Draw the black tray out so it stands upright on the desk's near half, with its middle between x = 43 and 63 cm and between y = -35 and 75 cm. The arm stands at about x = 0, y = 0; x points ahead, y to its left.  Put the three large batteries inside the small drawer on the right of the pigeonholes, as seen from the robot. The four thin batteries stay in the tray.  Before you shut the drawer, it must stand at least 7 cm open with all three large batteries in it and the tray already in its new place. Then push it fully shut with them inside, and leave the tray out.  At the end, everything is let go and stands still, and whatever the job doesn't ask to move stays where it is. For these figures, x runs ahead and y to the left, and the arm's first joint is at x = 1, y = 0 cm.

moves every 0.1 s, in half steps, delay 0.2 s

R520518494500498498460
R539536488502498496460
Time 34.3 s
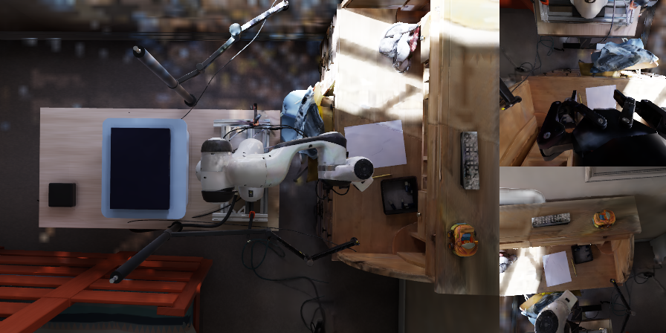C588 R575921249495600497499503600083e460835248

R561554482501496492460
R572566475501496492470
R575570470501494492480
R577570468501494492489
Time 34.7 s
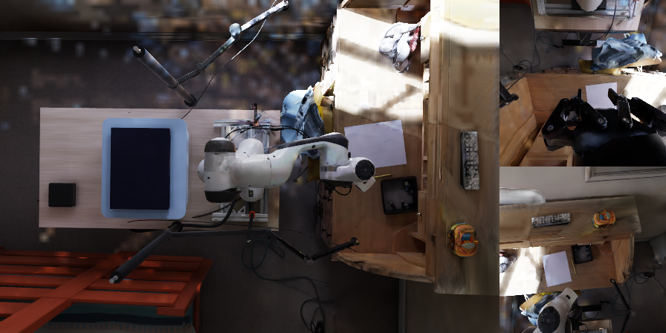C588 R581926249499600498499502600052e465834248

R579568466499492492500
R579566466499492492500
R560546472499494494500
R561544470499494494500
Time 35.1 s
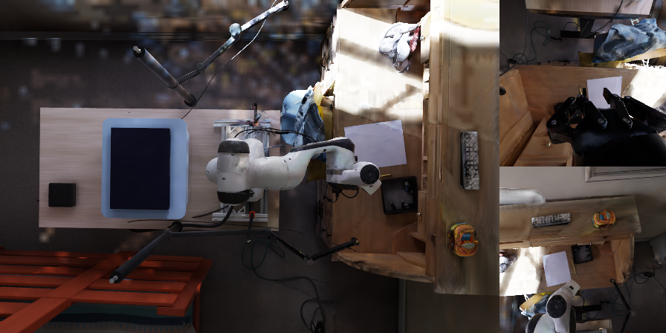C588 R591937246503600500498501600041e476832248

R569544469499494492500
R579550468499494490500
R564540474499494494500
R566544473499494494500
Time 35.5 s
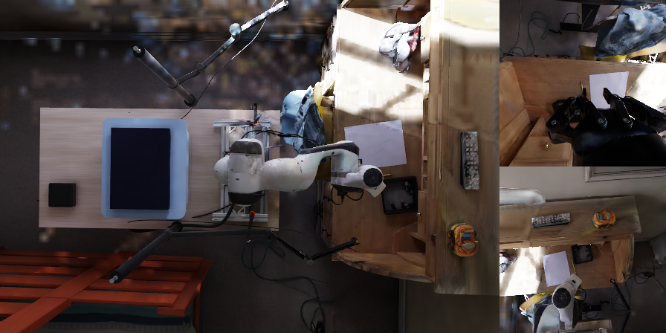C588 R599944243507600500496501600041e485831247

R574548473499494492500
R581554470501494490500
R566542475501494494500
R568546475501494494500
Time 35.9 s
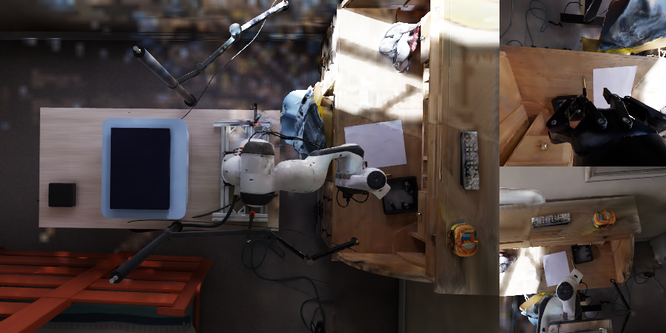C588 R607952240510599499494501600041e495832247

R574548477503494492500
R582554474503494490500
R566542477503494494500
R568546475501496494500
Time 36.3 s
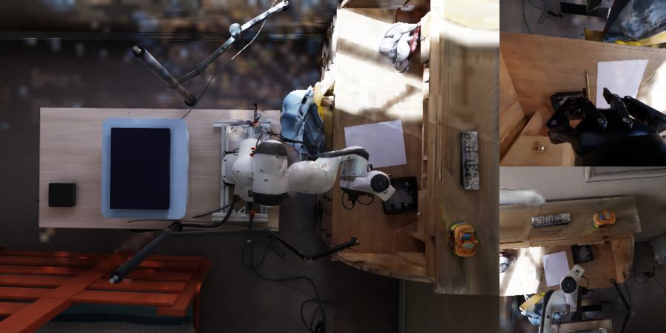C588 R615959238514599500493501600041e506834246

R568542477501496494500
R568542477501496492500
R562538480501494492500
R552530481501496494500
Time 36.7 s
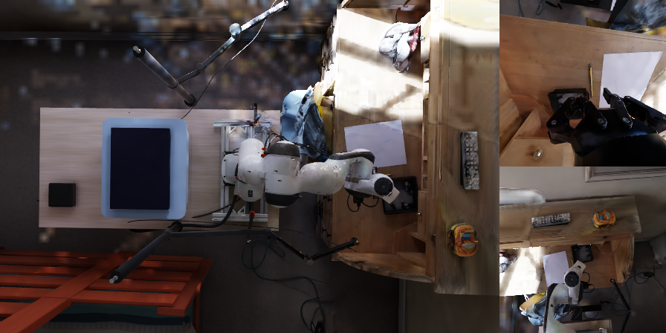C588 R623966235516599501492501600041e515837246

R547524483501496494500
R541518486501496494500
R537514488501496494500
R533512491502496496500
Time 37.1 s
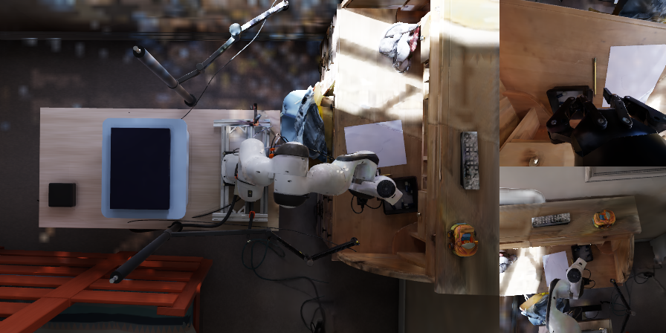C588 R628971233518598501491501600041e522840245

R531510493502496496500
R531510493502496496500
R531510493502496496500
R527508493502496496500
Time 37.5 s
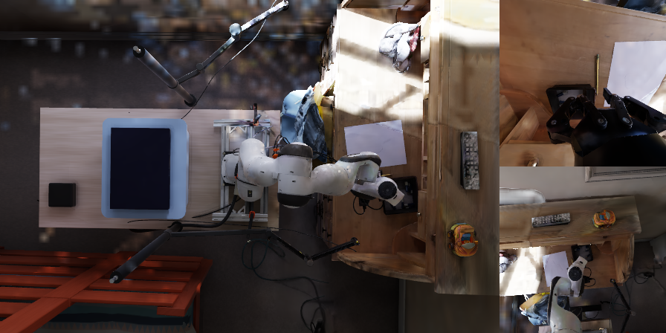C588 R630973232519598501490501599041e525842245

R524504496
R520502498
R518498498
R516496498
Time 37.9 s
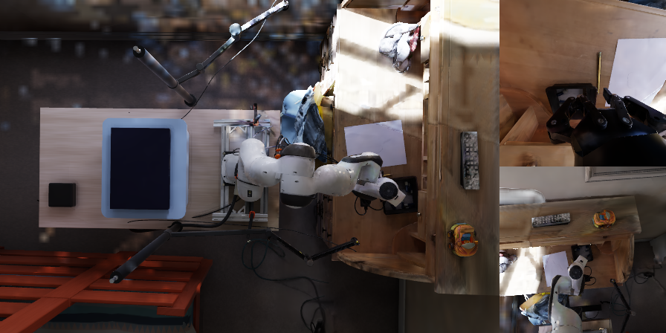C588 R632974232519598501489501599041e527843245

R514496499
R512498497
R508500497
R504500500
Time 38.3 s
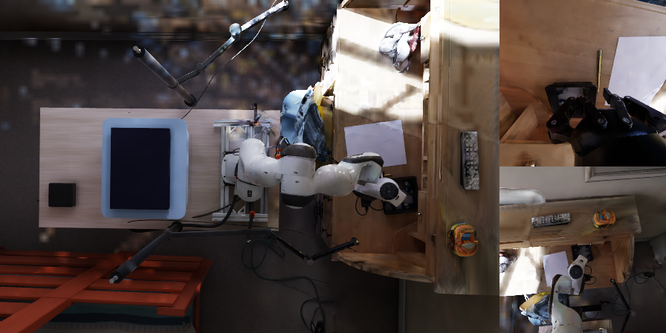C588 R633974232520598502489500599041e527843245

hold
hold
hold
hold
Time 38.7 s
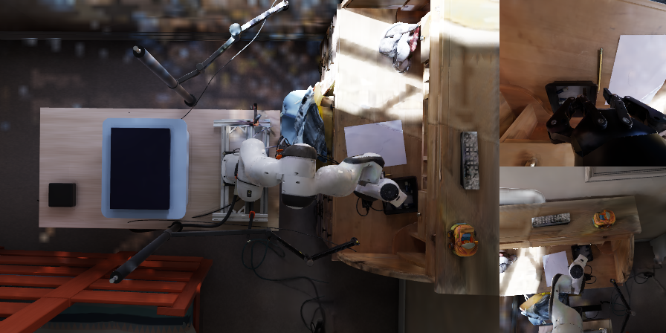C588 R634974232520598502488500599041e529844244

hold
R515512509
R530526517
R547544528
R555554531
R551552529
R542550522
R534546515
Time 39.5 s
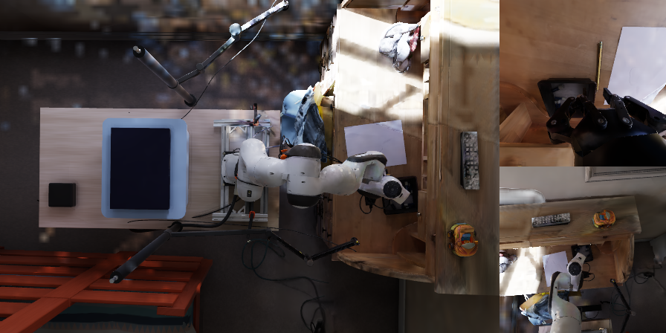C588 R640980235520598503486500599041e534847245

R525540510500506500500
R519532506500506500500
R515526505
R511520505
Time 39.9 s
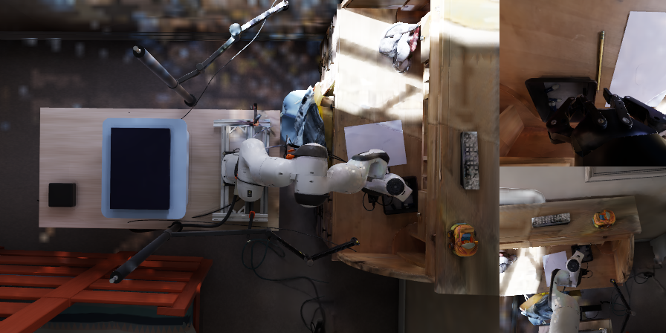C588 R643986237520598503486500599041e539852245

R509518505
R509518505
R509520505
R507518505
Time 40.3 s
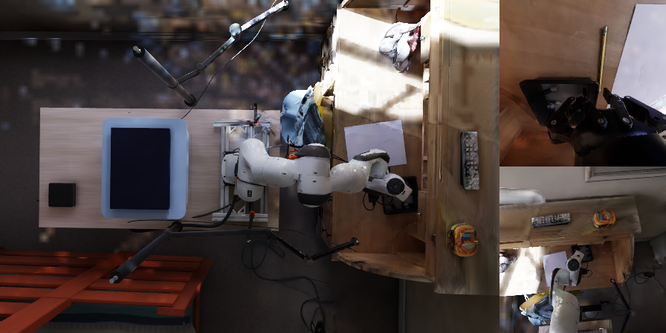C588 R644989237520598503486500599041e542854245

R506512503
R504506504
R504502504
R502500504
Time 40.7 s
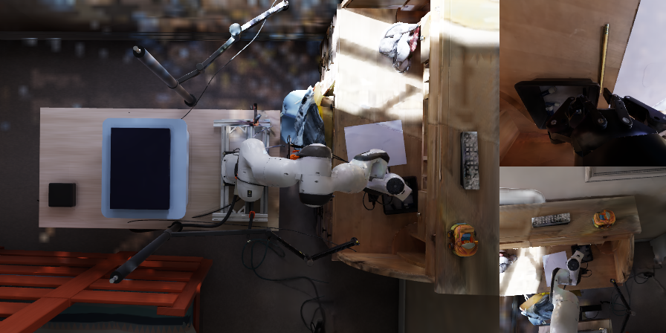C588 R645991237520598503486500599041e543855245

R502500504
hold
hold
hold
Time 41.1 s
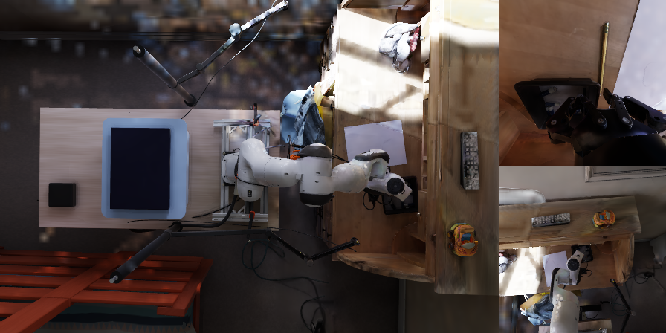C588 R645991237520598503488500599041e543856245

hold
hold
hold
R500500496
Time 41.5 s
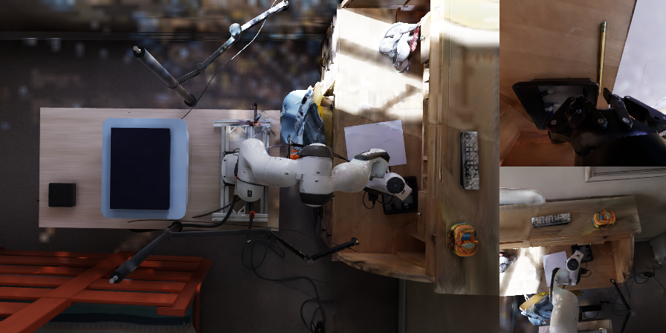C588 R645991238520598503489499599041e543856245

R500500496
R500500496498500500460
R500500496498500500460
R500500496498500500460
R500500498500500500470
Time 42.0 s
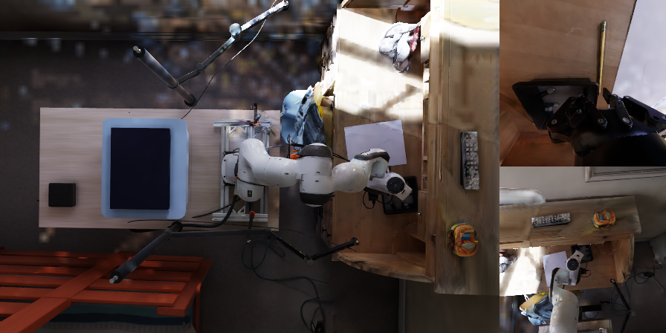C588 R645991238520598503489500599029e543856245

R500500498500500500479
R500500498500500500489
R498502500500500500490
R498502500500500500490
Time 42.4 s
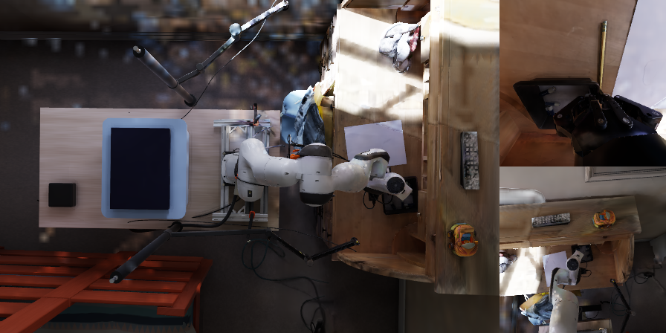C588 R645991237521598502489500599009e543856245

R498502500500500500491
R498502500
R498502500
R498502500
R498502500
R481502496500502500491
R465502493500506500491
R439502490500510500491
R412502487500514502491
R386504485502514504491
R368504487503514506491
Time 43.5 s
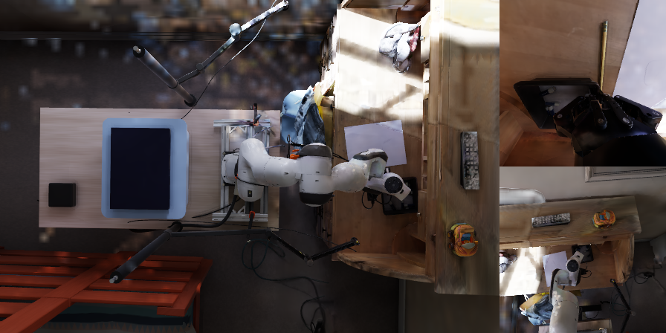C588 R644991236523597501491501600009e542854245

R360502488503514508490
R354502488505514508490
R381502494505512508490
R379502494505512508490
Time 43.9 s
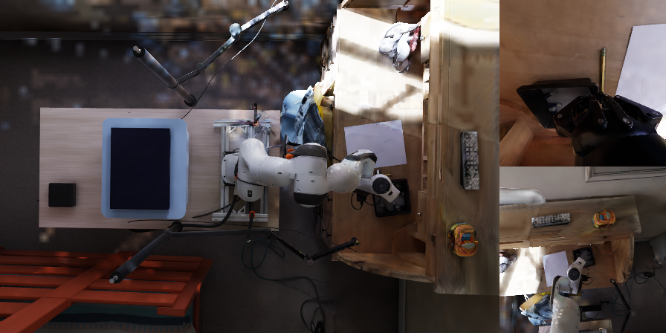C588 R631991233524597499495502600009e536850245

R379502494505512508490
R395502494505510506491
R389502493505510506490
R389502493505510506490
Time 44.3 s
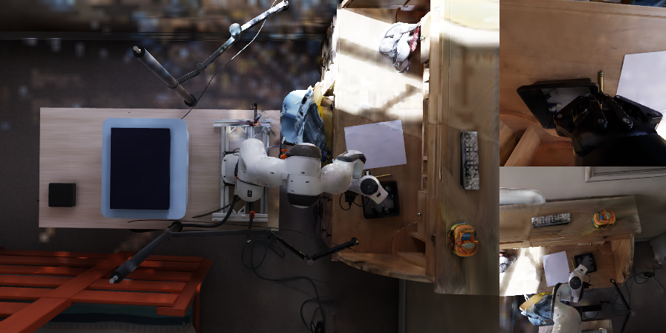C588 R619991232523597498498503600009e531845245

R397502494507508505490
R403502495507506505490
R411502497505504506490
R419502498505504506490
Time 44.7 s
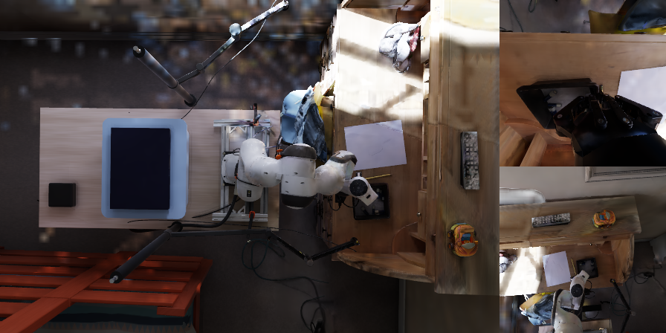C588 R610991230523597498502502600009e526842244

R426502499505504506490
R436504500505502506490
R442504502503502506491
R444506501503502506491
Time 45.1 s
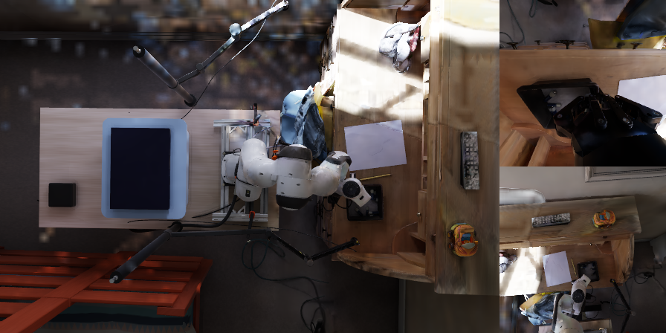C588 R604991229523597498503501600009e523841243

R444506501503502506491
R444506500505504506491
R444506500505504508491
R448506499505502508491
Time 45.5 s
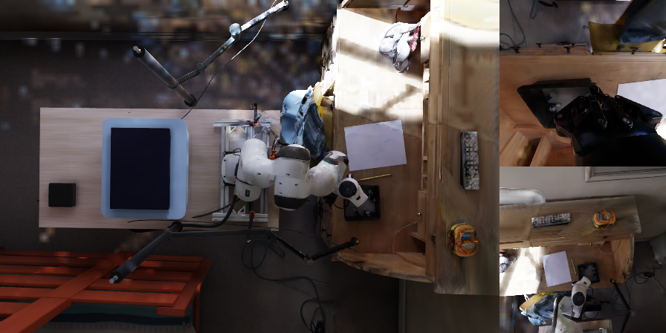C588 R601991229524597498503502600009e521840243

R454508501503502508491
R458508502503502508491
R462508504503502506491
R462508504503502506491
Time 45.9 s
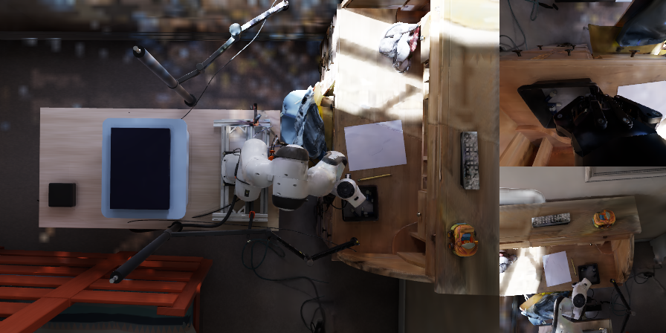C588 R599990229524597498503501600009e520839243

R464508504503502506491
R468508503503502506491
R472506503503502506491
R478506502
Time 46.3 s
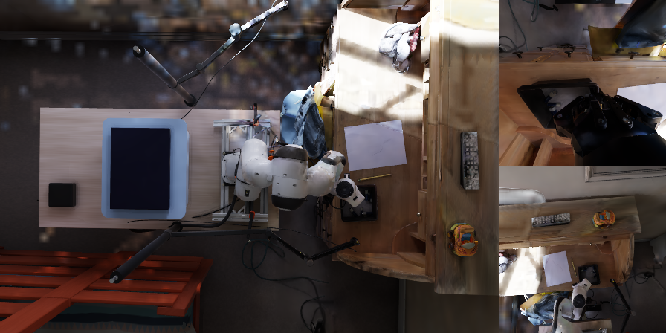C588 R597991229523597498504501600009e519839243

R482504502
R486504501
R490504503
R492502503
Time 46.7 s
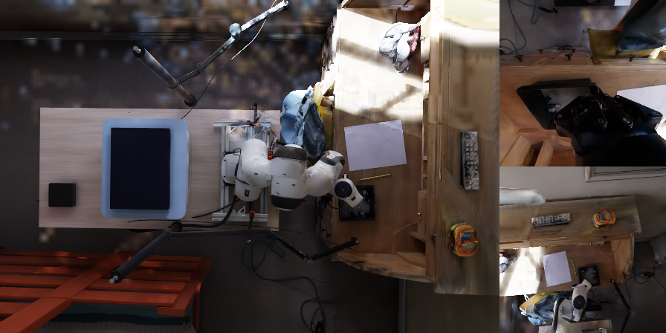C588 R595991229522598498504501600009e519839243

R496502502
hold
hold
hold
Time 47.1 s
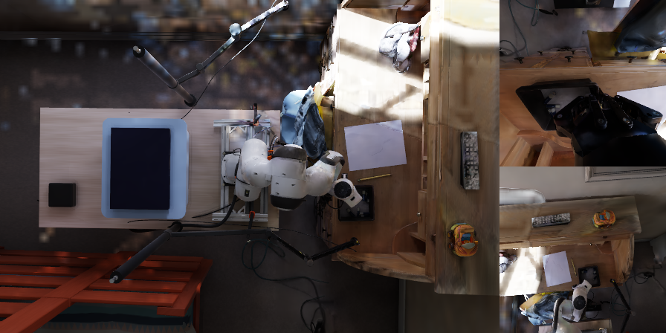C588 R595991229521598498505501600009e519839243

hold
hold
R500502500502500500524
R502502500502500500524
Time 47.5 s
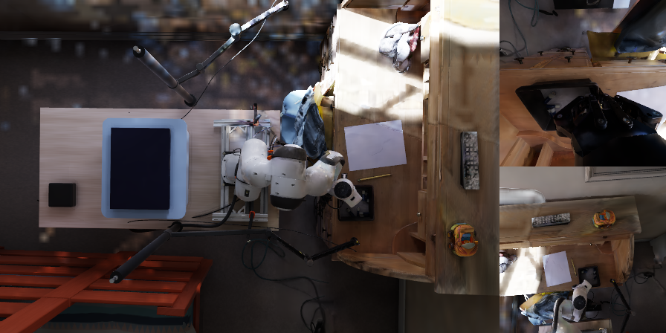C588 R594991229521598499504501600009e519839243

R502502500500500500523
R518492496498496496515
R526488495497496492507
R528486495497496492500
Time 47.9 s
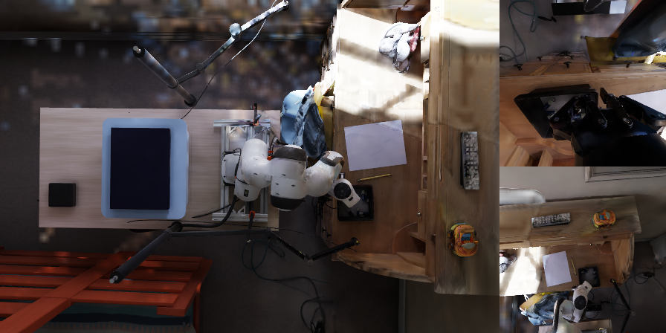C588 R591993230518598500506499600033e519839243

R524488496497498492500
R518490494497498494500
R510494495
R504498498
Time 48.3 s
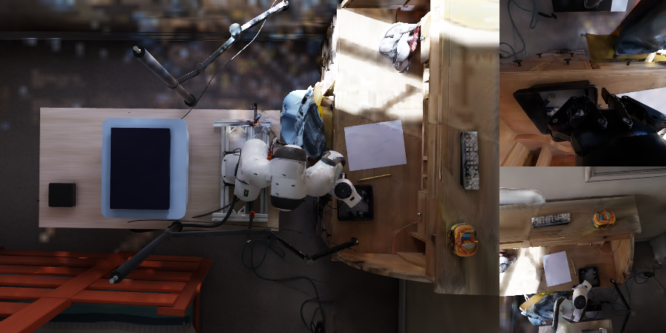C588 R594992229520598500504499600033e519839243

hold
hold
R498474500500500500508
R498446500500500500508
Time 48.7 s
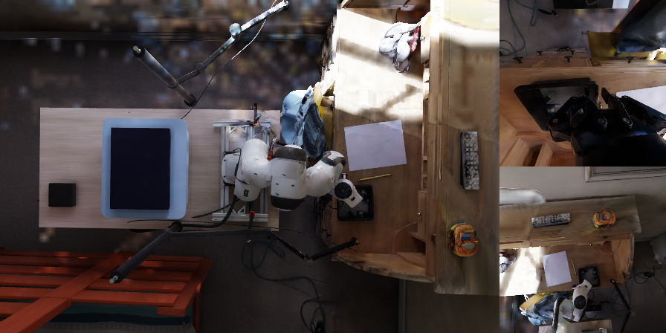C588 R595991229521598499504500600033e518838243

R515408492498500498506
R529378487498502496500
R547386483497504492500
R560408478497504488500
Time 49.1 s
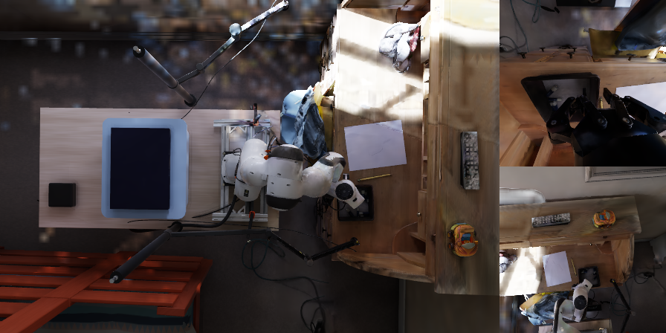C588 R598983227523597498501502600041e513836244

R566436475497504488500
R547468483499504494500
R552478481497502494500
R562480478497500494500
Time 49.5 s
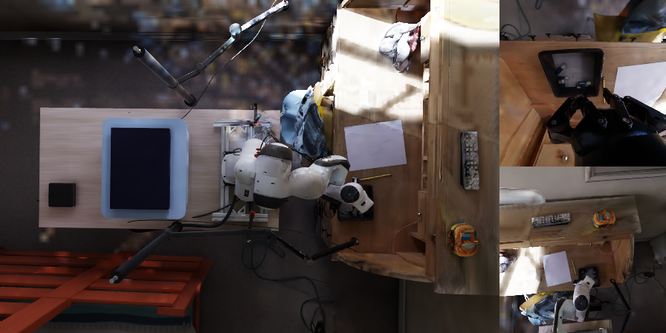C588 R608970223532595495502504600041e506834244

R577476470495500490500
R564484476495500492500
R568484471495498490500
R573484469495498490500
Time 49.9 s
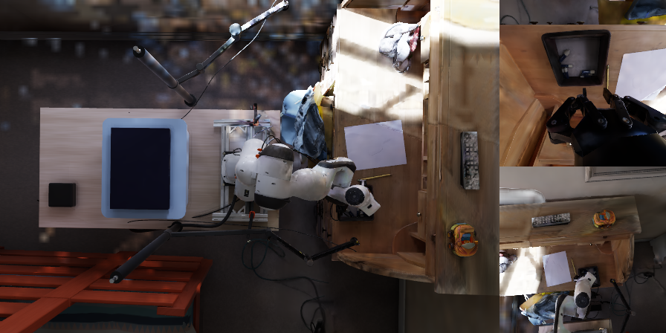C588 R616965220537593494503506600041e508835244

R583478464493498487500
R567486469495500490500
R571486467495500490500
R575482466495498488500
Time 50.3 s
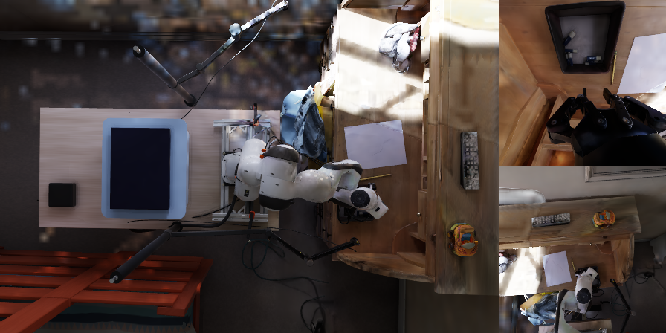C588 R626960216543590491502509600041e511836243

R587476461495498486500
R569484469495500490500
R572486473495500490500
R578484472495498488500
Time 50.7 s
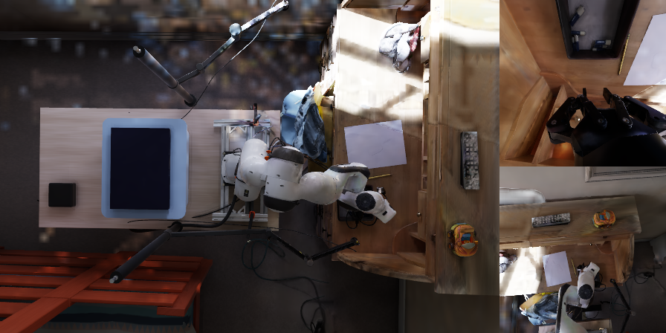C588 R636956210548587489502512599041e516838242

R587478467495498486500
R570486473497498490500
R572490477497500490500
R570496481497500490500
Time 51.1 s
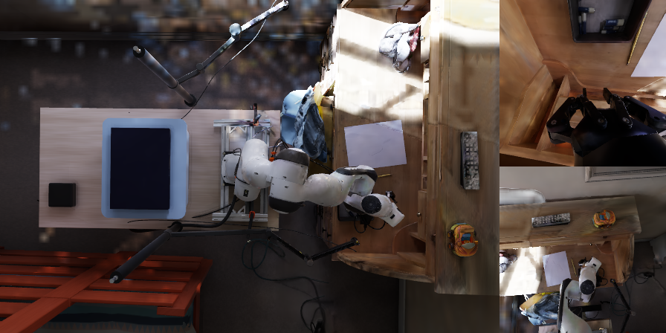C588 R645952206553583487502514599041e520840240

R571496483497498490500
R565500486497498492500
R551502489499500494500
R543506492499500494500
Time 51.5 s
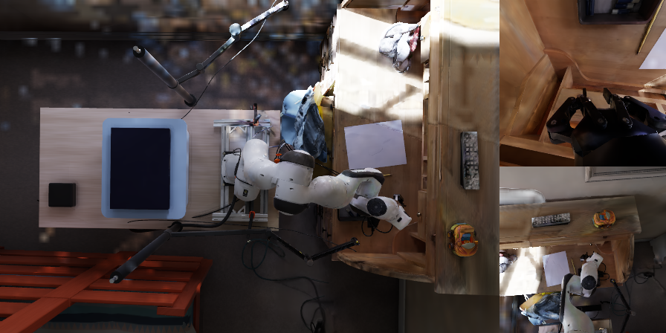C588 R653949203557581485502516599041e524842239

R540506496
R536508498
R536508498500500496500
R534508501
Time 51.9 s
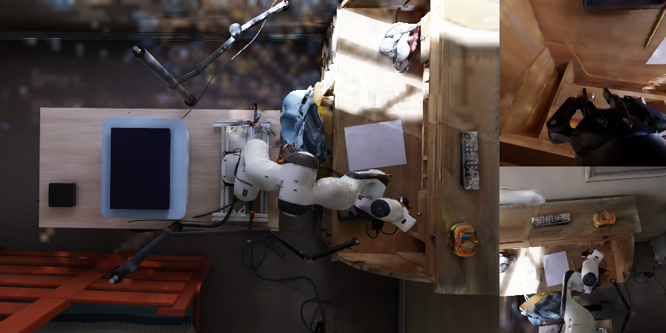C588 R658949201559579485502517598041e527844238

R532510501
R532510501
R528508503500498498500
R522508504
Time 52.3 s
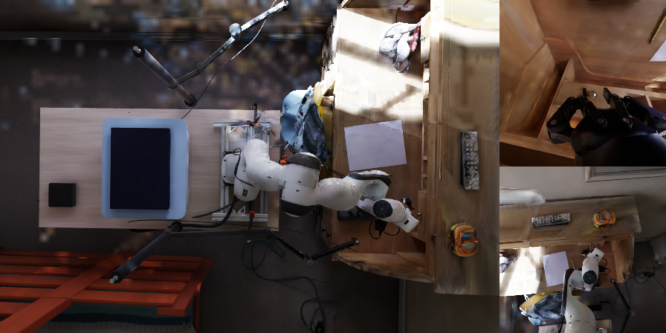C588 R661949200560578484503518598041e529845237

R517508506
R513508505
R511508505
R509508505
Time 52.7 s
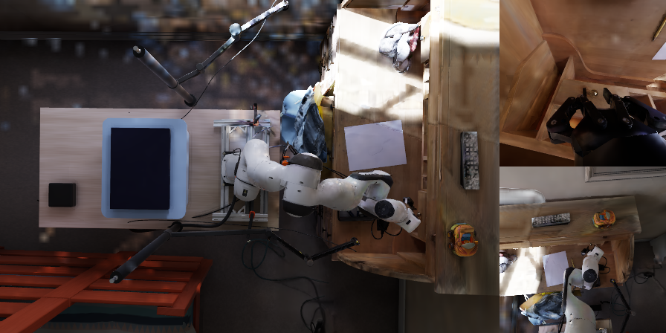C588 R663949200561578485502518598041e531846237

R508508503
R506506503
R504502502
hold
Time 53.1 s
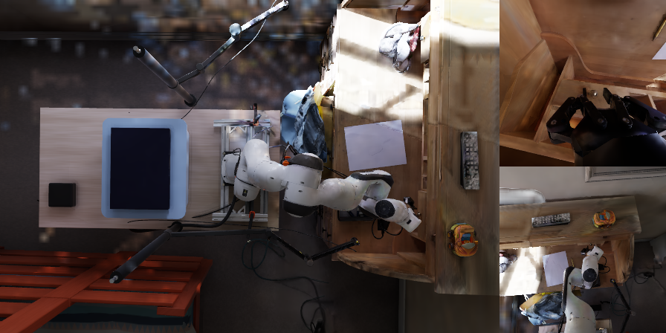C588 R664950201561578485502518598041e531847237

hold
hold
hold
hold
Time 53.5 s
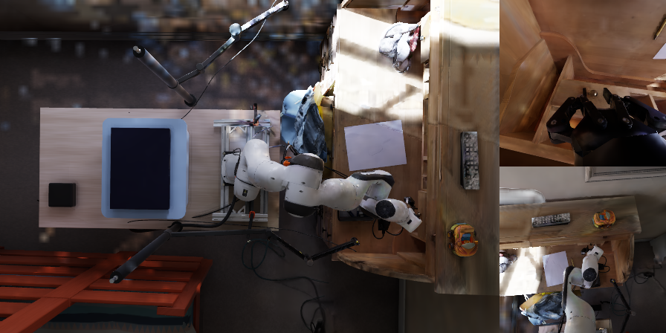C588 R664950201561578485502518598041e532847237

R506504499
R514506499
R522510498
R528514497
R522512500
R516510500
R508506499500502500460
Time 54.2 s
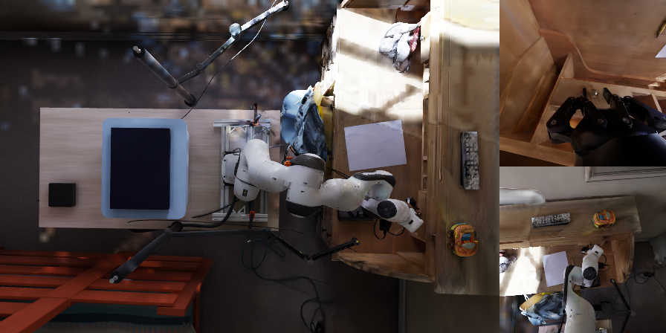C588 R667951201561577485502518598041e534848236

R504502500500502502460
R502502498500502502461
R502502498500502502471
R502502502500502502477
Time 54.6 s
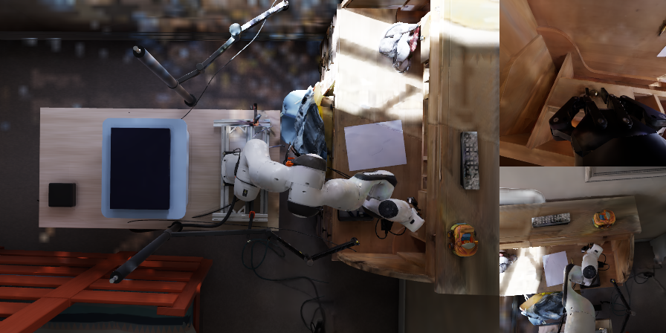C588 R668951200562577485502518598022e535849236

R502502502502502502477
R502502502502502502477
hold
hold
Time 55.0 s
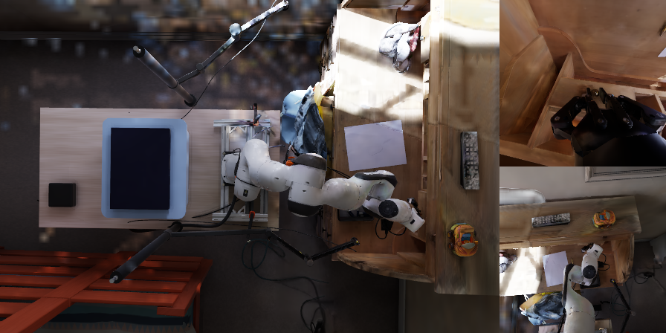C588 R668951200561577484502518598022e535849237

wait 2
R480502502503502506490
R458502502505502510490
R428504503506504518490
R402504504508504521490
R402504504506504522490
R394504502506504522490
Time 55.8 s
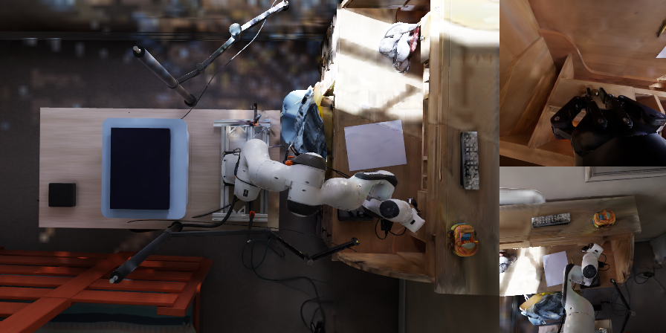C588 R665951200558580485502517598022e533848237

R396504502506504520490
R400504504504504518490
R408504503504504516490
R422504502503504514490
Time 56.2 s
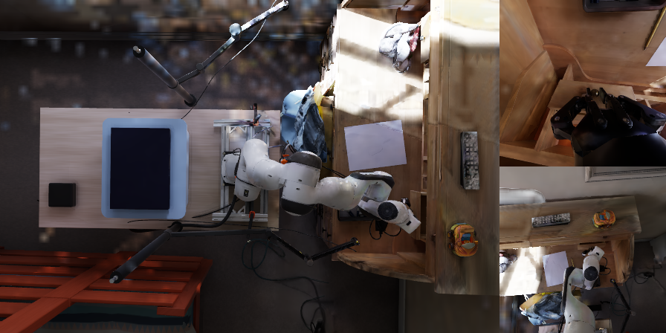C588 R657951201552584486502515599022e529845238

R428504503503502512490
R434504502503502512490
R436504502501502512490
R438504502501502512490
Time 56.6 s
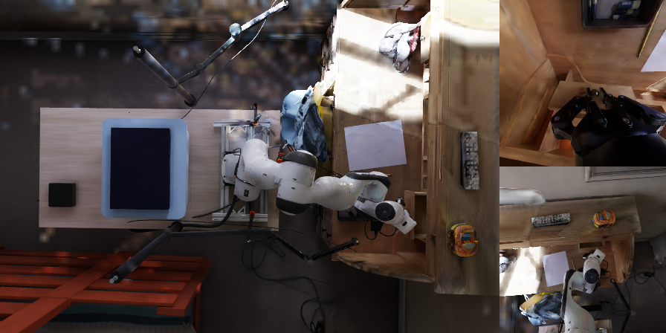C588 R651951201549586487502514599022e525842239

R438504502501502510490
R438504502501502510490
R444504501501502510490
R448504503501502508490
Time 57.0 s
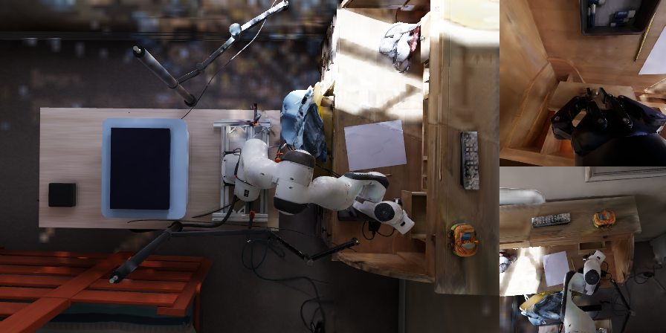C588 R648951201547587487502513599022e523841239

R454504503501502508490
R458504502501500506490
R460504502501500506490
R460504502
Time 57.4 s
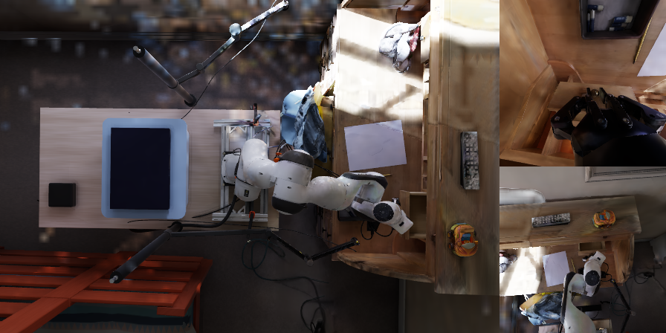C588 R647951201546588487502513599022e522841240

R464504502
R472504503
R484504502
R494504501
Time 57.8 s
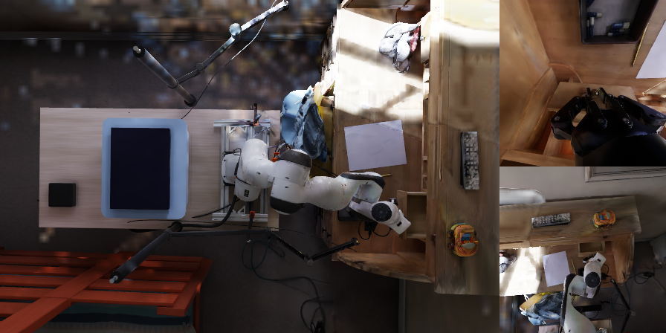C588 R643951201544589487502513599022e520840240

R502504502
R506504501
R506504501
R506504501
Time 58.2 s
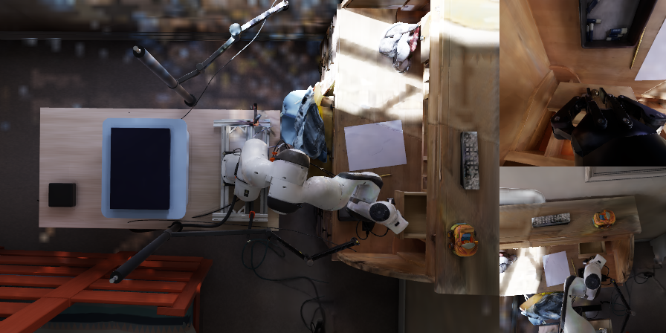C588 R641951201544589487502513599022e518839240

R506504501
R506504501
R506504501
R506504501
R506504501
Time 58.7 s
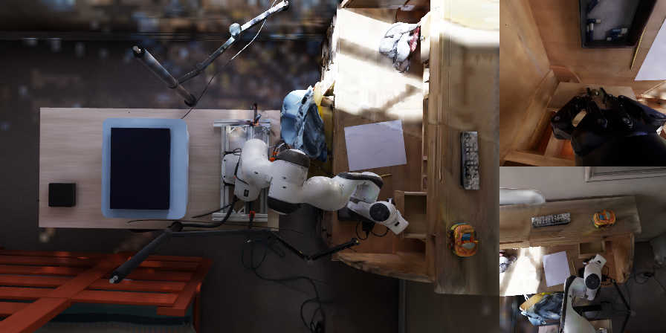C588 R641951201544589487502513599022e518839240

R504504502500500500514
R500504502500500500513
R476504502500500500513
R456500498500500498508
R441510496494502503487
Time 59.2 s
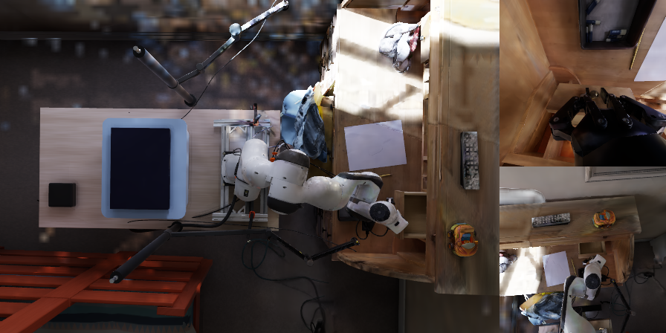C588 R640953202542590488502513599036e518839240

R435520494489502507487
R441522494485502510487
R449536497483504512494
R460546500481504516500
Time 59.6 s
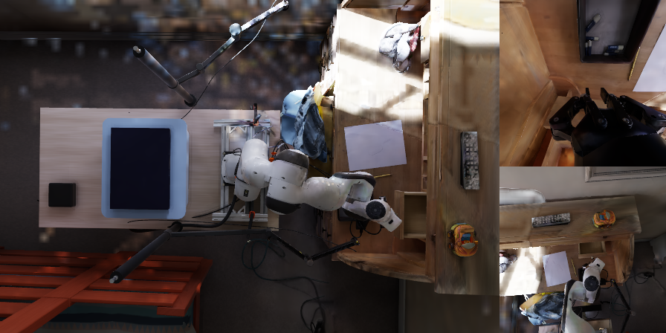C588 R631960201535592485500516599022e518839240

R468548501483504516500
R478552500484504518500
R486550497485504515500
R491542495485504514500
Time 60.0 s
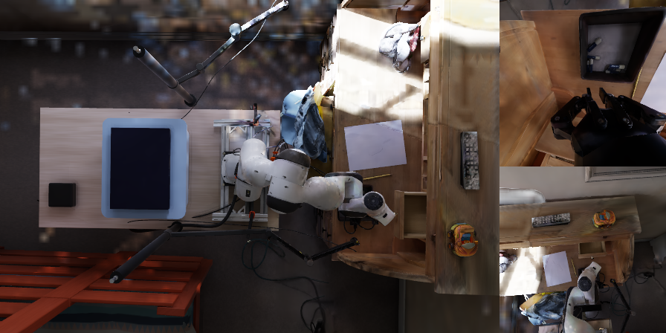C588 R622970202524594476499525597022e520839241

R501532492487504509500
R509518491488502505500
R515510490490502503500
R517506490490502503500
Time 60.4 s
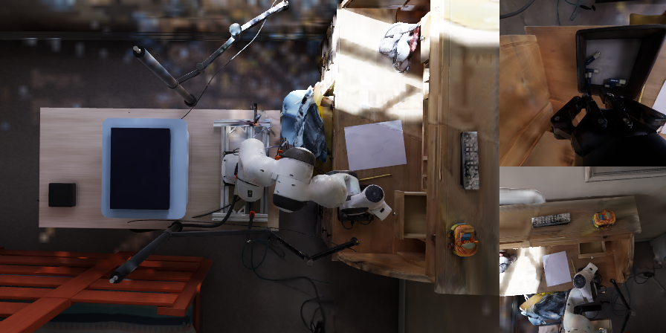C588 R618979203515594471497530595022e524841242

R517502492492502503500
R517502492492502501500
R518500494492502501500
R517500492492502501500
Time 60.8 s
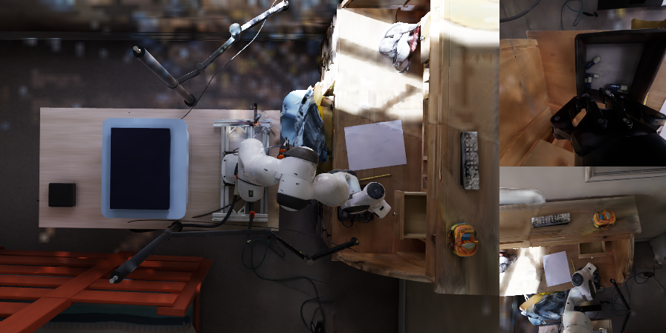C588 R616982203511594468497532595022e527843243

R520500494494502501500
R522494494494500497500
R523488494496500496500
R525484493495500494500
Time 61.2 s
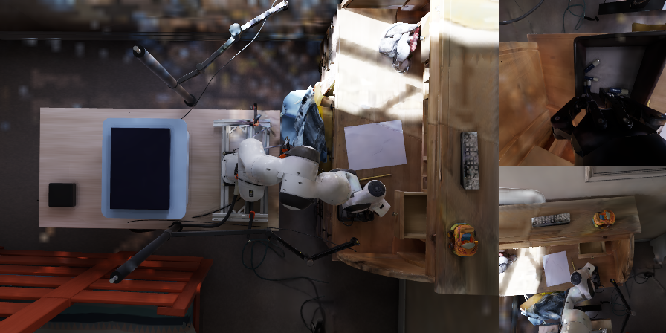C588 R615984203508594466496534594022e528844243

R525482493497500494500
R525482493497500494500
R524482496497500494500
R522486496
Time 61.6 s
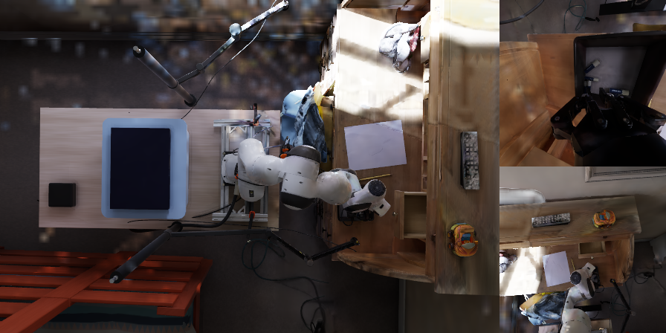C588 R615984202508593465496535594022e529844243

R514492499
R508496499
R502500500
hold
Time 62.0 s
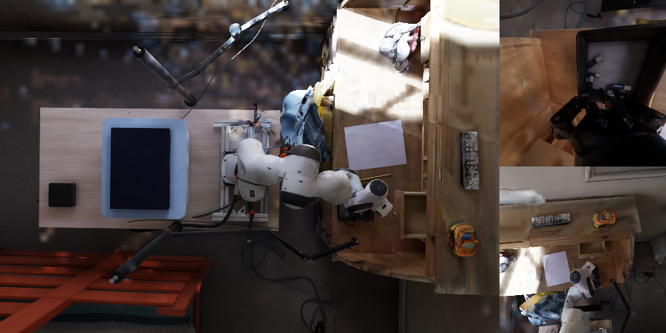C588 R618982202510593464497536593022e529844244

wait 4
R500518496504500500500
R499536488508500499500
R500550482508500499500
R502554480508498499500
R506548481506496501500
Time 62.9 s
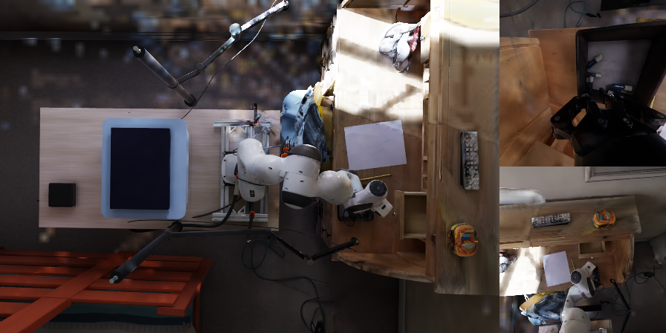C588 R618985201510593465498535594022e531846244

R509534487
R511526491
R512522495
R510520497
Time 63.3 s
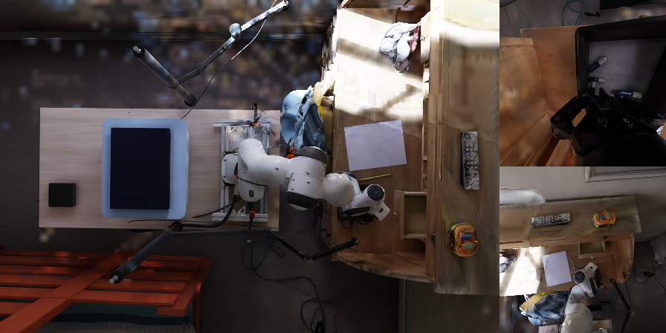C588 R618991198510594466498534594022e535849243

R508518497
R506518497
R504520498
R504520498
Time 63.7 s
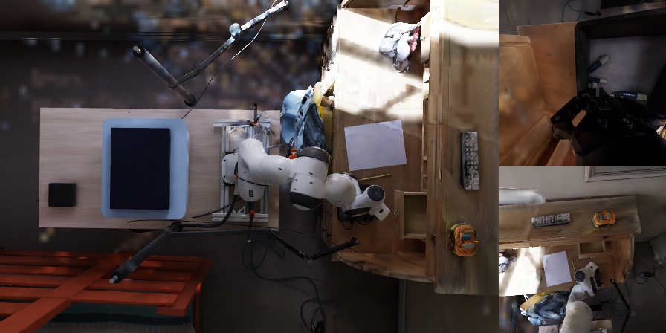C588 R618994197510594466498534594022e538851242

R504516498
R504510500
R504504500
R504502502
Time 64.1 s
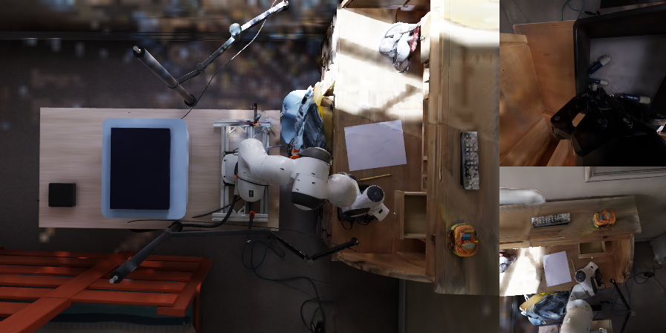C588 R618996197510594466497534594022e539852242

hold
hold
hold
hold
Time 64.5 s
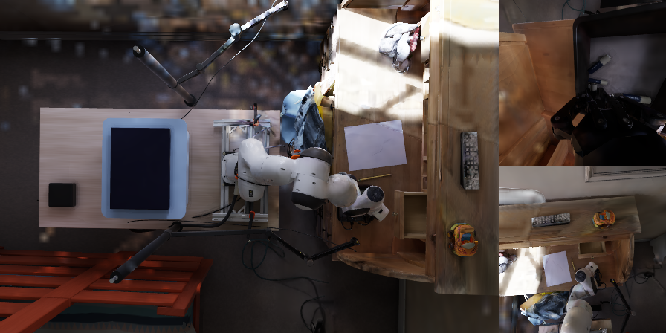C588 R618996197510594467497533594022e539852242

hold
hold
hold
hold
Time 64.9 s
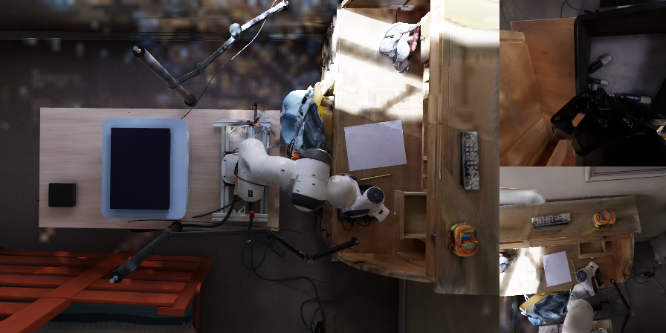C588 R619997197510594468496532595022e539852241

hold
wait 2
R500498498500502500477
R500498498500502500477
R500498498500500500479
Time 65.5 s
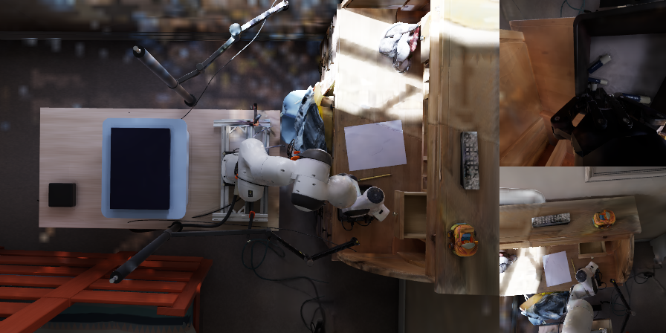C588 R619997197510594468496532595020e539852241

R498500500498500500486
R498500500498500500487
R498500500498500500487
hold
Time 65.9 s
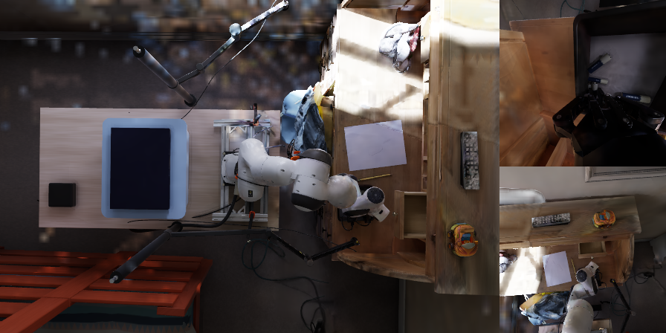C588 R619996197510594468496532595013e539852241

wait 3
R490476505
R483454512
R478418520
R472388527502502500490
R476360522505506491490
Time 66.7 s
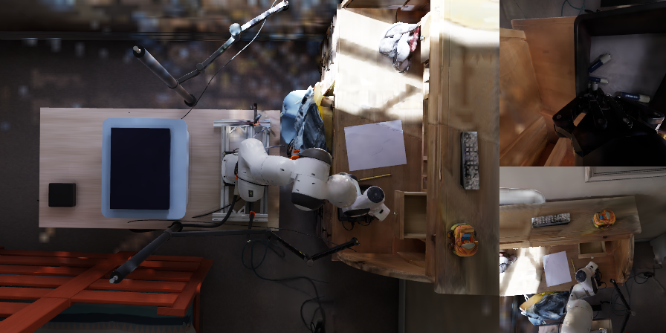C588 R619994197511594467496533594013e536850242

R481346516510510483490
R490340505518514474490
R496342496523516468490
R501342490525516463490
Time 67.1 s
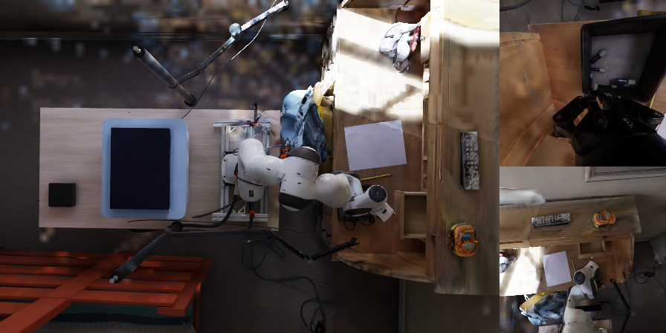C588 R621974199518593469502531595013e524842242

R507344489526516461490
R518348494526514459490
R526352495526514457490
R546362495522512460490
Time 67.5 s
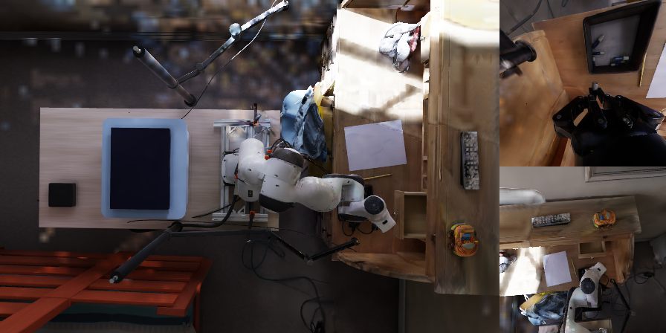C588 R625952196533592477517518597013e510836241

R564374496520512462490
R580406498515508470490
R595436501510506479490
R603460504507502485490
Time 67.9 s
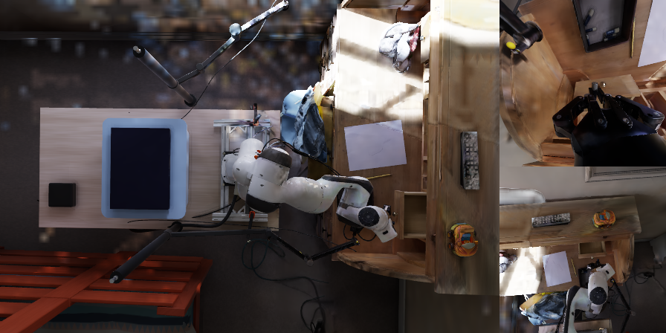C588 R633932194549586484527503596013e503834241

R611490501505502489490
R616510499503500494490
R608520495501500494490
R596542491
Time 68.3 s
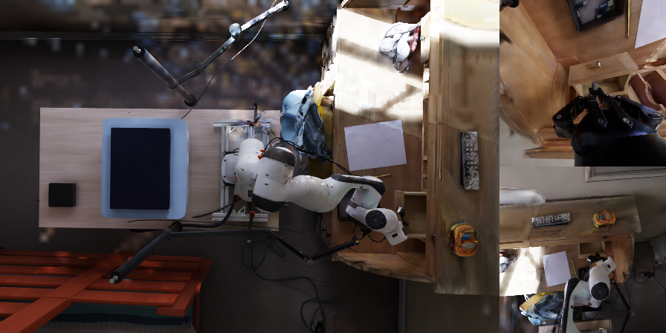C588 R645928195554583486529497596013e509835242

R581562486
R561556486
R555562483
R550558481
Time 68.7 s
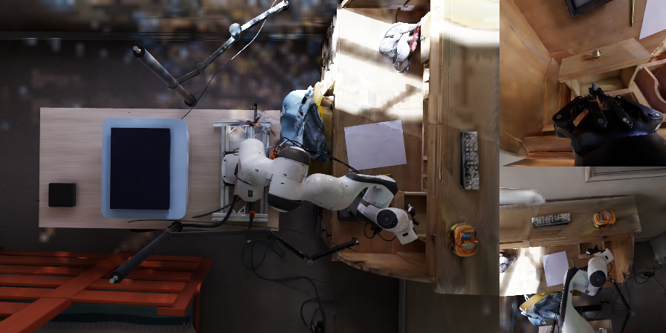C588 R656935195555583486530497595013e521840242

R543544484
R543540484
R541534486
R539530486
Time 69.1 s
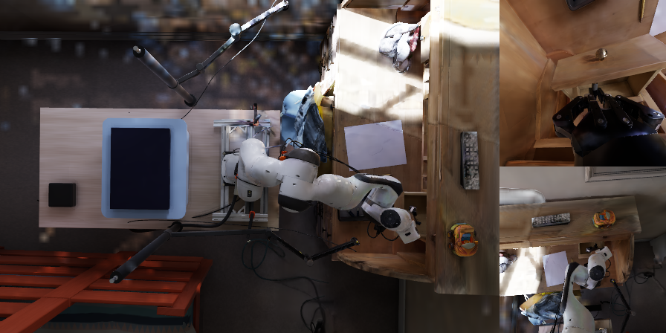C588 R660944193554583485530498595013e529844241

R533522489
R531518489
R529514491
R527512491
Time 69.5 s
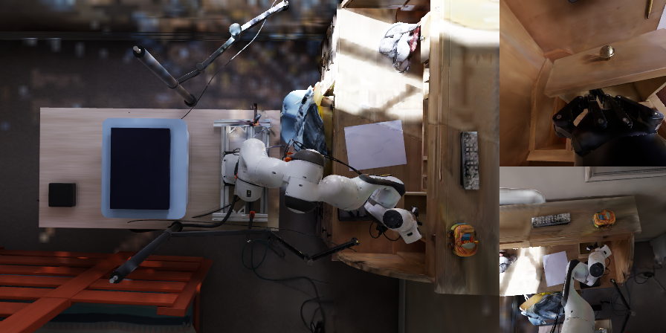C588 R664948192554583485530498595013e533848240

R525512491
R523514492
R523514492
R521510492
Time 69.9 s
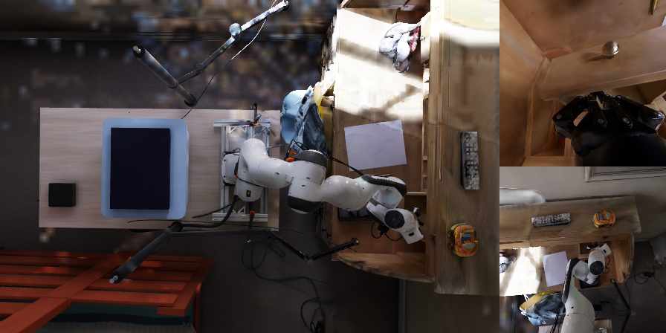C588 R666950192554583485530498595013e536849239

R517506492
R515500492
R514498495
R512496495
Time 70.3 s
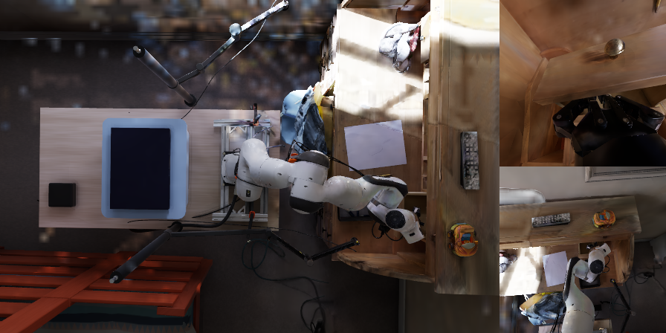C588 R667952192554583485530498595013e537851239

R510498497
R508498495
R506500495
R504500498
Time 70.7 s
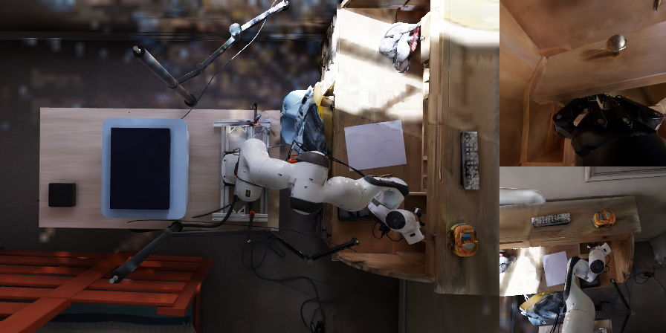C588 R668951191555582486529497596013e537851238

hold
hold
hold
hold
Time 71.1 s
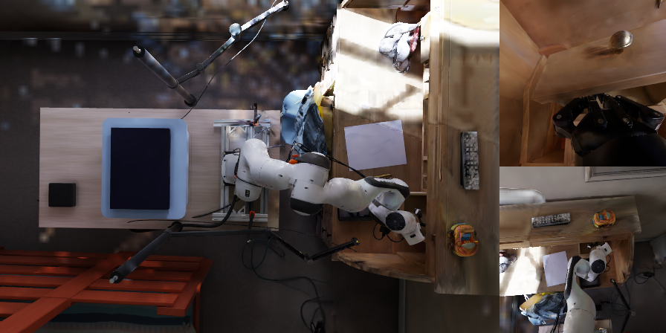C588 R669952191556582486529497596013e538851238

hold
hold
R498500500500500500514
R498500500500500500510
R498500500500500500510
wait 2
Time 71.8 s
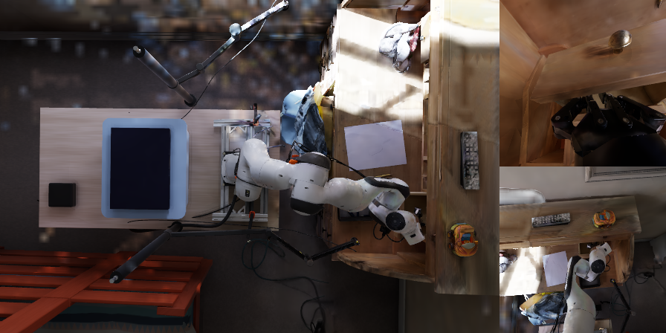C588 R669951191556582486529497596023e538851238

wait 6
R482480506
R469458509
R447428513
R428404519
R404390526501502506500
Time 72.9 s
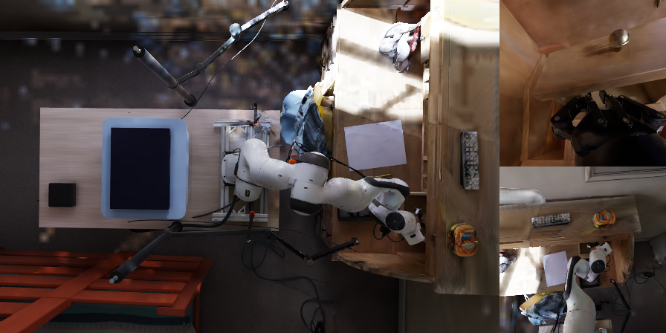C588 R668948191557581486529497596023e535849239

R385386531503506512500
R370424531508514519500
R362464526510522523500
R359498520511526527500
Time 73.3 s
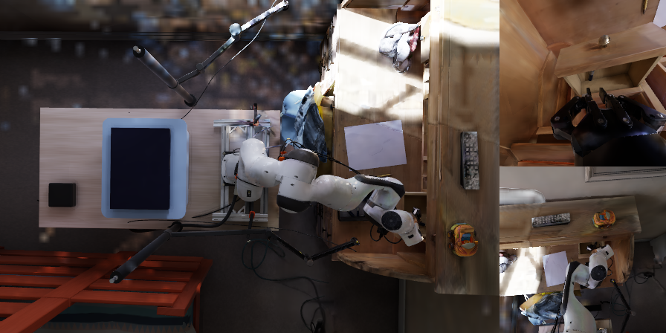C588 R658932193556582484529499596023e523841241

R391514515508522521500
R399526514508522521500
R403536514508524521500
R395542512507528525500
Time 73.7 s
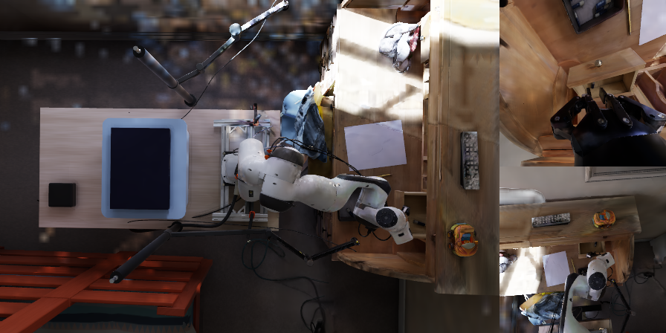C588 R643932195546587483538498592023e512836242

R414532508504522520500
R420538508504522520500
R420548508506524520500
R416562508504528524500
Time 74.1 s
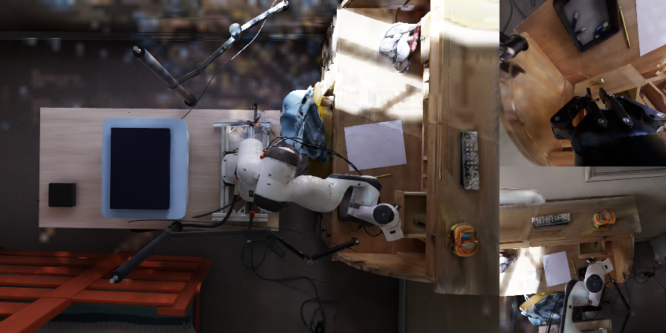C588 R633938196536591481546500589023e508835241

R432550505504522518500
R438554504502522518500
R440562504502522518500
R438576504502524522500
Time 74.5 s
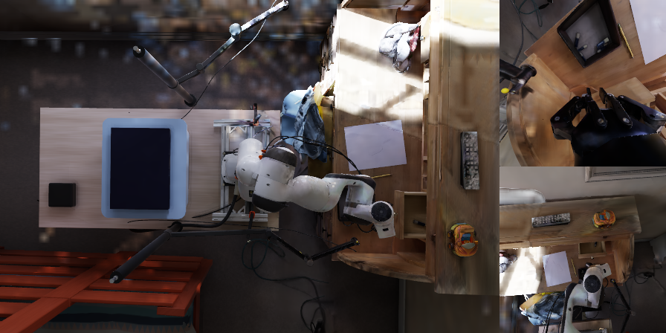C588 R625946197526595481554502584023e507835241

R452562501500520518500
R454568501500520518500
R454572501500522518500
R448582501500524520500
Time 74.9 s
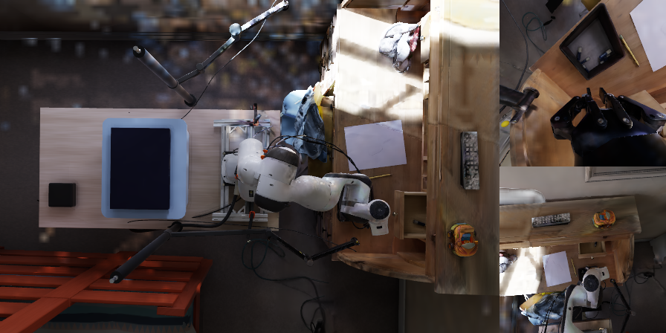C588 R618956199518597482560504580023e510835242

R458564500500520518500
R458566500500520518500
R460562502500520518500
R460562502500520516500
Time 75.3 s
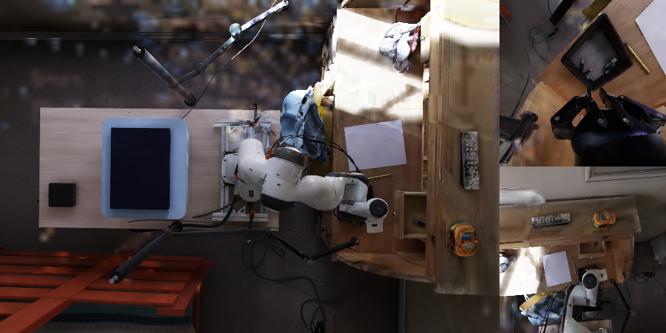C588 R613967200509598482565507575023e515837242

R462558504500518516500
R468546503499516512500
R474536503499516512500
R476530504499514510500
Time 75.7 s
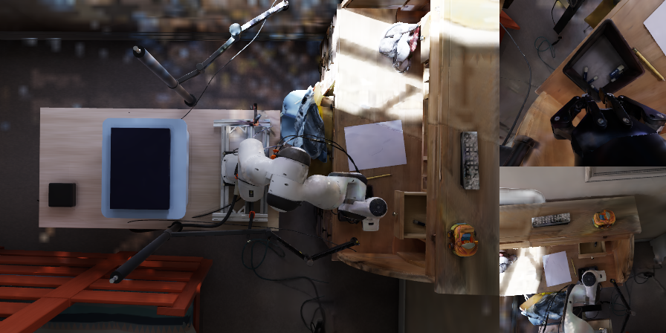C588 R608975200502598482569511572023e519839242

R480524504501514508500
R480522504501514508500
R482520502501512508500
R482518502499512508500
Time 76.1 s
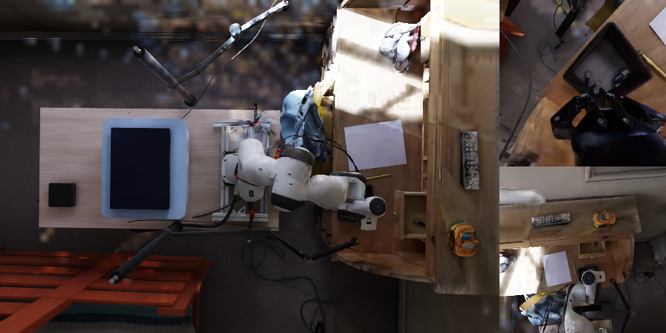C588 R606979200499599483570513570023e522840242

R482518502499512508500
R484516502499512506500
R488510503499510506500
R490506503498510504500
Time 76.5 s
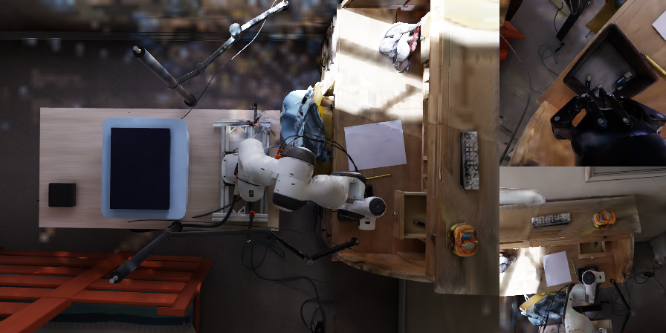C588 R605982200497599483571514569023e524841242

R492502503498508504500
R492500503498508504500
R492500501498508504500
R492500501498508504500
R494500501498506504500
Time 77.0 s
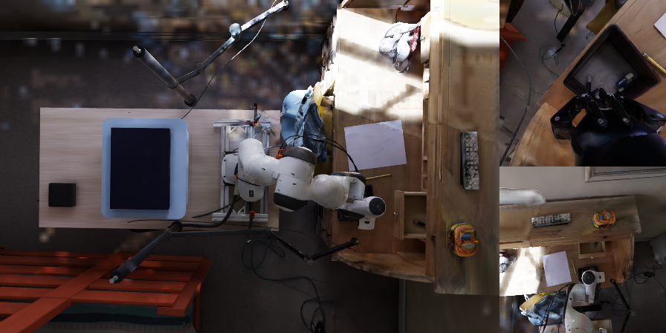C588 R605983201496599483572514568023e524842242

R496498498
R498498496
R501496494
R501496492
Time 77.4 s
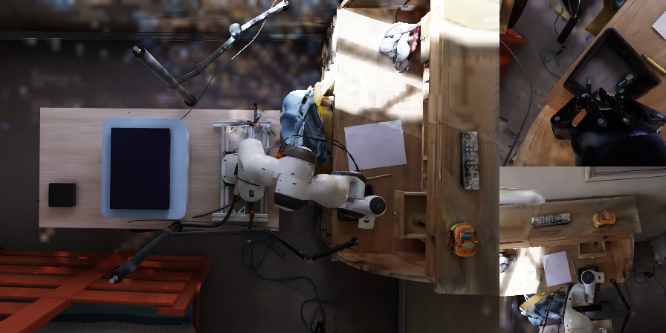C588 R604983202494598483574515566023e524842242

R501498494
R502500496
hold
hold
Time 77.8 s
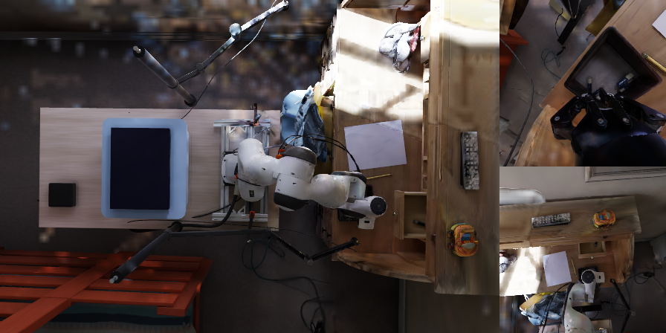C588 R604983201494598483574516565023e524842242

hold
hold
hold
hold
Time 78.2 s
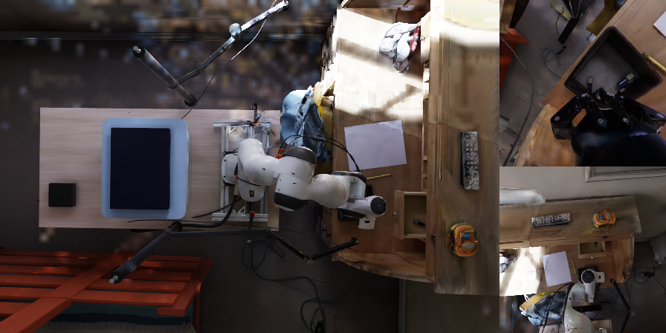C588 R604983201494598483573516566023e525842242

R501520494500498500506
R503538488500496500506
R503536488500496500505
R504544483
R506544483
R506542483501498494500
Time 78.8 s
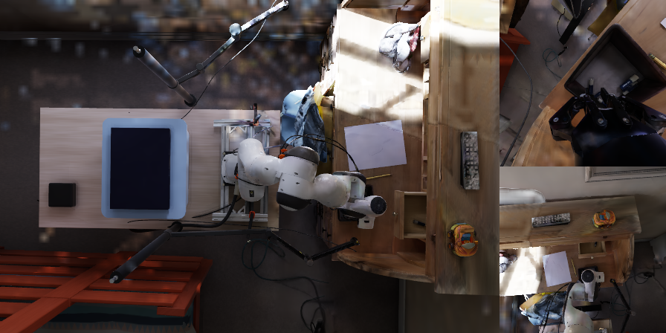C588 R603987200492598482573518566029e528844242

R507532487503498494500
R505528491503498494500
R505524493504498496500
R506522495506498495500
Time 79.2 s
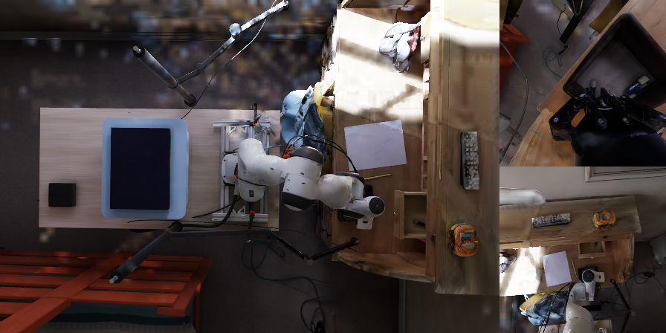C588 R602992198492598481573519566029e531846242

R508520497505498493500
R508520497505496493500
R506522499505496493500
R504522502506496495500
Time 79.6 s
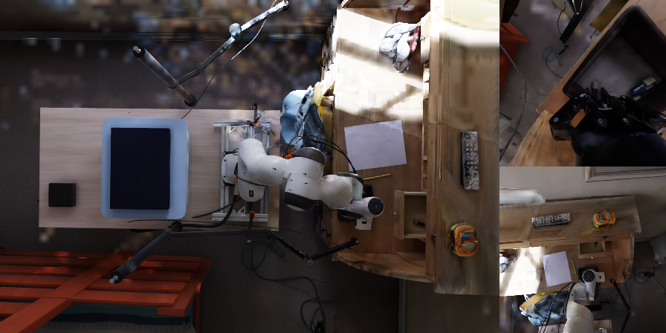C588 R602994197492598480573519565029e533847242

R504518504506496495500
R506512503505496493500
R509508505505496493500
R509504505505498493500
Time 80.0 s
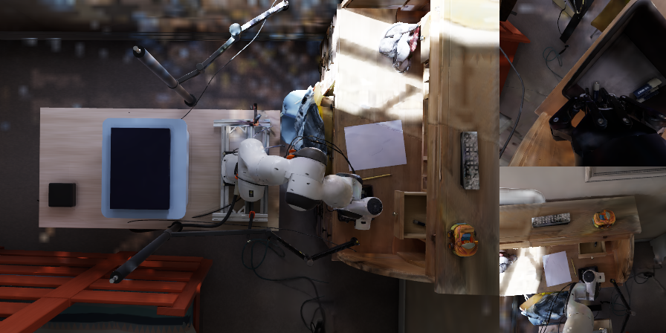C588 R602997197491598480573520566029e534848242

R507504505508498495500
R507504505508498495500
R504504504506498495500
hold
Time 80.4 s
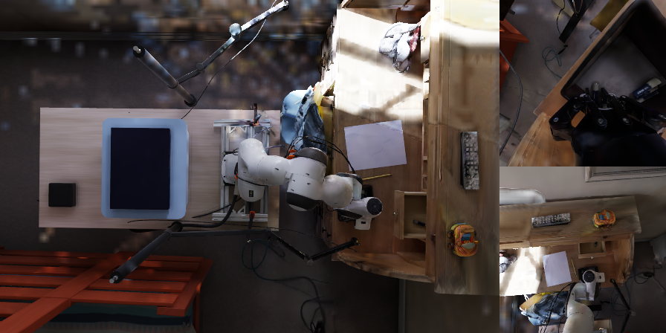C588 R602997197493598482573518566029e535848242

hold
hold
R496500502
R496500502
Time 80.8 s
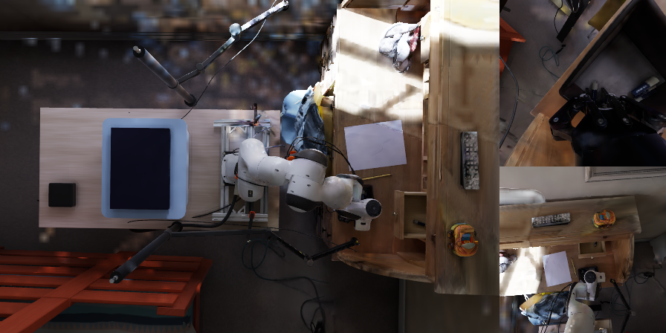C588 R603997197494598483573516567029e535848241

R496500500
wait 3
R496498500500500500471
R496498500500500500471
R496500500500500500473
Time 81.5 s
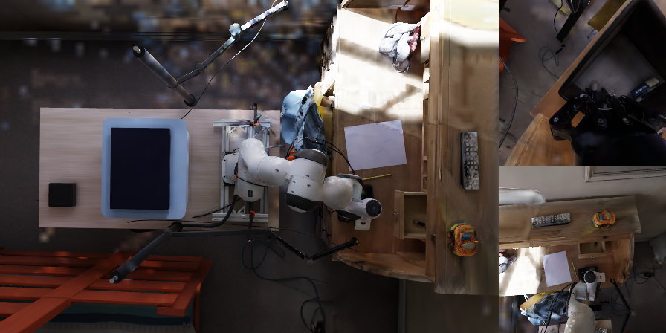C588 R603997197494598483573516567026e535848241

R496498500500500500483
R498498500500500500486
R498498500500500500486
R498498500500500500486
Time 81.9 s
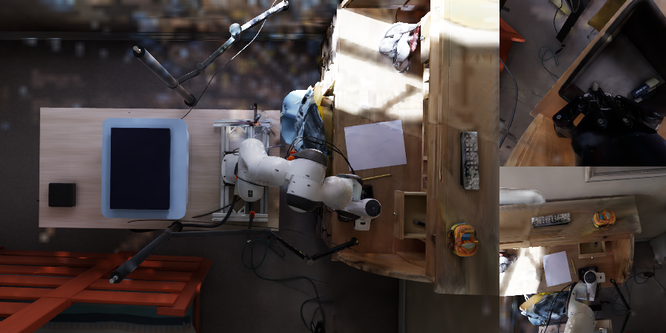C588 R603997197495598483573516567013e534848241

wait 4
R497472506
R495446513
R500408520
R502378524498498500490
R518354518496492496490
R531342511495488490490
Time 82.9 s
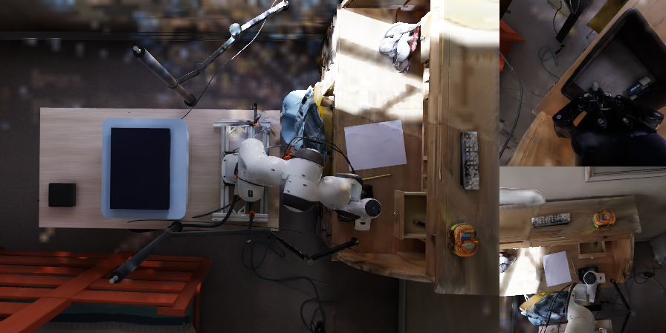C588 R603990199496599484572514567013e528844241

R542340502494484484490
R548342495492480481490
R553344491492476479490
R557346490490474479490
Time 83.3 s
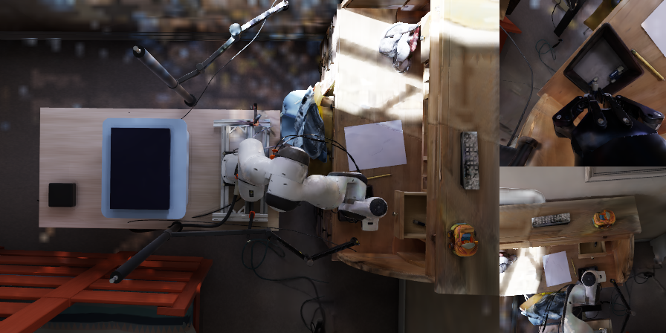C588 R610967200506598482568509573013e515837242

R561346490490474479490
R567348487490474479490
R584356492490470477490
R598366494489468475490
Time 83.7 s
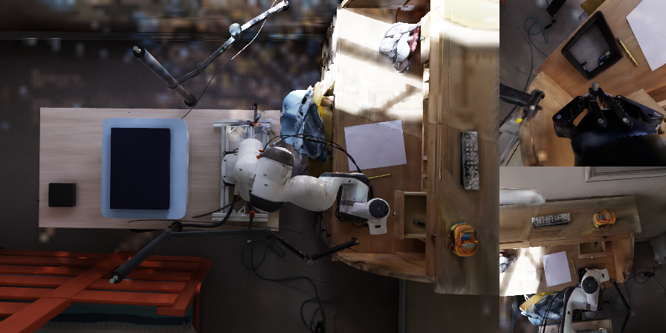C588 R619945199522596481559502581013e503834241

R607404504492470477490
R615436509492472477490
R618464511492474477490
R595484505492482483490
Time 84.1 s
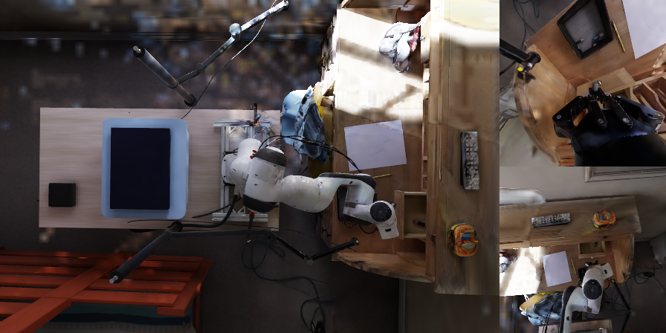C588 R631928199538591482546498589013e500833242

R599502502492482485490
R607512504492482485490
R619516506492480483490
R615540505492484485490
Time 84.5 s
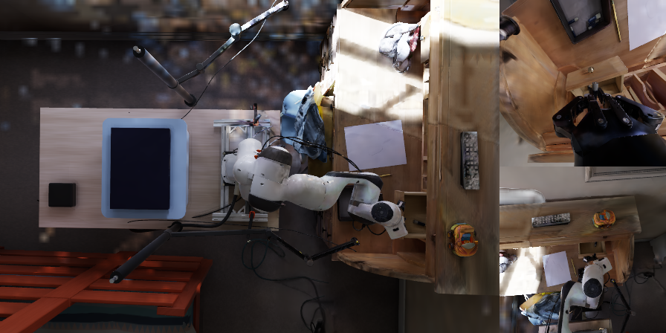C588 R642926201548586485537496593013e506834242

R606560500493488489490
R586562494495492492490
R577572486496496496490
R573570485
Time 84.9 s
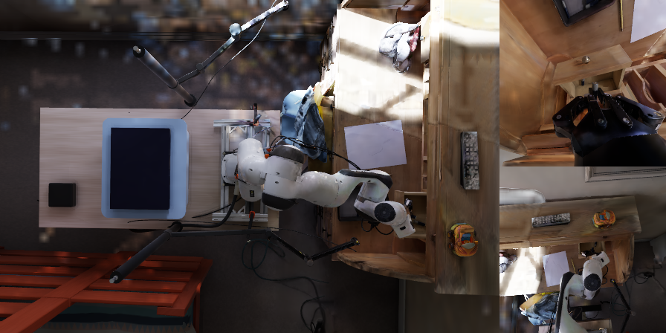C588 R653933202555583487530496595013e516838243

R563554488
R563548490
R562542492
R560536494
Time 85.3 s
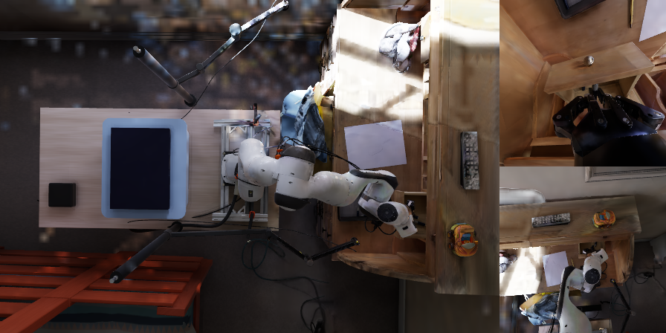C588 R658943200555583486530497595013e526842243

R554528497
R550526497
R546522497
R544520500
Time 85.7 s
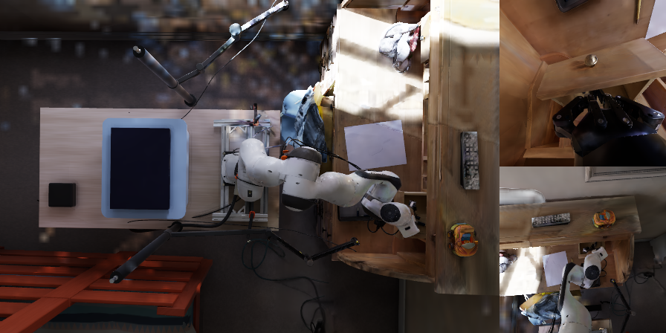C588 R662947199555583486530497595013e530845242

R542520500
R542520500
R542520500
R540518500
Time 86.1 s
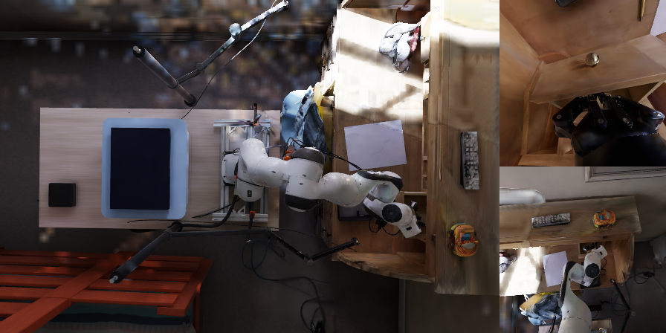C588 R663950198555583486530497595013e533847241

R536512500
R532508503
R530504503
R529504505
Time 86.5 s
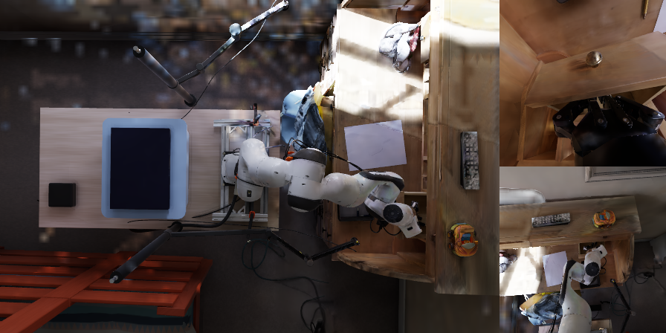C588 R665951198555583485530497595013e535849241

R529504505
R524504504
R516506500
R510504499
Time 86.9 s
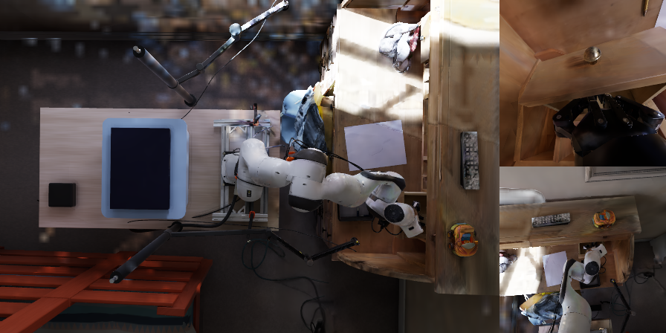C588 R667951198555582486529497596013e536850241

hold
hold
R496496500
R496496502
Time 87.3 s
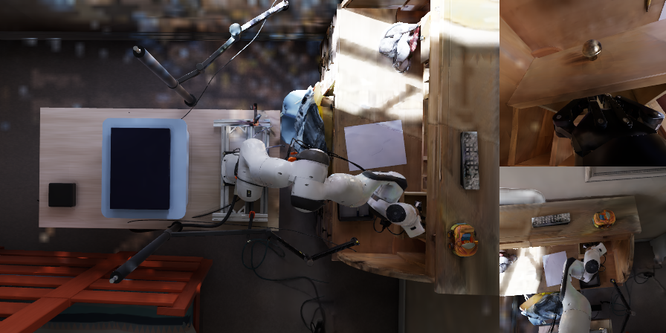C588 R669952198556582486529497596013e538851241

R494498503
R494498503
R494498503
R494498503
R494498503
R494498503
R494498503500500500514
R494498503500500500509
R494498503500500500509
R494500503
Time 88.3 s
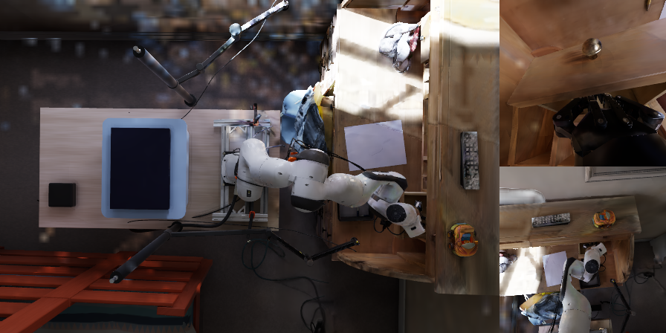C588 R669952198556582486529497596020e537851241

R496500502
R496502500
hold
hold
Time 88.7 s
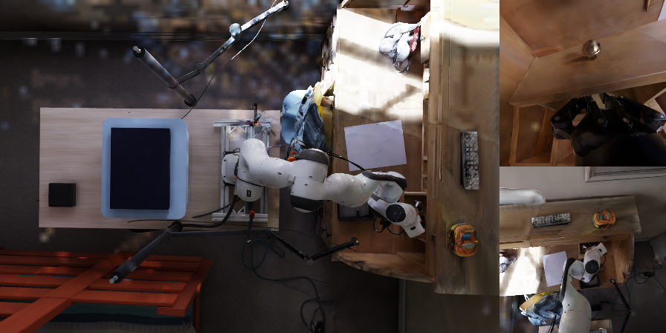C588 R668952198556582486529497596022e537850241

hold
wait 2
R486478503
R471456507
R451426513
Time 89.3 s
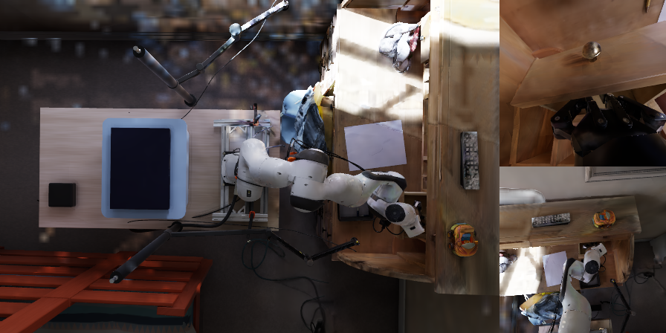C588 R668952198556582486529497596022e536849241

R433404517
R412394523505506506500
R394392528511512507500
R383428532519526508500
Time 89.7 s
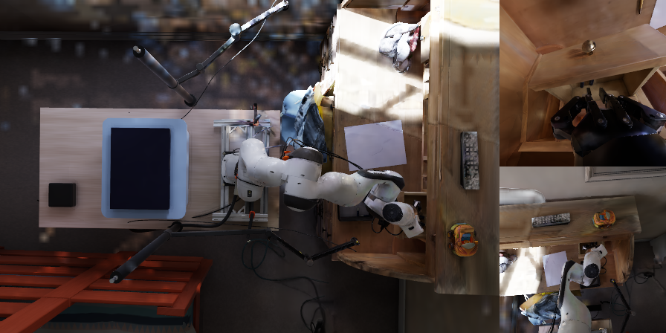C588 R663939200558580485528497596022e527844242

R378466530527536509500
R402498524523532510500
R406518521525534510500
R407526519525540510500
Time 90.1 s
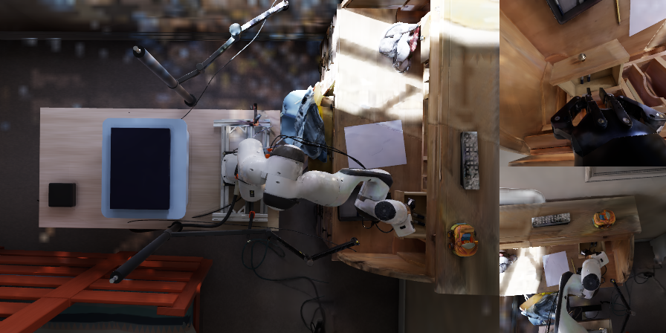C588 R649930204555583486539489591022e512836243

R429522513521532508500
R429528515523534508500
R427534515525538508500
R425550517529544509500
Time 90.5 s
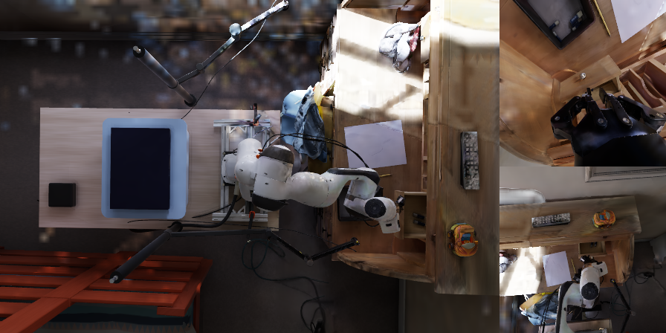C588 R638933207551585488553481583022e505834243

R423564518529548509500
R443548512523536508500
R453554509521536506500
R461560510522538504500
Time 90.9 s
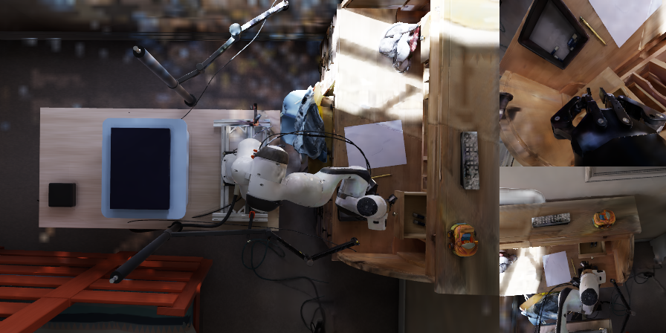C588 R628942210545589490568473568022e501833242

R471554507520536504500
R475566509520536504500
R481574510520538504500
R487574511518536502500
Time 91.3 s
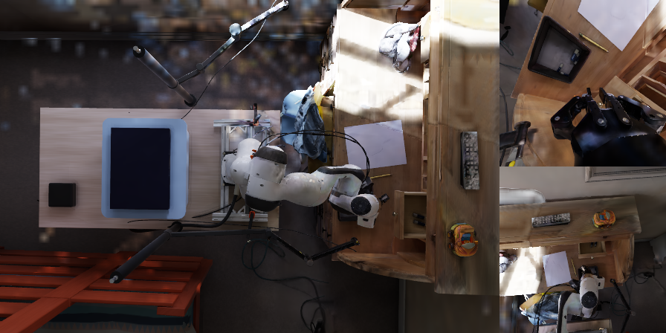C588 R621950212541591493578469554022e501833242

R487584511520538504500
R487590513520538504500
R491582511519534504500
R493580507517532504500
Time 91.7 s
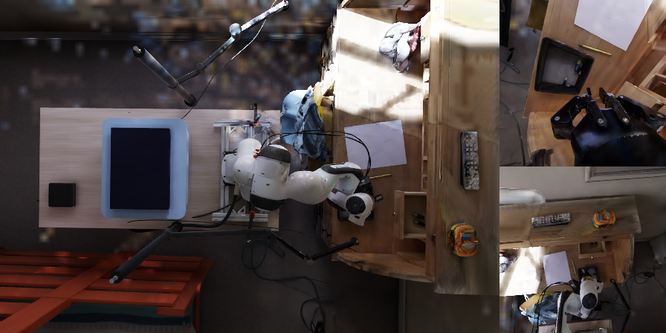C588 R617961214539592496586465536022e506834243

R494574505514528503500
R496566502512526503500
R500558498510522503500
R505542493508516501500
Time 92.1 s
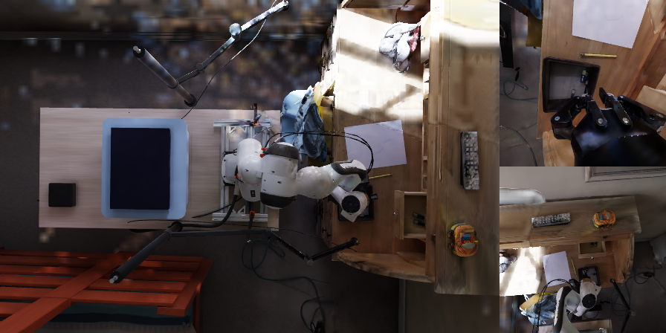C588 R613972217537593499591464520022e512836245

R511534493506514501500
R515528492506512499500
R517526492506510499500
R517524492506510499500
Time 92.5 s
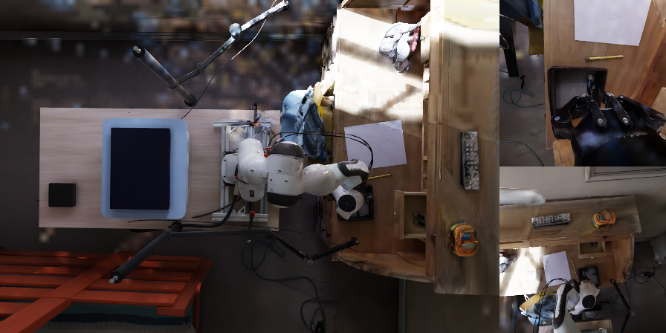C588 R610977218536593500593464512022e516837246

R519524492504510502500
R519524492504510502500
R520526494504510502500
R522520494504508500500
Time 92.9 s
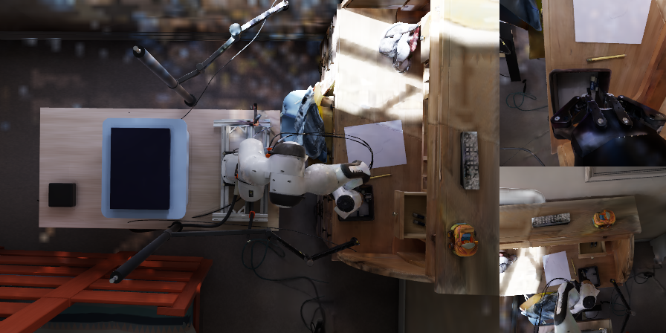C588 R609980218535594501593465508022e518838246

R523514492502506500500
R525510489
R525506489
R523506490
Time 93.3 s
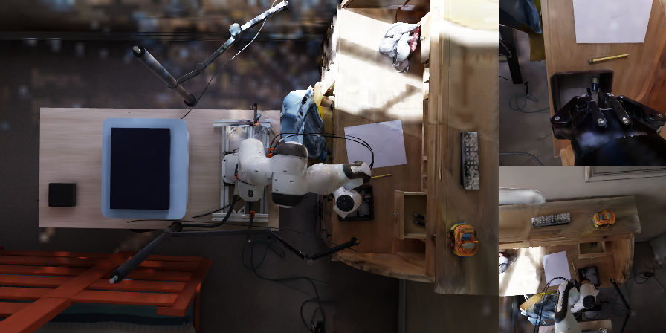C588 R609982219535594502594465505022e520839246

R523506490
R521508492
R516508494
R508506499
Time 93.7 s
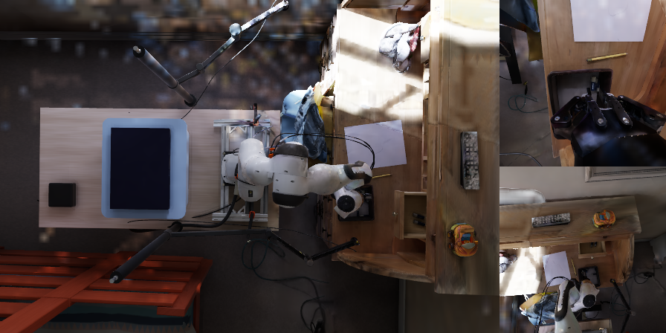C588 R611982218535594501593465505022e521840245

hold
hold
R498496502
R498494502
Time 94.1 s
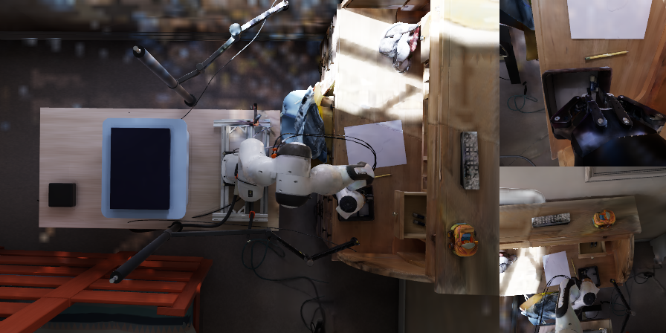C588 R612983217535594501594465504022e523841245

R496494502
R496494502
R496496502
R496496502
R496496502
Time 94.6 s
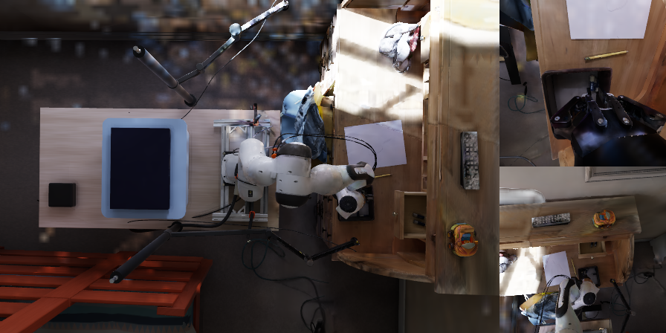C588 R612983217535594501594465504022e523841245

R496496502
R496496502
R496498502
R494500503
R494500503
R496500502
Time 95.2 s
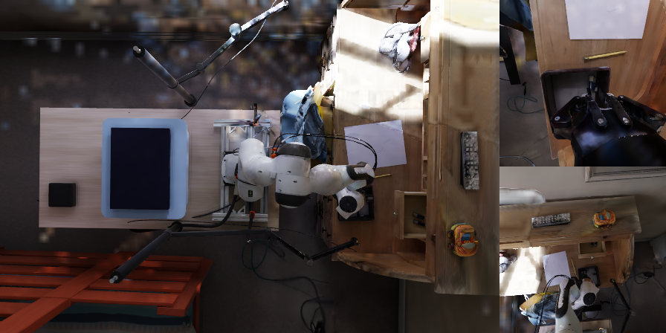C588 R613982217536593501593464504022e522840245

R498500502
hold
hold
hold
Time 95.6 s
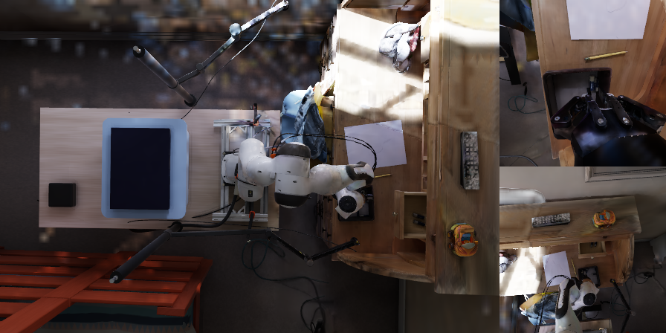C588 R612982218535594501593465503022e523840245

R510518499500506500500
R520534496500512500500
R526550495500512500500
R533558491498508500500
R535560485
R532550481
R528544479
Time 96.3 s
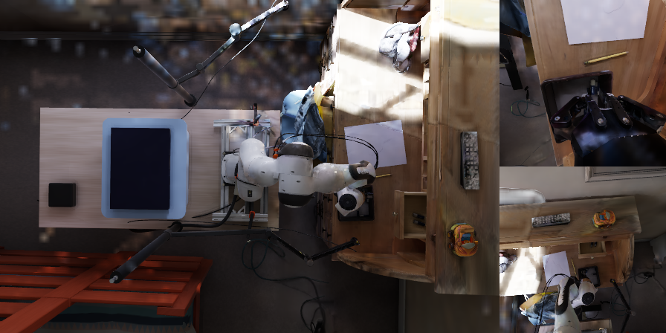C588 R613987220535594502594465498022e526842245

R526538481
R524534482
R523532484
R521532484
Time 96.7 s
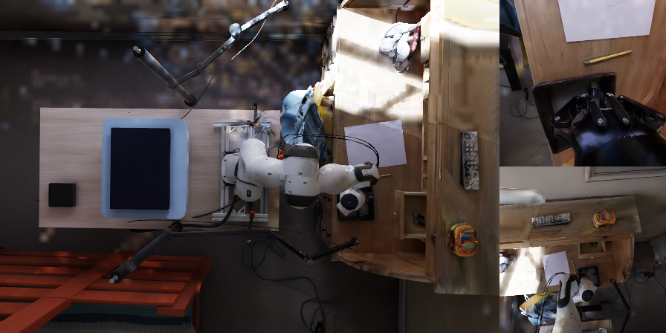C588 R615991220535594502594465497022e531845244

R517534484
R515534485
R515528485
R514524483
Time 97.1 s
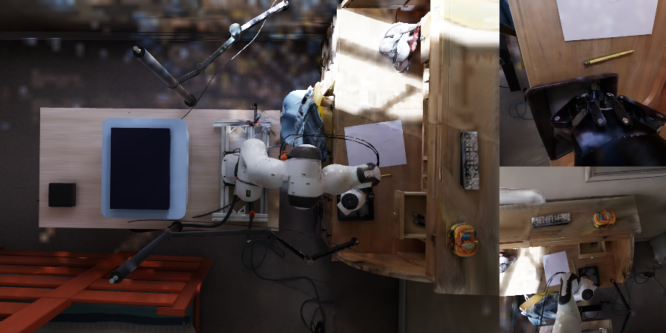C588 R616993220535594502594465497022e533847244

R512518483
R513516485
R511516485
R511516485
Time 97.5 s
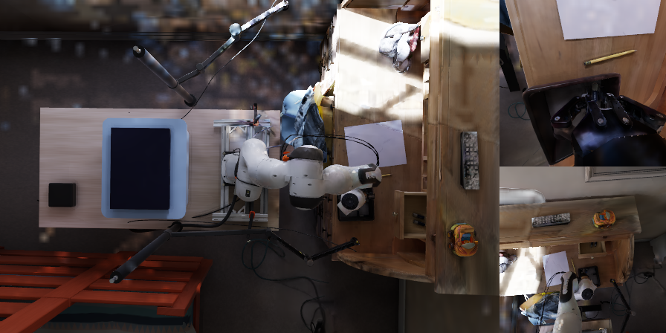C588 R616994220535594502594465498022e534848243

R509516487
R507512489
R505506493
hold
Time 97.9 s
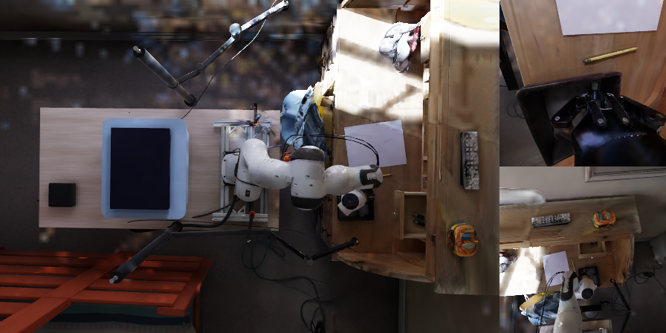C588 R617996218535594500594465498022e536849243

hold
R496498502
R496498502
R496498502
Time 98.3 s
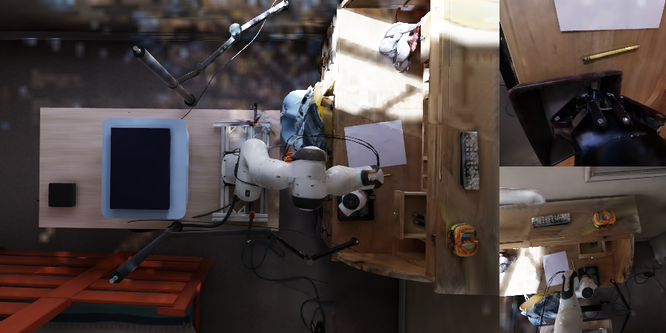C588 R618996217535594500594465499022e537850242

R496498502
R496498502
R496498502
R496498502
R496498502
R496498502500500500478
R496498502500500500478
R496498502500500500480
R496500500500500500486
R496500500500500500486
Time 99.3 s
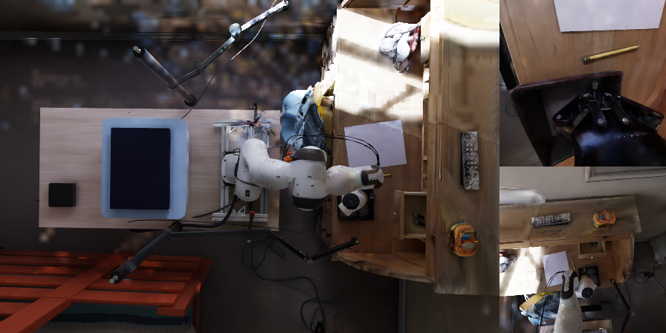C588 R618996218535594499593465499013e537850242

R496500500500500500486
hold
hold
hold
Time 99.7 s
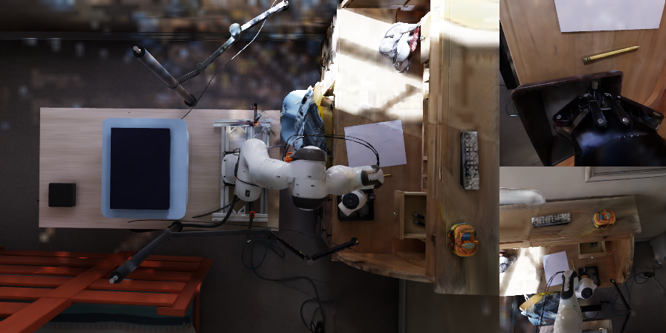C588 R618996218536593499593464499013e536850242

hold
R488474499
R476450498
R471412495
R472380497500500498490
R486358503496488498490
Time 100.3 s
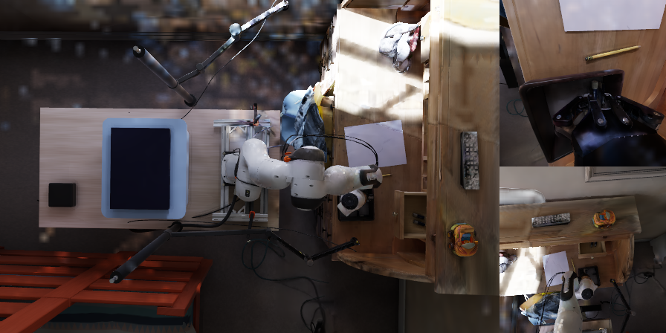C588 R616993216535594498594465500013e532847243

R495350511492476497490
R507352513486468497490
R513360511482462498490
R519368508480460498490
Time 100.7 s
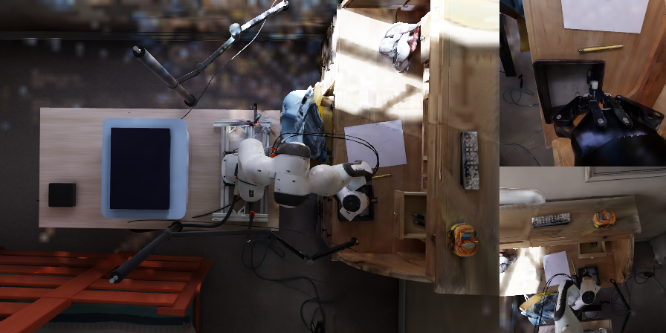C588 R617973214538593495592463514013e518838245

R522374502478460498490
R528376497476460498490
R531378493474460501490
R541382486474460501490
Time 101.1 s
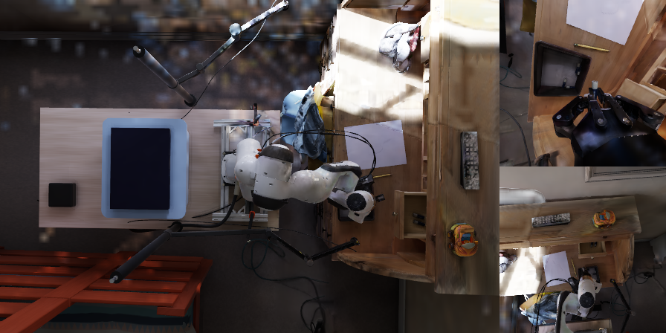C588 R620954214542591492585464539013e503834243

R548388479472458501490
R558400474470456499490
R564414474468454499490
R572432475466454501490
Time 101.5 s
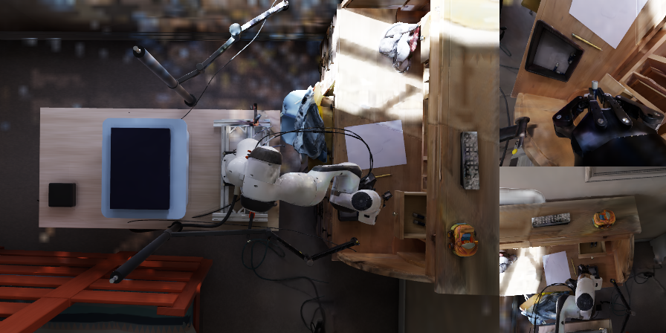C588 R626938214546588490573469561013e496832242

R580444478466454501490
R594462479464454502490
R606476477464454502490
R616494479466456501490
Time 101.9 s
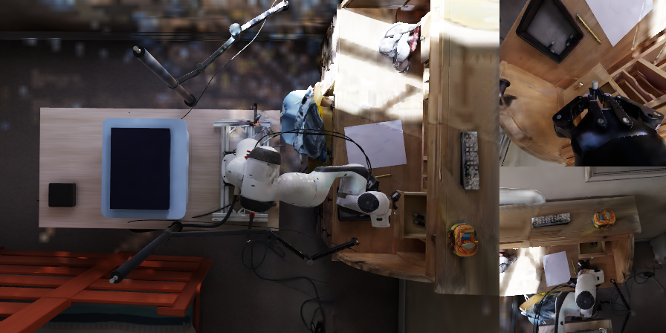C588 R635928212551585488555478580013e498833242

R624506478468456499490
R605508480474468499490
R597532480480476498490
R589550481484484498490
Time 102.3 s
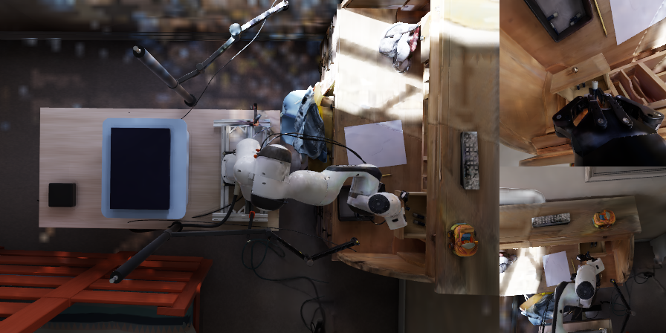C588 R647927210554583488536490593013e507835244

R579552484488488497490
R575564483490492499490
R570566481492496499490
R563552482494498499490
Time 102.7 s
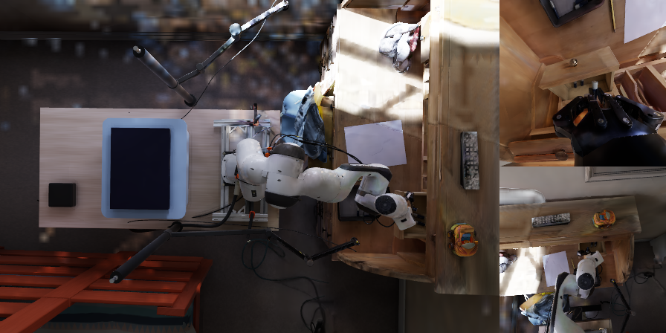C588 R654935209555583488530495595013e518838245

R561546482
R559538484
R557534486
R551526489
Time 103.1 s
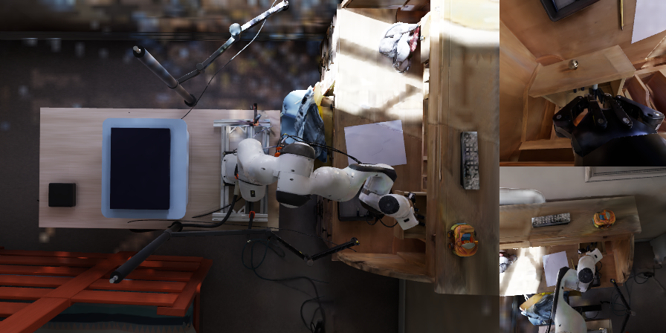C588 R659943208555583487529496596013e526842245

R547522491
R545518492
R543514492
R541514492
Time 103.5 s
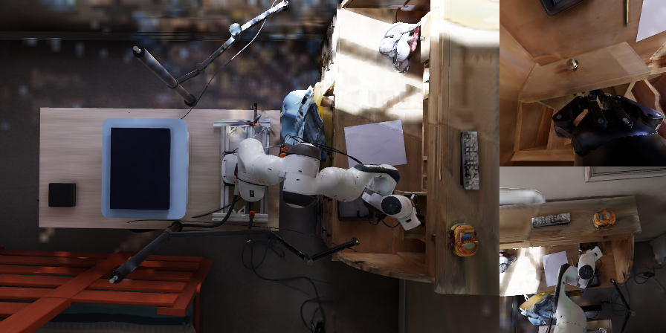C588 R662948207554583487529496596013e530845245

R539514492
R540514494
R538512494
R534508495
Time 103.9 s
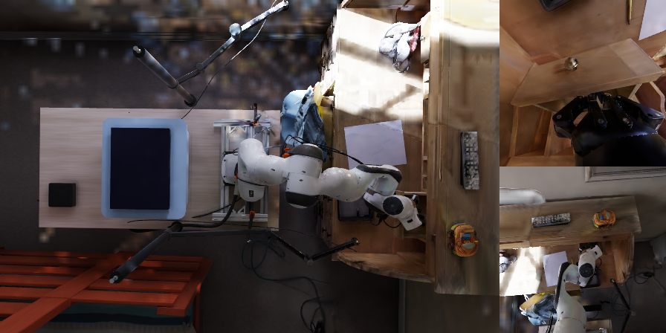C588 R664950206554583487529496596013e533847244

R530504495
R528500497
R526500497
R526498497
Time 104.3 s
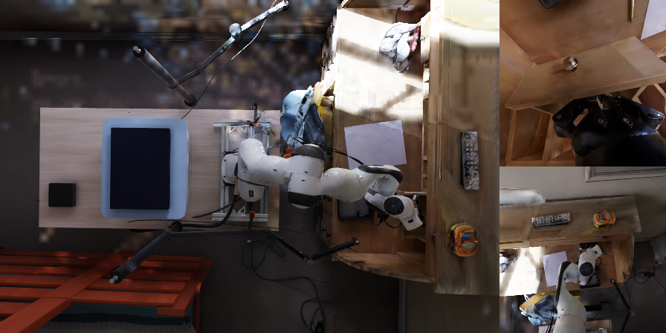C588 R665951206554583486529496596013e534848244

R522500498
R516502498
R510502499
R504502500
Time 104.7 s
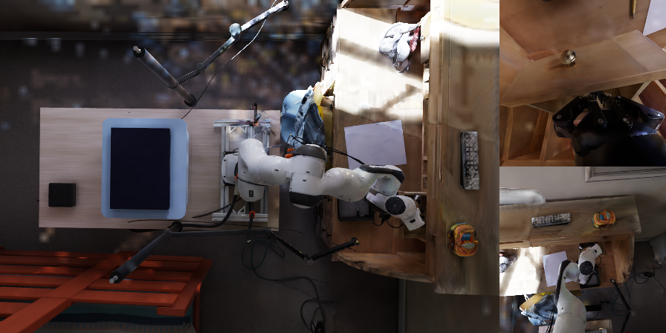C588 R668951206555582486529497596013e536849244

hold
hold
R496498500
R496498500
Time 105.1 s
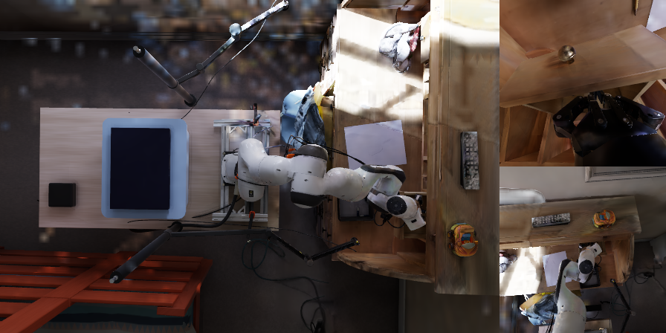C588 R669951205556582486529497596013e537850244

R496498500
R496498500
R496498500
R496498500
R496498500
R496498500500500500514
R496498500500500500511
R496498500500500500511
R496498500500500500505
R496498502
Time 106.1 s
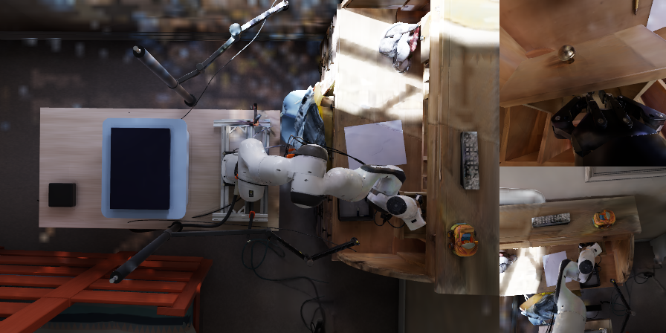C588 R669951205556582486529497596025e537850244

R496500500
R496500500
R494502501
R496502500
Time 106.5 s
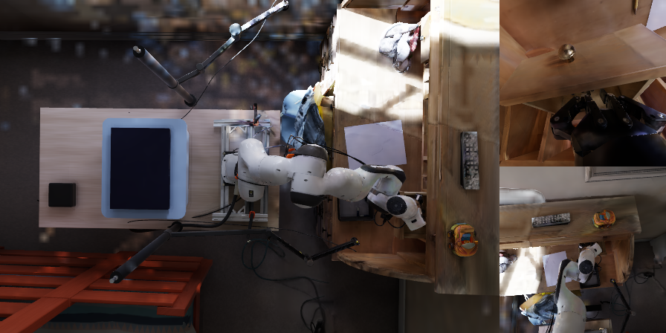C588 R669951205556582486529497596025e536850244

R496502500
hold
R486484503
R475468507
R459444512
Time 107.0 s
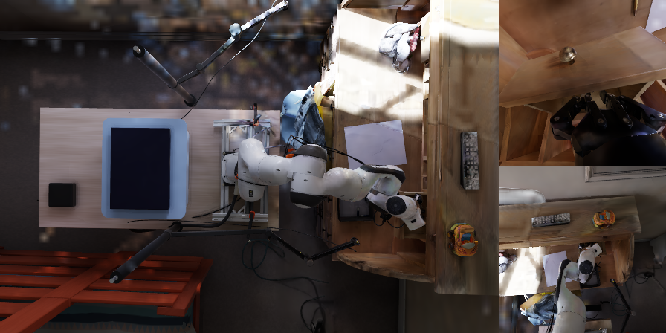C588 R668951205556582486529497596025e535848244

R445428515
R438412520
R432404523
R438414522505502506500
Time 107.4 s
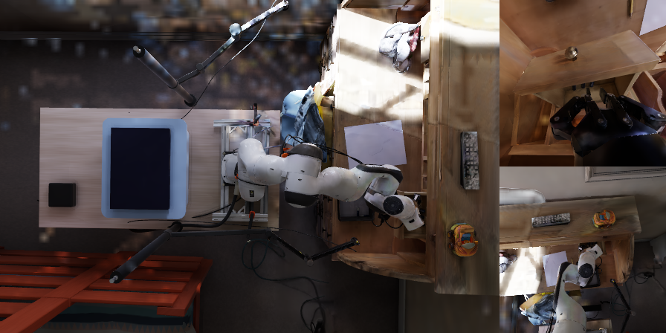C588 R664941206558580485528498596025e528844245

R444428520505504506500
R459458512505504506500
R475484507503504506500
R486500503503504506500
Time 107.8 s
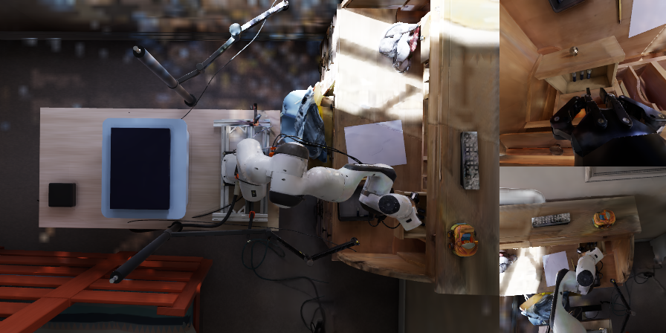C588 R657928209558580486527497596025e518838245

R494508503501504506500
R498508502501504506500
R500504500500504504500
hold
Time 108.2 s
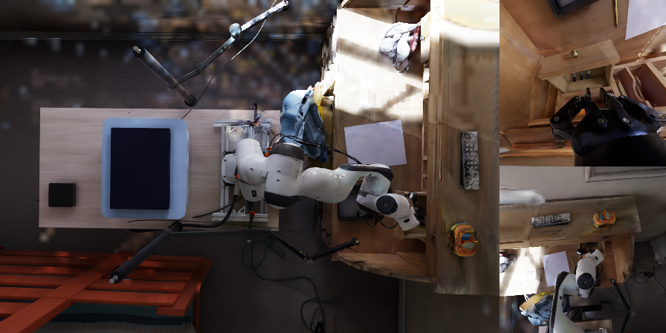C588 R655928209557581487527497596024e515837245

hold
R504498498
R504498500
R506498499
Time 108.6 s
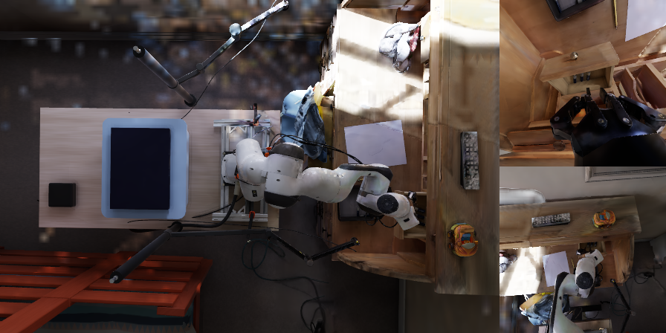C588 R654929209556582486528497596024e515837245

R506498499
R504498500
hold
hold
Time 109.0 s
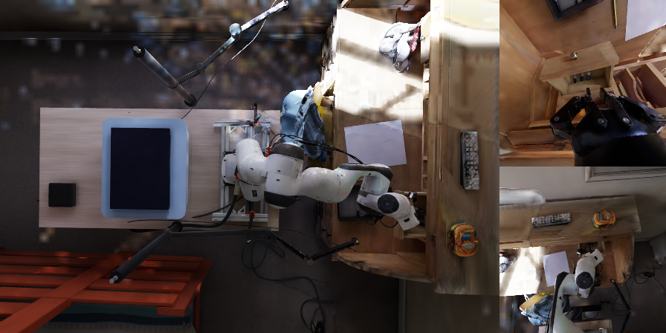C588 R655928209556582486529497596024e515837245

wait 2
R474508503
R444512507
R417522512
R397524518
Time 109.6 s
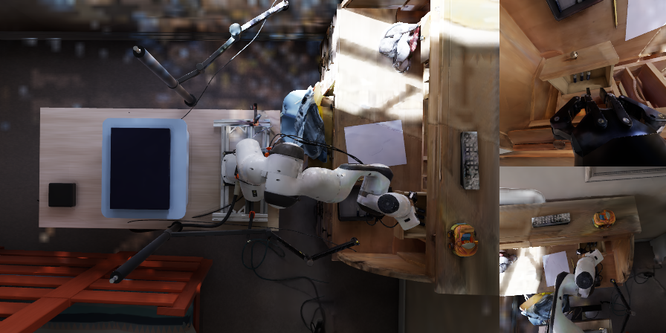C588 R654929209555582486529498596024e514836245

R386522523
R406514523504500496500
R430534523503500494500
R451554517503498494500
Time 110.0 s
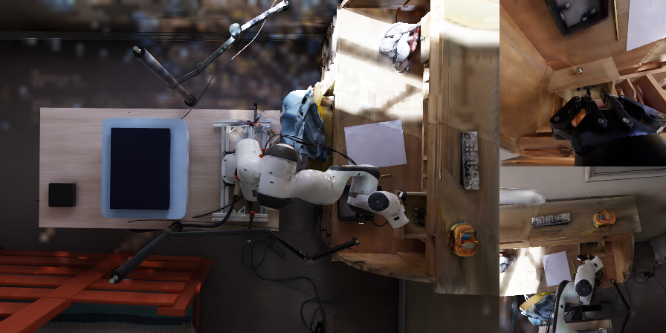C588 R642934210553583485529499596024e508835244

R465578511501498494500
R477564508
R502554504
R526542501499498494500
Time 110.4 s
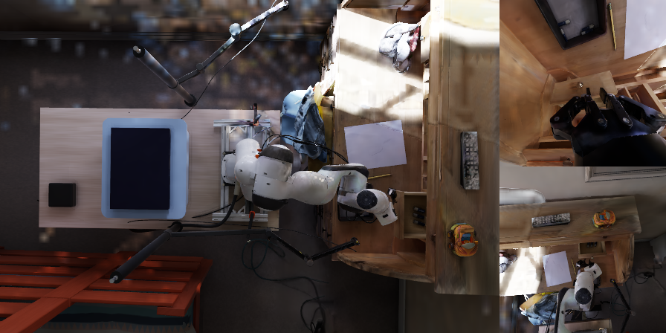C588 R636943212553583486530497595024e507834243

R540526502497498494500
R552514499497496494500
R563504492495498494500
R571500489495498494500
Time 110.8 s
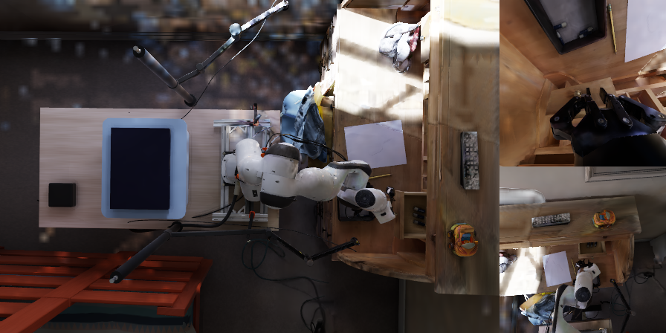C588 R639948213554583487530496595024e513836245

R577500486
R583500488
R585500488
R583500488
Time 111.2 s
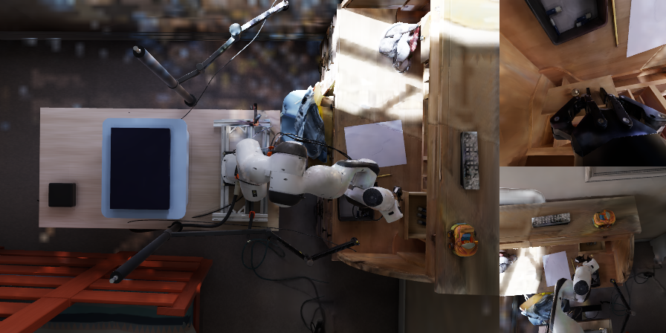C588 R648948213555582486529497596024e520839246

R565502490
R559502490
R551502491
R545502492
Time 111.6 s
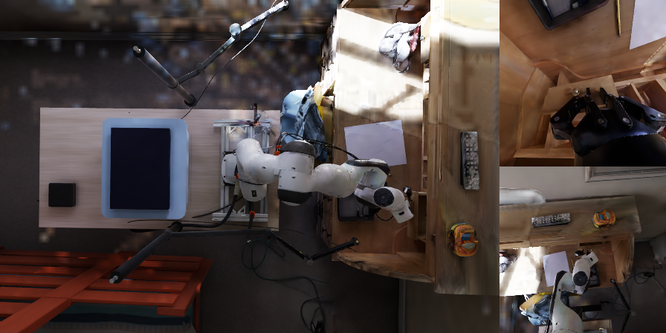C588 R657948213555582485529498596024e526842247

R539502492
R533502493
R530502495
R526500495
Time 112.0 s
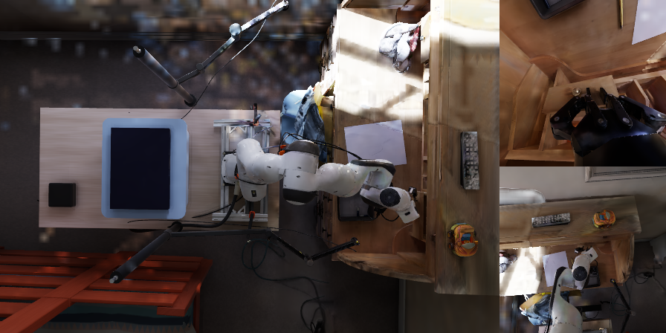C588 R662948212555582485529498596024e530845248

R526500495
R524500496
R526500495
R526500495
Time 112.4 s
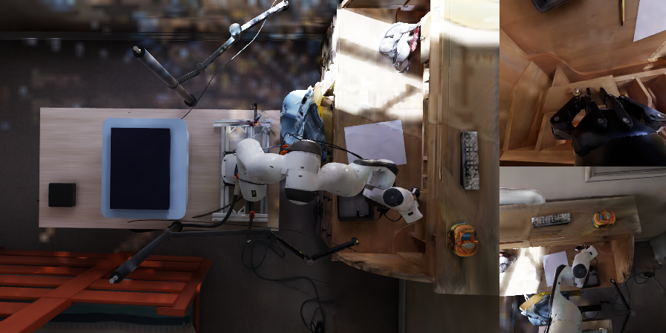C588 R665948212555582485528499596024e532846248

R522500496
R516500496
R512500497
R510500497
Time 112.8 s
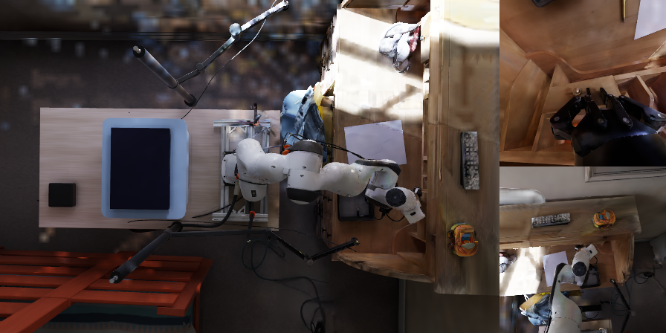C588 R667948212555582485528499596024e533847248

R508500497
R508500497
R508500497
R508498497
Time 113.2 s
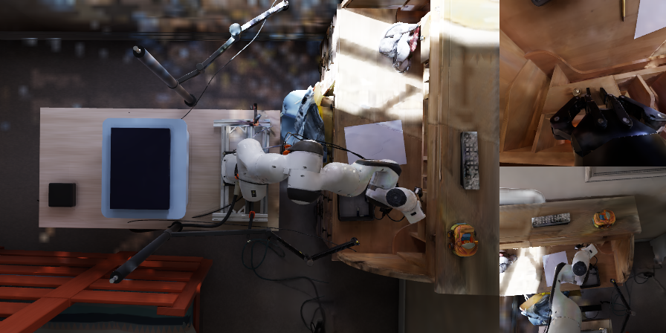C588 R667948212555582485529498596024e533847248

R508498497
R508498497
R508496497
R508496497
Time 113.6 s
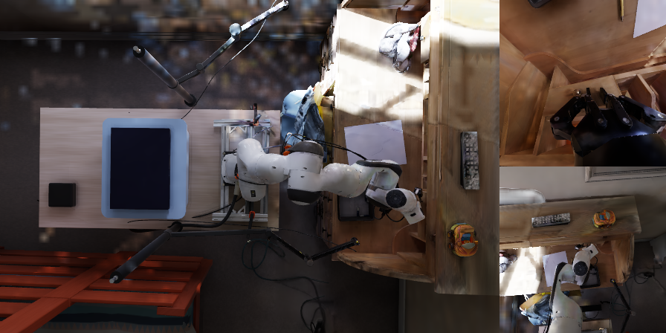C588 R667948212555582486530496595024e533847247

R508496497
R508496497
R482492498
R456488498
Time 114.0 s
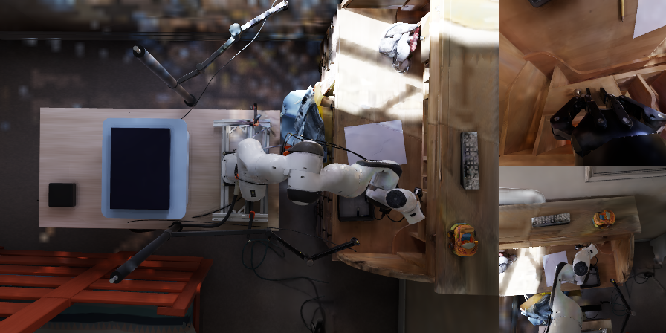C588 R667948212555582486529497596024e533847247

R428476499501496506540
R400464502499494512540
R376458504500492518540
R362456510500490524540
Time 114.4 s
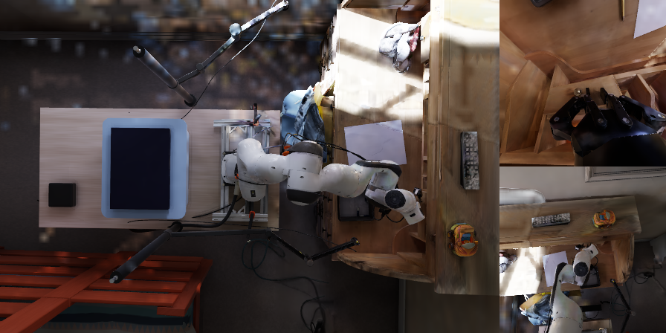C588 R665946211555582486529497596036e530845247

R363460515503492526539
R371468519505494526530
R385478519504496522521
R401488518504498518512
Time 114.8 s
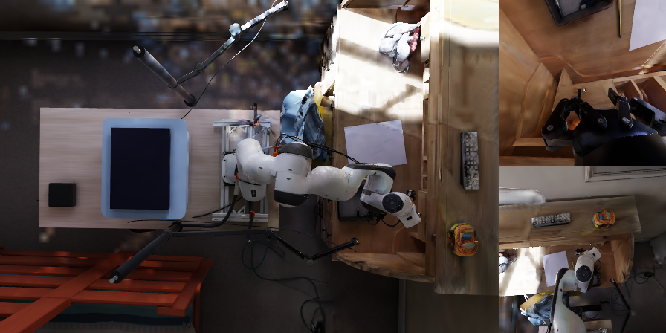C588 R653939210548587488523501597071e520839245

R413496517504498516500
R421502514504500516500
R427504513503500514500
R431504513501500512500
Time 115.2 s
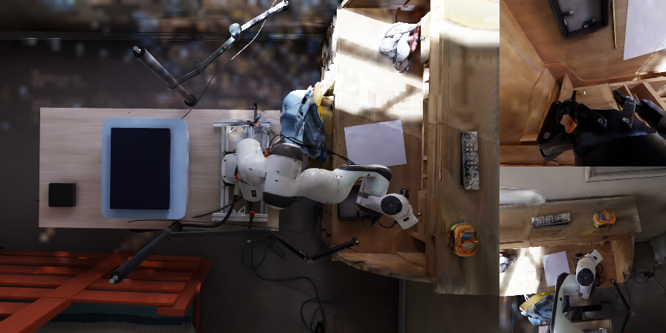C588 R646935211543590490521501598083e513836244

R433502513501500512500
R435502512501500512500
R435502510503502512500
R439504510503502510500
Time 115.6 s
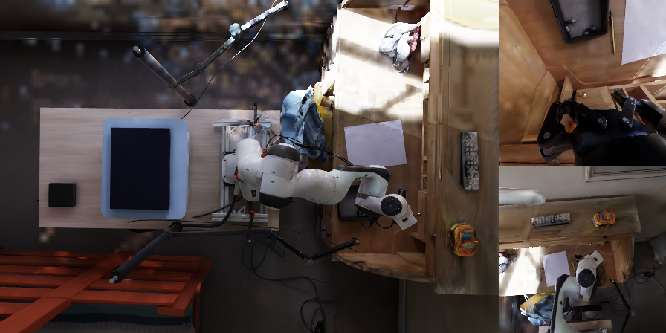C588 R643934211540591490519502598083e511835244

R445508509503502508500
R449512509501502508500
R453514509501502508500
R453514509501502506500
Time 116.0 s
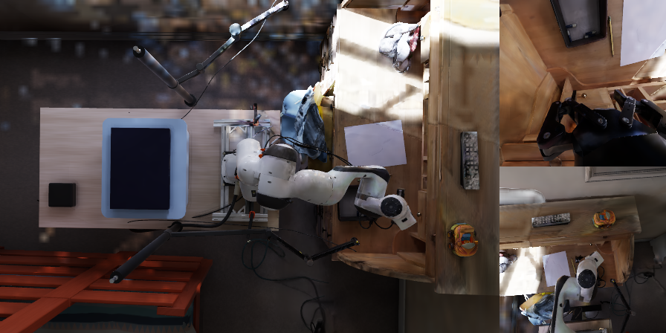C588 R641933211539592491519502598083e509835244

R455514508501502506500
R459512510
R469508509
R481506508
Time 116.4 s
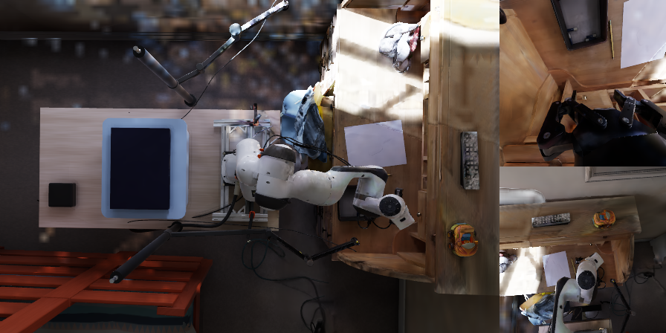C588 R638934211537592490519503598083e507834243

R492502503
hold
R506502497
R508502497
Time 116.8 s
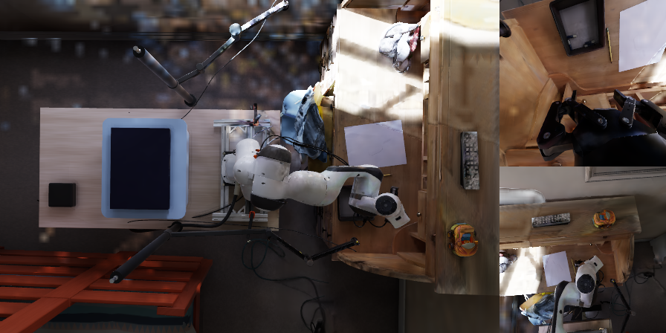C588 R635934213536593491520502598083e504834243

R508502497
R508502497
R508502497
R508502497
R508502497
R508500497
R508500497
R506498497
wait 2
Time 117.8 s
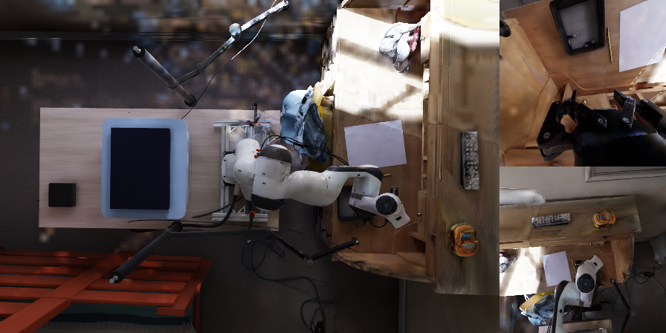C588 R635934212536593491520502598083e505834243

hold
hold
hold
hold
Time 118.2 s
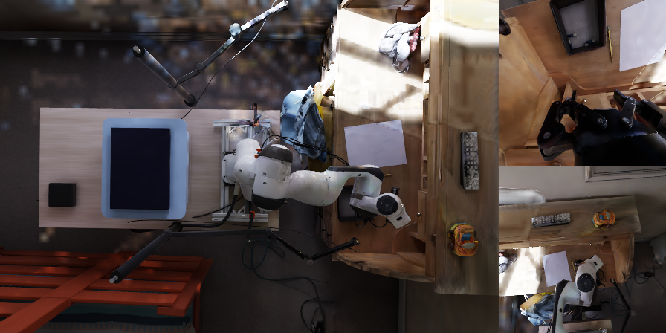C588 R636934212536593490520502598083e505834243

hold
hold
hold
hold
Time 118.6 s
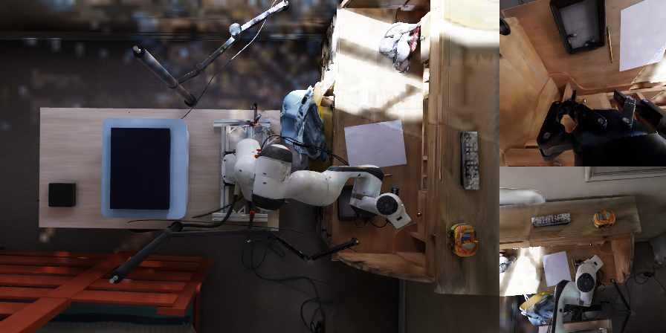C588 R636934212536593490520502598083e505834243

hold
hold
hold
hold
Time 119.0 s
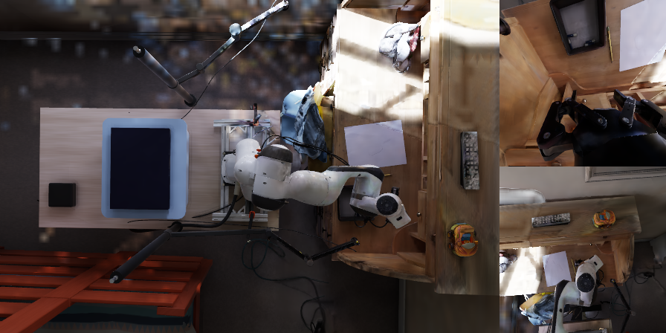C588 R636934212536593490520502598083e505834243

hold
hold
hold
hold
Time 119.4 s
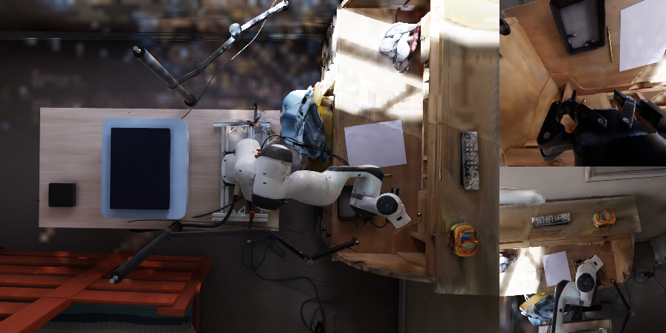C588 R636934212536593490520502598083e505834243

done
